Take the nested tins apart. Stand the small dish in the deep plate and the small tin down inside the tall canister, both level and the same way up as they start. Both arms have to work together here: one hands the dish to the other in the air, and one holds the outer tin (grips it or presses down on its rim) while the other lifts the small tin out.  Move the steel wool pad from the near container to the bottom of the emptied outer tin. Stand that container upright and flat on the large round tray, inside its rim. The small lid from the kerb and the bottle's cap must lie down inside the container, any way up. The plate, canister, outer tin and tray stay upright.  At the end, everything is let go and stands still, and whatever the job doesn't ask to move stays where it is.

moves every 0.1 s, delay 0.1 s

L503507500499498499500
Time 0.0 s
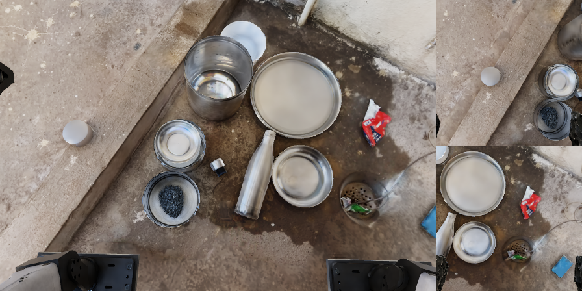C575 R592579292503587549600499496094 L417579297501588548600499499094

L507513499498496499500
L513525499497491498491
L518529499498488498491
L517527499500485498495
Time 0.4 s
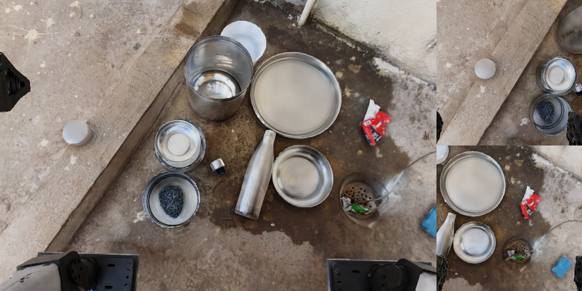C575 R592579292503587549600499496094 L421586296503591541600496502088

L515524501502483498493
L514524502503481498493
L516527503502480498500
L516529503502480498492
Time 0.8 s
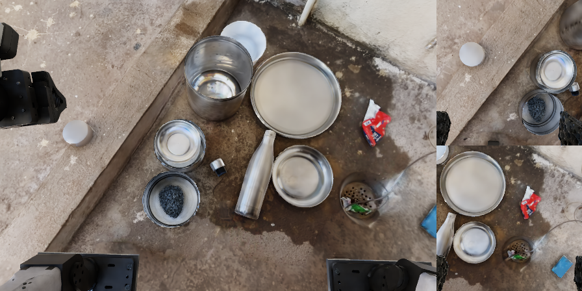C575 R592579292503587549600499496094 L428599294500594535599495513079

L516529504502479498492
L515529503502479498500
L516529504502479498493
L516532504501479497493
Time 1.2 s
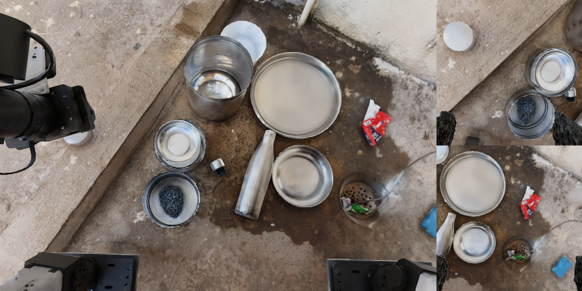C575 R592579292503587549600499496094 L433610293497595530596494527071

L517534505500479497500
L517537505498480497492
L518537505498480498492
L518537504499480498500
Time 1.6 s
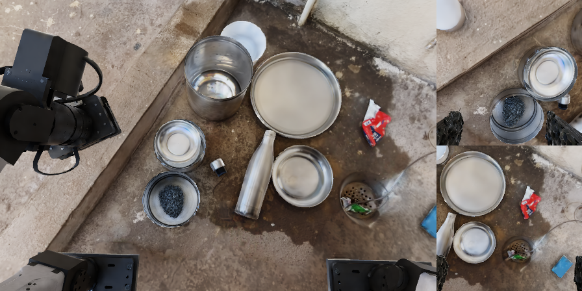C575 R592579292503587549600499496094 L441623292495597525590493544059

L519538503499480498493
L519538503498480498493
L519538503498480498500
L519539503498481497492
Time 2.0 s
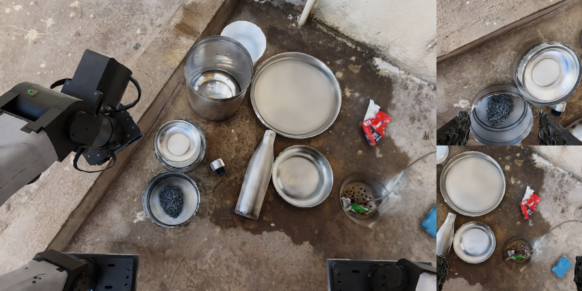C575 R592579292503587549600499496094 L447636292494598519581494558050

L519539501498481497492
L520539501498482497500
L515526501499486498500
L515524500499487497494
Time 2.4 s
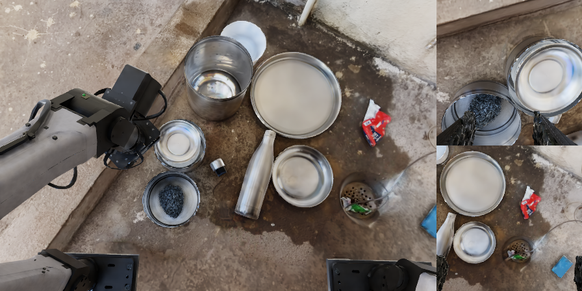C575 R592579292503587549600499496094 L453648292493599514571495570043

L514522499498488497494
L514525496496489497500
L512524493496491498500
L511519494496492498500
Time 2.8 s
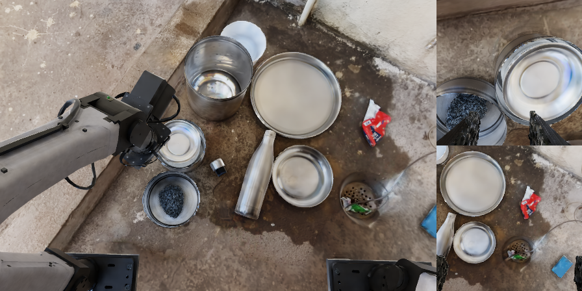C575 R592579292503587549600499496094 L457655293494599513563494577037

L509515494497493498500
L508513494497494498500
L507511494497495499500
L506511493496496499500
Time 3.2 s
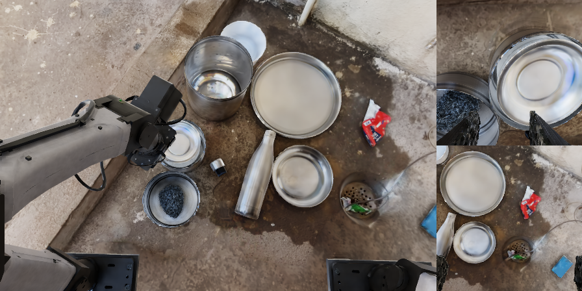C575 R592579292503587549600499496094 L459659293495599512558493581037

L506512492496496500500
L506512492496496499500
L505508493496497499500
L503506493496498500500
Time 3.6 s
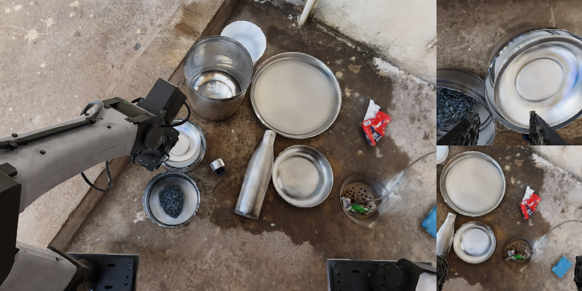C575 R592579292503587549600499496094 L461662293495599511556494583037

L502504493497499500500
L501503493497499500500
L501503493497499500500
L501503493497500501500
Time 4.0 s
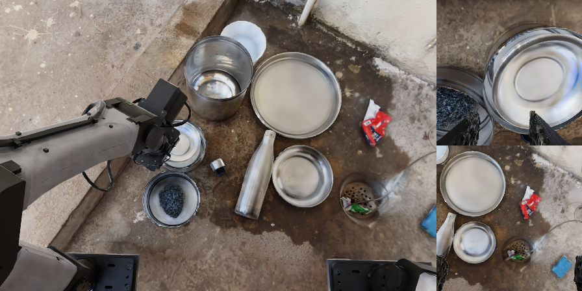C575 R592579292503587549600499496094 L461662293496599510555493584037

L500503493497500501500
L500502494497500501500
L498501495
L498501496
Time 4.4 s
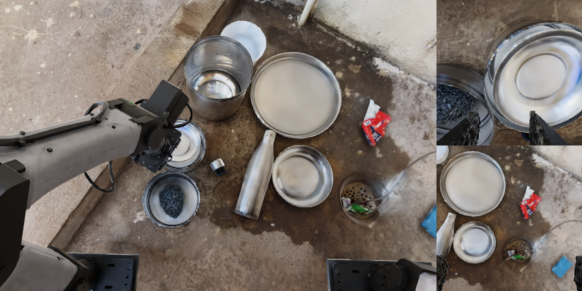C575 R592579292503587549600499496094 L462663292496599509554494584037

L498500497
L498500498
hold
hold
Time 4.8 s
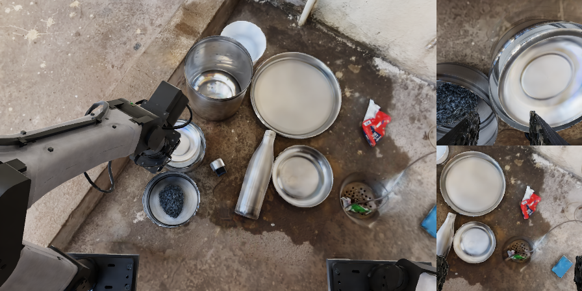C575 R592579292503587549600499496094 L461663291496600508554496584037

hold
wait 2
L500506500501501499500
L500512499502502499500
L499521499502502499500
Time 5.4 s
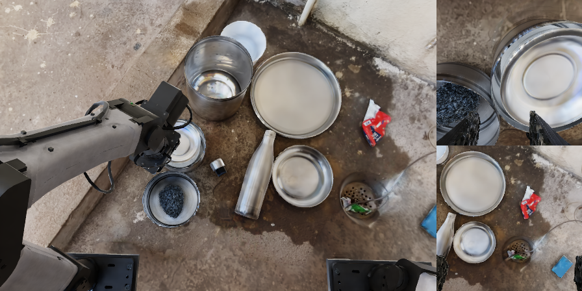C575 R592579292503587549600499496094 L461664291495600507554497584037

L499528501503503499500
L502527506503503498500
L504524511504502498500
L504514512505502497500
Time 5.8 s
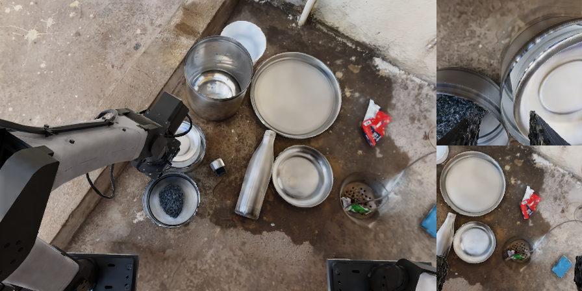C575 R592579292503587549600499496094 L460671289494600505555499584037

L503507510505502497500
L503501509504502498500
L502501506503502498500
L501501505503502499500
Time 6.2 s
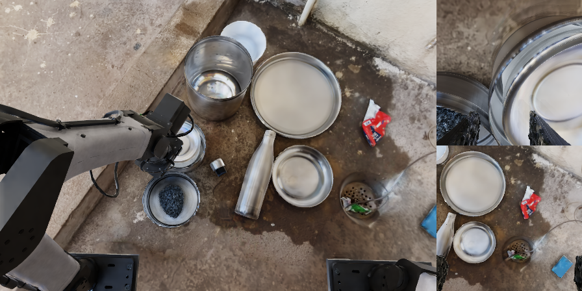C575 R592579292503587549600499496094 L461674290495600507555497583037

L501501505503502499500
L500502503502501499478
L499503502501501500478
L499503501501500500488
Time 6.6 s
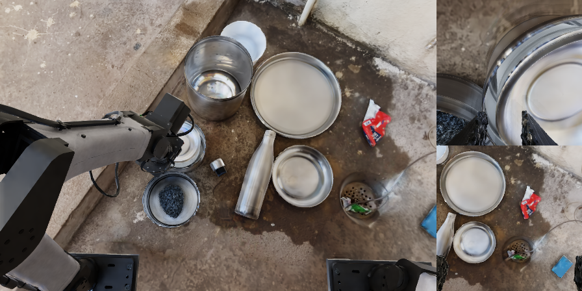C575 R592579292503587549600499496094 L462674291497600509557494582021

L498502501
L498502500
L498501500
L498501499499499500485
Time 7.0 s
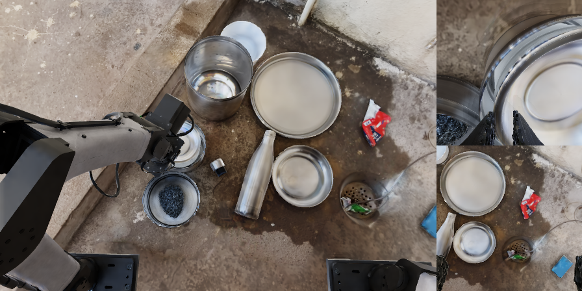C575 R592579292503587549600499496094 L462674292497599510557493582015

L498501499499499500485
L498501500500499500491
L499501500500500501492
L499501500500500501492
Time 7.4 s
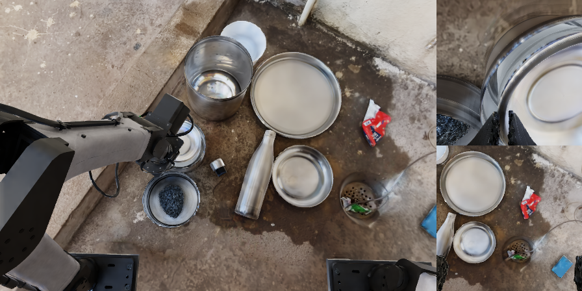C575 R592579292503587549600499496094 L462674292497600510557494582009

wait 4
L499499500
L499497500
L502497499
L504497498
R493506501499499501500 L507498497
R487512501497498501500 L508498496
R477521502496496502490 L508497497
R471523504496496502490 L508497497
R468525504496497502494 L507496497
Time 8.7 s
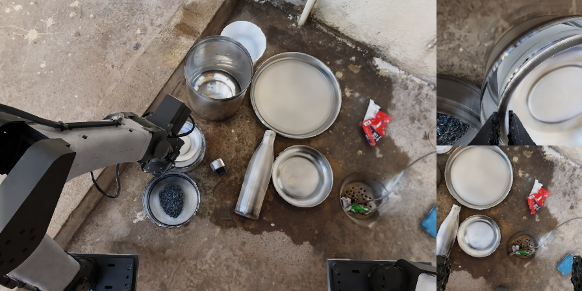C575 R586585292499590544600501501087 L462674292496599510556494583009

R479513504 L507496497
R480513504499501501492 L507492497
R479515505499501502492 L507487497
R471523504497499503495 L507483497
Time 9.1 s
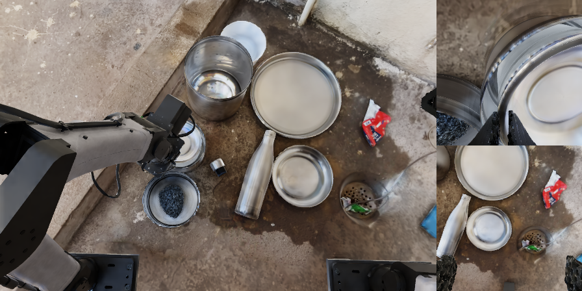C575 R578592292495592538600504505079 L462674292496599510556494583009

R477518504498499502500 L507483497
R477519506497500502492 L506472496
R475521508497499502492 L506461497
R469528507494498502500 L508451499500502498492
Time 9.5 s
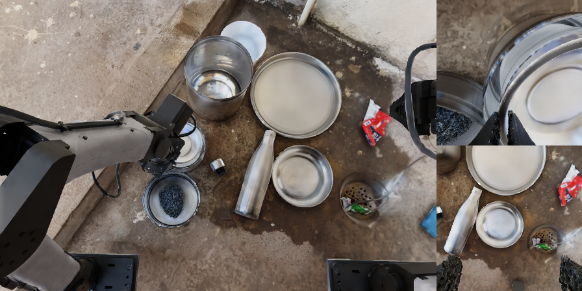C575 R569599292490594534599507509071 L462673291495600508556496583008

R476524506495499502500 L508455502501502498492
R476523507496500502493 L513463501501506497492
R474524507496499503493 L516472497500510496493
R467529506494498504500 L520474496500514495493
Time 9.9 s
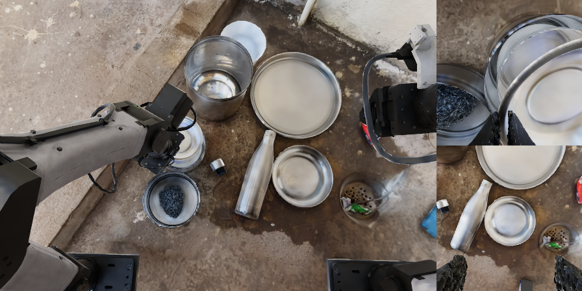C575 R561607293488595527599509513064 L463664291495600509558496582008

R474524505495499503500 L520474500501512495493
R472524505495499504492 L522475503502513494493
R469524505495498505492 L524477503502514493493
R463529504493496505495 L525479502502516493493
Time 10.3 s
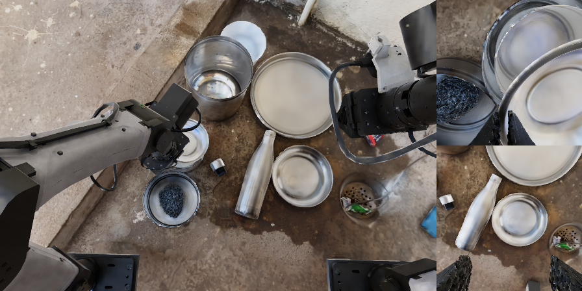C575 R553615294486597521598511515057 L466663290497600507566497575008

R470525503494497505500 L523480502502514493493
R470525502494498505492 L524481503502515493493
R468524502494498505492 L524482502502515493493
R462529502492496505495 L527482503502517493493
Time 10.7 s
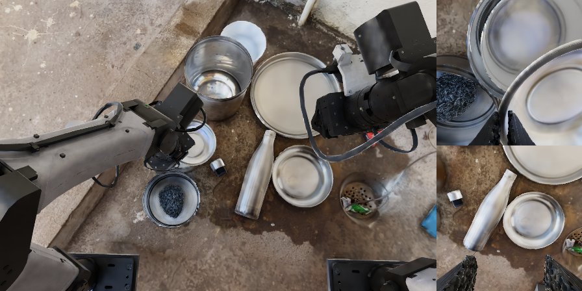C575 R545623296483597515597514519049 L470662290501600507575495566008

R468525501493497505500 L524484502502514493493
R469524501493498505492 L525485503502514493493
R467523502494498506492 L525486502501515493493
R462528502492496506500 L528486503502517493493
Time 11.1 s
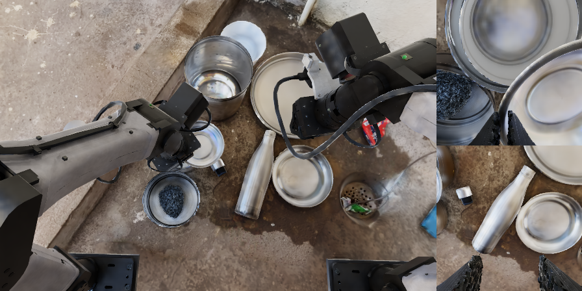C575 R536632296480598508596518522041 L473661290504600507582493557008

R468523502493497505500 L525488503501515493493
R468519503494497505493 L523490501501514494493
R469512506496498506493 L522491501500513494493
R468511506496497506500 L524490502501513494493
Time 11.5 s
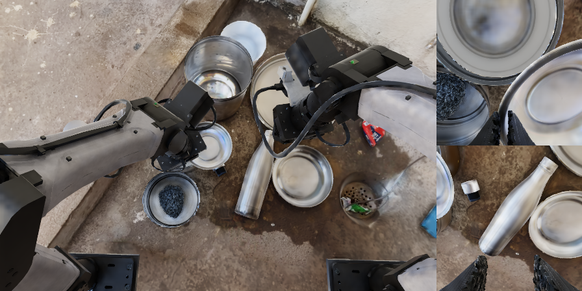C575 R528641296478598499595522524035 L477660290508600506588490546008

R471512504496498505500 L524489502501512494493
R475510503496498504500 L522489502501510494493
R479507502497499504500 L519489502501509494493
R481504502497499504500 L518490502501507495493
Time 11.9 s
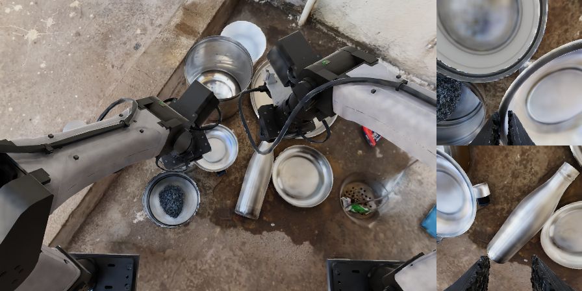C575 R522646297476597496593525526033 L480660290510599505592489538008

R484503501497499504500 L517490501501507495493
R484503501497499503500 L517490502501506495493
R484504501497499503500 L517489502501506495493
R484504501497499503500 L518489502501506494493
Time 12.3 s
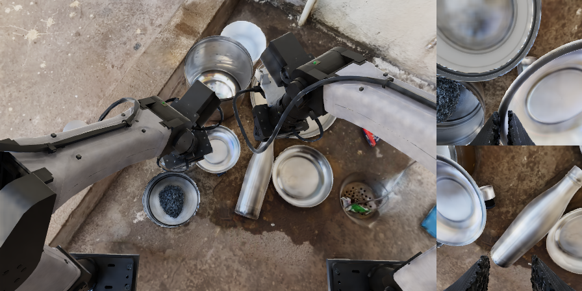C575 R519648297474596494593526526033 L481660290511599504593488534008

R485504500496499503500 L517489502501506495493
R488502500497500502500 L516489502501505495493
R490500499497500502500 L515490502501504495493
R491499499 L515490502501503495493
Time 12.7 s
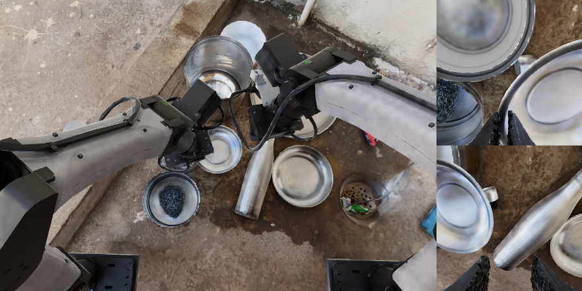C575 R517650298473596493592527527033 L482660290512599504594488531008

R491498499 L514490502501503495493
R492499499 L514490502501503495493
R492499498 L512491502501502496493
R494500497 L508493501501501497493
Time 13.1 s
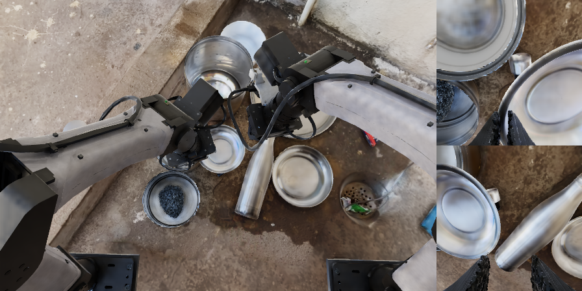C575 R516649298472596493592528527033 L484659290514599504594485530008

R497500497 L504495500
R499500498 L501496500
R501500498 L500496501
R501500498 L500497501
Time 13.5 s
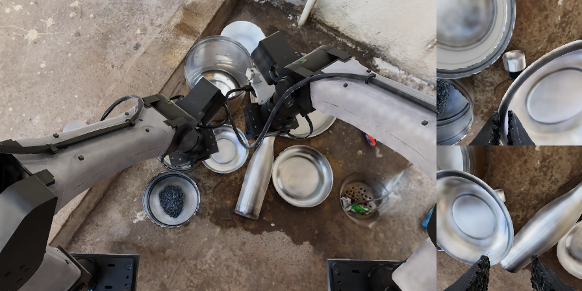C575 R515649298471595492592530527033 L485659290516599503594484529008

R502500498 L500497501
R502500498 L500497501
R502500498 L500497501
R502500498 L500497501
R502500498 L500497501
L500497501
hold
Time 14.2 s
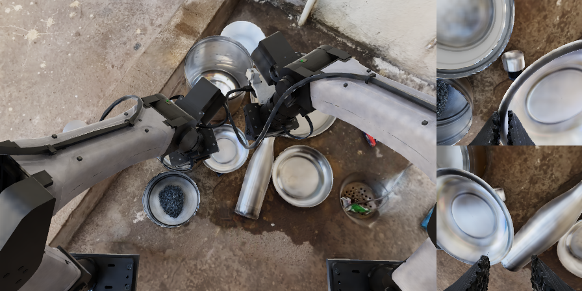C575 R515649298471595491592530526033 L486658291516599504594483529008

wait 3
R499504499502500500500
R498508498504500500500
R496514496506500500500
R495519496507500500500
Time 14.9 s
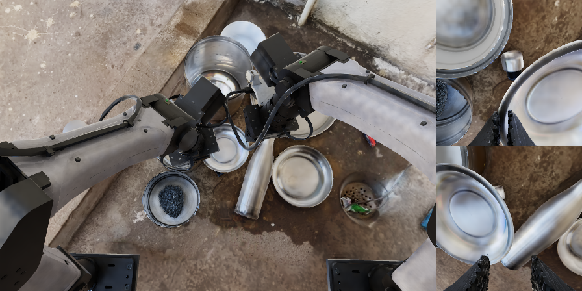C575 R515650296472595490592530526033 L486658291516599504594483529008

R494517502508500500500
R493512509509501501500
R494510512508501501500
R496512509506501500500
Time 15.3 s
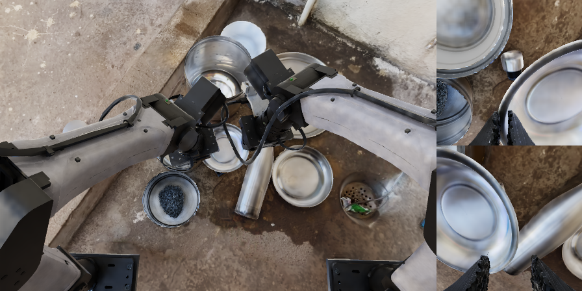C575 R513655294472596491592529528033 L486658291516599504594483529008

R498515507505501500500
R498517505504501499500
R498517504504501499500
R498515504504501499500
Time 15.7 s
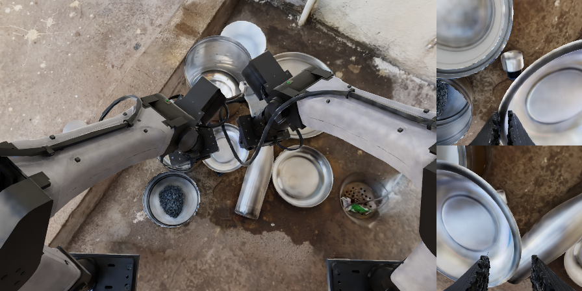C575 R512657295471596494591530528033 L486658291516599504594483529008

R500512504504500499500
R501509504504501499500
R502508504503501499500
R503508504503501499500
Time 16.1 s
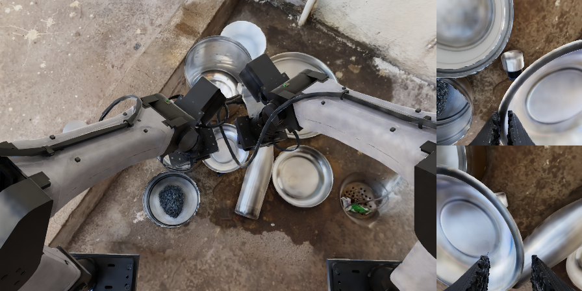C575 R511658295471595494591530528033 L486658291516599504594483529008

R503508503503500499500
R502507503
R501504503
R500502503
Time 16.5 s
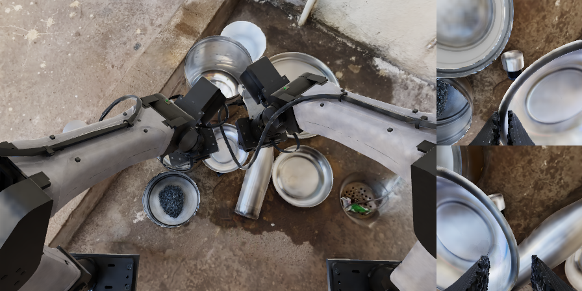C575 R511660296471596496591529528033 L486658291516599504594483529008

R500500501501500500467
R501500500500500500467
R501500499500500500487
R501500499500500499491
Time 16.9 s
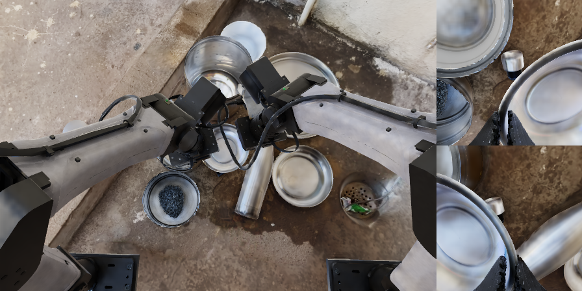C575 R511660296471596497591529529009 L486658291516599504594483529008

R501500499500500499491
R501500499500500499491
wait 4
L500500500500500500522
L500500500500500500522
L500500500500500500517
R499498499
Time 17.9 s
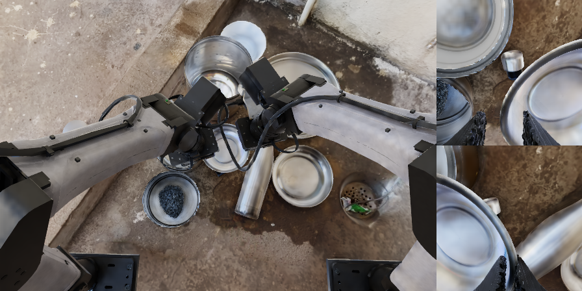C575 R512660296473596498592526529009 L486658291516599504594483529029

R498498499
R498498499
R498498500
R498498500
R497498500 L499493499
R497498500 L498485499
R498498500 L487477503502504503500
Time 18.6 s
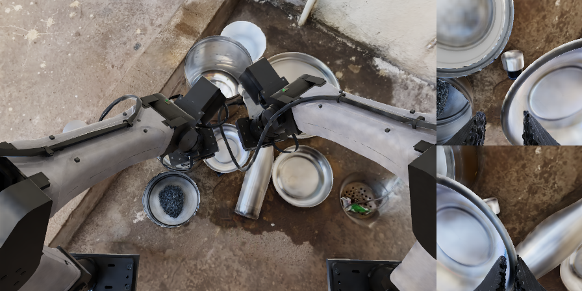C575 R512661296473596498592526529009 L486657290516599504594483529029

R498498500 L477473508504507506500
R504498498499503502491 L465484512506512510500
R511497496499505502491 L455498517507515514500
R512497496500505502491 L462506513506514514500
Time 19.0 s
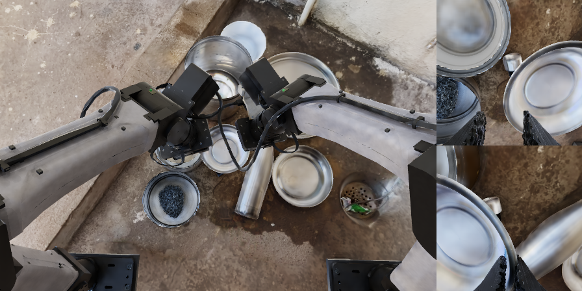C575 R512660296473596497592527529009 L483649293516598507595482524029

R521493495501510503491 L463517512506515514500
R528487499504515505491 L462525511506516515500
R529485501505516505491 L463527510506514514500
R530488502506517505491 L464532515508514513500
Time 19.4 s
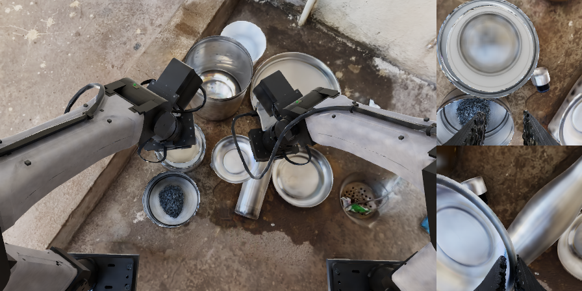C575 R519663290474596493594527521009 L473650297507599511599492511029

R529492502506517505491 L467537518509515513500
R530496499505517505491 L468540518508514512500
R532499499505518505491 L473537515506512511488
R532501500506518505491 L478532513505510510488
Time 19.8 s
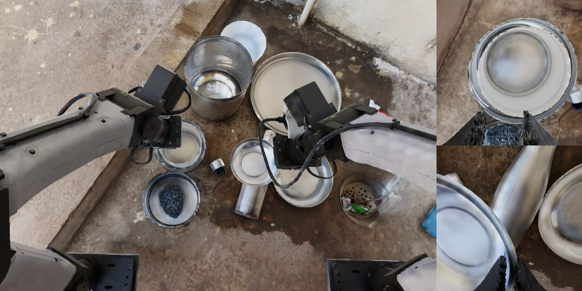C575 R531663285472596498596528502009 L463658301499598518600501498026

R530502501506517505491 L483526510505508508493
R530505502507517505491 L487522506503506507500
R530509503507517505491 L489519502501503506500
R530511503507516505491 L490517499500502505500
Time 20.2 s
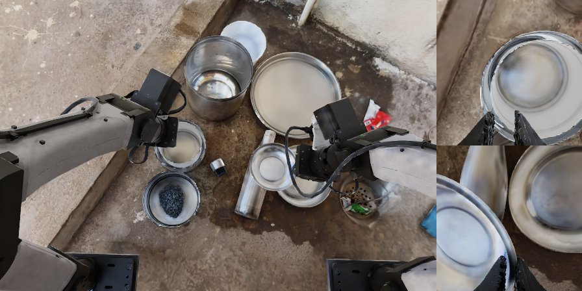C575 R543667280470595503594530485009 L460662304497597523599505491017

R530514504507516504491 L490517498499501504500
R529516505508515504491 L490517497499501504500
R528518505508515504491 L490517496498500504500
R519512508508510503491 L492514495498500504500
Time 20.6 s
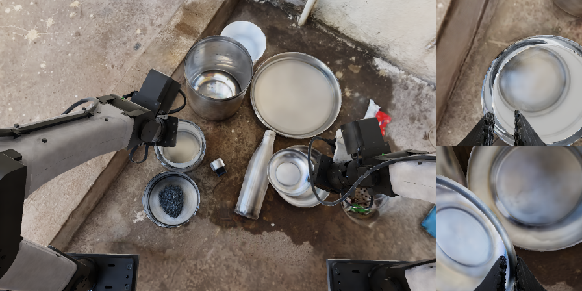C575 R554674276469595508590532469009 L459663305496597524599506490017

R516514508507508502491 L495508498
R514514508506507502491 L498502500
R516516504505507502491
R516514503504507501491
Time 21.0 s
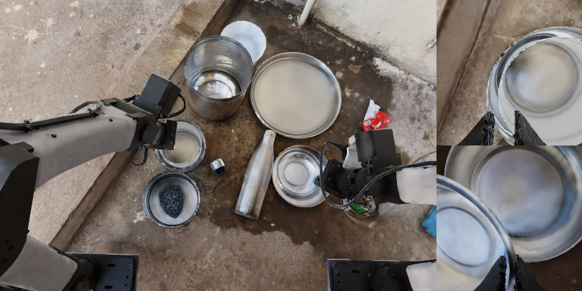C575 R558678276469594513586534462009 L458666304494597523599509490017

R513511504505505501491
R510508506505503501491
R509507505505503501491
R508506504505502500491
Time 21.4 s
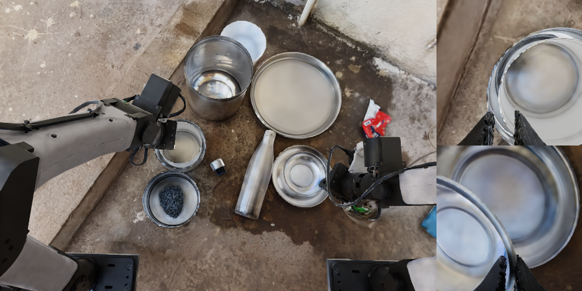C575 R563683275469594516582535455009 L458666304493597524599509490017

R508506502504501500491
R508506502504501500491
R508506502503501500491
R506505502503500500491
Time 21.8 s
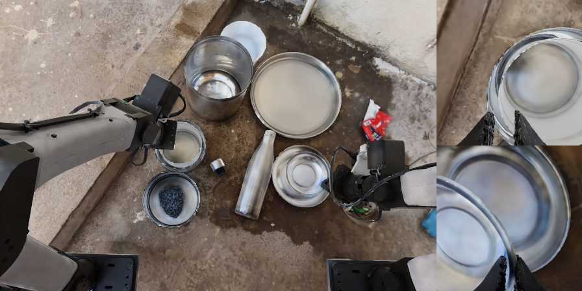C575 R565684275469593518580536452009 L458666304493597524599509490017

R503502503503499500491
R502501503503499500491
R502500502503499500491
R502501502503499500491
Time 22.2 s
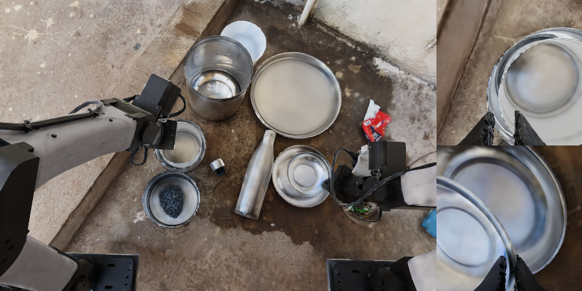C575 R565685275469593518580536452009 L458666304493597524599509490017

R502501501
R502501501
hold
hold
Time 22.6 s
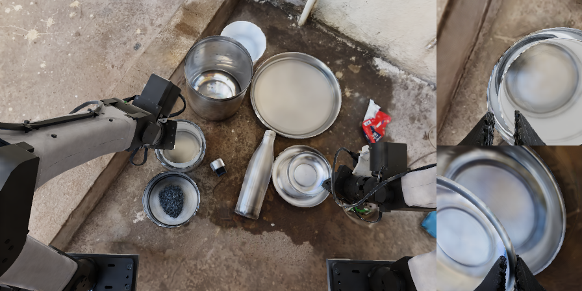C575 R566685275469593520580537453009 L458666304493597524599509490017

hold
hold
hold
L507503500
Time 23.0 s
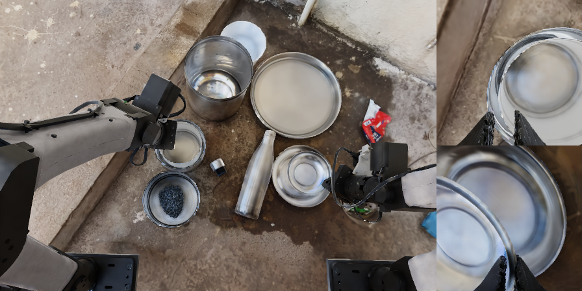C575 R566685276469593521580538454009 L458666304493597523599509490017

L515505499
L528508497
L541509498
L543505503503499499500
L537508507504498498500
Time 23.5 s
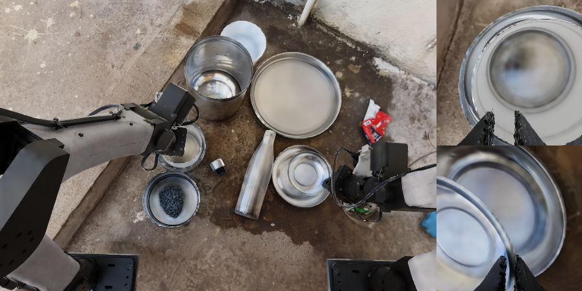C575 R566685276469593521580538454009 L463670301492598520599510488017

L530512507504497498500
L523517505504497499500
L522518506505497498500
R500507499498500499491 L522510508506498497500
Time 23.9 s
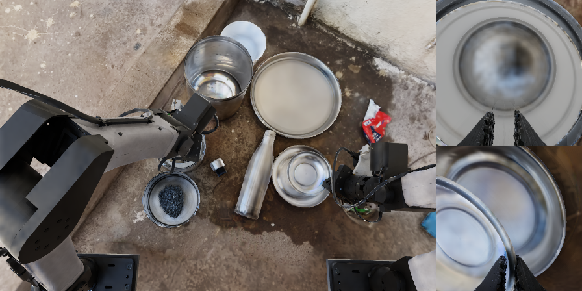C575 R566685276469593521580538454009 L470676298491598518599511488017

R500514498 L523502510507498497500
R499523501498500499491 L524497510506498497500
R499526508 L524495509506499497500
R500523516503501499491 L522495508505499498500
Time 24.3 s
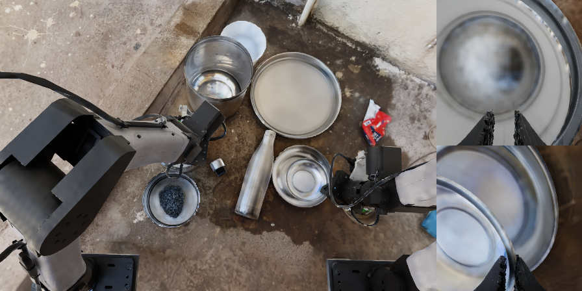C575 R566691271468594514580535451009 L475680297491598519599511489017

R499518522506501498491 L519496506504499498500
R499509522506501498491 L517496507504499498500
R499504519506500498491 L514496506503499498500
R501500514504501498491 L508491508503499498500
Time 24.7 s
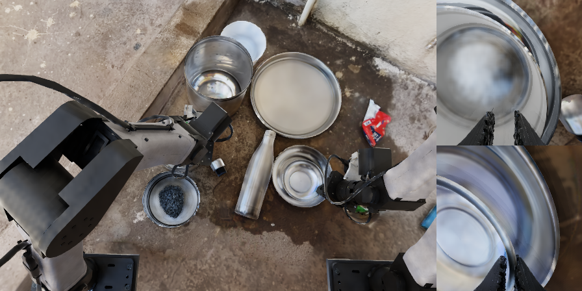C575 R565697273468594515580535452009 L478679298492597521599511489017

R501500511503501498491 L504485509503499498500
R501500509 L497475512503501498500
R501501508 L490465515503502498500
R501501507 L479463520503509498500
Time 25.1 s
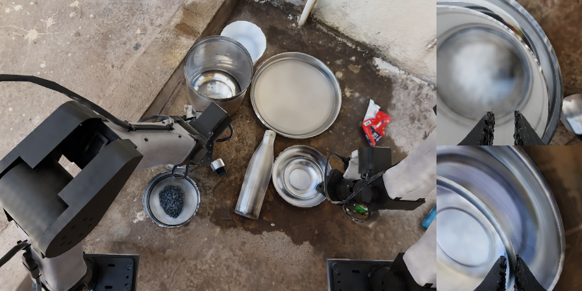C575 R565697275468593517580536452009 L477678298491597521599511490017

R501501505 L474466521503514498500
R501501502 L477477514501516499500
R501501500500500499514 L483483510500518498500
R501500499500500500513 L490484510500518497500
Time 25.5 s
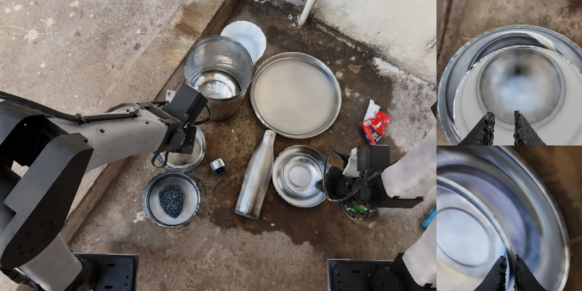C575 R565697276470593519580536452009 L466672304491597523598513484017

R501500499500500500511 L494483511501516496500
L496482512502514495500
L499483510503512495500
L501484508503510495500
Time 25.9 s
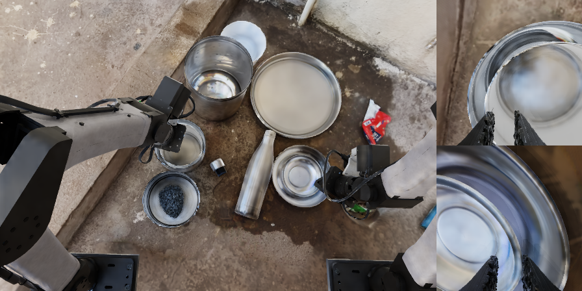C575 R565697277470593519580536452021 L461671305493598521595513472017

L503484509503509495500
L503484511504509495500
L502483511504508495500
L502483511504508495500
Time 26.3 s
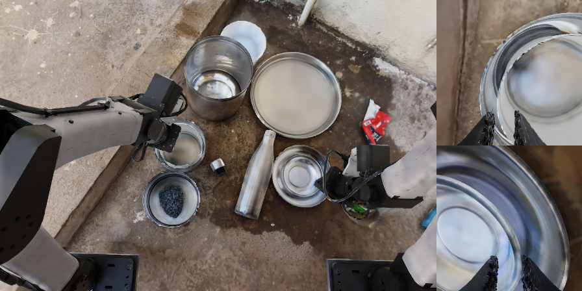C575 R565697277470593519580536452021 L458670305494598520593512466017

L505483510504506495500
L507485509504505495500
L509485508504504495500
L509485508504503494500
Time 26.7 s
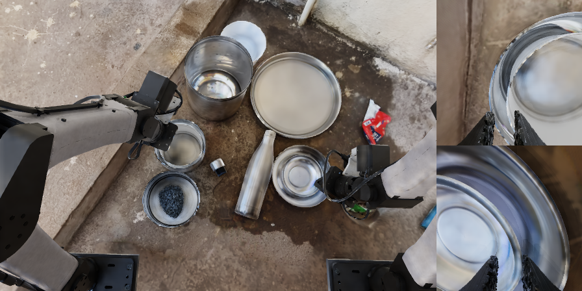C575 R565697277470593519580536452021 L457670306495598520592512462017

L509485508504502494500
L509485508504502495500
L508487507504502496500
L506493505503501497500
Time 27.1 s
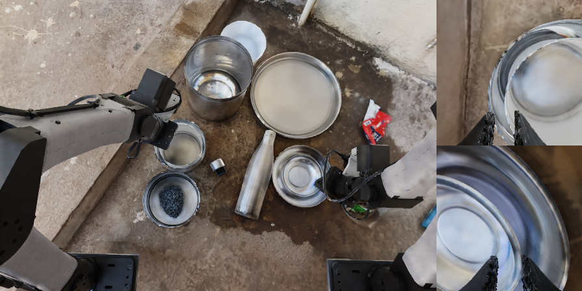C575 R565697277470593519580536452021 L458668307498598522592511461017

L504497503
L502499502
L501499502
L501499502
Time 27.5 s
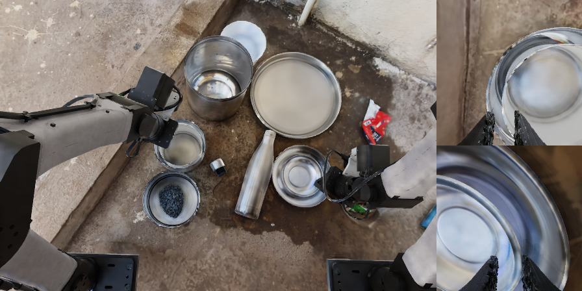C575 R565697277470593519580536452021 L459666308500597523591509461017

hold
hold
hold
hold
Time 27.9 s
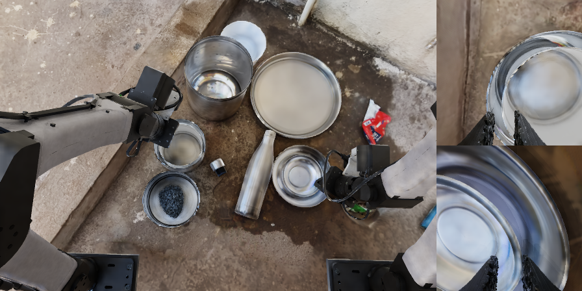C575 R565697277470593519580536452021 L459666308501597524591509460017

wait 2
L500503500499503500500
L501505501499506500500
L501509503499510500500
L501511503499512501500
L501514503498513501500
L501517502497513501500
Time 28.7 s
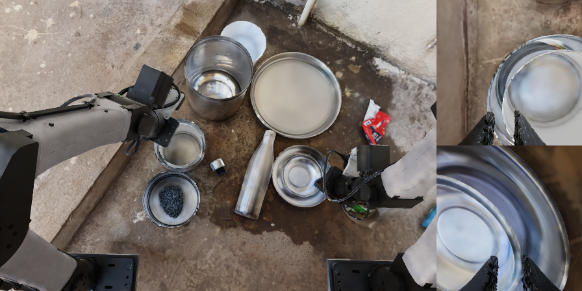C575 R565697277470593519580536452021 L460666310503597525588510453017

L501520501497513501500
L500521501496512501500
L500518501497509501500
L500515500497506501500
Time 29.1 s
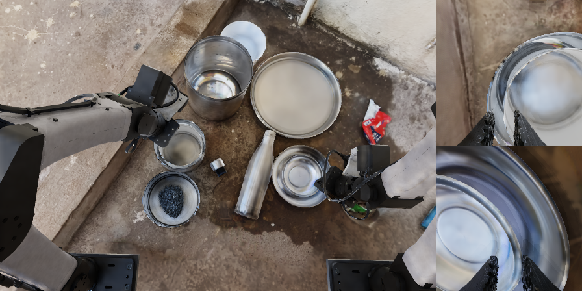C575 R565697277470593519580536452021 L460668310505597525582510443017

L500512500497503500500
L500512499497502500500
L500512499497501500500
L499512499497501500500
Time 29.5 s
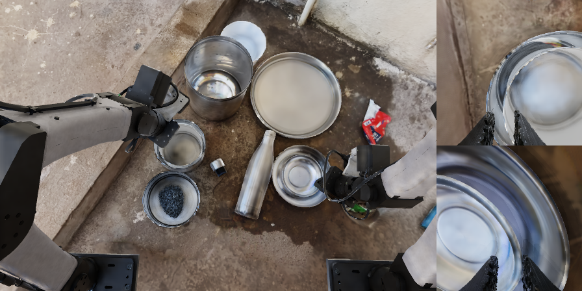C575 R565697277470593519580536452021 L461668311506597525580510441017

L499510499497500500500
L500505501
L501500502
L502498503
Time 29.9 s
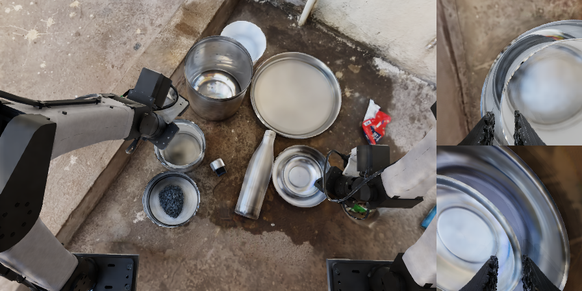C575 R565697277470593519580536453021 L460672310506597522580508440017

hold
hold
hold
hold
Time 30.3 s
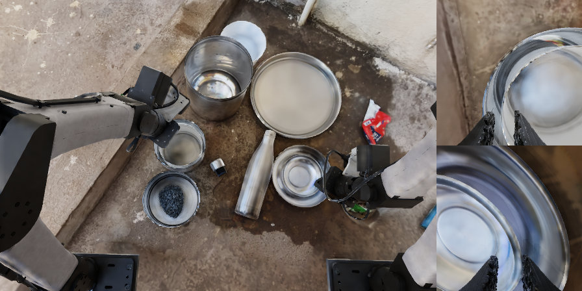C575 R565697277470593519580536453021 L460671311507597522580508440017

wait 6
R502492498 L500501499499502501500
R505483497 L501502500499505501500
R502469498504497501500 L502503500499509502500
R497457500507493501500 L502504499499513502500
R494466499506493502500 L502503498499511502500
R481477499507489502500 L501504498499509501500
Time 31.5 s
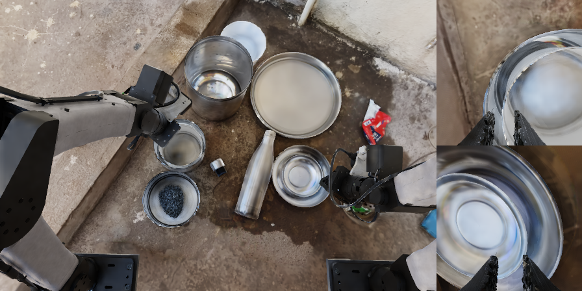C575 R567688277470592524582538457021 L461672311507597522575509435017

R470485500510485503500 L501505499499507501500
R460484503514481503500 L500507499499505500500
R457479516521480504500 L500507500499503500500
R457474529526481505500 L499508501
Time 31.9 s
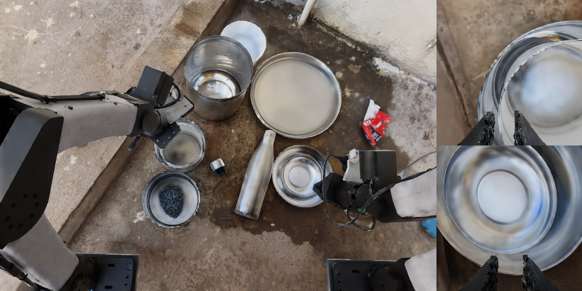C575 R559685272465591522587540471021 L461673311507598520571509430017

R456472532528482506500 L500508502
R455471531528482506505 L500510503
R454470530529481507505 L500510504
R453472530529481507506 L500508504
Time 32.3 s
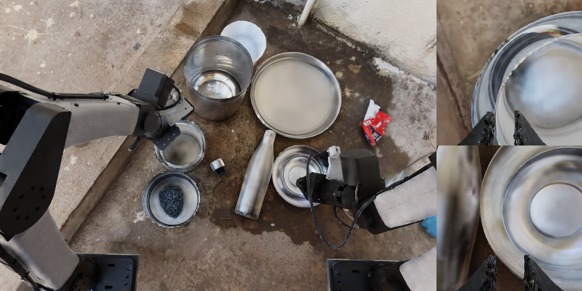C575 R547681276457585532589546497024 L461676310507598519571508430017

R454474528528481506500 L500504503
R454477525527481506506 L500502502
R453476527528481506500
R451475531529481507505
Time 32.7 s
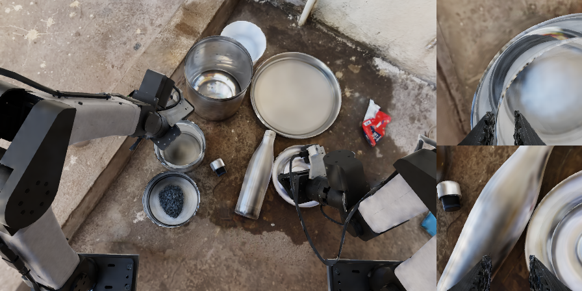C575 R535678279447576537585548524031 L461677311507598519571509430017

R449474531530481507500
R449475530530480508505
R449476527530480508500 L499502498
R449477525530479508506 L499502497500501500483
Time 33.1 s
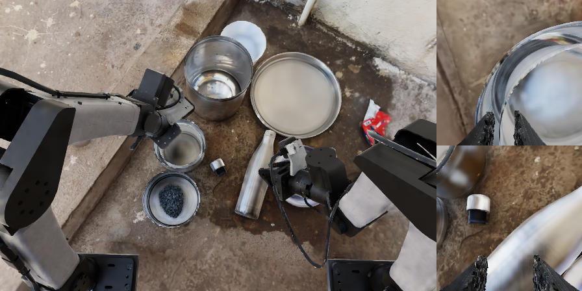C575 R523676284437567540576543549037 L461677312508597521570509430017

R448477523529479508500 L499502496499501500483
R447477521529478509505 L499502496
R447478519529478509500 L499502496
R448480516528478508505 L499501496
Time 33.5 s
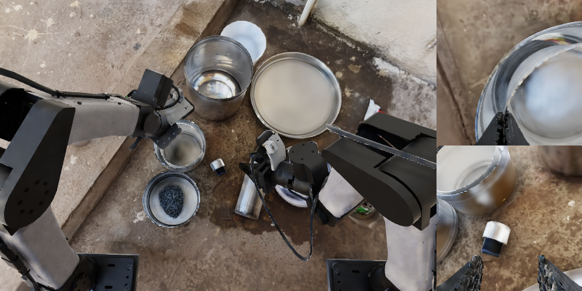C575 R510675290427556540563533570043 L461677312509597521570509429003

R452480514526479508500 L499502496
R461480510522483507500 L499501497
R467481508519485507500 L498501497
R471484506517486506500 L497501498
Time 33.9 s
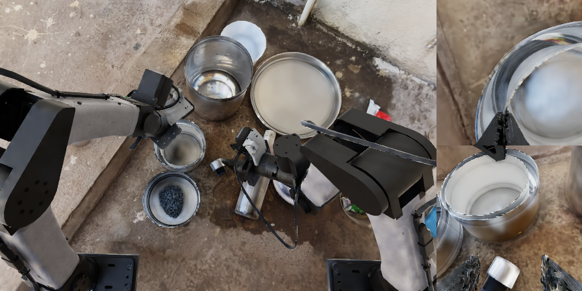C575 R500674294419547536550521584047 L461677312509597521570509429003

R471485506516487506500 L497501499
R474485505514489506500 L496501499
R476486503512490506500 L496501499
R480487501510492506500 L496501499
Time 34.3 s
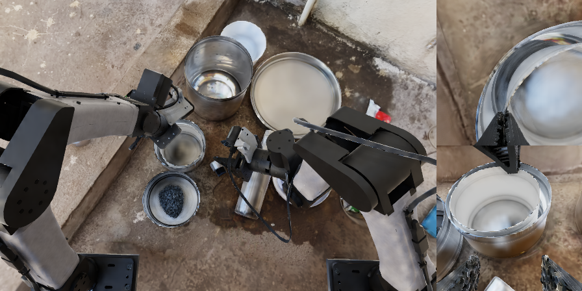C575 R494674296415541532540512591047 L461677312510597521570508429003

R481487502510492505514 L495501500
R481487502510492505514 L494501501
R480486503511492506508 L493501502
R481488502509493505500 L493501502
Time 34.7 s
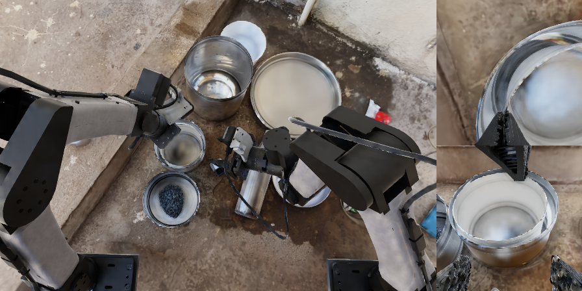C575 R492673296413539530536508593060 L461677312510597520569508429003

R485490500507494505500 L493501502
R487489500506495505500 L494501502500499503497
R489489500505496504500 L494501502500499503497
R489489500505497504500 L494501502500499503497
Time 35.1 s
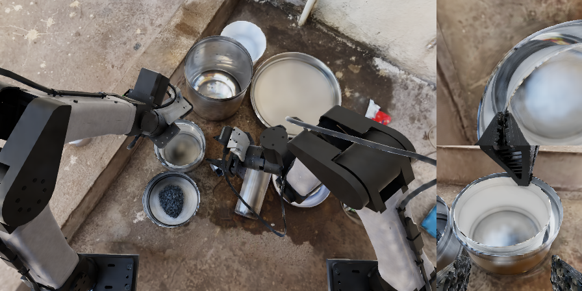C575 R490673296412538528532506594061 L461677312511597520569507428003

R490489501505497504500 L495501502500499503497
R490489501505497504500 L495501502
R491490501505498504500 L496500503
R493492501504499504500 L496500503
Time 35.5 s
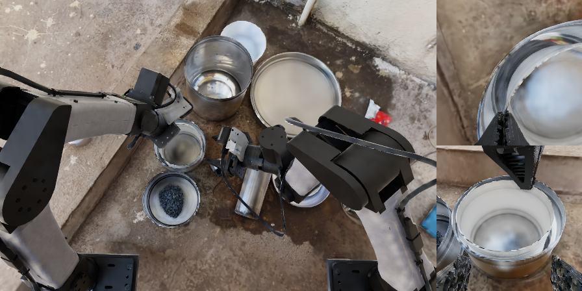C575 R488672296411536527531504595061 L461677312511597520569506428003

R496495501502499502500 L496500503
R499497501 L496500502
R500498501 L496500502
L496500502
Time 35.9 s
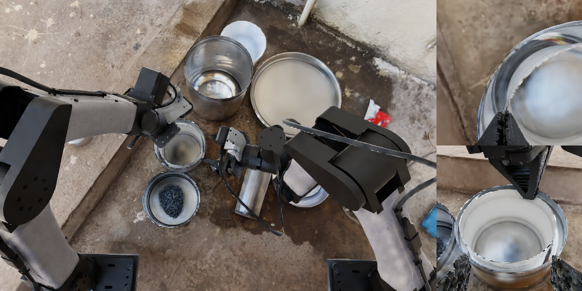C575 R487671296410534527529503596061 L461677312511597519569506428003

L496500502
L496500501
L497501501
L497501500
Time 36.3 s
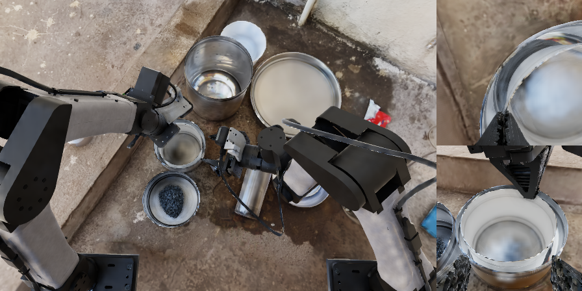C575 R487671296410533527529503596061 L461677312510597520569507428003

L497501500
L497501500
L498501500
L498501500
L498501500
L498501500
L498501500
L498501500
L498501500
R495504503
R490508505501500501500
R490509505
R493518501
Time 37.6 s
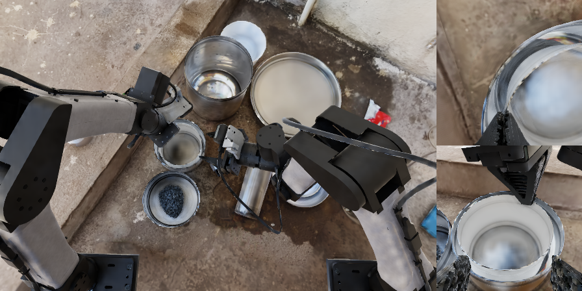C575 R485669298409531527529501596061 L460677313510598520569508428003

R497526496498500498500
R498526496498501498500
R498521497
R498517498
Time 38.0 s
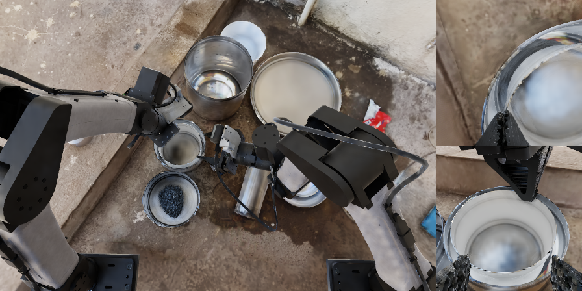C575 R484673298409532526528502596061 L460677313510598520569508428003

R498517499 L498501499
R499518500
R499517499
R500514499
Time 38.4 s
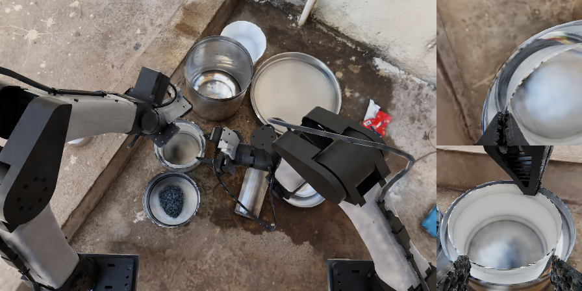C575 R483676298409532526528502596061 L460677313510598520569508428003

R500510499
R500509499
R500509499
R500510499
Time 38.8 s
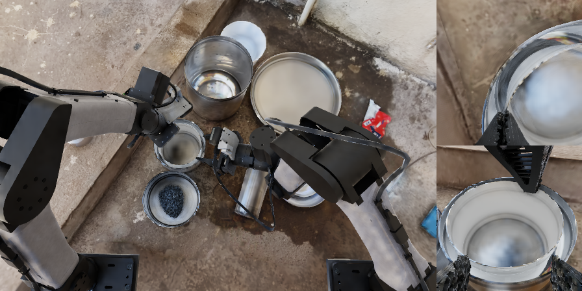C575 R483677298409532526528501596061 L460677313510598520569508428003

R500509498
R501508498
R502509498498501498500
R503509498497500498500
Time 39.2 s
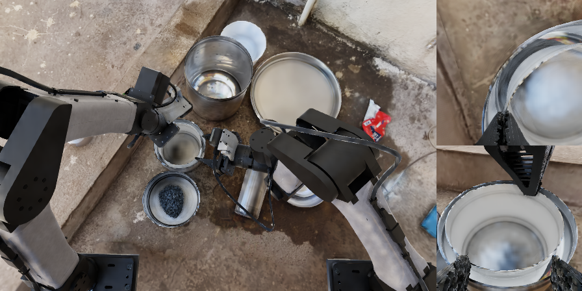C575 R482677298408530527529500596061 L460677313510598520569508428003

R503508498497500498500
R503508498497500497500
R503508498498500497500
R502508498498500497500
R503508498497500497500
R503508498498500497500
R502508498498500497500 L497500501
R502506498 L495499503
R502506498 L496497503
R502506498 L496496502
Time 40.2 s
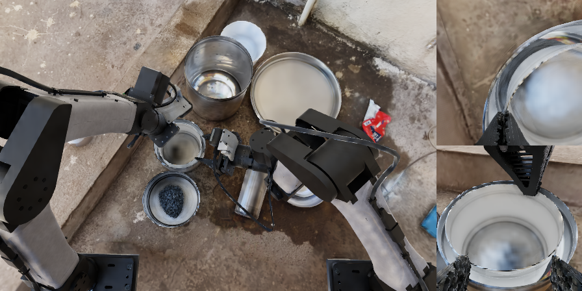C575 R482677298408529527529500596061 L460677313509598520569508429003

R502506498 L499488501
R502506498 L501480502
R502506498 L502465501
R502506498 L504451501
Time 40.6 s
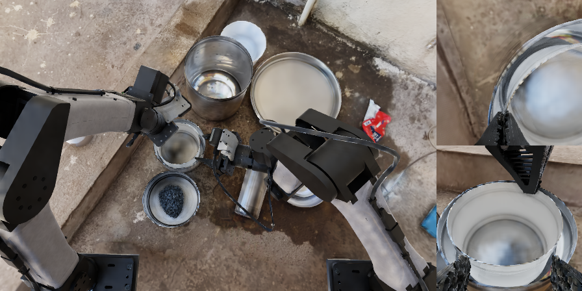C575 R482677299408529528529500596061 L459677313508598519569509429003

R502506498 L506443503502500497497
R503506498 L510435504502500495497
R503506498 L513434502502501494497
R504506498 L515435501502501494497
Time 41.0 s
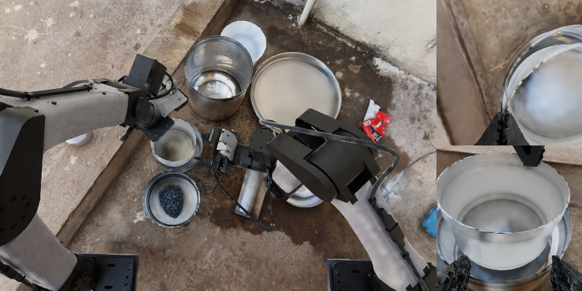C575 R482677299408529527528500596061 L457669313504598519570511429003

R504506497 L516431502503502494497
R504506497 L517428502504502493497
R504505497 L517430502504502494497
R503503497 L521431503505504493497
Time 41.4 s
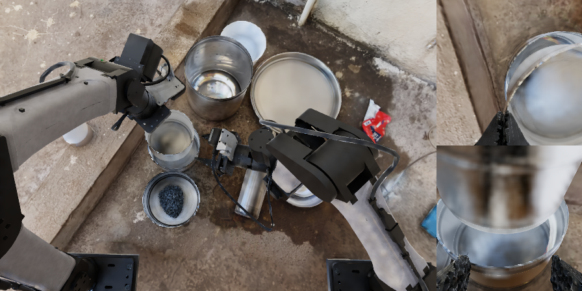C575 R482677299409531527529500596061 L457656314502598517571511430003

R496485503504499505500 L524434503504506492497
R491473508508499509500 L525438502503507492497
R491467509508499509500 L528439508505509492497
R491462509508499509500 L531440513507512493497
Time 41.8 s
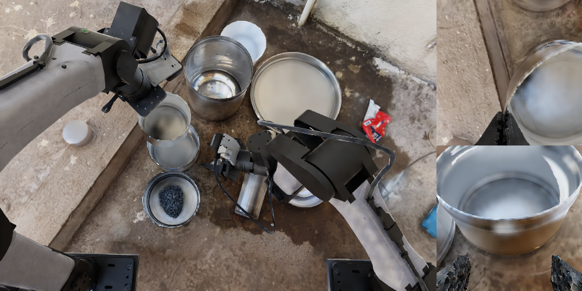C575 R486686296413541525530506595061 L456640320498598522570517430003

R492458508508499509500 L533442517508514493497
R491457509508499509500 L531457509505512493497
R489448507511495507500 L534460516505514495497
R488442504512491504500 L537461524506518498497
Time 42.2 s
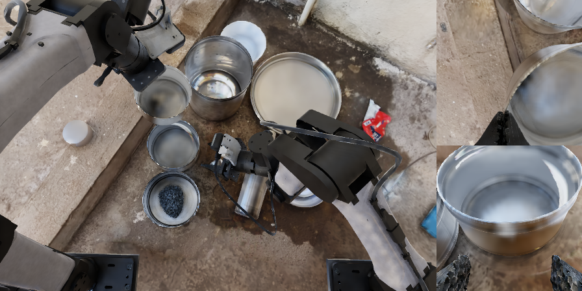C575 R486683295412541525530506595061 L458626328498595531565525428003

R487447499514487500500 L545461530509520499497
R486456496514484498500 L550463529511521498497
R488472492512484497500 L548470519509519497497
R490482488511483494500 L552479516509520498497
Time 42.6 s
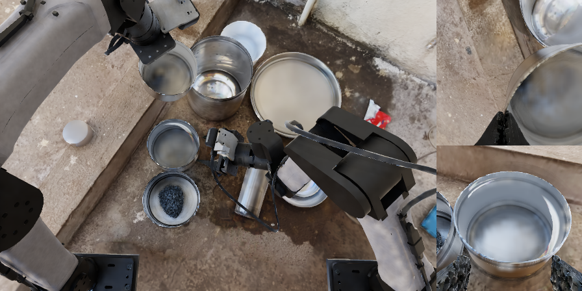C575 R484673296412542522522496598061 L465618339496592539552535422003

R487481488512482494500 L556484517510520498497
R484474491513482497500 L556485516510519497497
R481469493514482498500 L562486518513519496497
R482469493514482498500 L564487520515519495497
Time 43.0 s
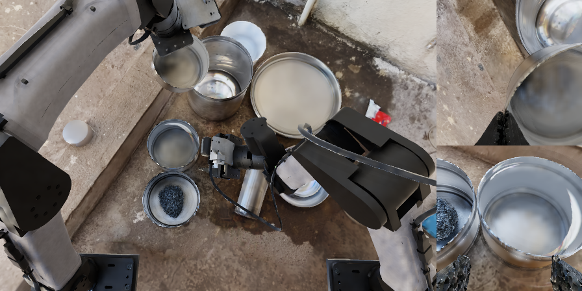C575 R484674291415551512507489599061 L473620345494590543538542418003

R483471493512483498500 L564486519515518494497
R482471491513480497500 L561484518514517493497
R481471490514479495500 L557481516513515492497
R481471488515477494500 L548480512511512490497
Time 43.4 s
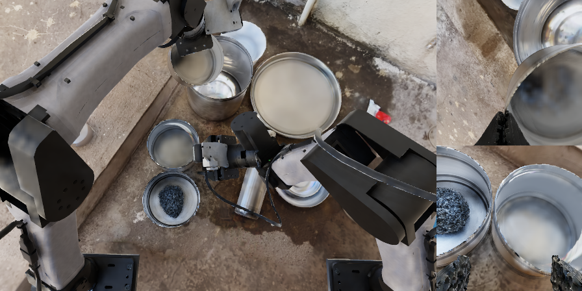C575 R482673288419558504491481598061 L483623349495586551524550417003

R482471486515476493500 L540479507508509489497
R484474486515476492500 L535479504507508488497
R486477487515477491500 L533479502506507488497
R487479488515478491505 L533478502506507488497
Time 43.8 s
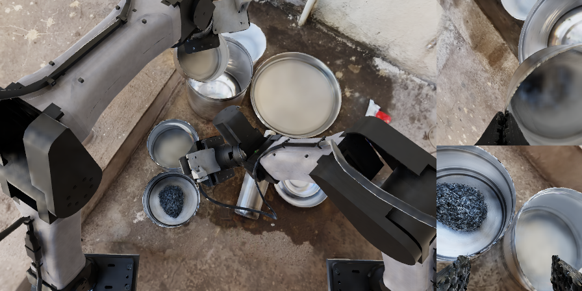C575 R478670284426567493466473590061 L485623351495584554521554418003

R487480488515478490505 L532479500505507488497
R488480489516478490500 L530480499504507489497
R487480490516479490500 L524482498502506490497
R489483490515479490500 L517484498501504492497
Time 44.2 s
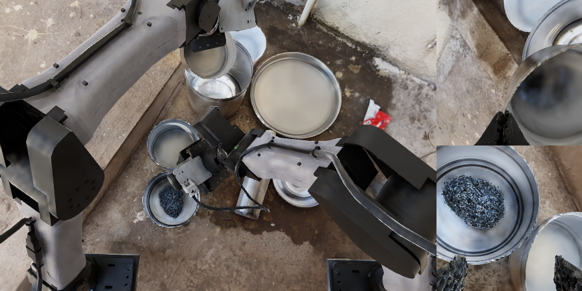C575 R475669279438577486444469577065 L490622352500582557520556420003

R489485490515479490500 L510487499501503494497
R490489490514479489500 L504492498500502496497
R491494489514480489500 L501494498
R493501487513480487500 L499494498
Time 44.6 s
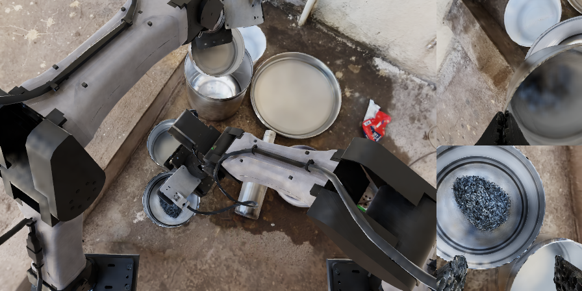C575 R472666276448584486428466560065 L493620352506582558521555419003

R496507486512480486500 L498494499
R496510487512480485505 L497494499
R496509488512480485505 L497495499
R495507489512481485500 L497497499
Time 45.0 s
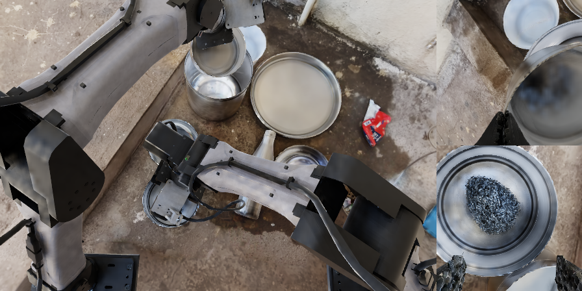C575 R468667271464592488412470537069 L494619352507582557521555419003

R497506490511482486500 L497500499
R500505492509486489500 L497503499
R501504494507489490500 L498504499
R500503496507490491500 L498505499
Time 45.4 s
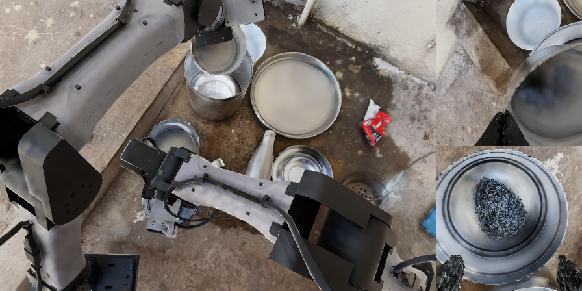C575 R466669267477597493404478518070 L494617352508581558521556420003

R497503496507490492500 L498504499
R497502495506491493500 L498504499
R498503494505491493506 L498504499
R498502496505492493506 L499504499
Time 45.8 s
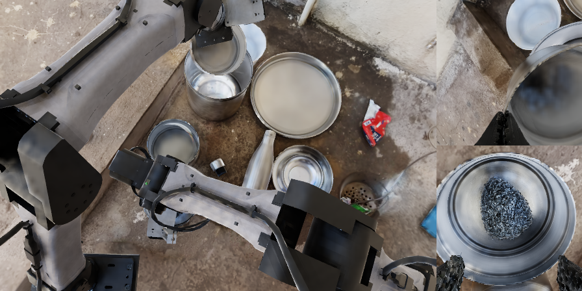C575 R466670266484599498401484507071 L494617352508581558521556420003

R498502498503495495500 L499504499
R499501499502497497500 L499504499
L499504499
L499504499
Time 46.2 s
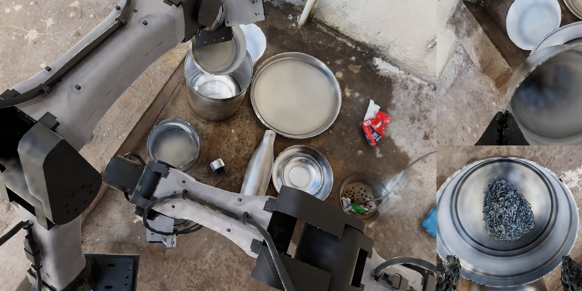C575 R465670265488599500401488501075 L494617352508581558521556420003

L499504499
L500504499
L500503499
hold
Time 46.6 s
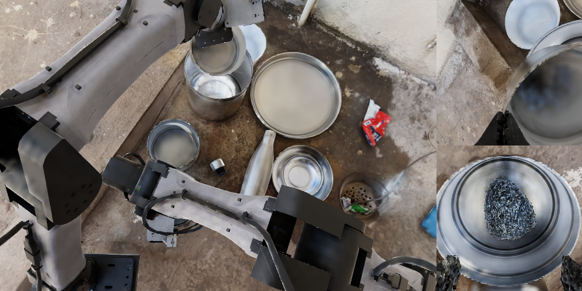C575 R465670265489599500401489501075 L494618352508581558521555419003

hold
hold
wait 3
R500505499 L501507500
R500510498 L501514500
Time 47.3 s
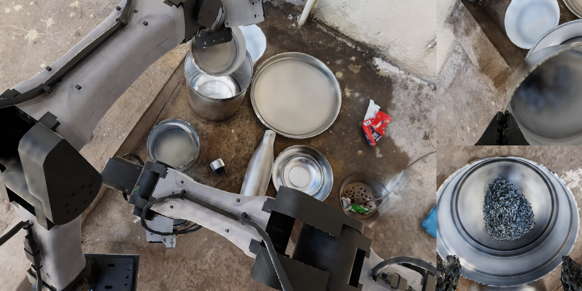C575 R465670265489599500401489501075 L494618351507582557521555419003

R500519498 L502522501
R499525498501500502500 L503524505
R497533500 L504528509504499497497
R497538501501501503500 L504533512505499496497
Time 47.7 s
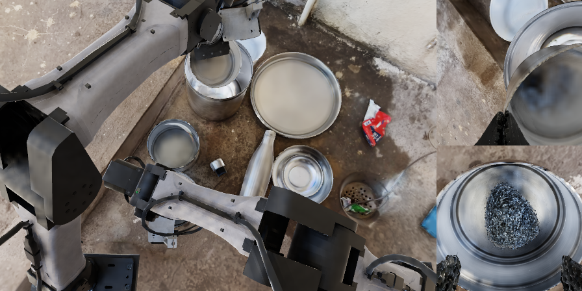C575 R466675264491600500400491500075 L492627349505584554519552417003

R495537503501501503500 L504532513505499496497
R494532503501501503500 L505534514505500496497
R493525504502501503500 L505538516505500496497
R492520504502501504500 L503544516504499497497
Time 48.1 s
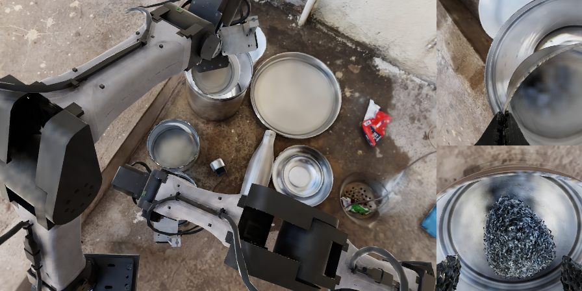C575 R466685264492600499400492500075 L492637349506583555520553418003

R490515505502501505500 L500551515503499498497
R488511505502501505500 L499552513
R488509505502501505500 L500547513
R490508505501501504500 L501536512
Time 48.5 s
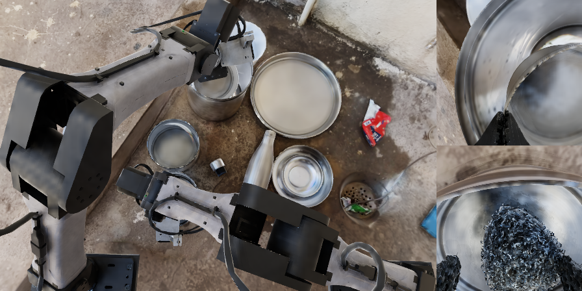C575 R466690264492600500400492500075 L492649350506583556521554418003

R492507504501501504500 L501531511
R494505504501501503500 L501526511
R495504503501501503500 L501526510
R495504503501501503500 L500526509
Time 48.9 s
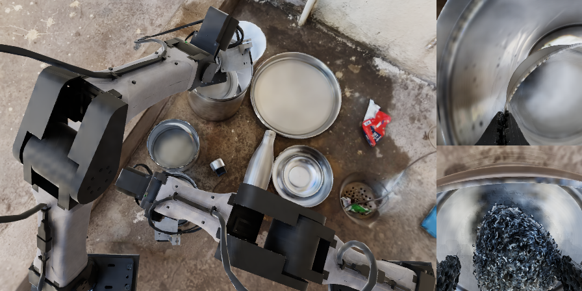C575 R465691264491600500400491500075 L492655352507582557521554419003

R495503503501501503500 L499524507
R496503502 L499523506
R498501502 L499522506
L499523506
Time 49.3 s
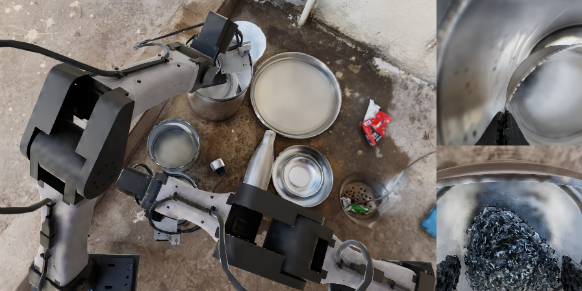C575 R464692265489599501401489500075 L492659353507581558522555419003

L499525506
R502500500 L499523505
R503500500 L499519505
R503500500 L500515505
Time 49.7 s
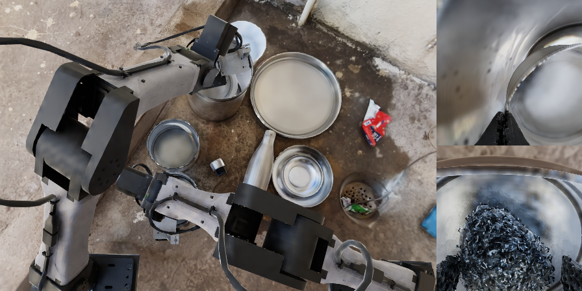C575 R463692265488599501401488500075 L492662353507582557522555419003

R502500500 L500514505
L500514504
L500514504
R500498500 L499512503
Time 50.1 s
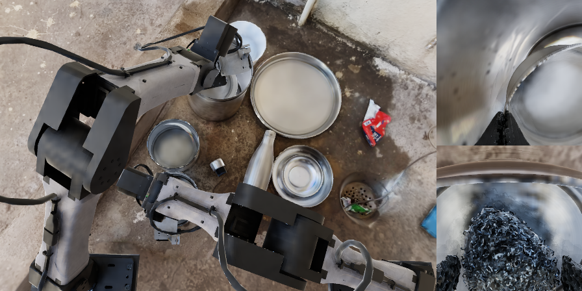C575 R464692265489599501401489500075 L492663354507581558522555420003

R500498500 L500507503
L501501502
R499498500 L502498502
R499498500 L502498501
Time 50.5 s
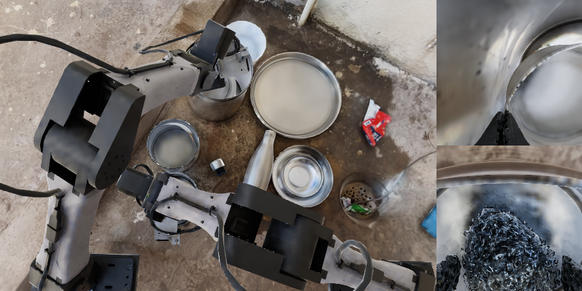C575 R464692265489599501401489500075 L491666354507582557522555419003

R499498500 L502498500
R499498500 L501499500
R499498500
R499498500500500500460
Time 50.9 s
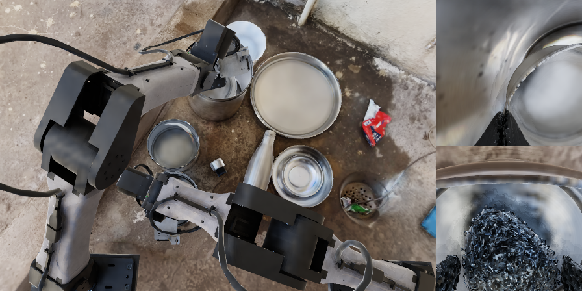C575 R464692265489599501401489500075 L492666354507581558522555419003

R499498501500500500460
R499498500500500500477
R499498500500500500481
R499498500500500500481
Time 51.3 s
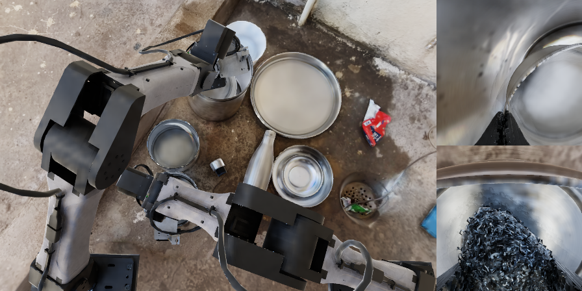C575 R464692265489599501401489500054 L492666354507581558522555419003

R500498501500500500481
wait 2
L500499500500500500517
L500499500500500500517
L501499500500500500514
hold
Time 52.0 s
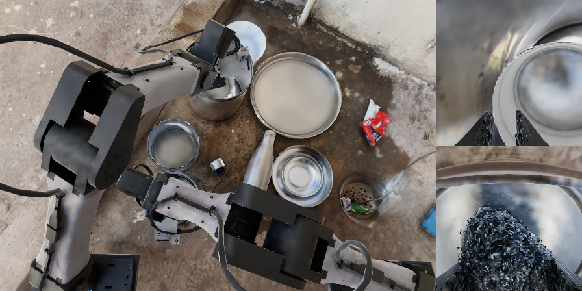C575 R464692265489599501401489500054 L492665354507581558522555420019

hold
hold
R499493500
R499487499
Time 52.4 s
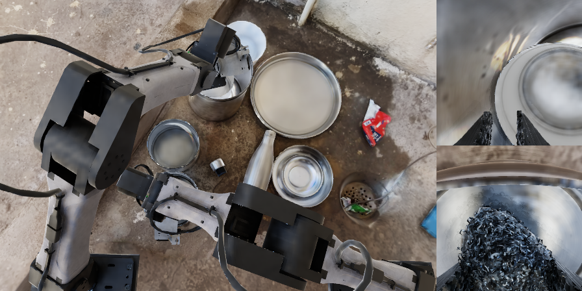C575 R464693265489599501401489500054 L492665355508581558522555420020

R500472499 L499492498
R500456499 L500484498
R500444499 L501464496
R500439499 L502443496
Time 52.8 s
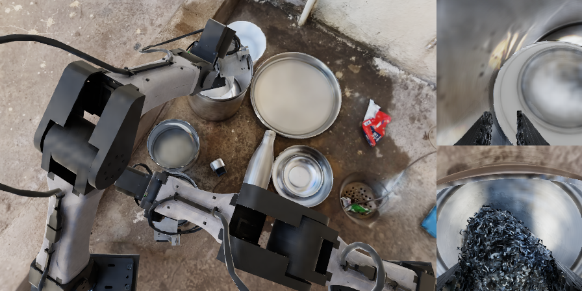C575 R465687265490599501401490500054 L491665354507582557522554419020

R504454498 L495431493500497499500
R506471497 L490425491500495497500
R506483497 L484432487499493496500
R504489498 L474449482496490496500
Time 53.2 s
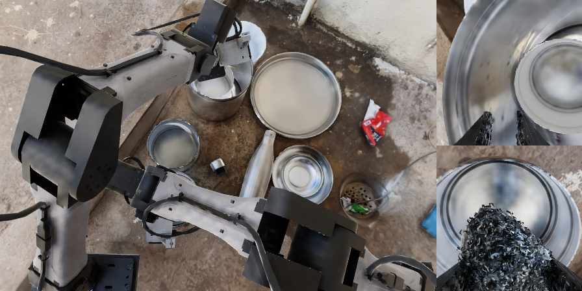C575 R464674265488599501401488500054 L491650353507582557523554419020

R501489499 L466462477494488495500
R498489500 L458469475492486495500
R497489501 L463479477493488496500
R496489501 L464485475492488495500
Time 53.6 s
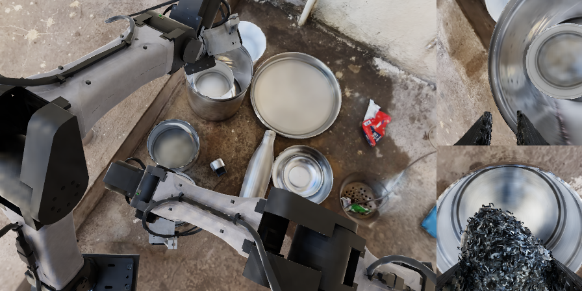C575 R466674264491600500400491500054 L483638350504584555532551420020

R496489501 L463490472491487494500
R496490501 L457490468490486494500
R497493501 L465489475493488495500
R499497500 L465492475494488494500
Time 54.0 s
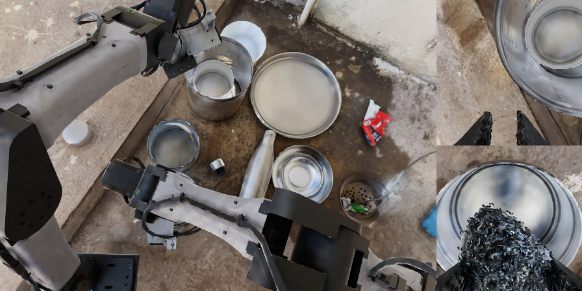C575 R465671264489599501401489500054 L472636344502587549543543421020

L465499472493487494500
L460505468491486493500
L467502475494488494500
L468502476494488494511
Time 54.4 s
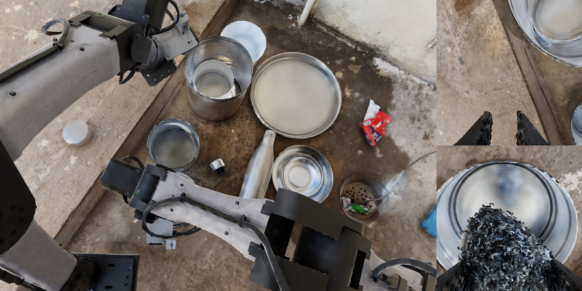C575 R465671264488599501401488500054 L461637339500590543554537424020

L469504474494488494511
L464508471493487493506
L469505476495488494500
L470505477495488494509
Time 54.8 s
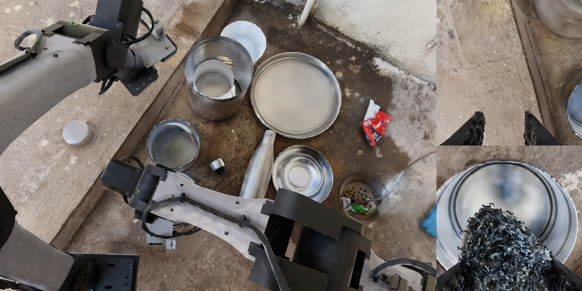C575 R465671264488599501401488500054 L450641333499593537564530429031

L471505476495488493509
L466507473494487492505
L471504477496489494500
L472504478496489494508
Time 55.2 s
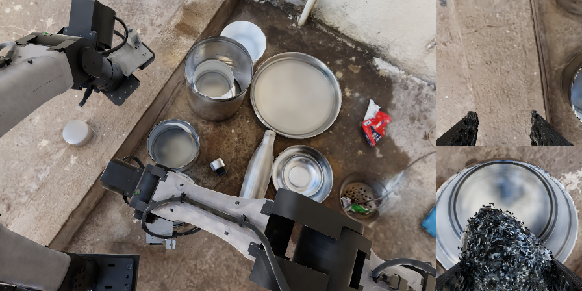C575 R465671264489599501401489500054 L440644328499595532573522436039

L473506476496489494508
L468508473495488493500
L473506478496489494500
L473505479496489494508
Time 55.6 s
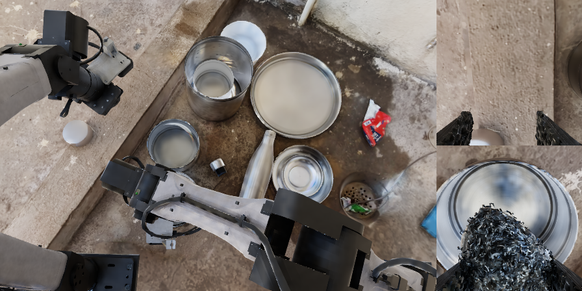C575 R465671264489599501401489500054 L430648322499597526581516444047

L474506477496489493508
L469510472494488493505
L475507476495490494500
L478506478496491494508
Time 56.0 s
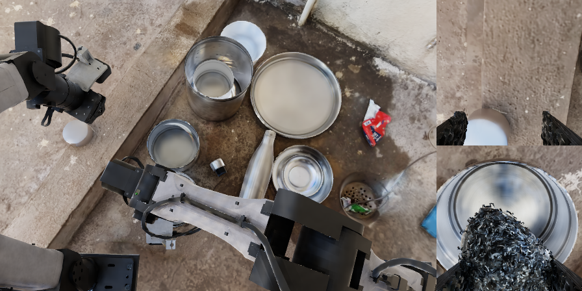C575 R465671264489599501401489500054 L419651318501598522588510454055

L483507477495492494508
L483509475494493494500
L483509476494493495500
L488510476494495495500
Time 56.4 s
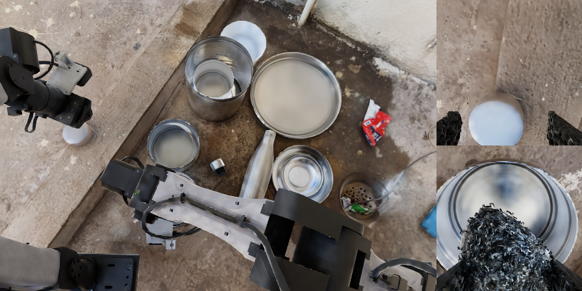C575 R465671264489599501401489500054 L411652315502598521593506463063

L494511477493497495500
L497511478493498495526
L499511479493499495526
L499512479493499495514
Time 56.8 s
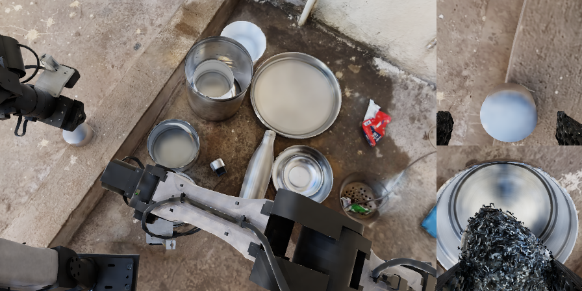C575 R465671264489599501401489500054 L406652314503598521594505468082

L499513478492499495500
L499514478492498495500
L501513478492499496500
L503511480493499496500
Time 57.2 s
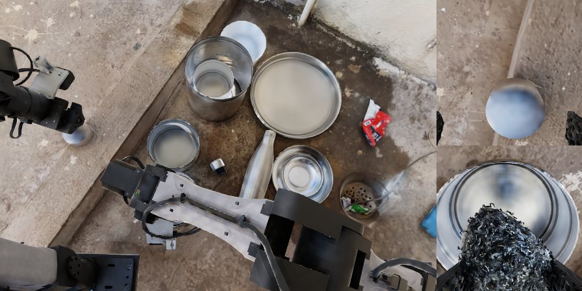C575 R465671264489599501401489500054 L404653312503598520595503470089

L505510481493500496500
L506510481493500496500
L506510481493501496500
L507510481493501496500
L507510481493501496500
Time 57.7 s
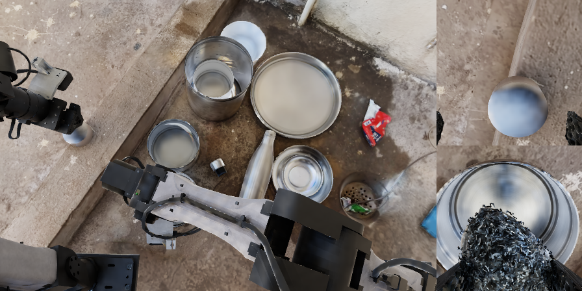C575 R465671264489599501401489500054 L403654312503598520595503470089

L506510483494500497500
L505507488496500498500
L503503494
hold
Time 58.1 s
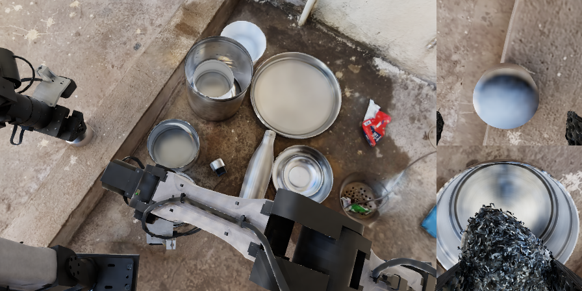C575 R465671264489599501401489500054 L405656308506599514595498470089

hold
hold
R499499507500503501490 L500507499500500500500
R499499514500505501490 L500514497500499499500
R499498529499510502490 L500522498
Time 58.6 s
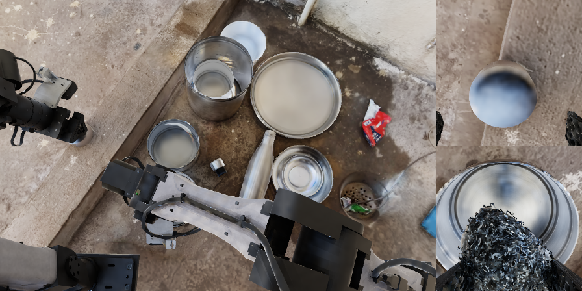C575 R465671264489599501401489500054 L405656307507599514595498470089

R499496541499515503490 L498526503
R498496544499516503490 L497521508504499501500
R502502545498517501490 L495516512505499501500
R505509541496517499490 L495513514506499502500
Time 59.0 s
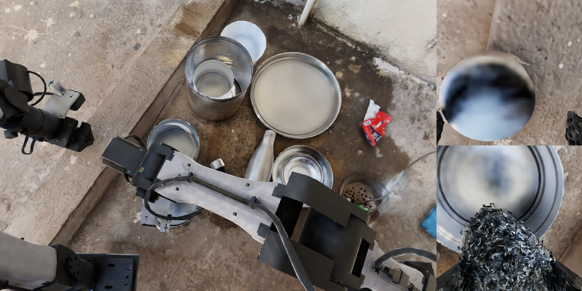C575 R463666276483598505402482513054 L406665303509599509595494471089

R506514535495515498490 L494511515505499502500
R508514536494516498490 L496508512504500502500
R508512539494518499490 L496503510504500501500
R507510537494517499490 L496500510504500501500
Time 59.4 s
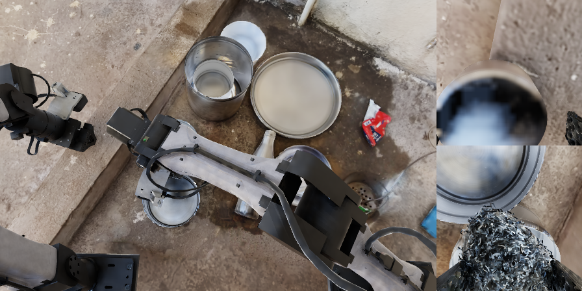C575 R463665288481598507406480528054 L406669304509599510596495471089

R506520535494516499490 L497499509504500501500
R506531532493515499490 L497499509504500502500
R506534522493512498490 L497499508503500502500
R507543510493508498490 L498499507
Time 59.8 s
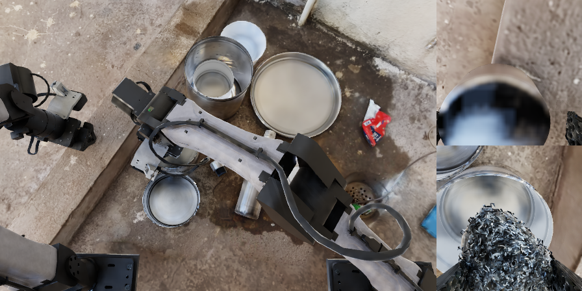C575 R462667301480597510412477543054 L405669305508599512596495471089

R505544501494504498490 L498500504
R501543498495502499490 L499500503
R500540499496502500490 L499500502
R498538500497501501490
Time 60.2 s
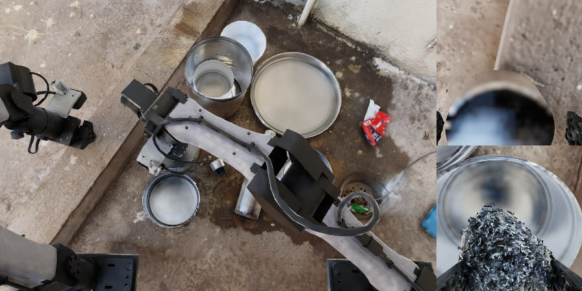C575 R465675303484598508414482548054 L405669306508599513596496471089

R496533501497501502490
R497531502498501502490
R498532500497501501490
R497527500497500501490
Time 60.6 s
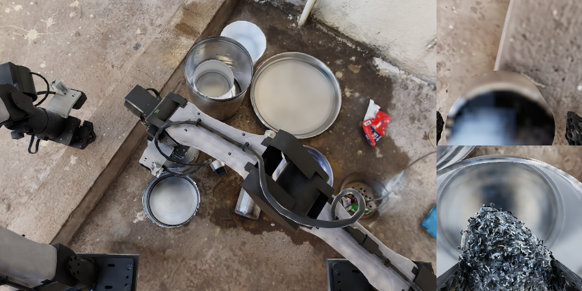C575 R464680303484598508414482548054 L405669306508599513596496471089

R497526500 L498499501500499500460
R496524501498500502490 L499499501500499500460
R495522502498500503490 L499499501500500500475
R494522502498500503490 L499499501500500500481
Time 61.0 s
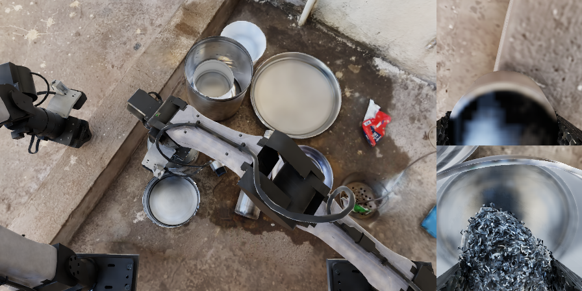C575 R465684302485599507414484549054 L405669306508599513596496471065

R496521501498500502490 L499499502501500500481
R497520501 L499499502501500500481
R496516501498500503490
R495514502498500503490
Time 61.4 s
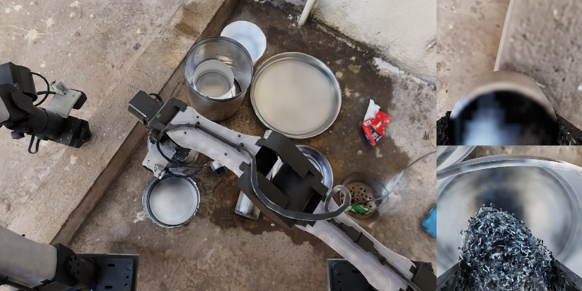C575 R465686302485599507414484549054 L405669306508599513596496471065

R495514501498500503490
R496515501
R497513501
R498509501
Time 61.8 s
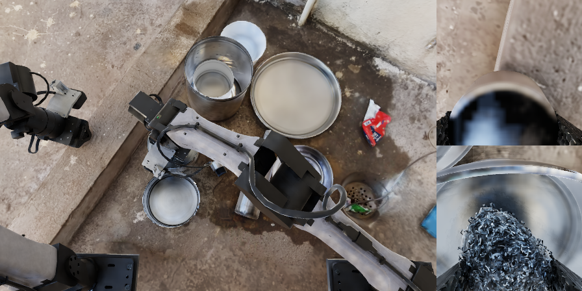C575 R464687302484599506414483548054 L405669306508599513596496471065

R498502501
R498497502
R498497503
R500497502
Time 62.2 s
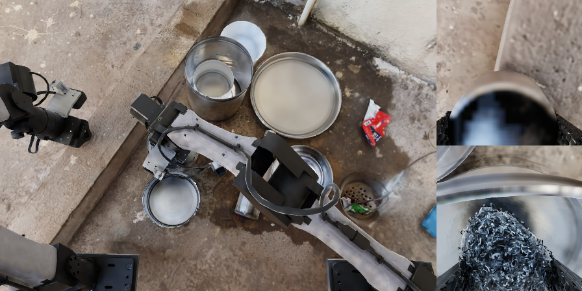C575 R463690302483598504414483548054 L405669306508599513596496471065

R501498502
R502499501
R502499501
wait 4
L500494500
L501489500
R500499500501500499514 L501477500
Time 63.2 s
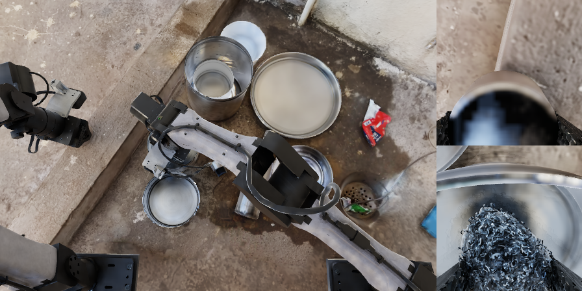C575 R463690302482598505414482549054 L405669307508599514596497471065

R500499500501500500511 L501466499
R500499500501500500508 L502463497
L502465496
R502491499 L503478493
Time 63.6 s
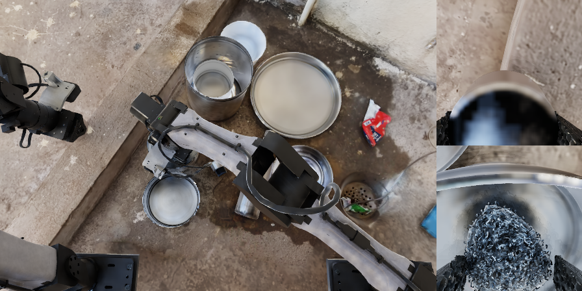C575 R463690302482598505414482549065 L404663309507599515596498471065

R502482499 L504488491497500499490
R503466500500502500500 L504492491
R503450500501503501500 L503492493
R505441500500504501500 L503491495
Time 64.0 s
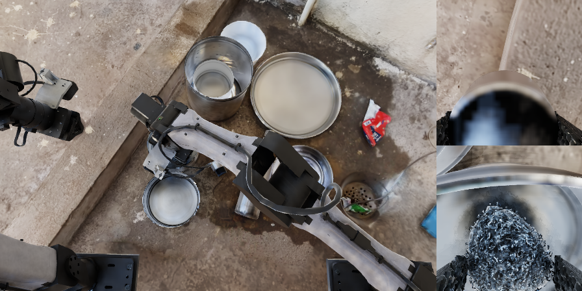C575 R464690302483598505414483549064 L404660308507599515596497471065

R509448498499512501500 L503491496
R514462496498520501500 L502492497
R520480492496526501500 L502494498
R519488494496529502500 L502497499
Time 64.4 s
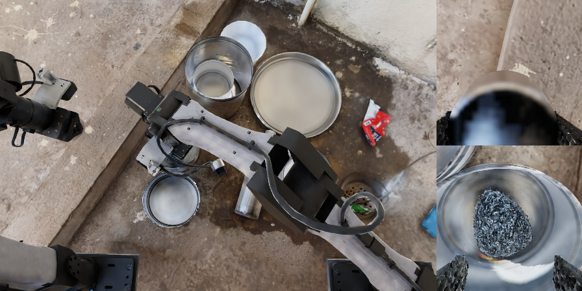C575 R466676301482598506420482557064 L404658307507599514596497471065

R513487500498530504500
R507482504500531506500
R505478506502531508500
R506478504501532507500
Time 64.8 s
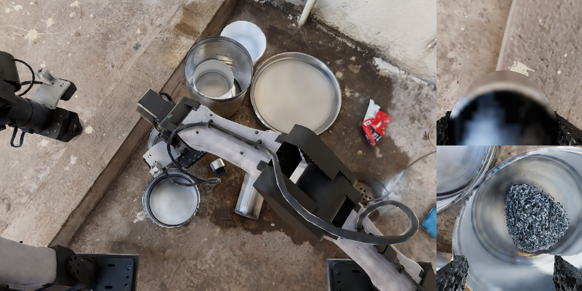C575 R472677297484599504438487577064 L404657307507599514596497471065

R507480504501532507500
R506481505502532507500
R507483505502532507500
R506483505502532507500
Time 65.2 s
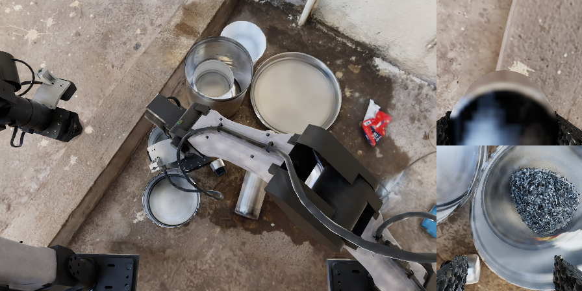C575 R477676294484598507463488592064 L404657307507599514596497471065

R506484506502532507500
R506485506502532507500
R506487505502532507500
R507488505502532507500
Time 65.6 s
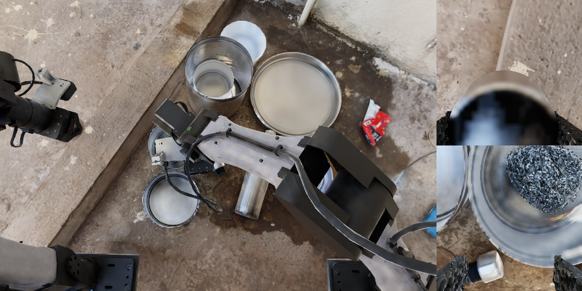C575 R481675292484598509491489599064 L404657307507599514596497471065

R507489505502532507500
R507490505502532507500
R506491505502532507495
R506493505503531507495
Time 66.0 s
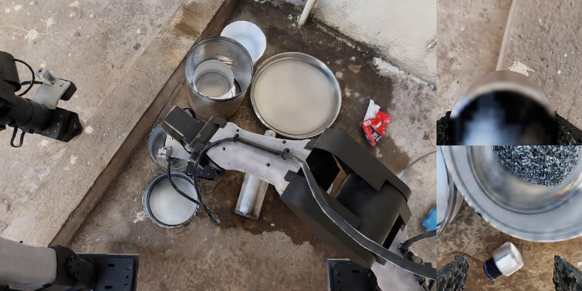C575 R485677290485598511520492598063 L404657307507599514596497471065

R506494505503531507500
R506494505503532507500
R505494505503532508500
R505494505503532508500
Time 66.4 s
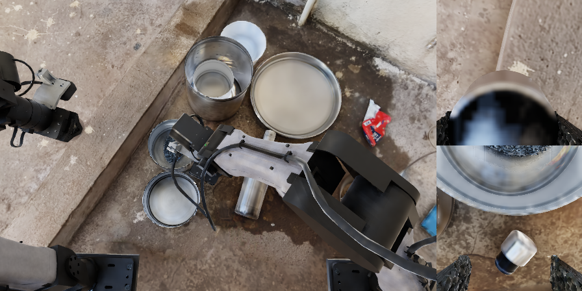C575 R490680288487598513547494588060 L404657307507599514596497471065

R505494505503531507500
R504494506503529507500
R502492507504523506500
R501491507504520506500
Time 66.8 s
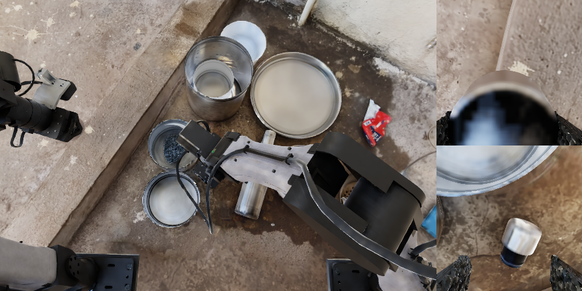C575 R493682287489598514569498572060 L404657307507599514596497471065

R500490508504519505500
R501491507504518505500
R501491507504516504500
R502491506504515504494
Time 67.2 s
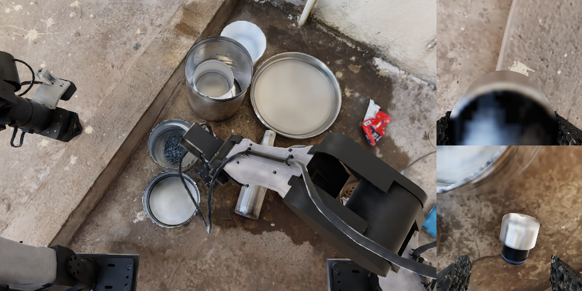C575 R494683286489598515579500561060 L404657307507599514596497471065

R502491507505515504494
R500490508505511503500
R498489508505507503500
R496487509505504503500
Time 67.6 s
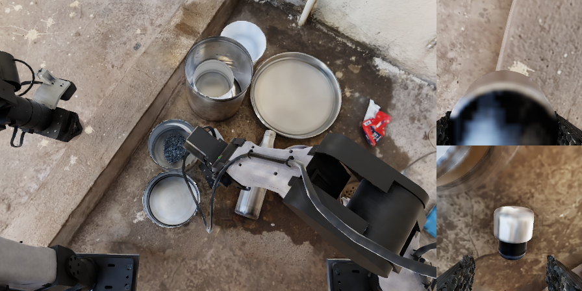C575 R496685285490598515586501551054 L404657307507599514596497471065

R496488509506503502500
R497488509505503502500
R497488508505502502500
R497489507505502502500
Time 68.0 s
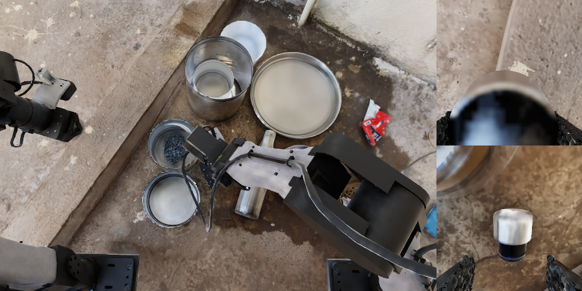C575 R496684286490598517587501549054 L404657307507599514596497471065

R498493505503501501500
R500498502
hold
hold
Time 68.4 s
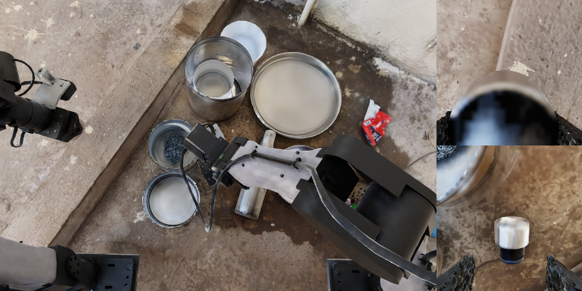C575 R495681288488597521588501548054 L404657307507599514596497471065

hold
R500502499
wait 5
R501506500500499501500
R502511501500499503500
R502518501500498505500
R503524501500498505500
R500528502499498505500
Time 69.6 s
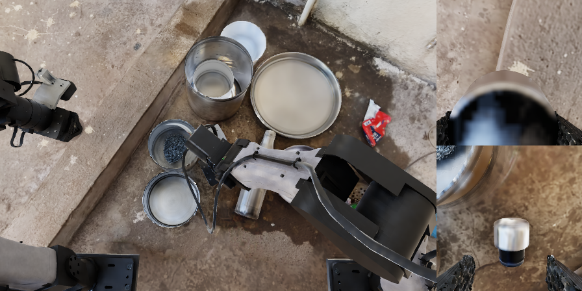C575 R495682288487597522588501547054 L404657307507599514596497471065

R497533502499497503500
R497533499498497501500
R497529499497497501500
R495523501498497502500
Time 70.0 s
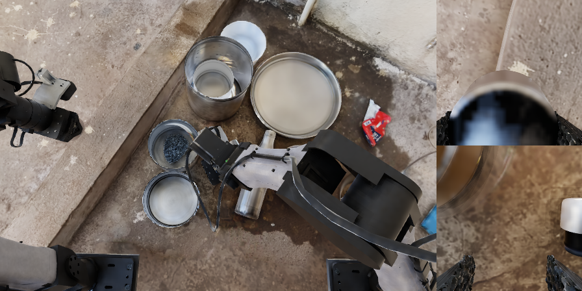C575 R496689289485596523588503547054 L404657307507599514596497471065

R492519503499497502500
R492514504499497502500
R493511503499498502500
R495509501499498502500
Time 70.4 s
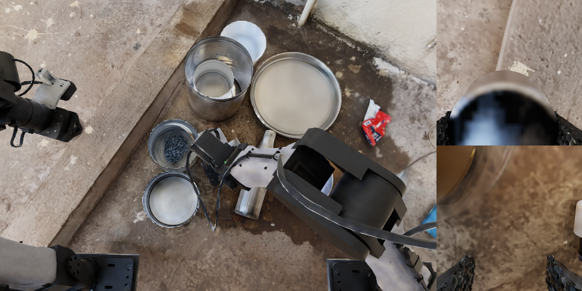C575 R496693290485596523588503547054 L404657307507599514596497471065

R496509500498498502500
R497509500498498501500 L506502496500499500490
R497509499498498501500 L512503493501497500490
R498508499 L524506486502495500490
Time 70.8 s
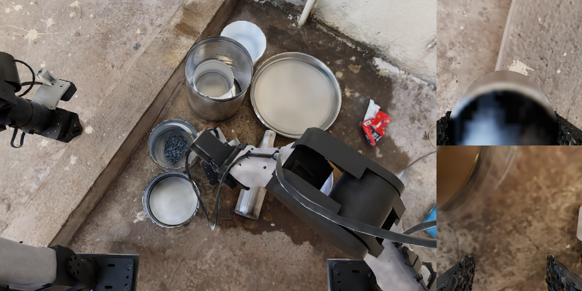C575 R495694290484596523588504547054 L405658306508599513596496472065

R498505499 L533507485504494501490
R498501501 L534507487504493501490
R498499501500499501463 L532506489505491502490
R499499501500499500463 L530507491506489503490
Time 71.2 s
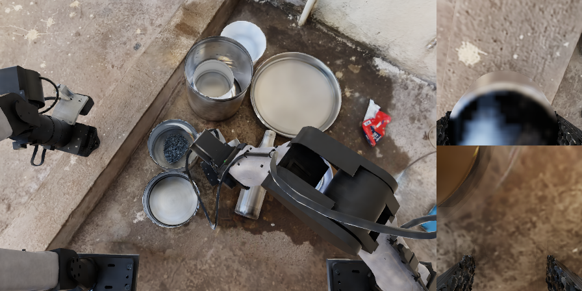C575 R495695290483596521587505548046 L417660298509599514597495475065

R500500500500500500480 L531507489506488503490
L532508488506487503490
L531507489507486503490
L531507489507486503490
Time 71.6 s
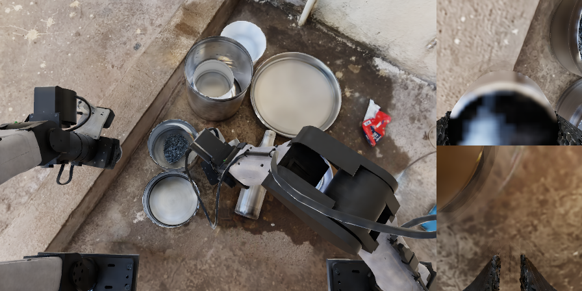C575 R494695290482596521587505549018 L429662291508598517598495481065

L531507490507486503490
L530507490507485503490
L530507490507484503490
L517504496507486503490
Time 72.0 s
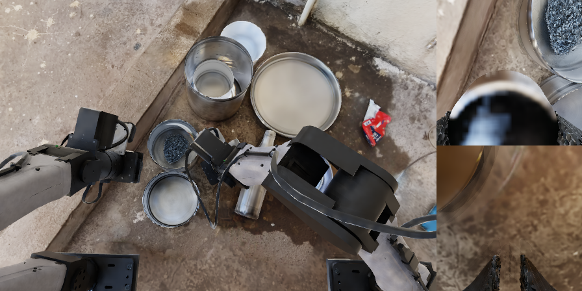C575 R494695290482596521587505549018 L442665284505598520599497488065

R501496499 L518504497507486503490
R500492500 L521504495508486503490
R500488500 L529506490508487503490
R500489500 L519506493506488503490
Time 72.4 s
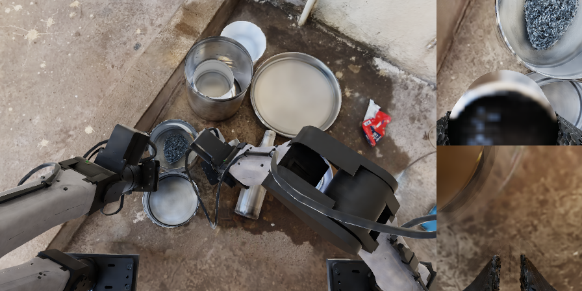C575 R494695290482596521587505549018 L451667280503597524600498495065

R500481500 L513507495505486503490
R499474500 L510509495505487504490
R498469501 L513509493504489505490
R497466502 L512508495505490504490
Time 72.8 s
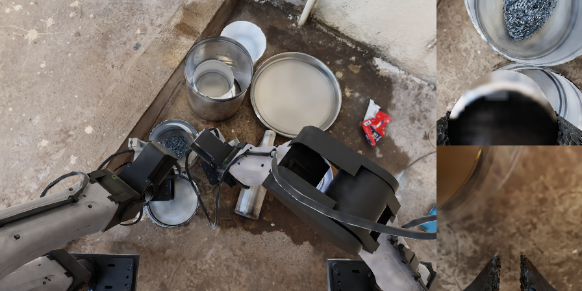C575 R494694290483596521587505549018 L459668275501596527600498503065

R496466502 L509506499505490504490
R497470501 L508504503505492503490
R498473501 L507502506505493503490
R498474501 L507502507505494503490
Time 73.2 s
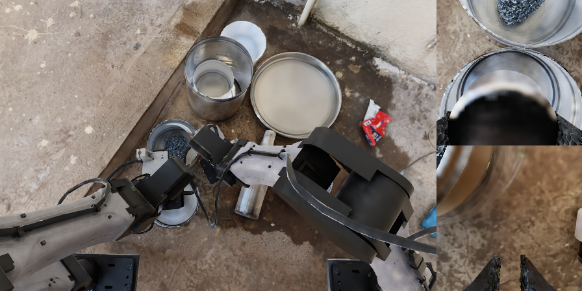C575 R494690290482596521587505549018 L462670271499596527600499508065

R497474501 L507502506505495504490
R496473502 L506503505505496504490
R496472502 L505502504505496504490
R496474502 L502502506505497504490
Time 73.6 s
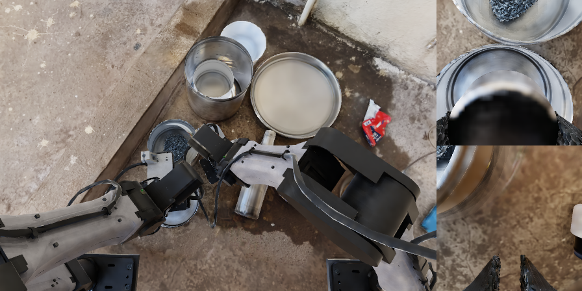C575 R494688290483596520587505549018 L465670270498596528599499512065

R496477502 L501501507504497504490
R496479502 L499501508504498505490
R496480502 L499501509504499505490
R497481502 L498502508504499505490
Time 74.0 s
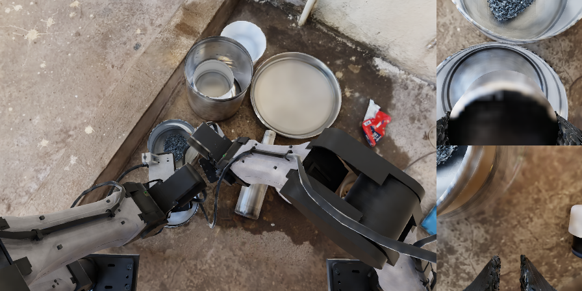C575 R494686290483596521587505549018 L466670270498596529599498514065

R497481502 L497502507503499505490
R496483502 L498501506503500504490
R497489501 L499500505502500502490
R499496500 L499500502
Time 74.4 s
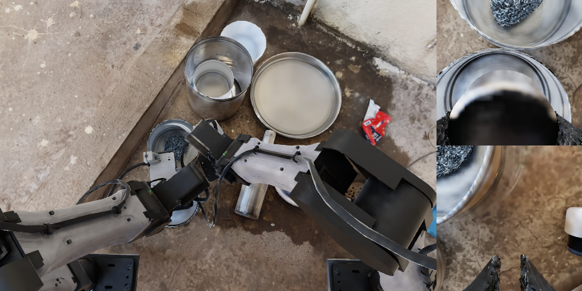C575 R493682291482596522587506549018 L466670272495595531599501514065

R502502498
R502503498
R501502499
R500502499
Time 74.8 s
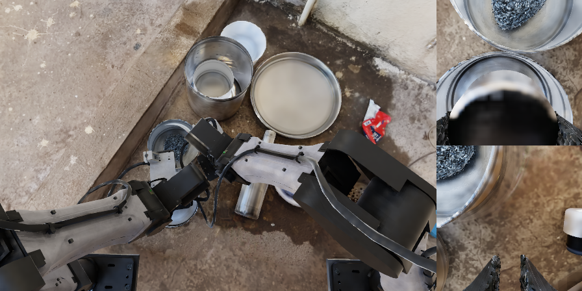C575 R493681291482596521587506549018 L466670272494595532599502514065

R501502499
R501502499
R501502500
R501502499
R501502499
R501502499
R508503504502500498508 L499505499499499499490
R515503509505500498508 L498510499499497498490
R526504517509500496525 L497514498498496497490
R535504527513500495521 L496516497498496497490
R533498535517500496511 L494516495497496497490
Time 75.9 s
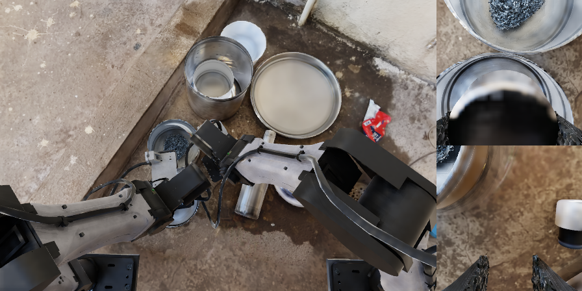C575 R498684291485597522588503548040 L466673273494595532599501515065

R523492535518499498509 L494522495497496497490
R513489531517498500508 L495526495497497497490
R507489526514497500505 L496528495497497497490
R504490521512498501500 L498519496498498496490
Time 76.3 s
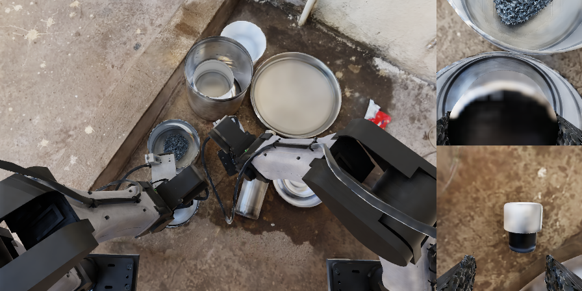C575 R507685297489595530588495547053 L464679272493595530599502517065

R502491517509498501500 L501514499499498496490
R500492513508499501500 L501512499499498496490
R499492511507499501500 L499514498498498497490
R499492511507499501500 L498513497498499497490
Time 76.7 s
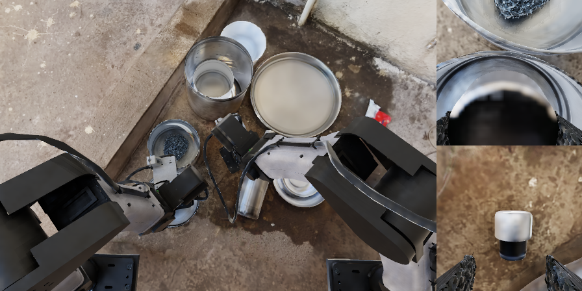C575 R508685299489594533587493548053 L465683273494595531598501517065

R500493510506499500500 L499509498498499497490
R500493509505499500500 L499508497498499498490
R500495507504500500500 L499509497
R500497504 L498511497
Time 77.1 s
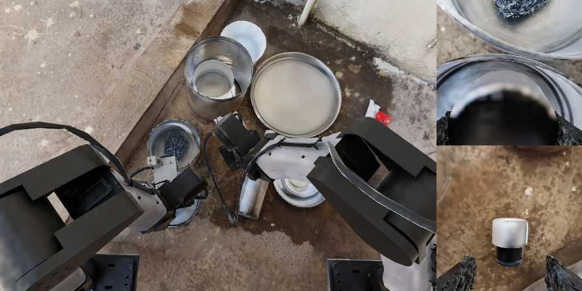C575 R508683301488592537587491549053 L465687273494595531598500518065

L499509498
L501506499
R500501498 L502503500499500497490
R500501498 L502502499
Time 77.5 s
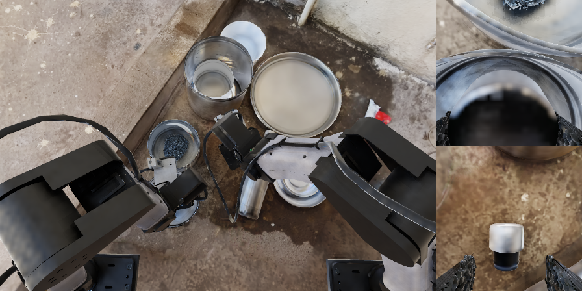C575 R508683302488591539587490548053 L464689273494595530598501518065

R500501498 L501501498
L499502497
L498502497
L498502497498500499514
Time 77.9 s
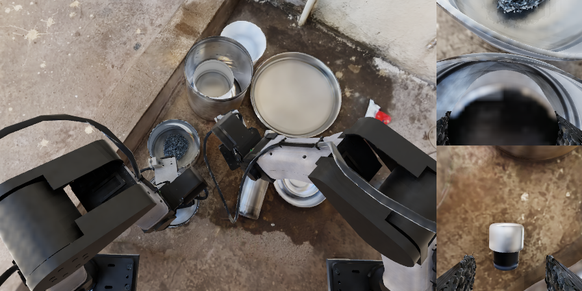C575 R508683302488591539587490548053 L465689273495595531598499519065

L498502496498500500511
L498501496499500500509
L497501496
L497501497
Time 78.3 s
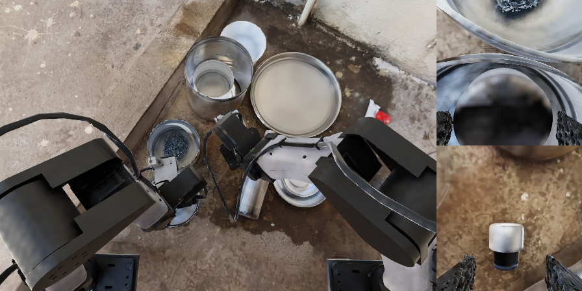C575 R508683302488591539587490548053 L465689273496595530598498519075

L498501498
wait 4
R501508500499500501500 L500491499
R501516502 L501483499
R500522503 L501468501
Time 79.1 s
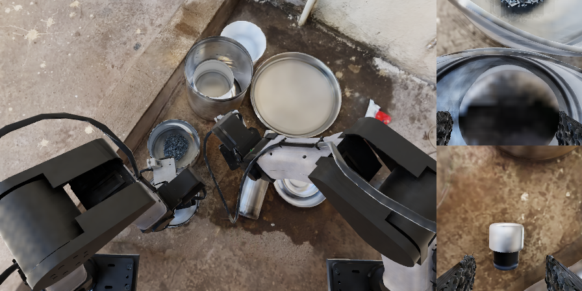C575 R508683302488591539587490548053 L464689272496596529598499519075

R499529504 L501456504500499500500
R500533503 L498454503
R499530503 L490459508498495502500
R495522506 L483463516497492503500
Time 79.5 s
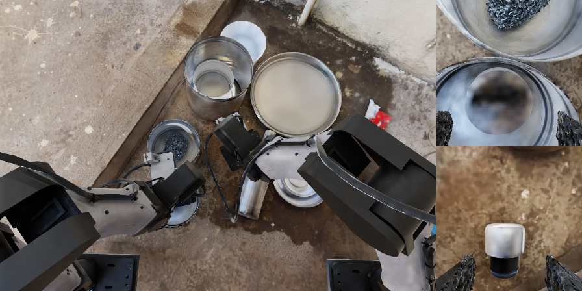C575 R509688302489591539587490548053 L466678274498595532598495519075

R492518509500499503500 L480463523497489503500
R492515509500499503500 L486471517498493502500
R494517507 L486477520498493501500
R494518505 L482482524498492501500
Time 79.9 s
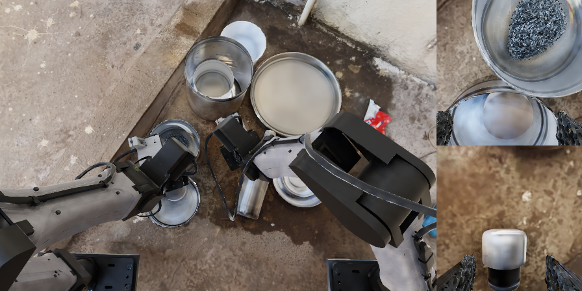C575 R508690303488591540587490548053 L461669281493595530595497530075

R494519505 L478481535499489501500
R494517504 L486483529500492500500
R495515503 L486488528499492501500
R496513502 L483495528498491501500
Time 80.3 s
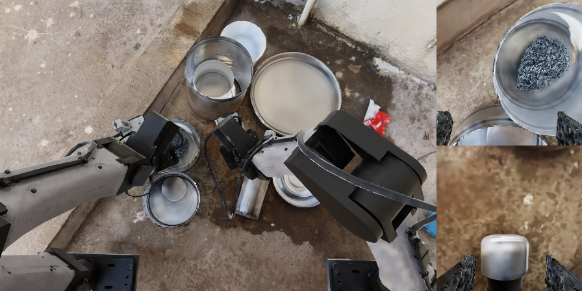C575 R508692304488591540588491547053 L455665290490595530591496542075

R496513502 L478496535498488501500
R496513502 L483495529499491501500
R497513502 L485493529499491500500
R498511501 L484494531499491500500
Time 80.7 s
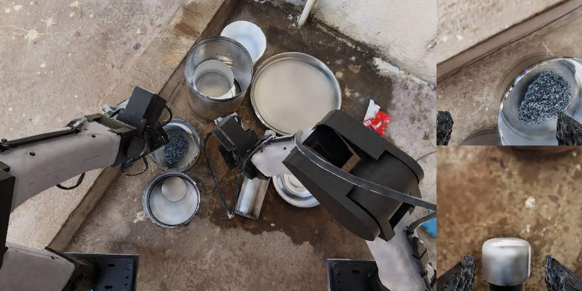C575 R507693305488591540587491548053 L448665300486595527585497553075

R499506500 L479494537499488500500
R498501501 L480494534499488501500
R497499501 L484495527499490501500
L491495514498494501500
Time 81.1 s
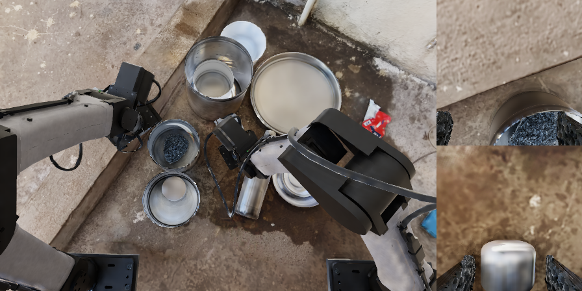C575 R507695304487591538587492549053 L443665310484595526579497562075

L494496505498496501500
R501501499500500500464 L496495501499497501500
R501501499500500500464 L497495501
R501501499500500500480 L498495502
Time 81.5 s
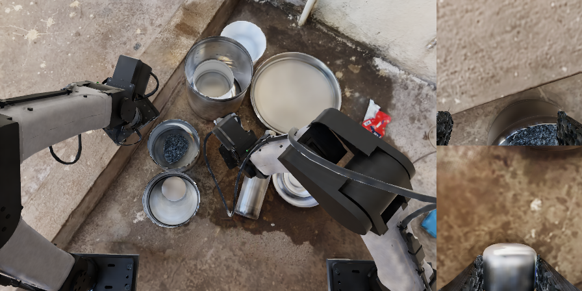C575 R506695305486591539587493549037 L442665313483596524577498564075

R501501499500501499482 L498495503
R501501499500501499482 L498495503
R501501499500500499482 L498496504
L498498501
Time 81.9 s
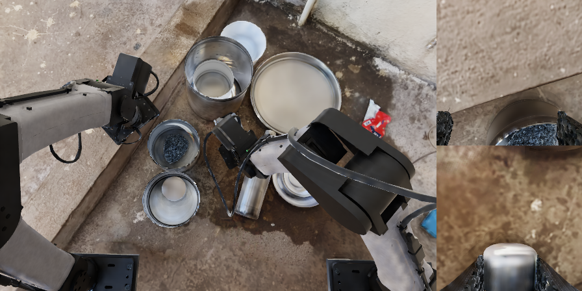C575 R506695305486591539587493549036 L442664313482596523576498565075

L498499501
L498499501
L499499502
R501492499 L499499501
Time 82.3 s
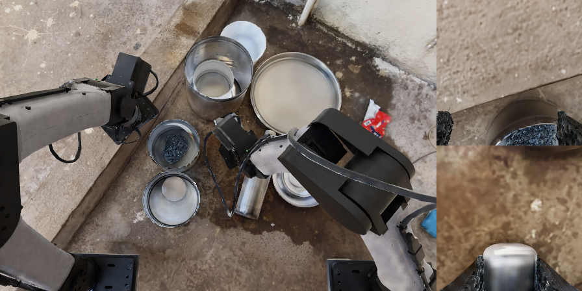C575 R506695305486591539587493549036 L441664313482596523576498565075

R501484499
R498470496500501500490
R496457493499502500490
R493448493
R485449484499504501490
R481457474497507500490
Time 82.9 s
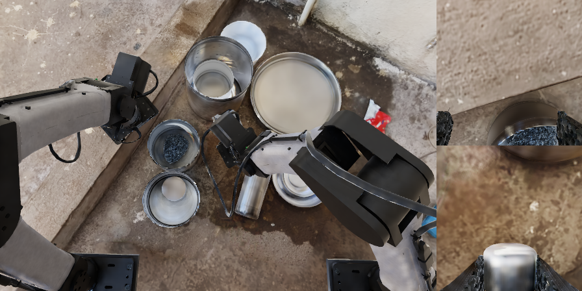C575 R505687304486591538587493548036 L441664313481595523575499566075

R479464466494509499490
R484470475496508499490
R484467477496509500490
R483465477497511500490
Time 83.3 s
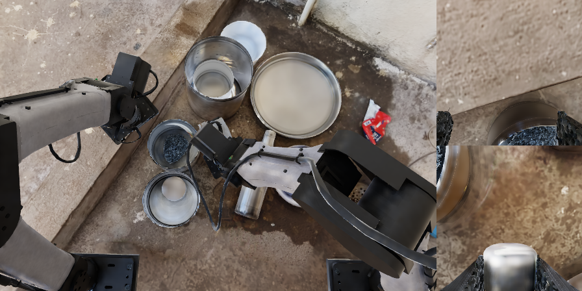C575 R498682296488593534588495547036 L441664313481595523575499566075

R479462473496512500490
R481465477498509501490
R482467475497510501490
R484469473496512500490
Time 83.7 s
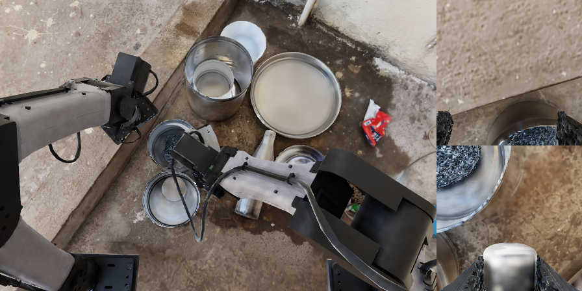C575 R490677287489595531591497541036 L441664313481595523575499566075

R479469469496513500490
R484473474497510500490
R486480471496510499490
R489485470495512497490
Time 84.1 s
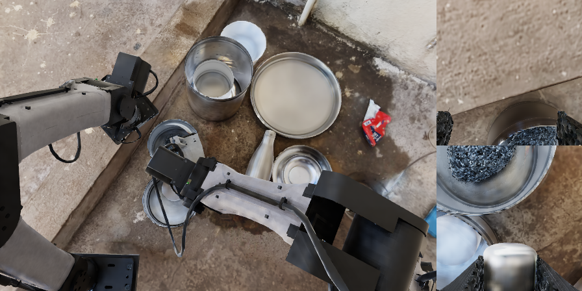C575 R481672279489595528594501534036 L441664313481595523575499566075

R484486466494513497490
R489491471495510497490
R495499469494509495490
R501503472493509493490
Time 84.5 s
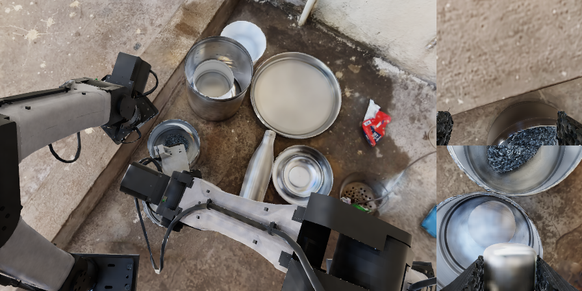C575 R472668272488596526596505527036 L441664313481595523575499566075

R497502474493509494490
R496500474494508495490
R499499475494507496490
R502499478495506496490
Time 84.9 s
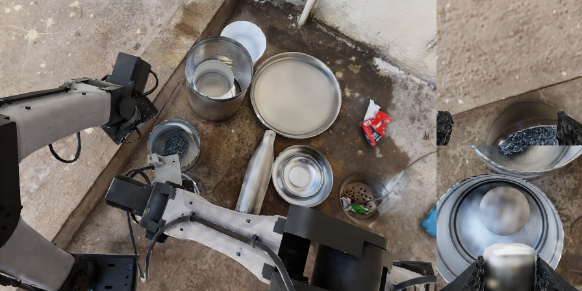C575 R468669266491597524598504520036 L441664313481595523575499566075

R504500482495505495490
R504500484495504495490
R504499484495504496490
R504499484495503496490
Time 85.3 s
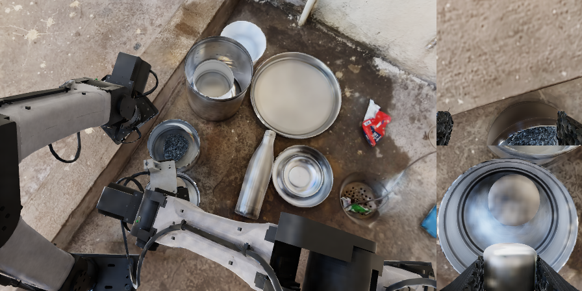C575 R466669263492597522599504516036 L441664313481595523575499566075

R504499483496503496490
R504499485496503496490
R507499487496502495490
R508499490497502495490
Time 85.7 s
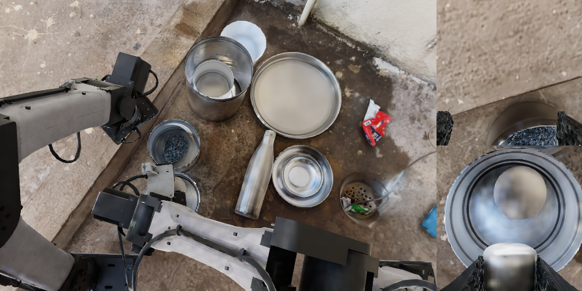C575 R465669261492597521599505514036 L441664313481595523575499566075

R509499491497501495490
R509499491497501495490
R509499492497501496490
R508499492498501496490
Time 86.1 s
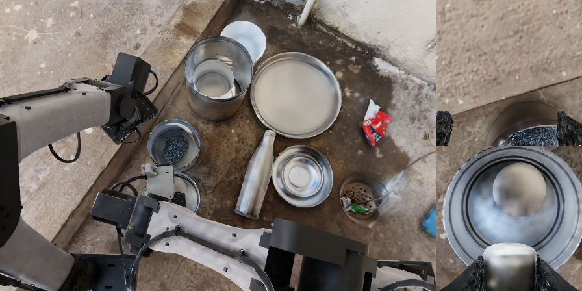C575 R465669260493598520599504513036 L441664313481595523575499566075

R506500494498500497490
R504499497
R502499499
hold
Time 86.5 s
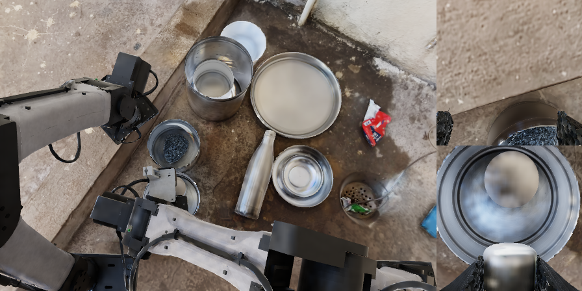C575 R467669258497598518599501513036 L441664313481595523575499566075

hold
R499499501
hold
R499499501
R499499501
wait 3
R499503502501502501490
R499507502501504502490
R499513502501507503490
R498518502502509503490
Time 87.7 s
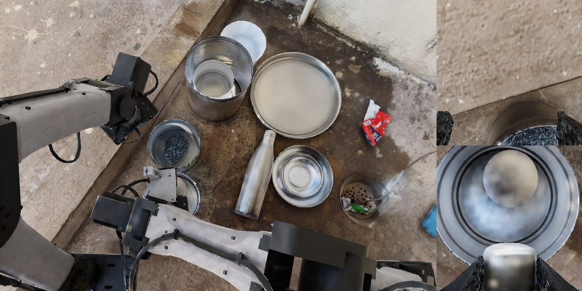C575 R467669258497598518599501512036 L441664313481595523575499566075

R499530502502507502490
R500541502501506501490
R500545502501504500490
R499543503502502501490
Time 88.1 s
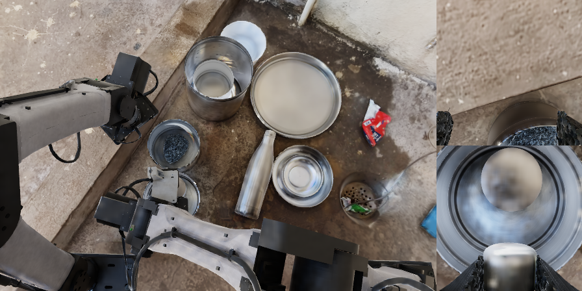C575 R466675259497598518600502506036 L441664313481595523575499566075

R496535503502502502490
R495528504502501502490
R496519503502501502490
R496512503502501502490
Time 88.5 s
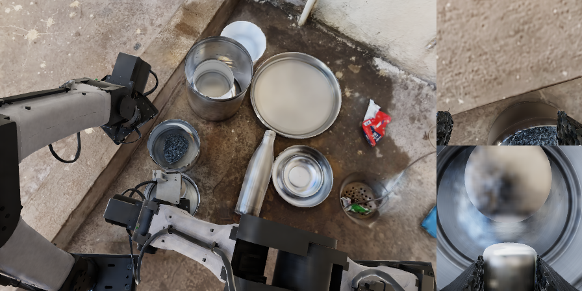C575 R466685259498598518600502505036 L441664313481595523575499566075

R495506503502501503490
R495504503502501503490
R496504503502501502490
R497505503
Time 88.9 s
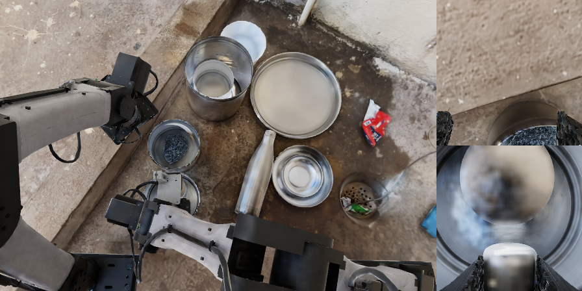C575 R466686259497598518600502505036 L441664313481595523575499566075

R498505503502501501514
R499504502502500500510
R501503502501500500508
R502502501
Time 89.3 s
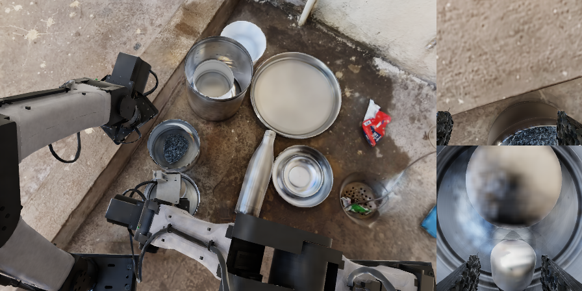C575 R465686259496598519600504504046 L441664313481595523575499566075

R502501501
R503502500
R504494500
R504486499
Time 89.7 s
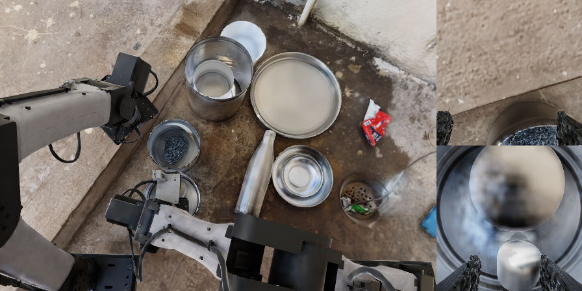C575 R464686260495598520600504504046 L441664313481595523575499566075

R513471501501501499500
R522455504502502500500
R529453508503503501500
R523453513504504504500
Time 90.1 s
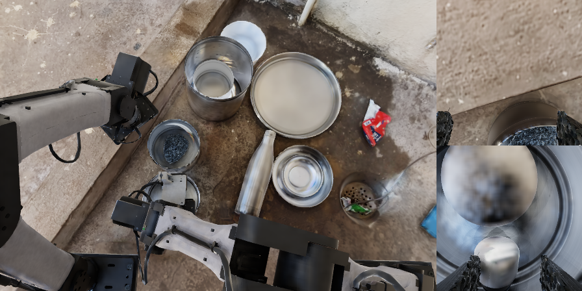C575 R470685259498598520600501504046 L441664313481595523575499566075

R520463516504504504500
R517475516504504504500
R513480514504503504500
R507478511504502505500
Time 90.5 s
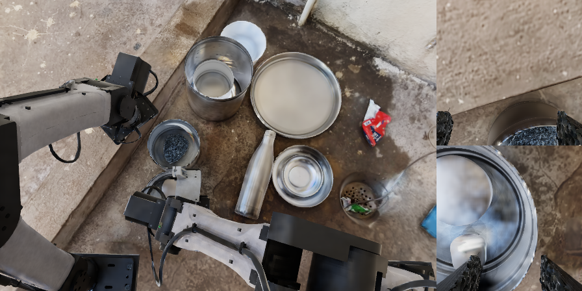C575 R479679261500597522600500500046 L441664313481595523575499566075

R501475511503502506484
R499474511503502507484
R499476511503502507491
R501477511503501506500
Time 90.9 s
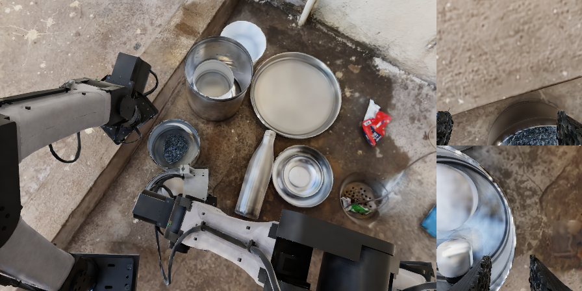C575 R482678262500597524600500499030 L441664313481595523575499566075

R502478510503501505500
R499478509503501505500
R497478508503501505500
R495479507502500505500
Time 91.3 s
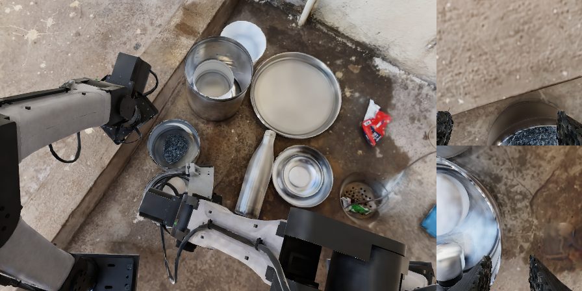C575 R485678263501597525600500498030 L441664313481595523575499566075

R495479507502500505500
R495479507502500505500
R495479507502500505500
R494481506501500505500
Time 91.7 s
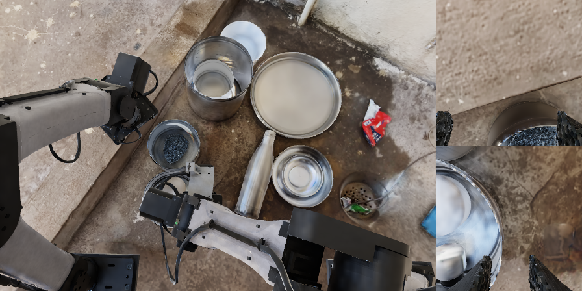C575 R484676264499597526600502497030 L441664313481595523575499566075

R496488504
R499497500
R502502498
R502503498
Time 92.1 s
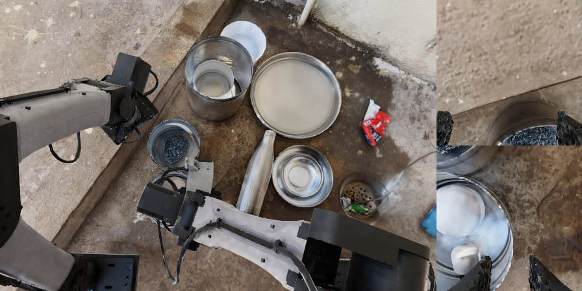C575 R483672266495596527600506497030 L441664313481595523575499566075

R502503498
R501502498
R500502498
R500502499
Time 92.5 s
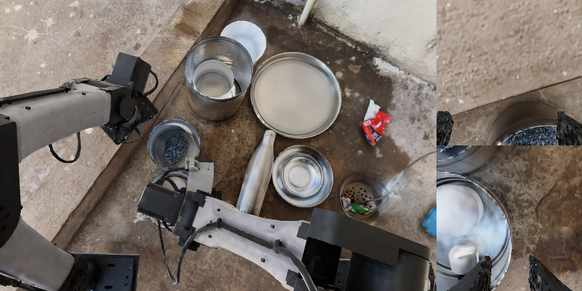C575 R483672265496596527600505497030 L441664313481595523575499566075

R500502499
R499502499
R500502499
hold
R500502499
R500502499
R500502499
hold
R501509499
R502516498500501499500
R502527499
R502537499
R501538500
R499533500
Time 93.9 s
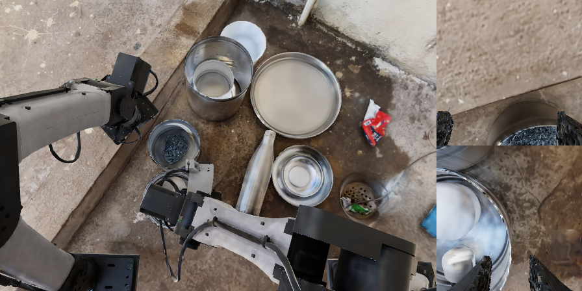C575 R483678265496596526600505497030 L441664313481595523575499566075

R497521501
R496512501
R497507501
R498506500
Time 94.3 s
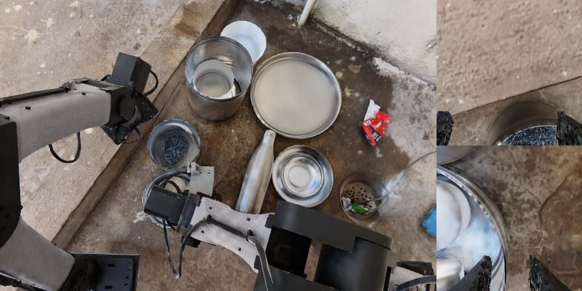C575 R483683265497596526600504497030 L441664313481595523575499566075

R499506500
R500506500
R500504500
hold
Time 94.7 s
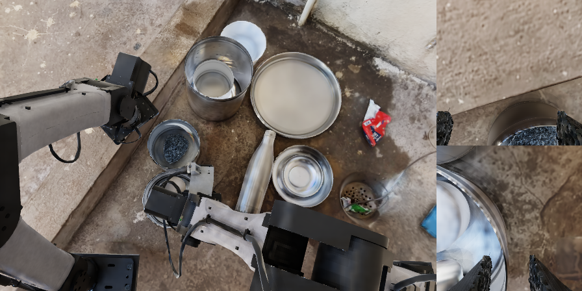C575 R483685265497597526600504497030 L441664313481595523575499566075

R498499501501500500469
R498498501501500500469
R498498501501500500488
hold
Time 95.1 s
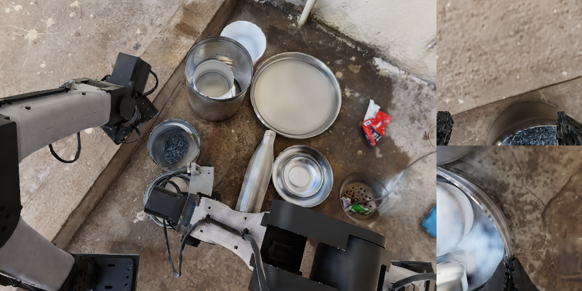C575 R483685265496596526600504497003 L441664313481595523575499566075

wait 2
R500494500
R500489499
R500477497
R500465495
R500460495
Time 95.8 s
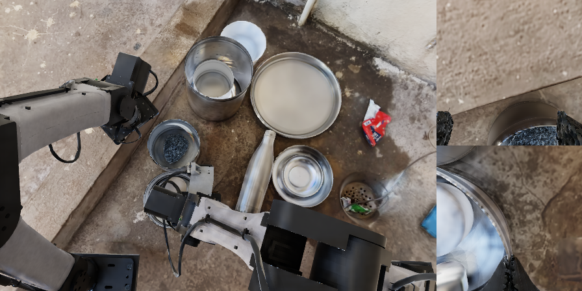C575 R483685265497596526600504497003 L441664313481595523575499566075

R499457495
R494461499502500503497
R492467501502501504497
R492472502502501504497
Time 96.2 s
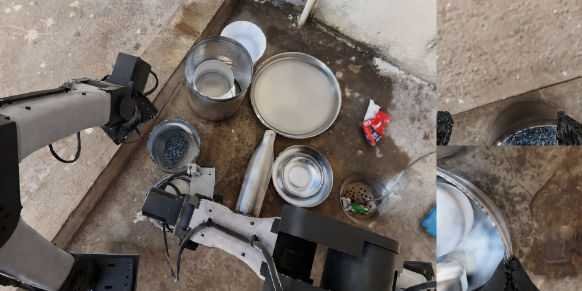C575 R485680264500597525600500497003 L441664313481595523575499566075

R492475501502501504497
R492475501502501505497
R491475502502501505497
R491476502502500505497
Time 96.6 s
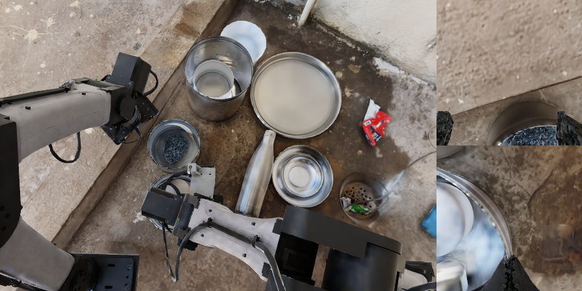C575 R485679263501597525600500497003 L441664313481595523575499566075

R492482502502500504497
R495491501
hold
R502503500
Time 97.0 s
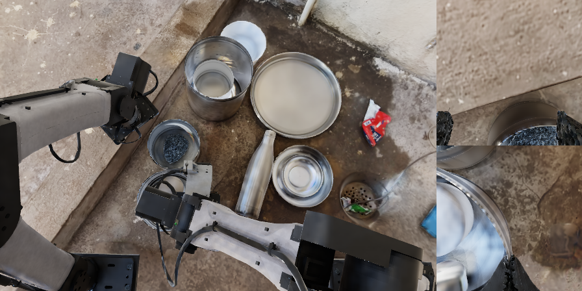C575 R482673264496596527600505497003 L441664313481595523575499566075

R502503500
R501503500
R502503500
R501503500
R501502500
R501502500
R501502500
R501502500
R509500498
R516497496500501500497
R529492492500503500497
R535484491501504501497
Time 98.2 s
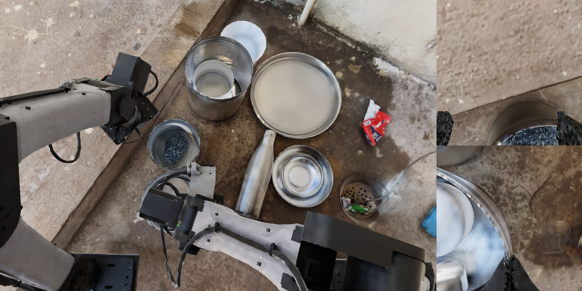C575 R487674263500597526600501496003 L441664313481595523575499566075

R532479492502505504497
R531478493502506505497
R533481493502506505497
R536484493501506504497
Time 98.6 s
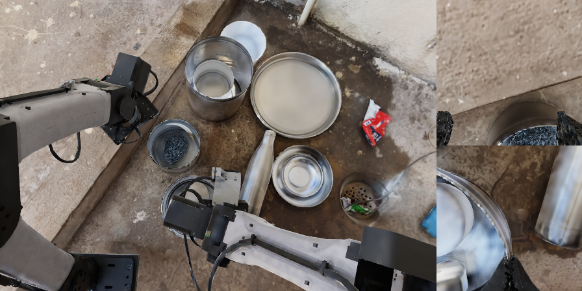C575 R499668259501597526600501492003 L441664313481595523575499566075

R524489496501505503497
R525490500501506503497
R530491503501506503497
R543490503501508502497
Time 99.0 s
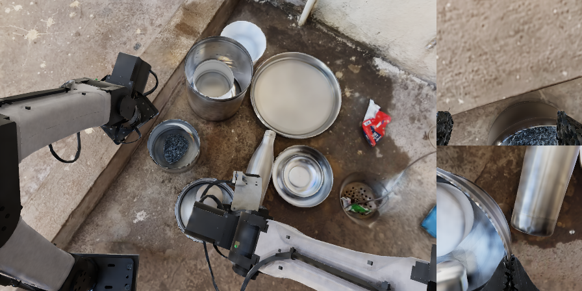C575 R508664257500596526599503488003 L441664313481595523575499566075

R532492504501506502497
R530493509501507502497
R533496513501507501497
R543497517500508500497
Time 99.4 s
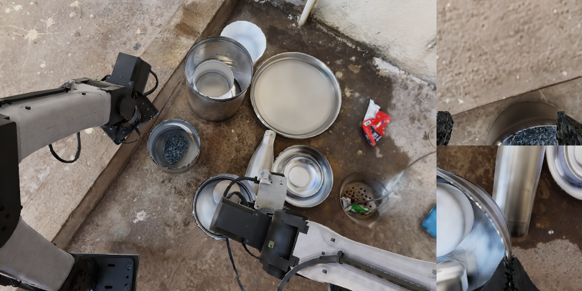C575 R518661258500596528598505482003 L441664313481595523575499566075

R532498513500505500497
R527500517500504500497
R528503521500503500497
R534504526499505499497
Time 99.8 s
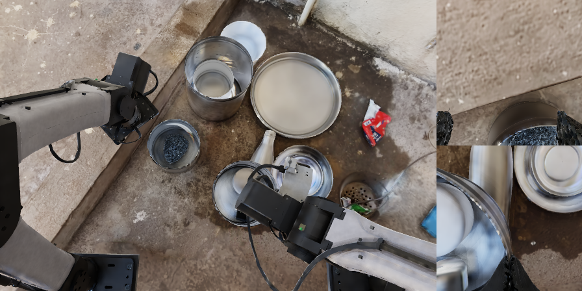C575 R529659264503596528596506472003 L441664313481595523575499566075

R525503521
R516504524500501502497
R514506528500500503497
R517508535500502504497
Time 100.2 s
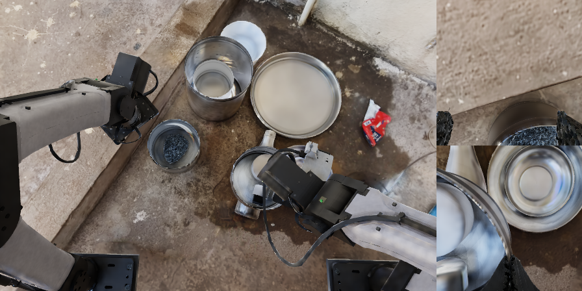C575 R539660271507596527593503464003 L441664313481595523575499566075

R511508527500501503497
R507511528500500503497
R505511533500500504497
R508510543500502505497
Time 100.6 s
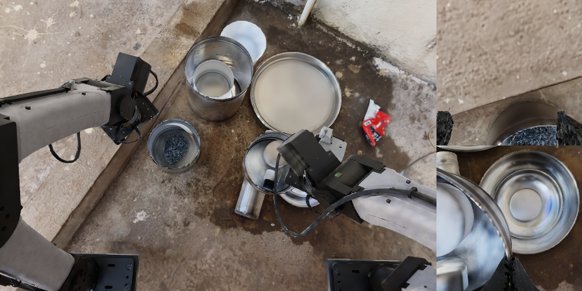C575 R546662279510596526591502458003 L441664313481595523575499566075

R504506537502502505497
R502506538502501505497
R503508538502500505497
R508511544501502505497
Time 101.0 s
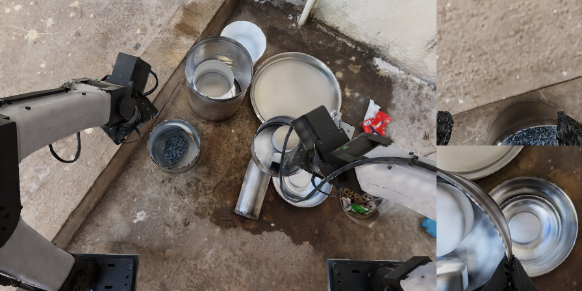C575 R551663289511596526588503452003 L441664313481595523575499566075

R506508536502502505497
R505508536502501505497
R506508539502501505497
R509511545501503505497
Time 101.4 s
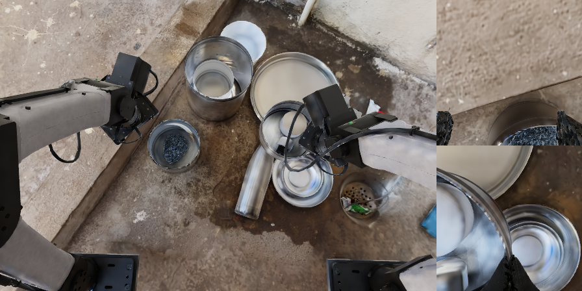C575 R556665299512596525585503447003 L441664313481595523575499566075

R508509537502502504497
R507509536502502504497
R508510536501502504497
R512513544501503505497
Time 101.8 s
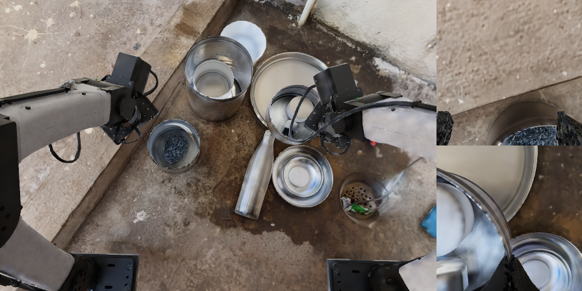C575 R560667310513596526581504442003 L441664313481595523575499566075

R511511533500503504497
R512513530499503504497
R511515530499502504497
R513518537498503504497
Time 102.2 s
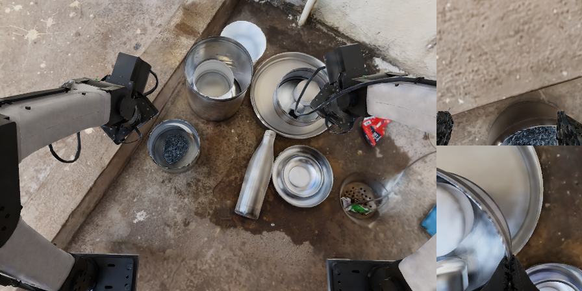C575 R565668322514595527577507436003 L441664313481595523575499566075

R511516526498502504497
R507526517498501503497
R501538510497499503497
R499543510497499503497
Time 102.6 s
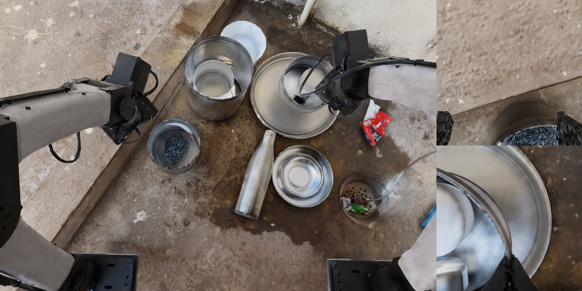C575 R570671330515595527573507432003 L441664313481595523575499566075

R497544511499499504497
R495538513502498504497
R494531517505498504497
R494527518505498505497
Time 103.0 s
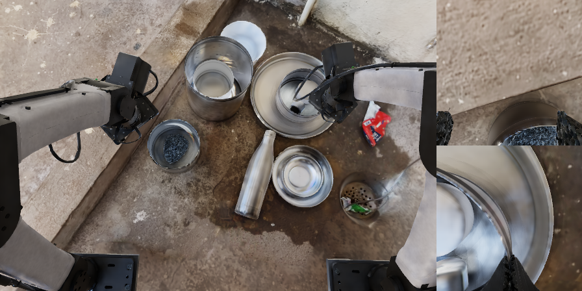C575 R570684329516596521573502432003 L441664313481595523575499566075

R494519516505498505497
R494513514504498504497
R494509512504498504497
R495508511503498504497
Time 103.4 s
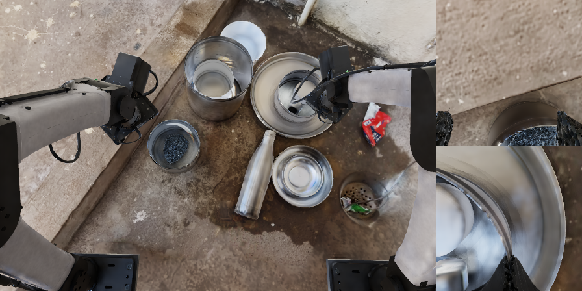C575 R570687331516596522573504432003 L441664313481595523575499566075

R496509509503498504497
R496510508502498504497
R496508506502498504497
R498505504501499503497
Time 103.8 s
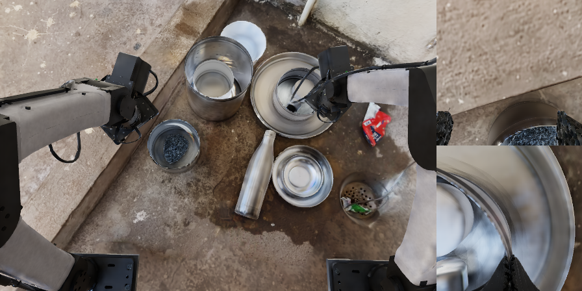C575 R569688332514596524574506433003 L441664313481595523575499566075

R498505503501499502523
R498504503501500501523
R499504501501500501517
R502503493
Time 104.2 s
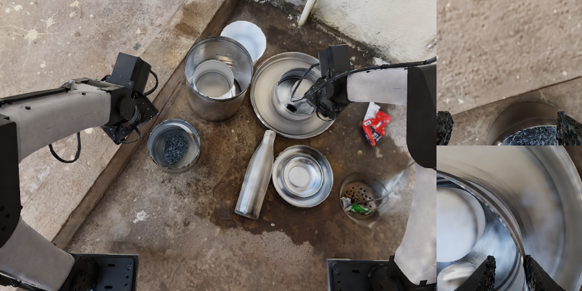C575 R568689335511595528574510434025 L441664313481595523575499566075

R503502491497500499500
R502502491497500499500
R503496491497500499500
R503489490497500499500
R504473489497500499500
R504456488
R504449490
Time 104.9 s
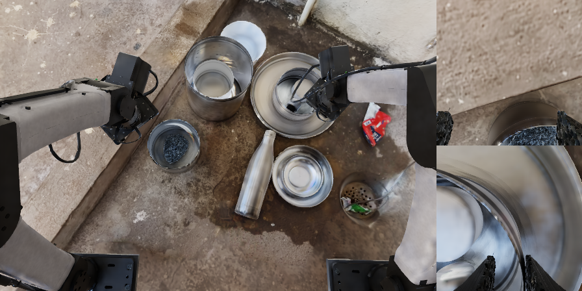C575 R568688334511596527574510434025 L441664313481595523575499566075

R503450493
R503467491
R503484486495500499500
R503491486495500499500
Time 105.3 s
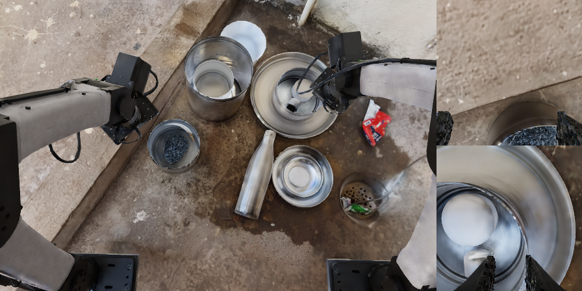C575 R568677335511595530574512434025 L441664313481595523575499566075

R503490488496500499500
R502490490497500499500
R502490491497500499500
R502490492
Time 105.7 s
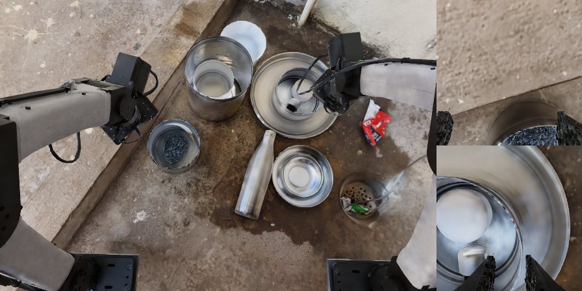C575 R569677334511596527574510434025 L441664313481595523575499566075

R501490496
R501494498
R501498499
R501501499
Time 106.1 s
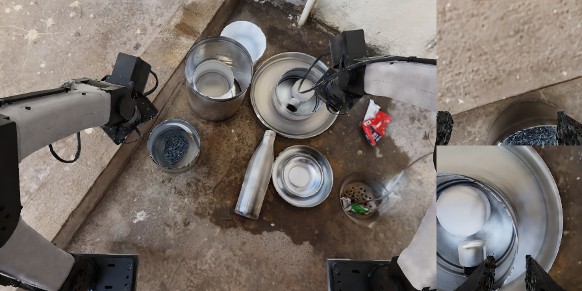C575 R569674333511596526574509434025 L441664313481595523575499566075

R501502499
hold
hold
hold
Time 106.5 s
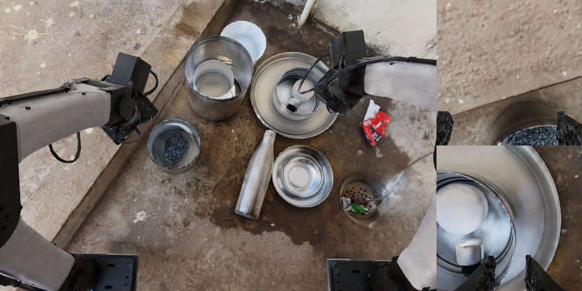C575 R569675332511596525574509434025 L441664313481595523575499566075

hold
hold
hold
hold
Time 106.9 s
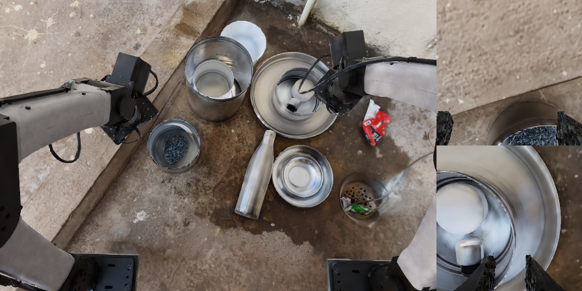C575 R569675332511596525574509434025 L441664313481595523575499566075

hold
hold
hold
hold
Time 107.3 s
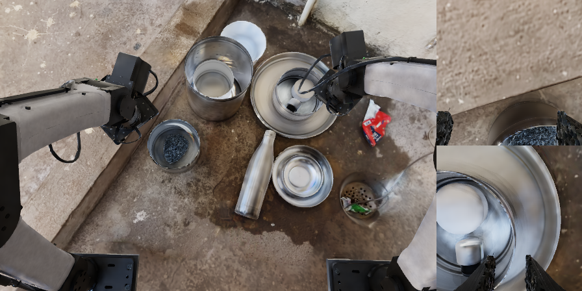C575 R569675332511596525574509434025 L441664313481595523575499566075

hold
hold
hold
hold
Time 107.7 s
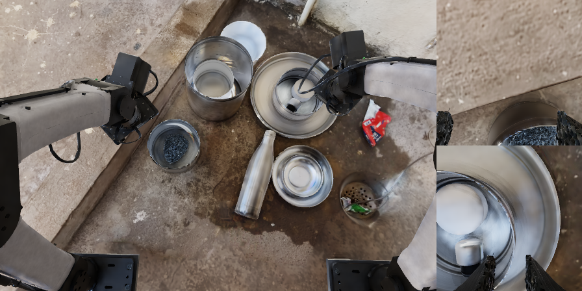C575 R569675332512596525574509434025 L441664313481595523575499566075

done
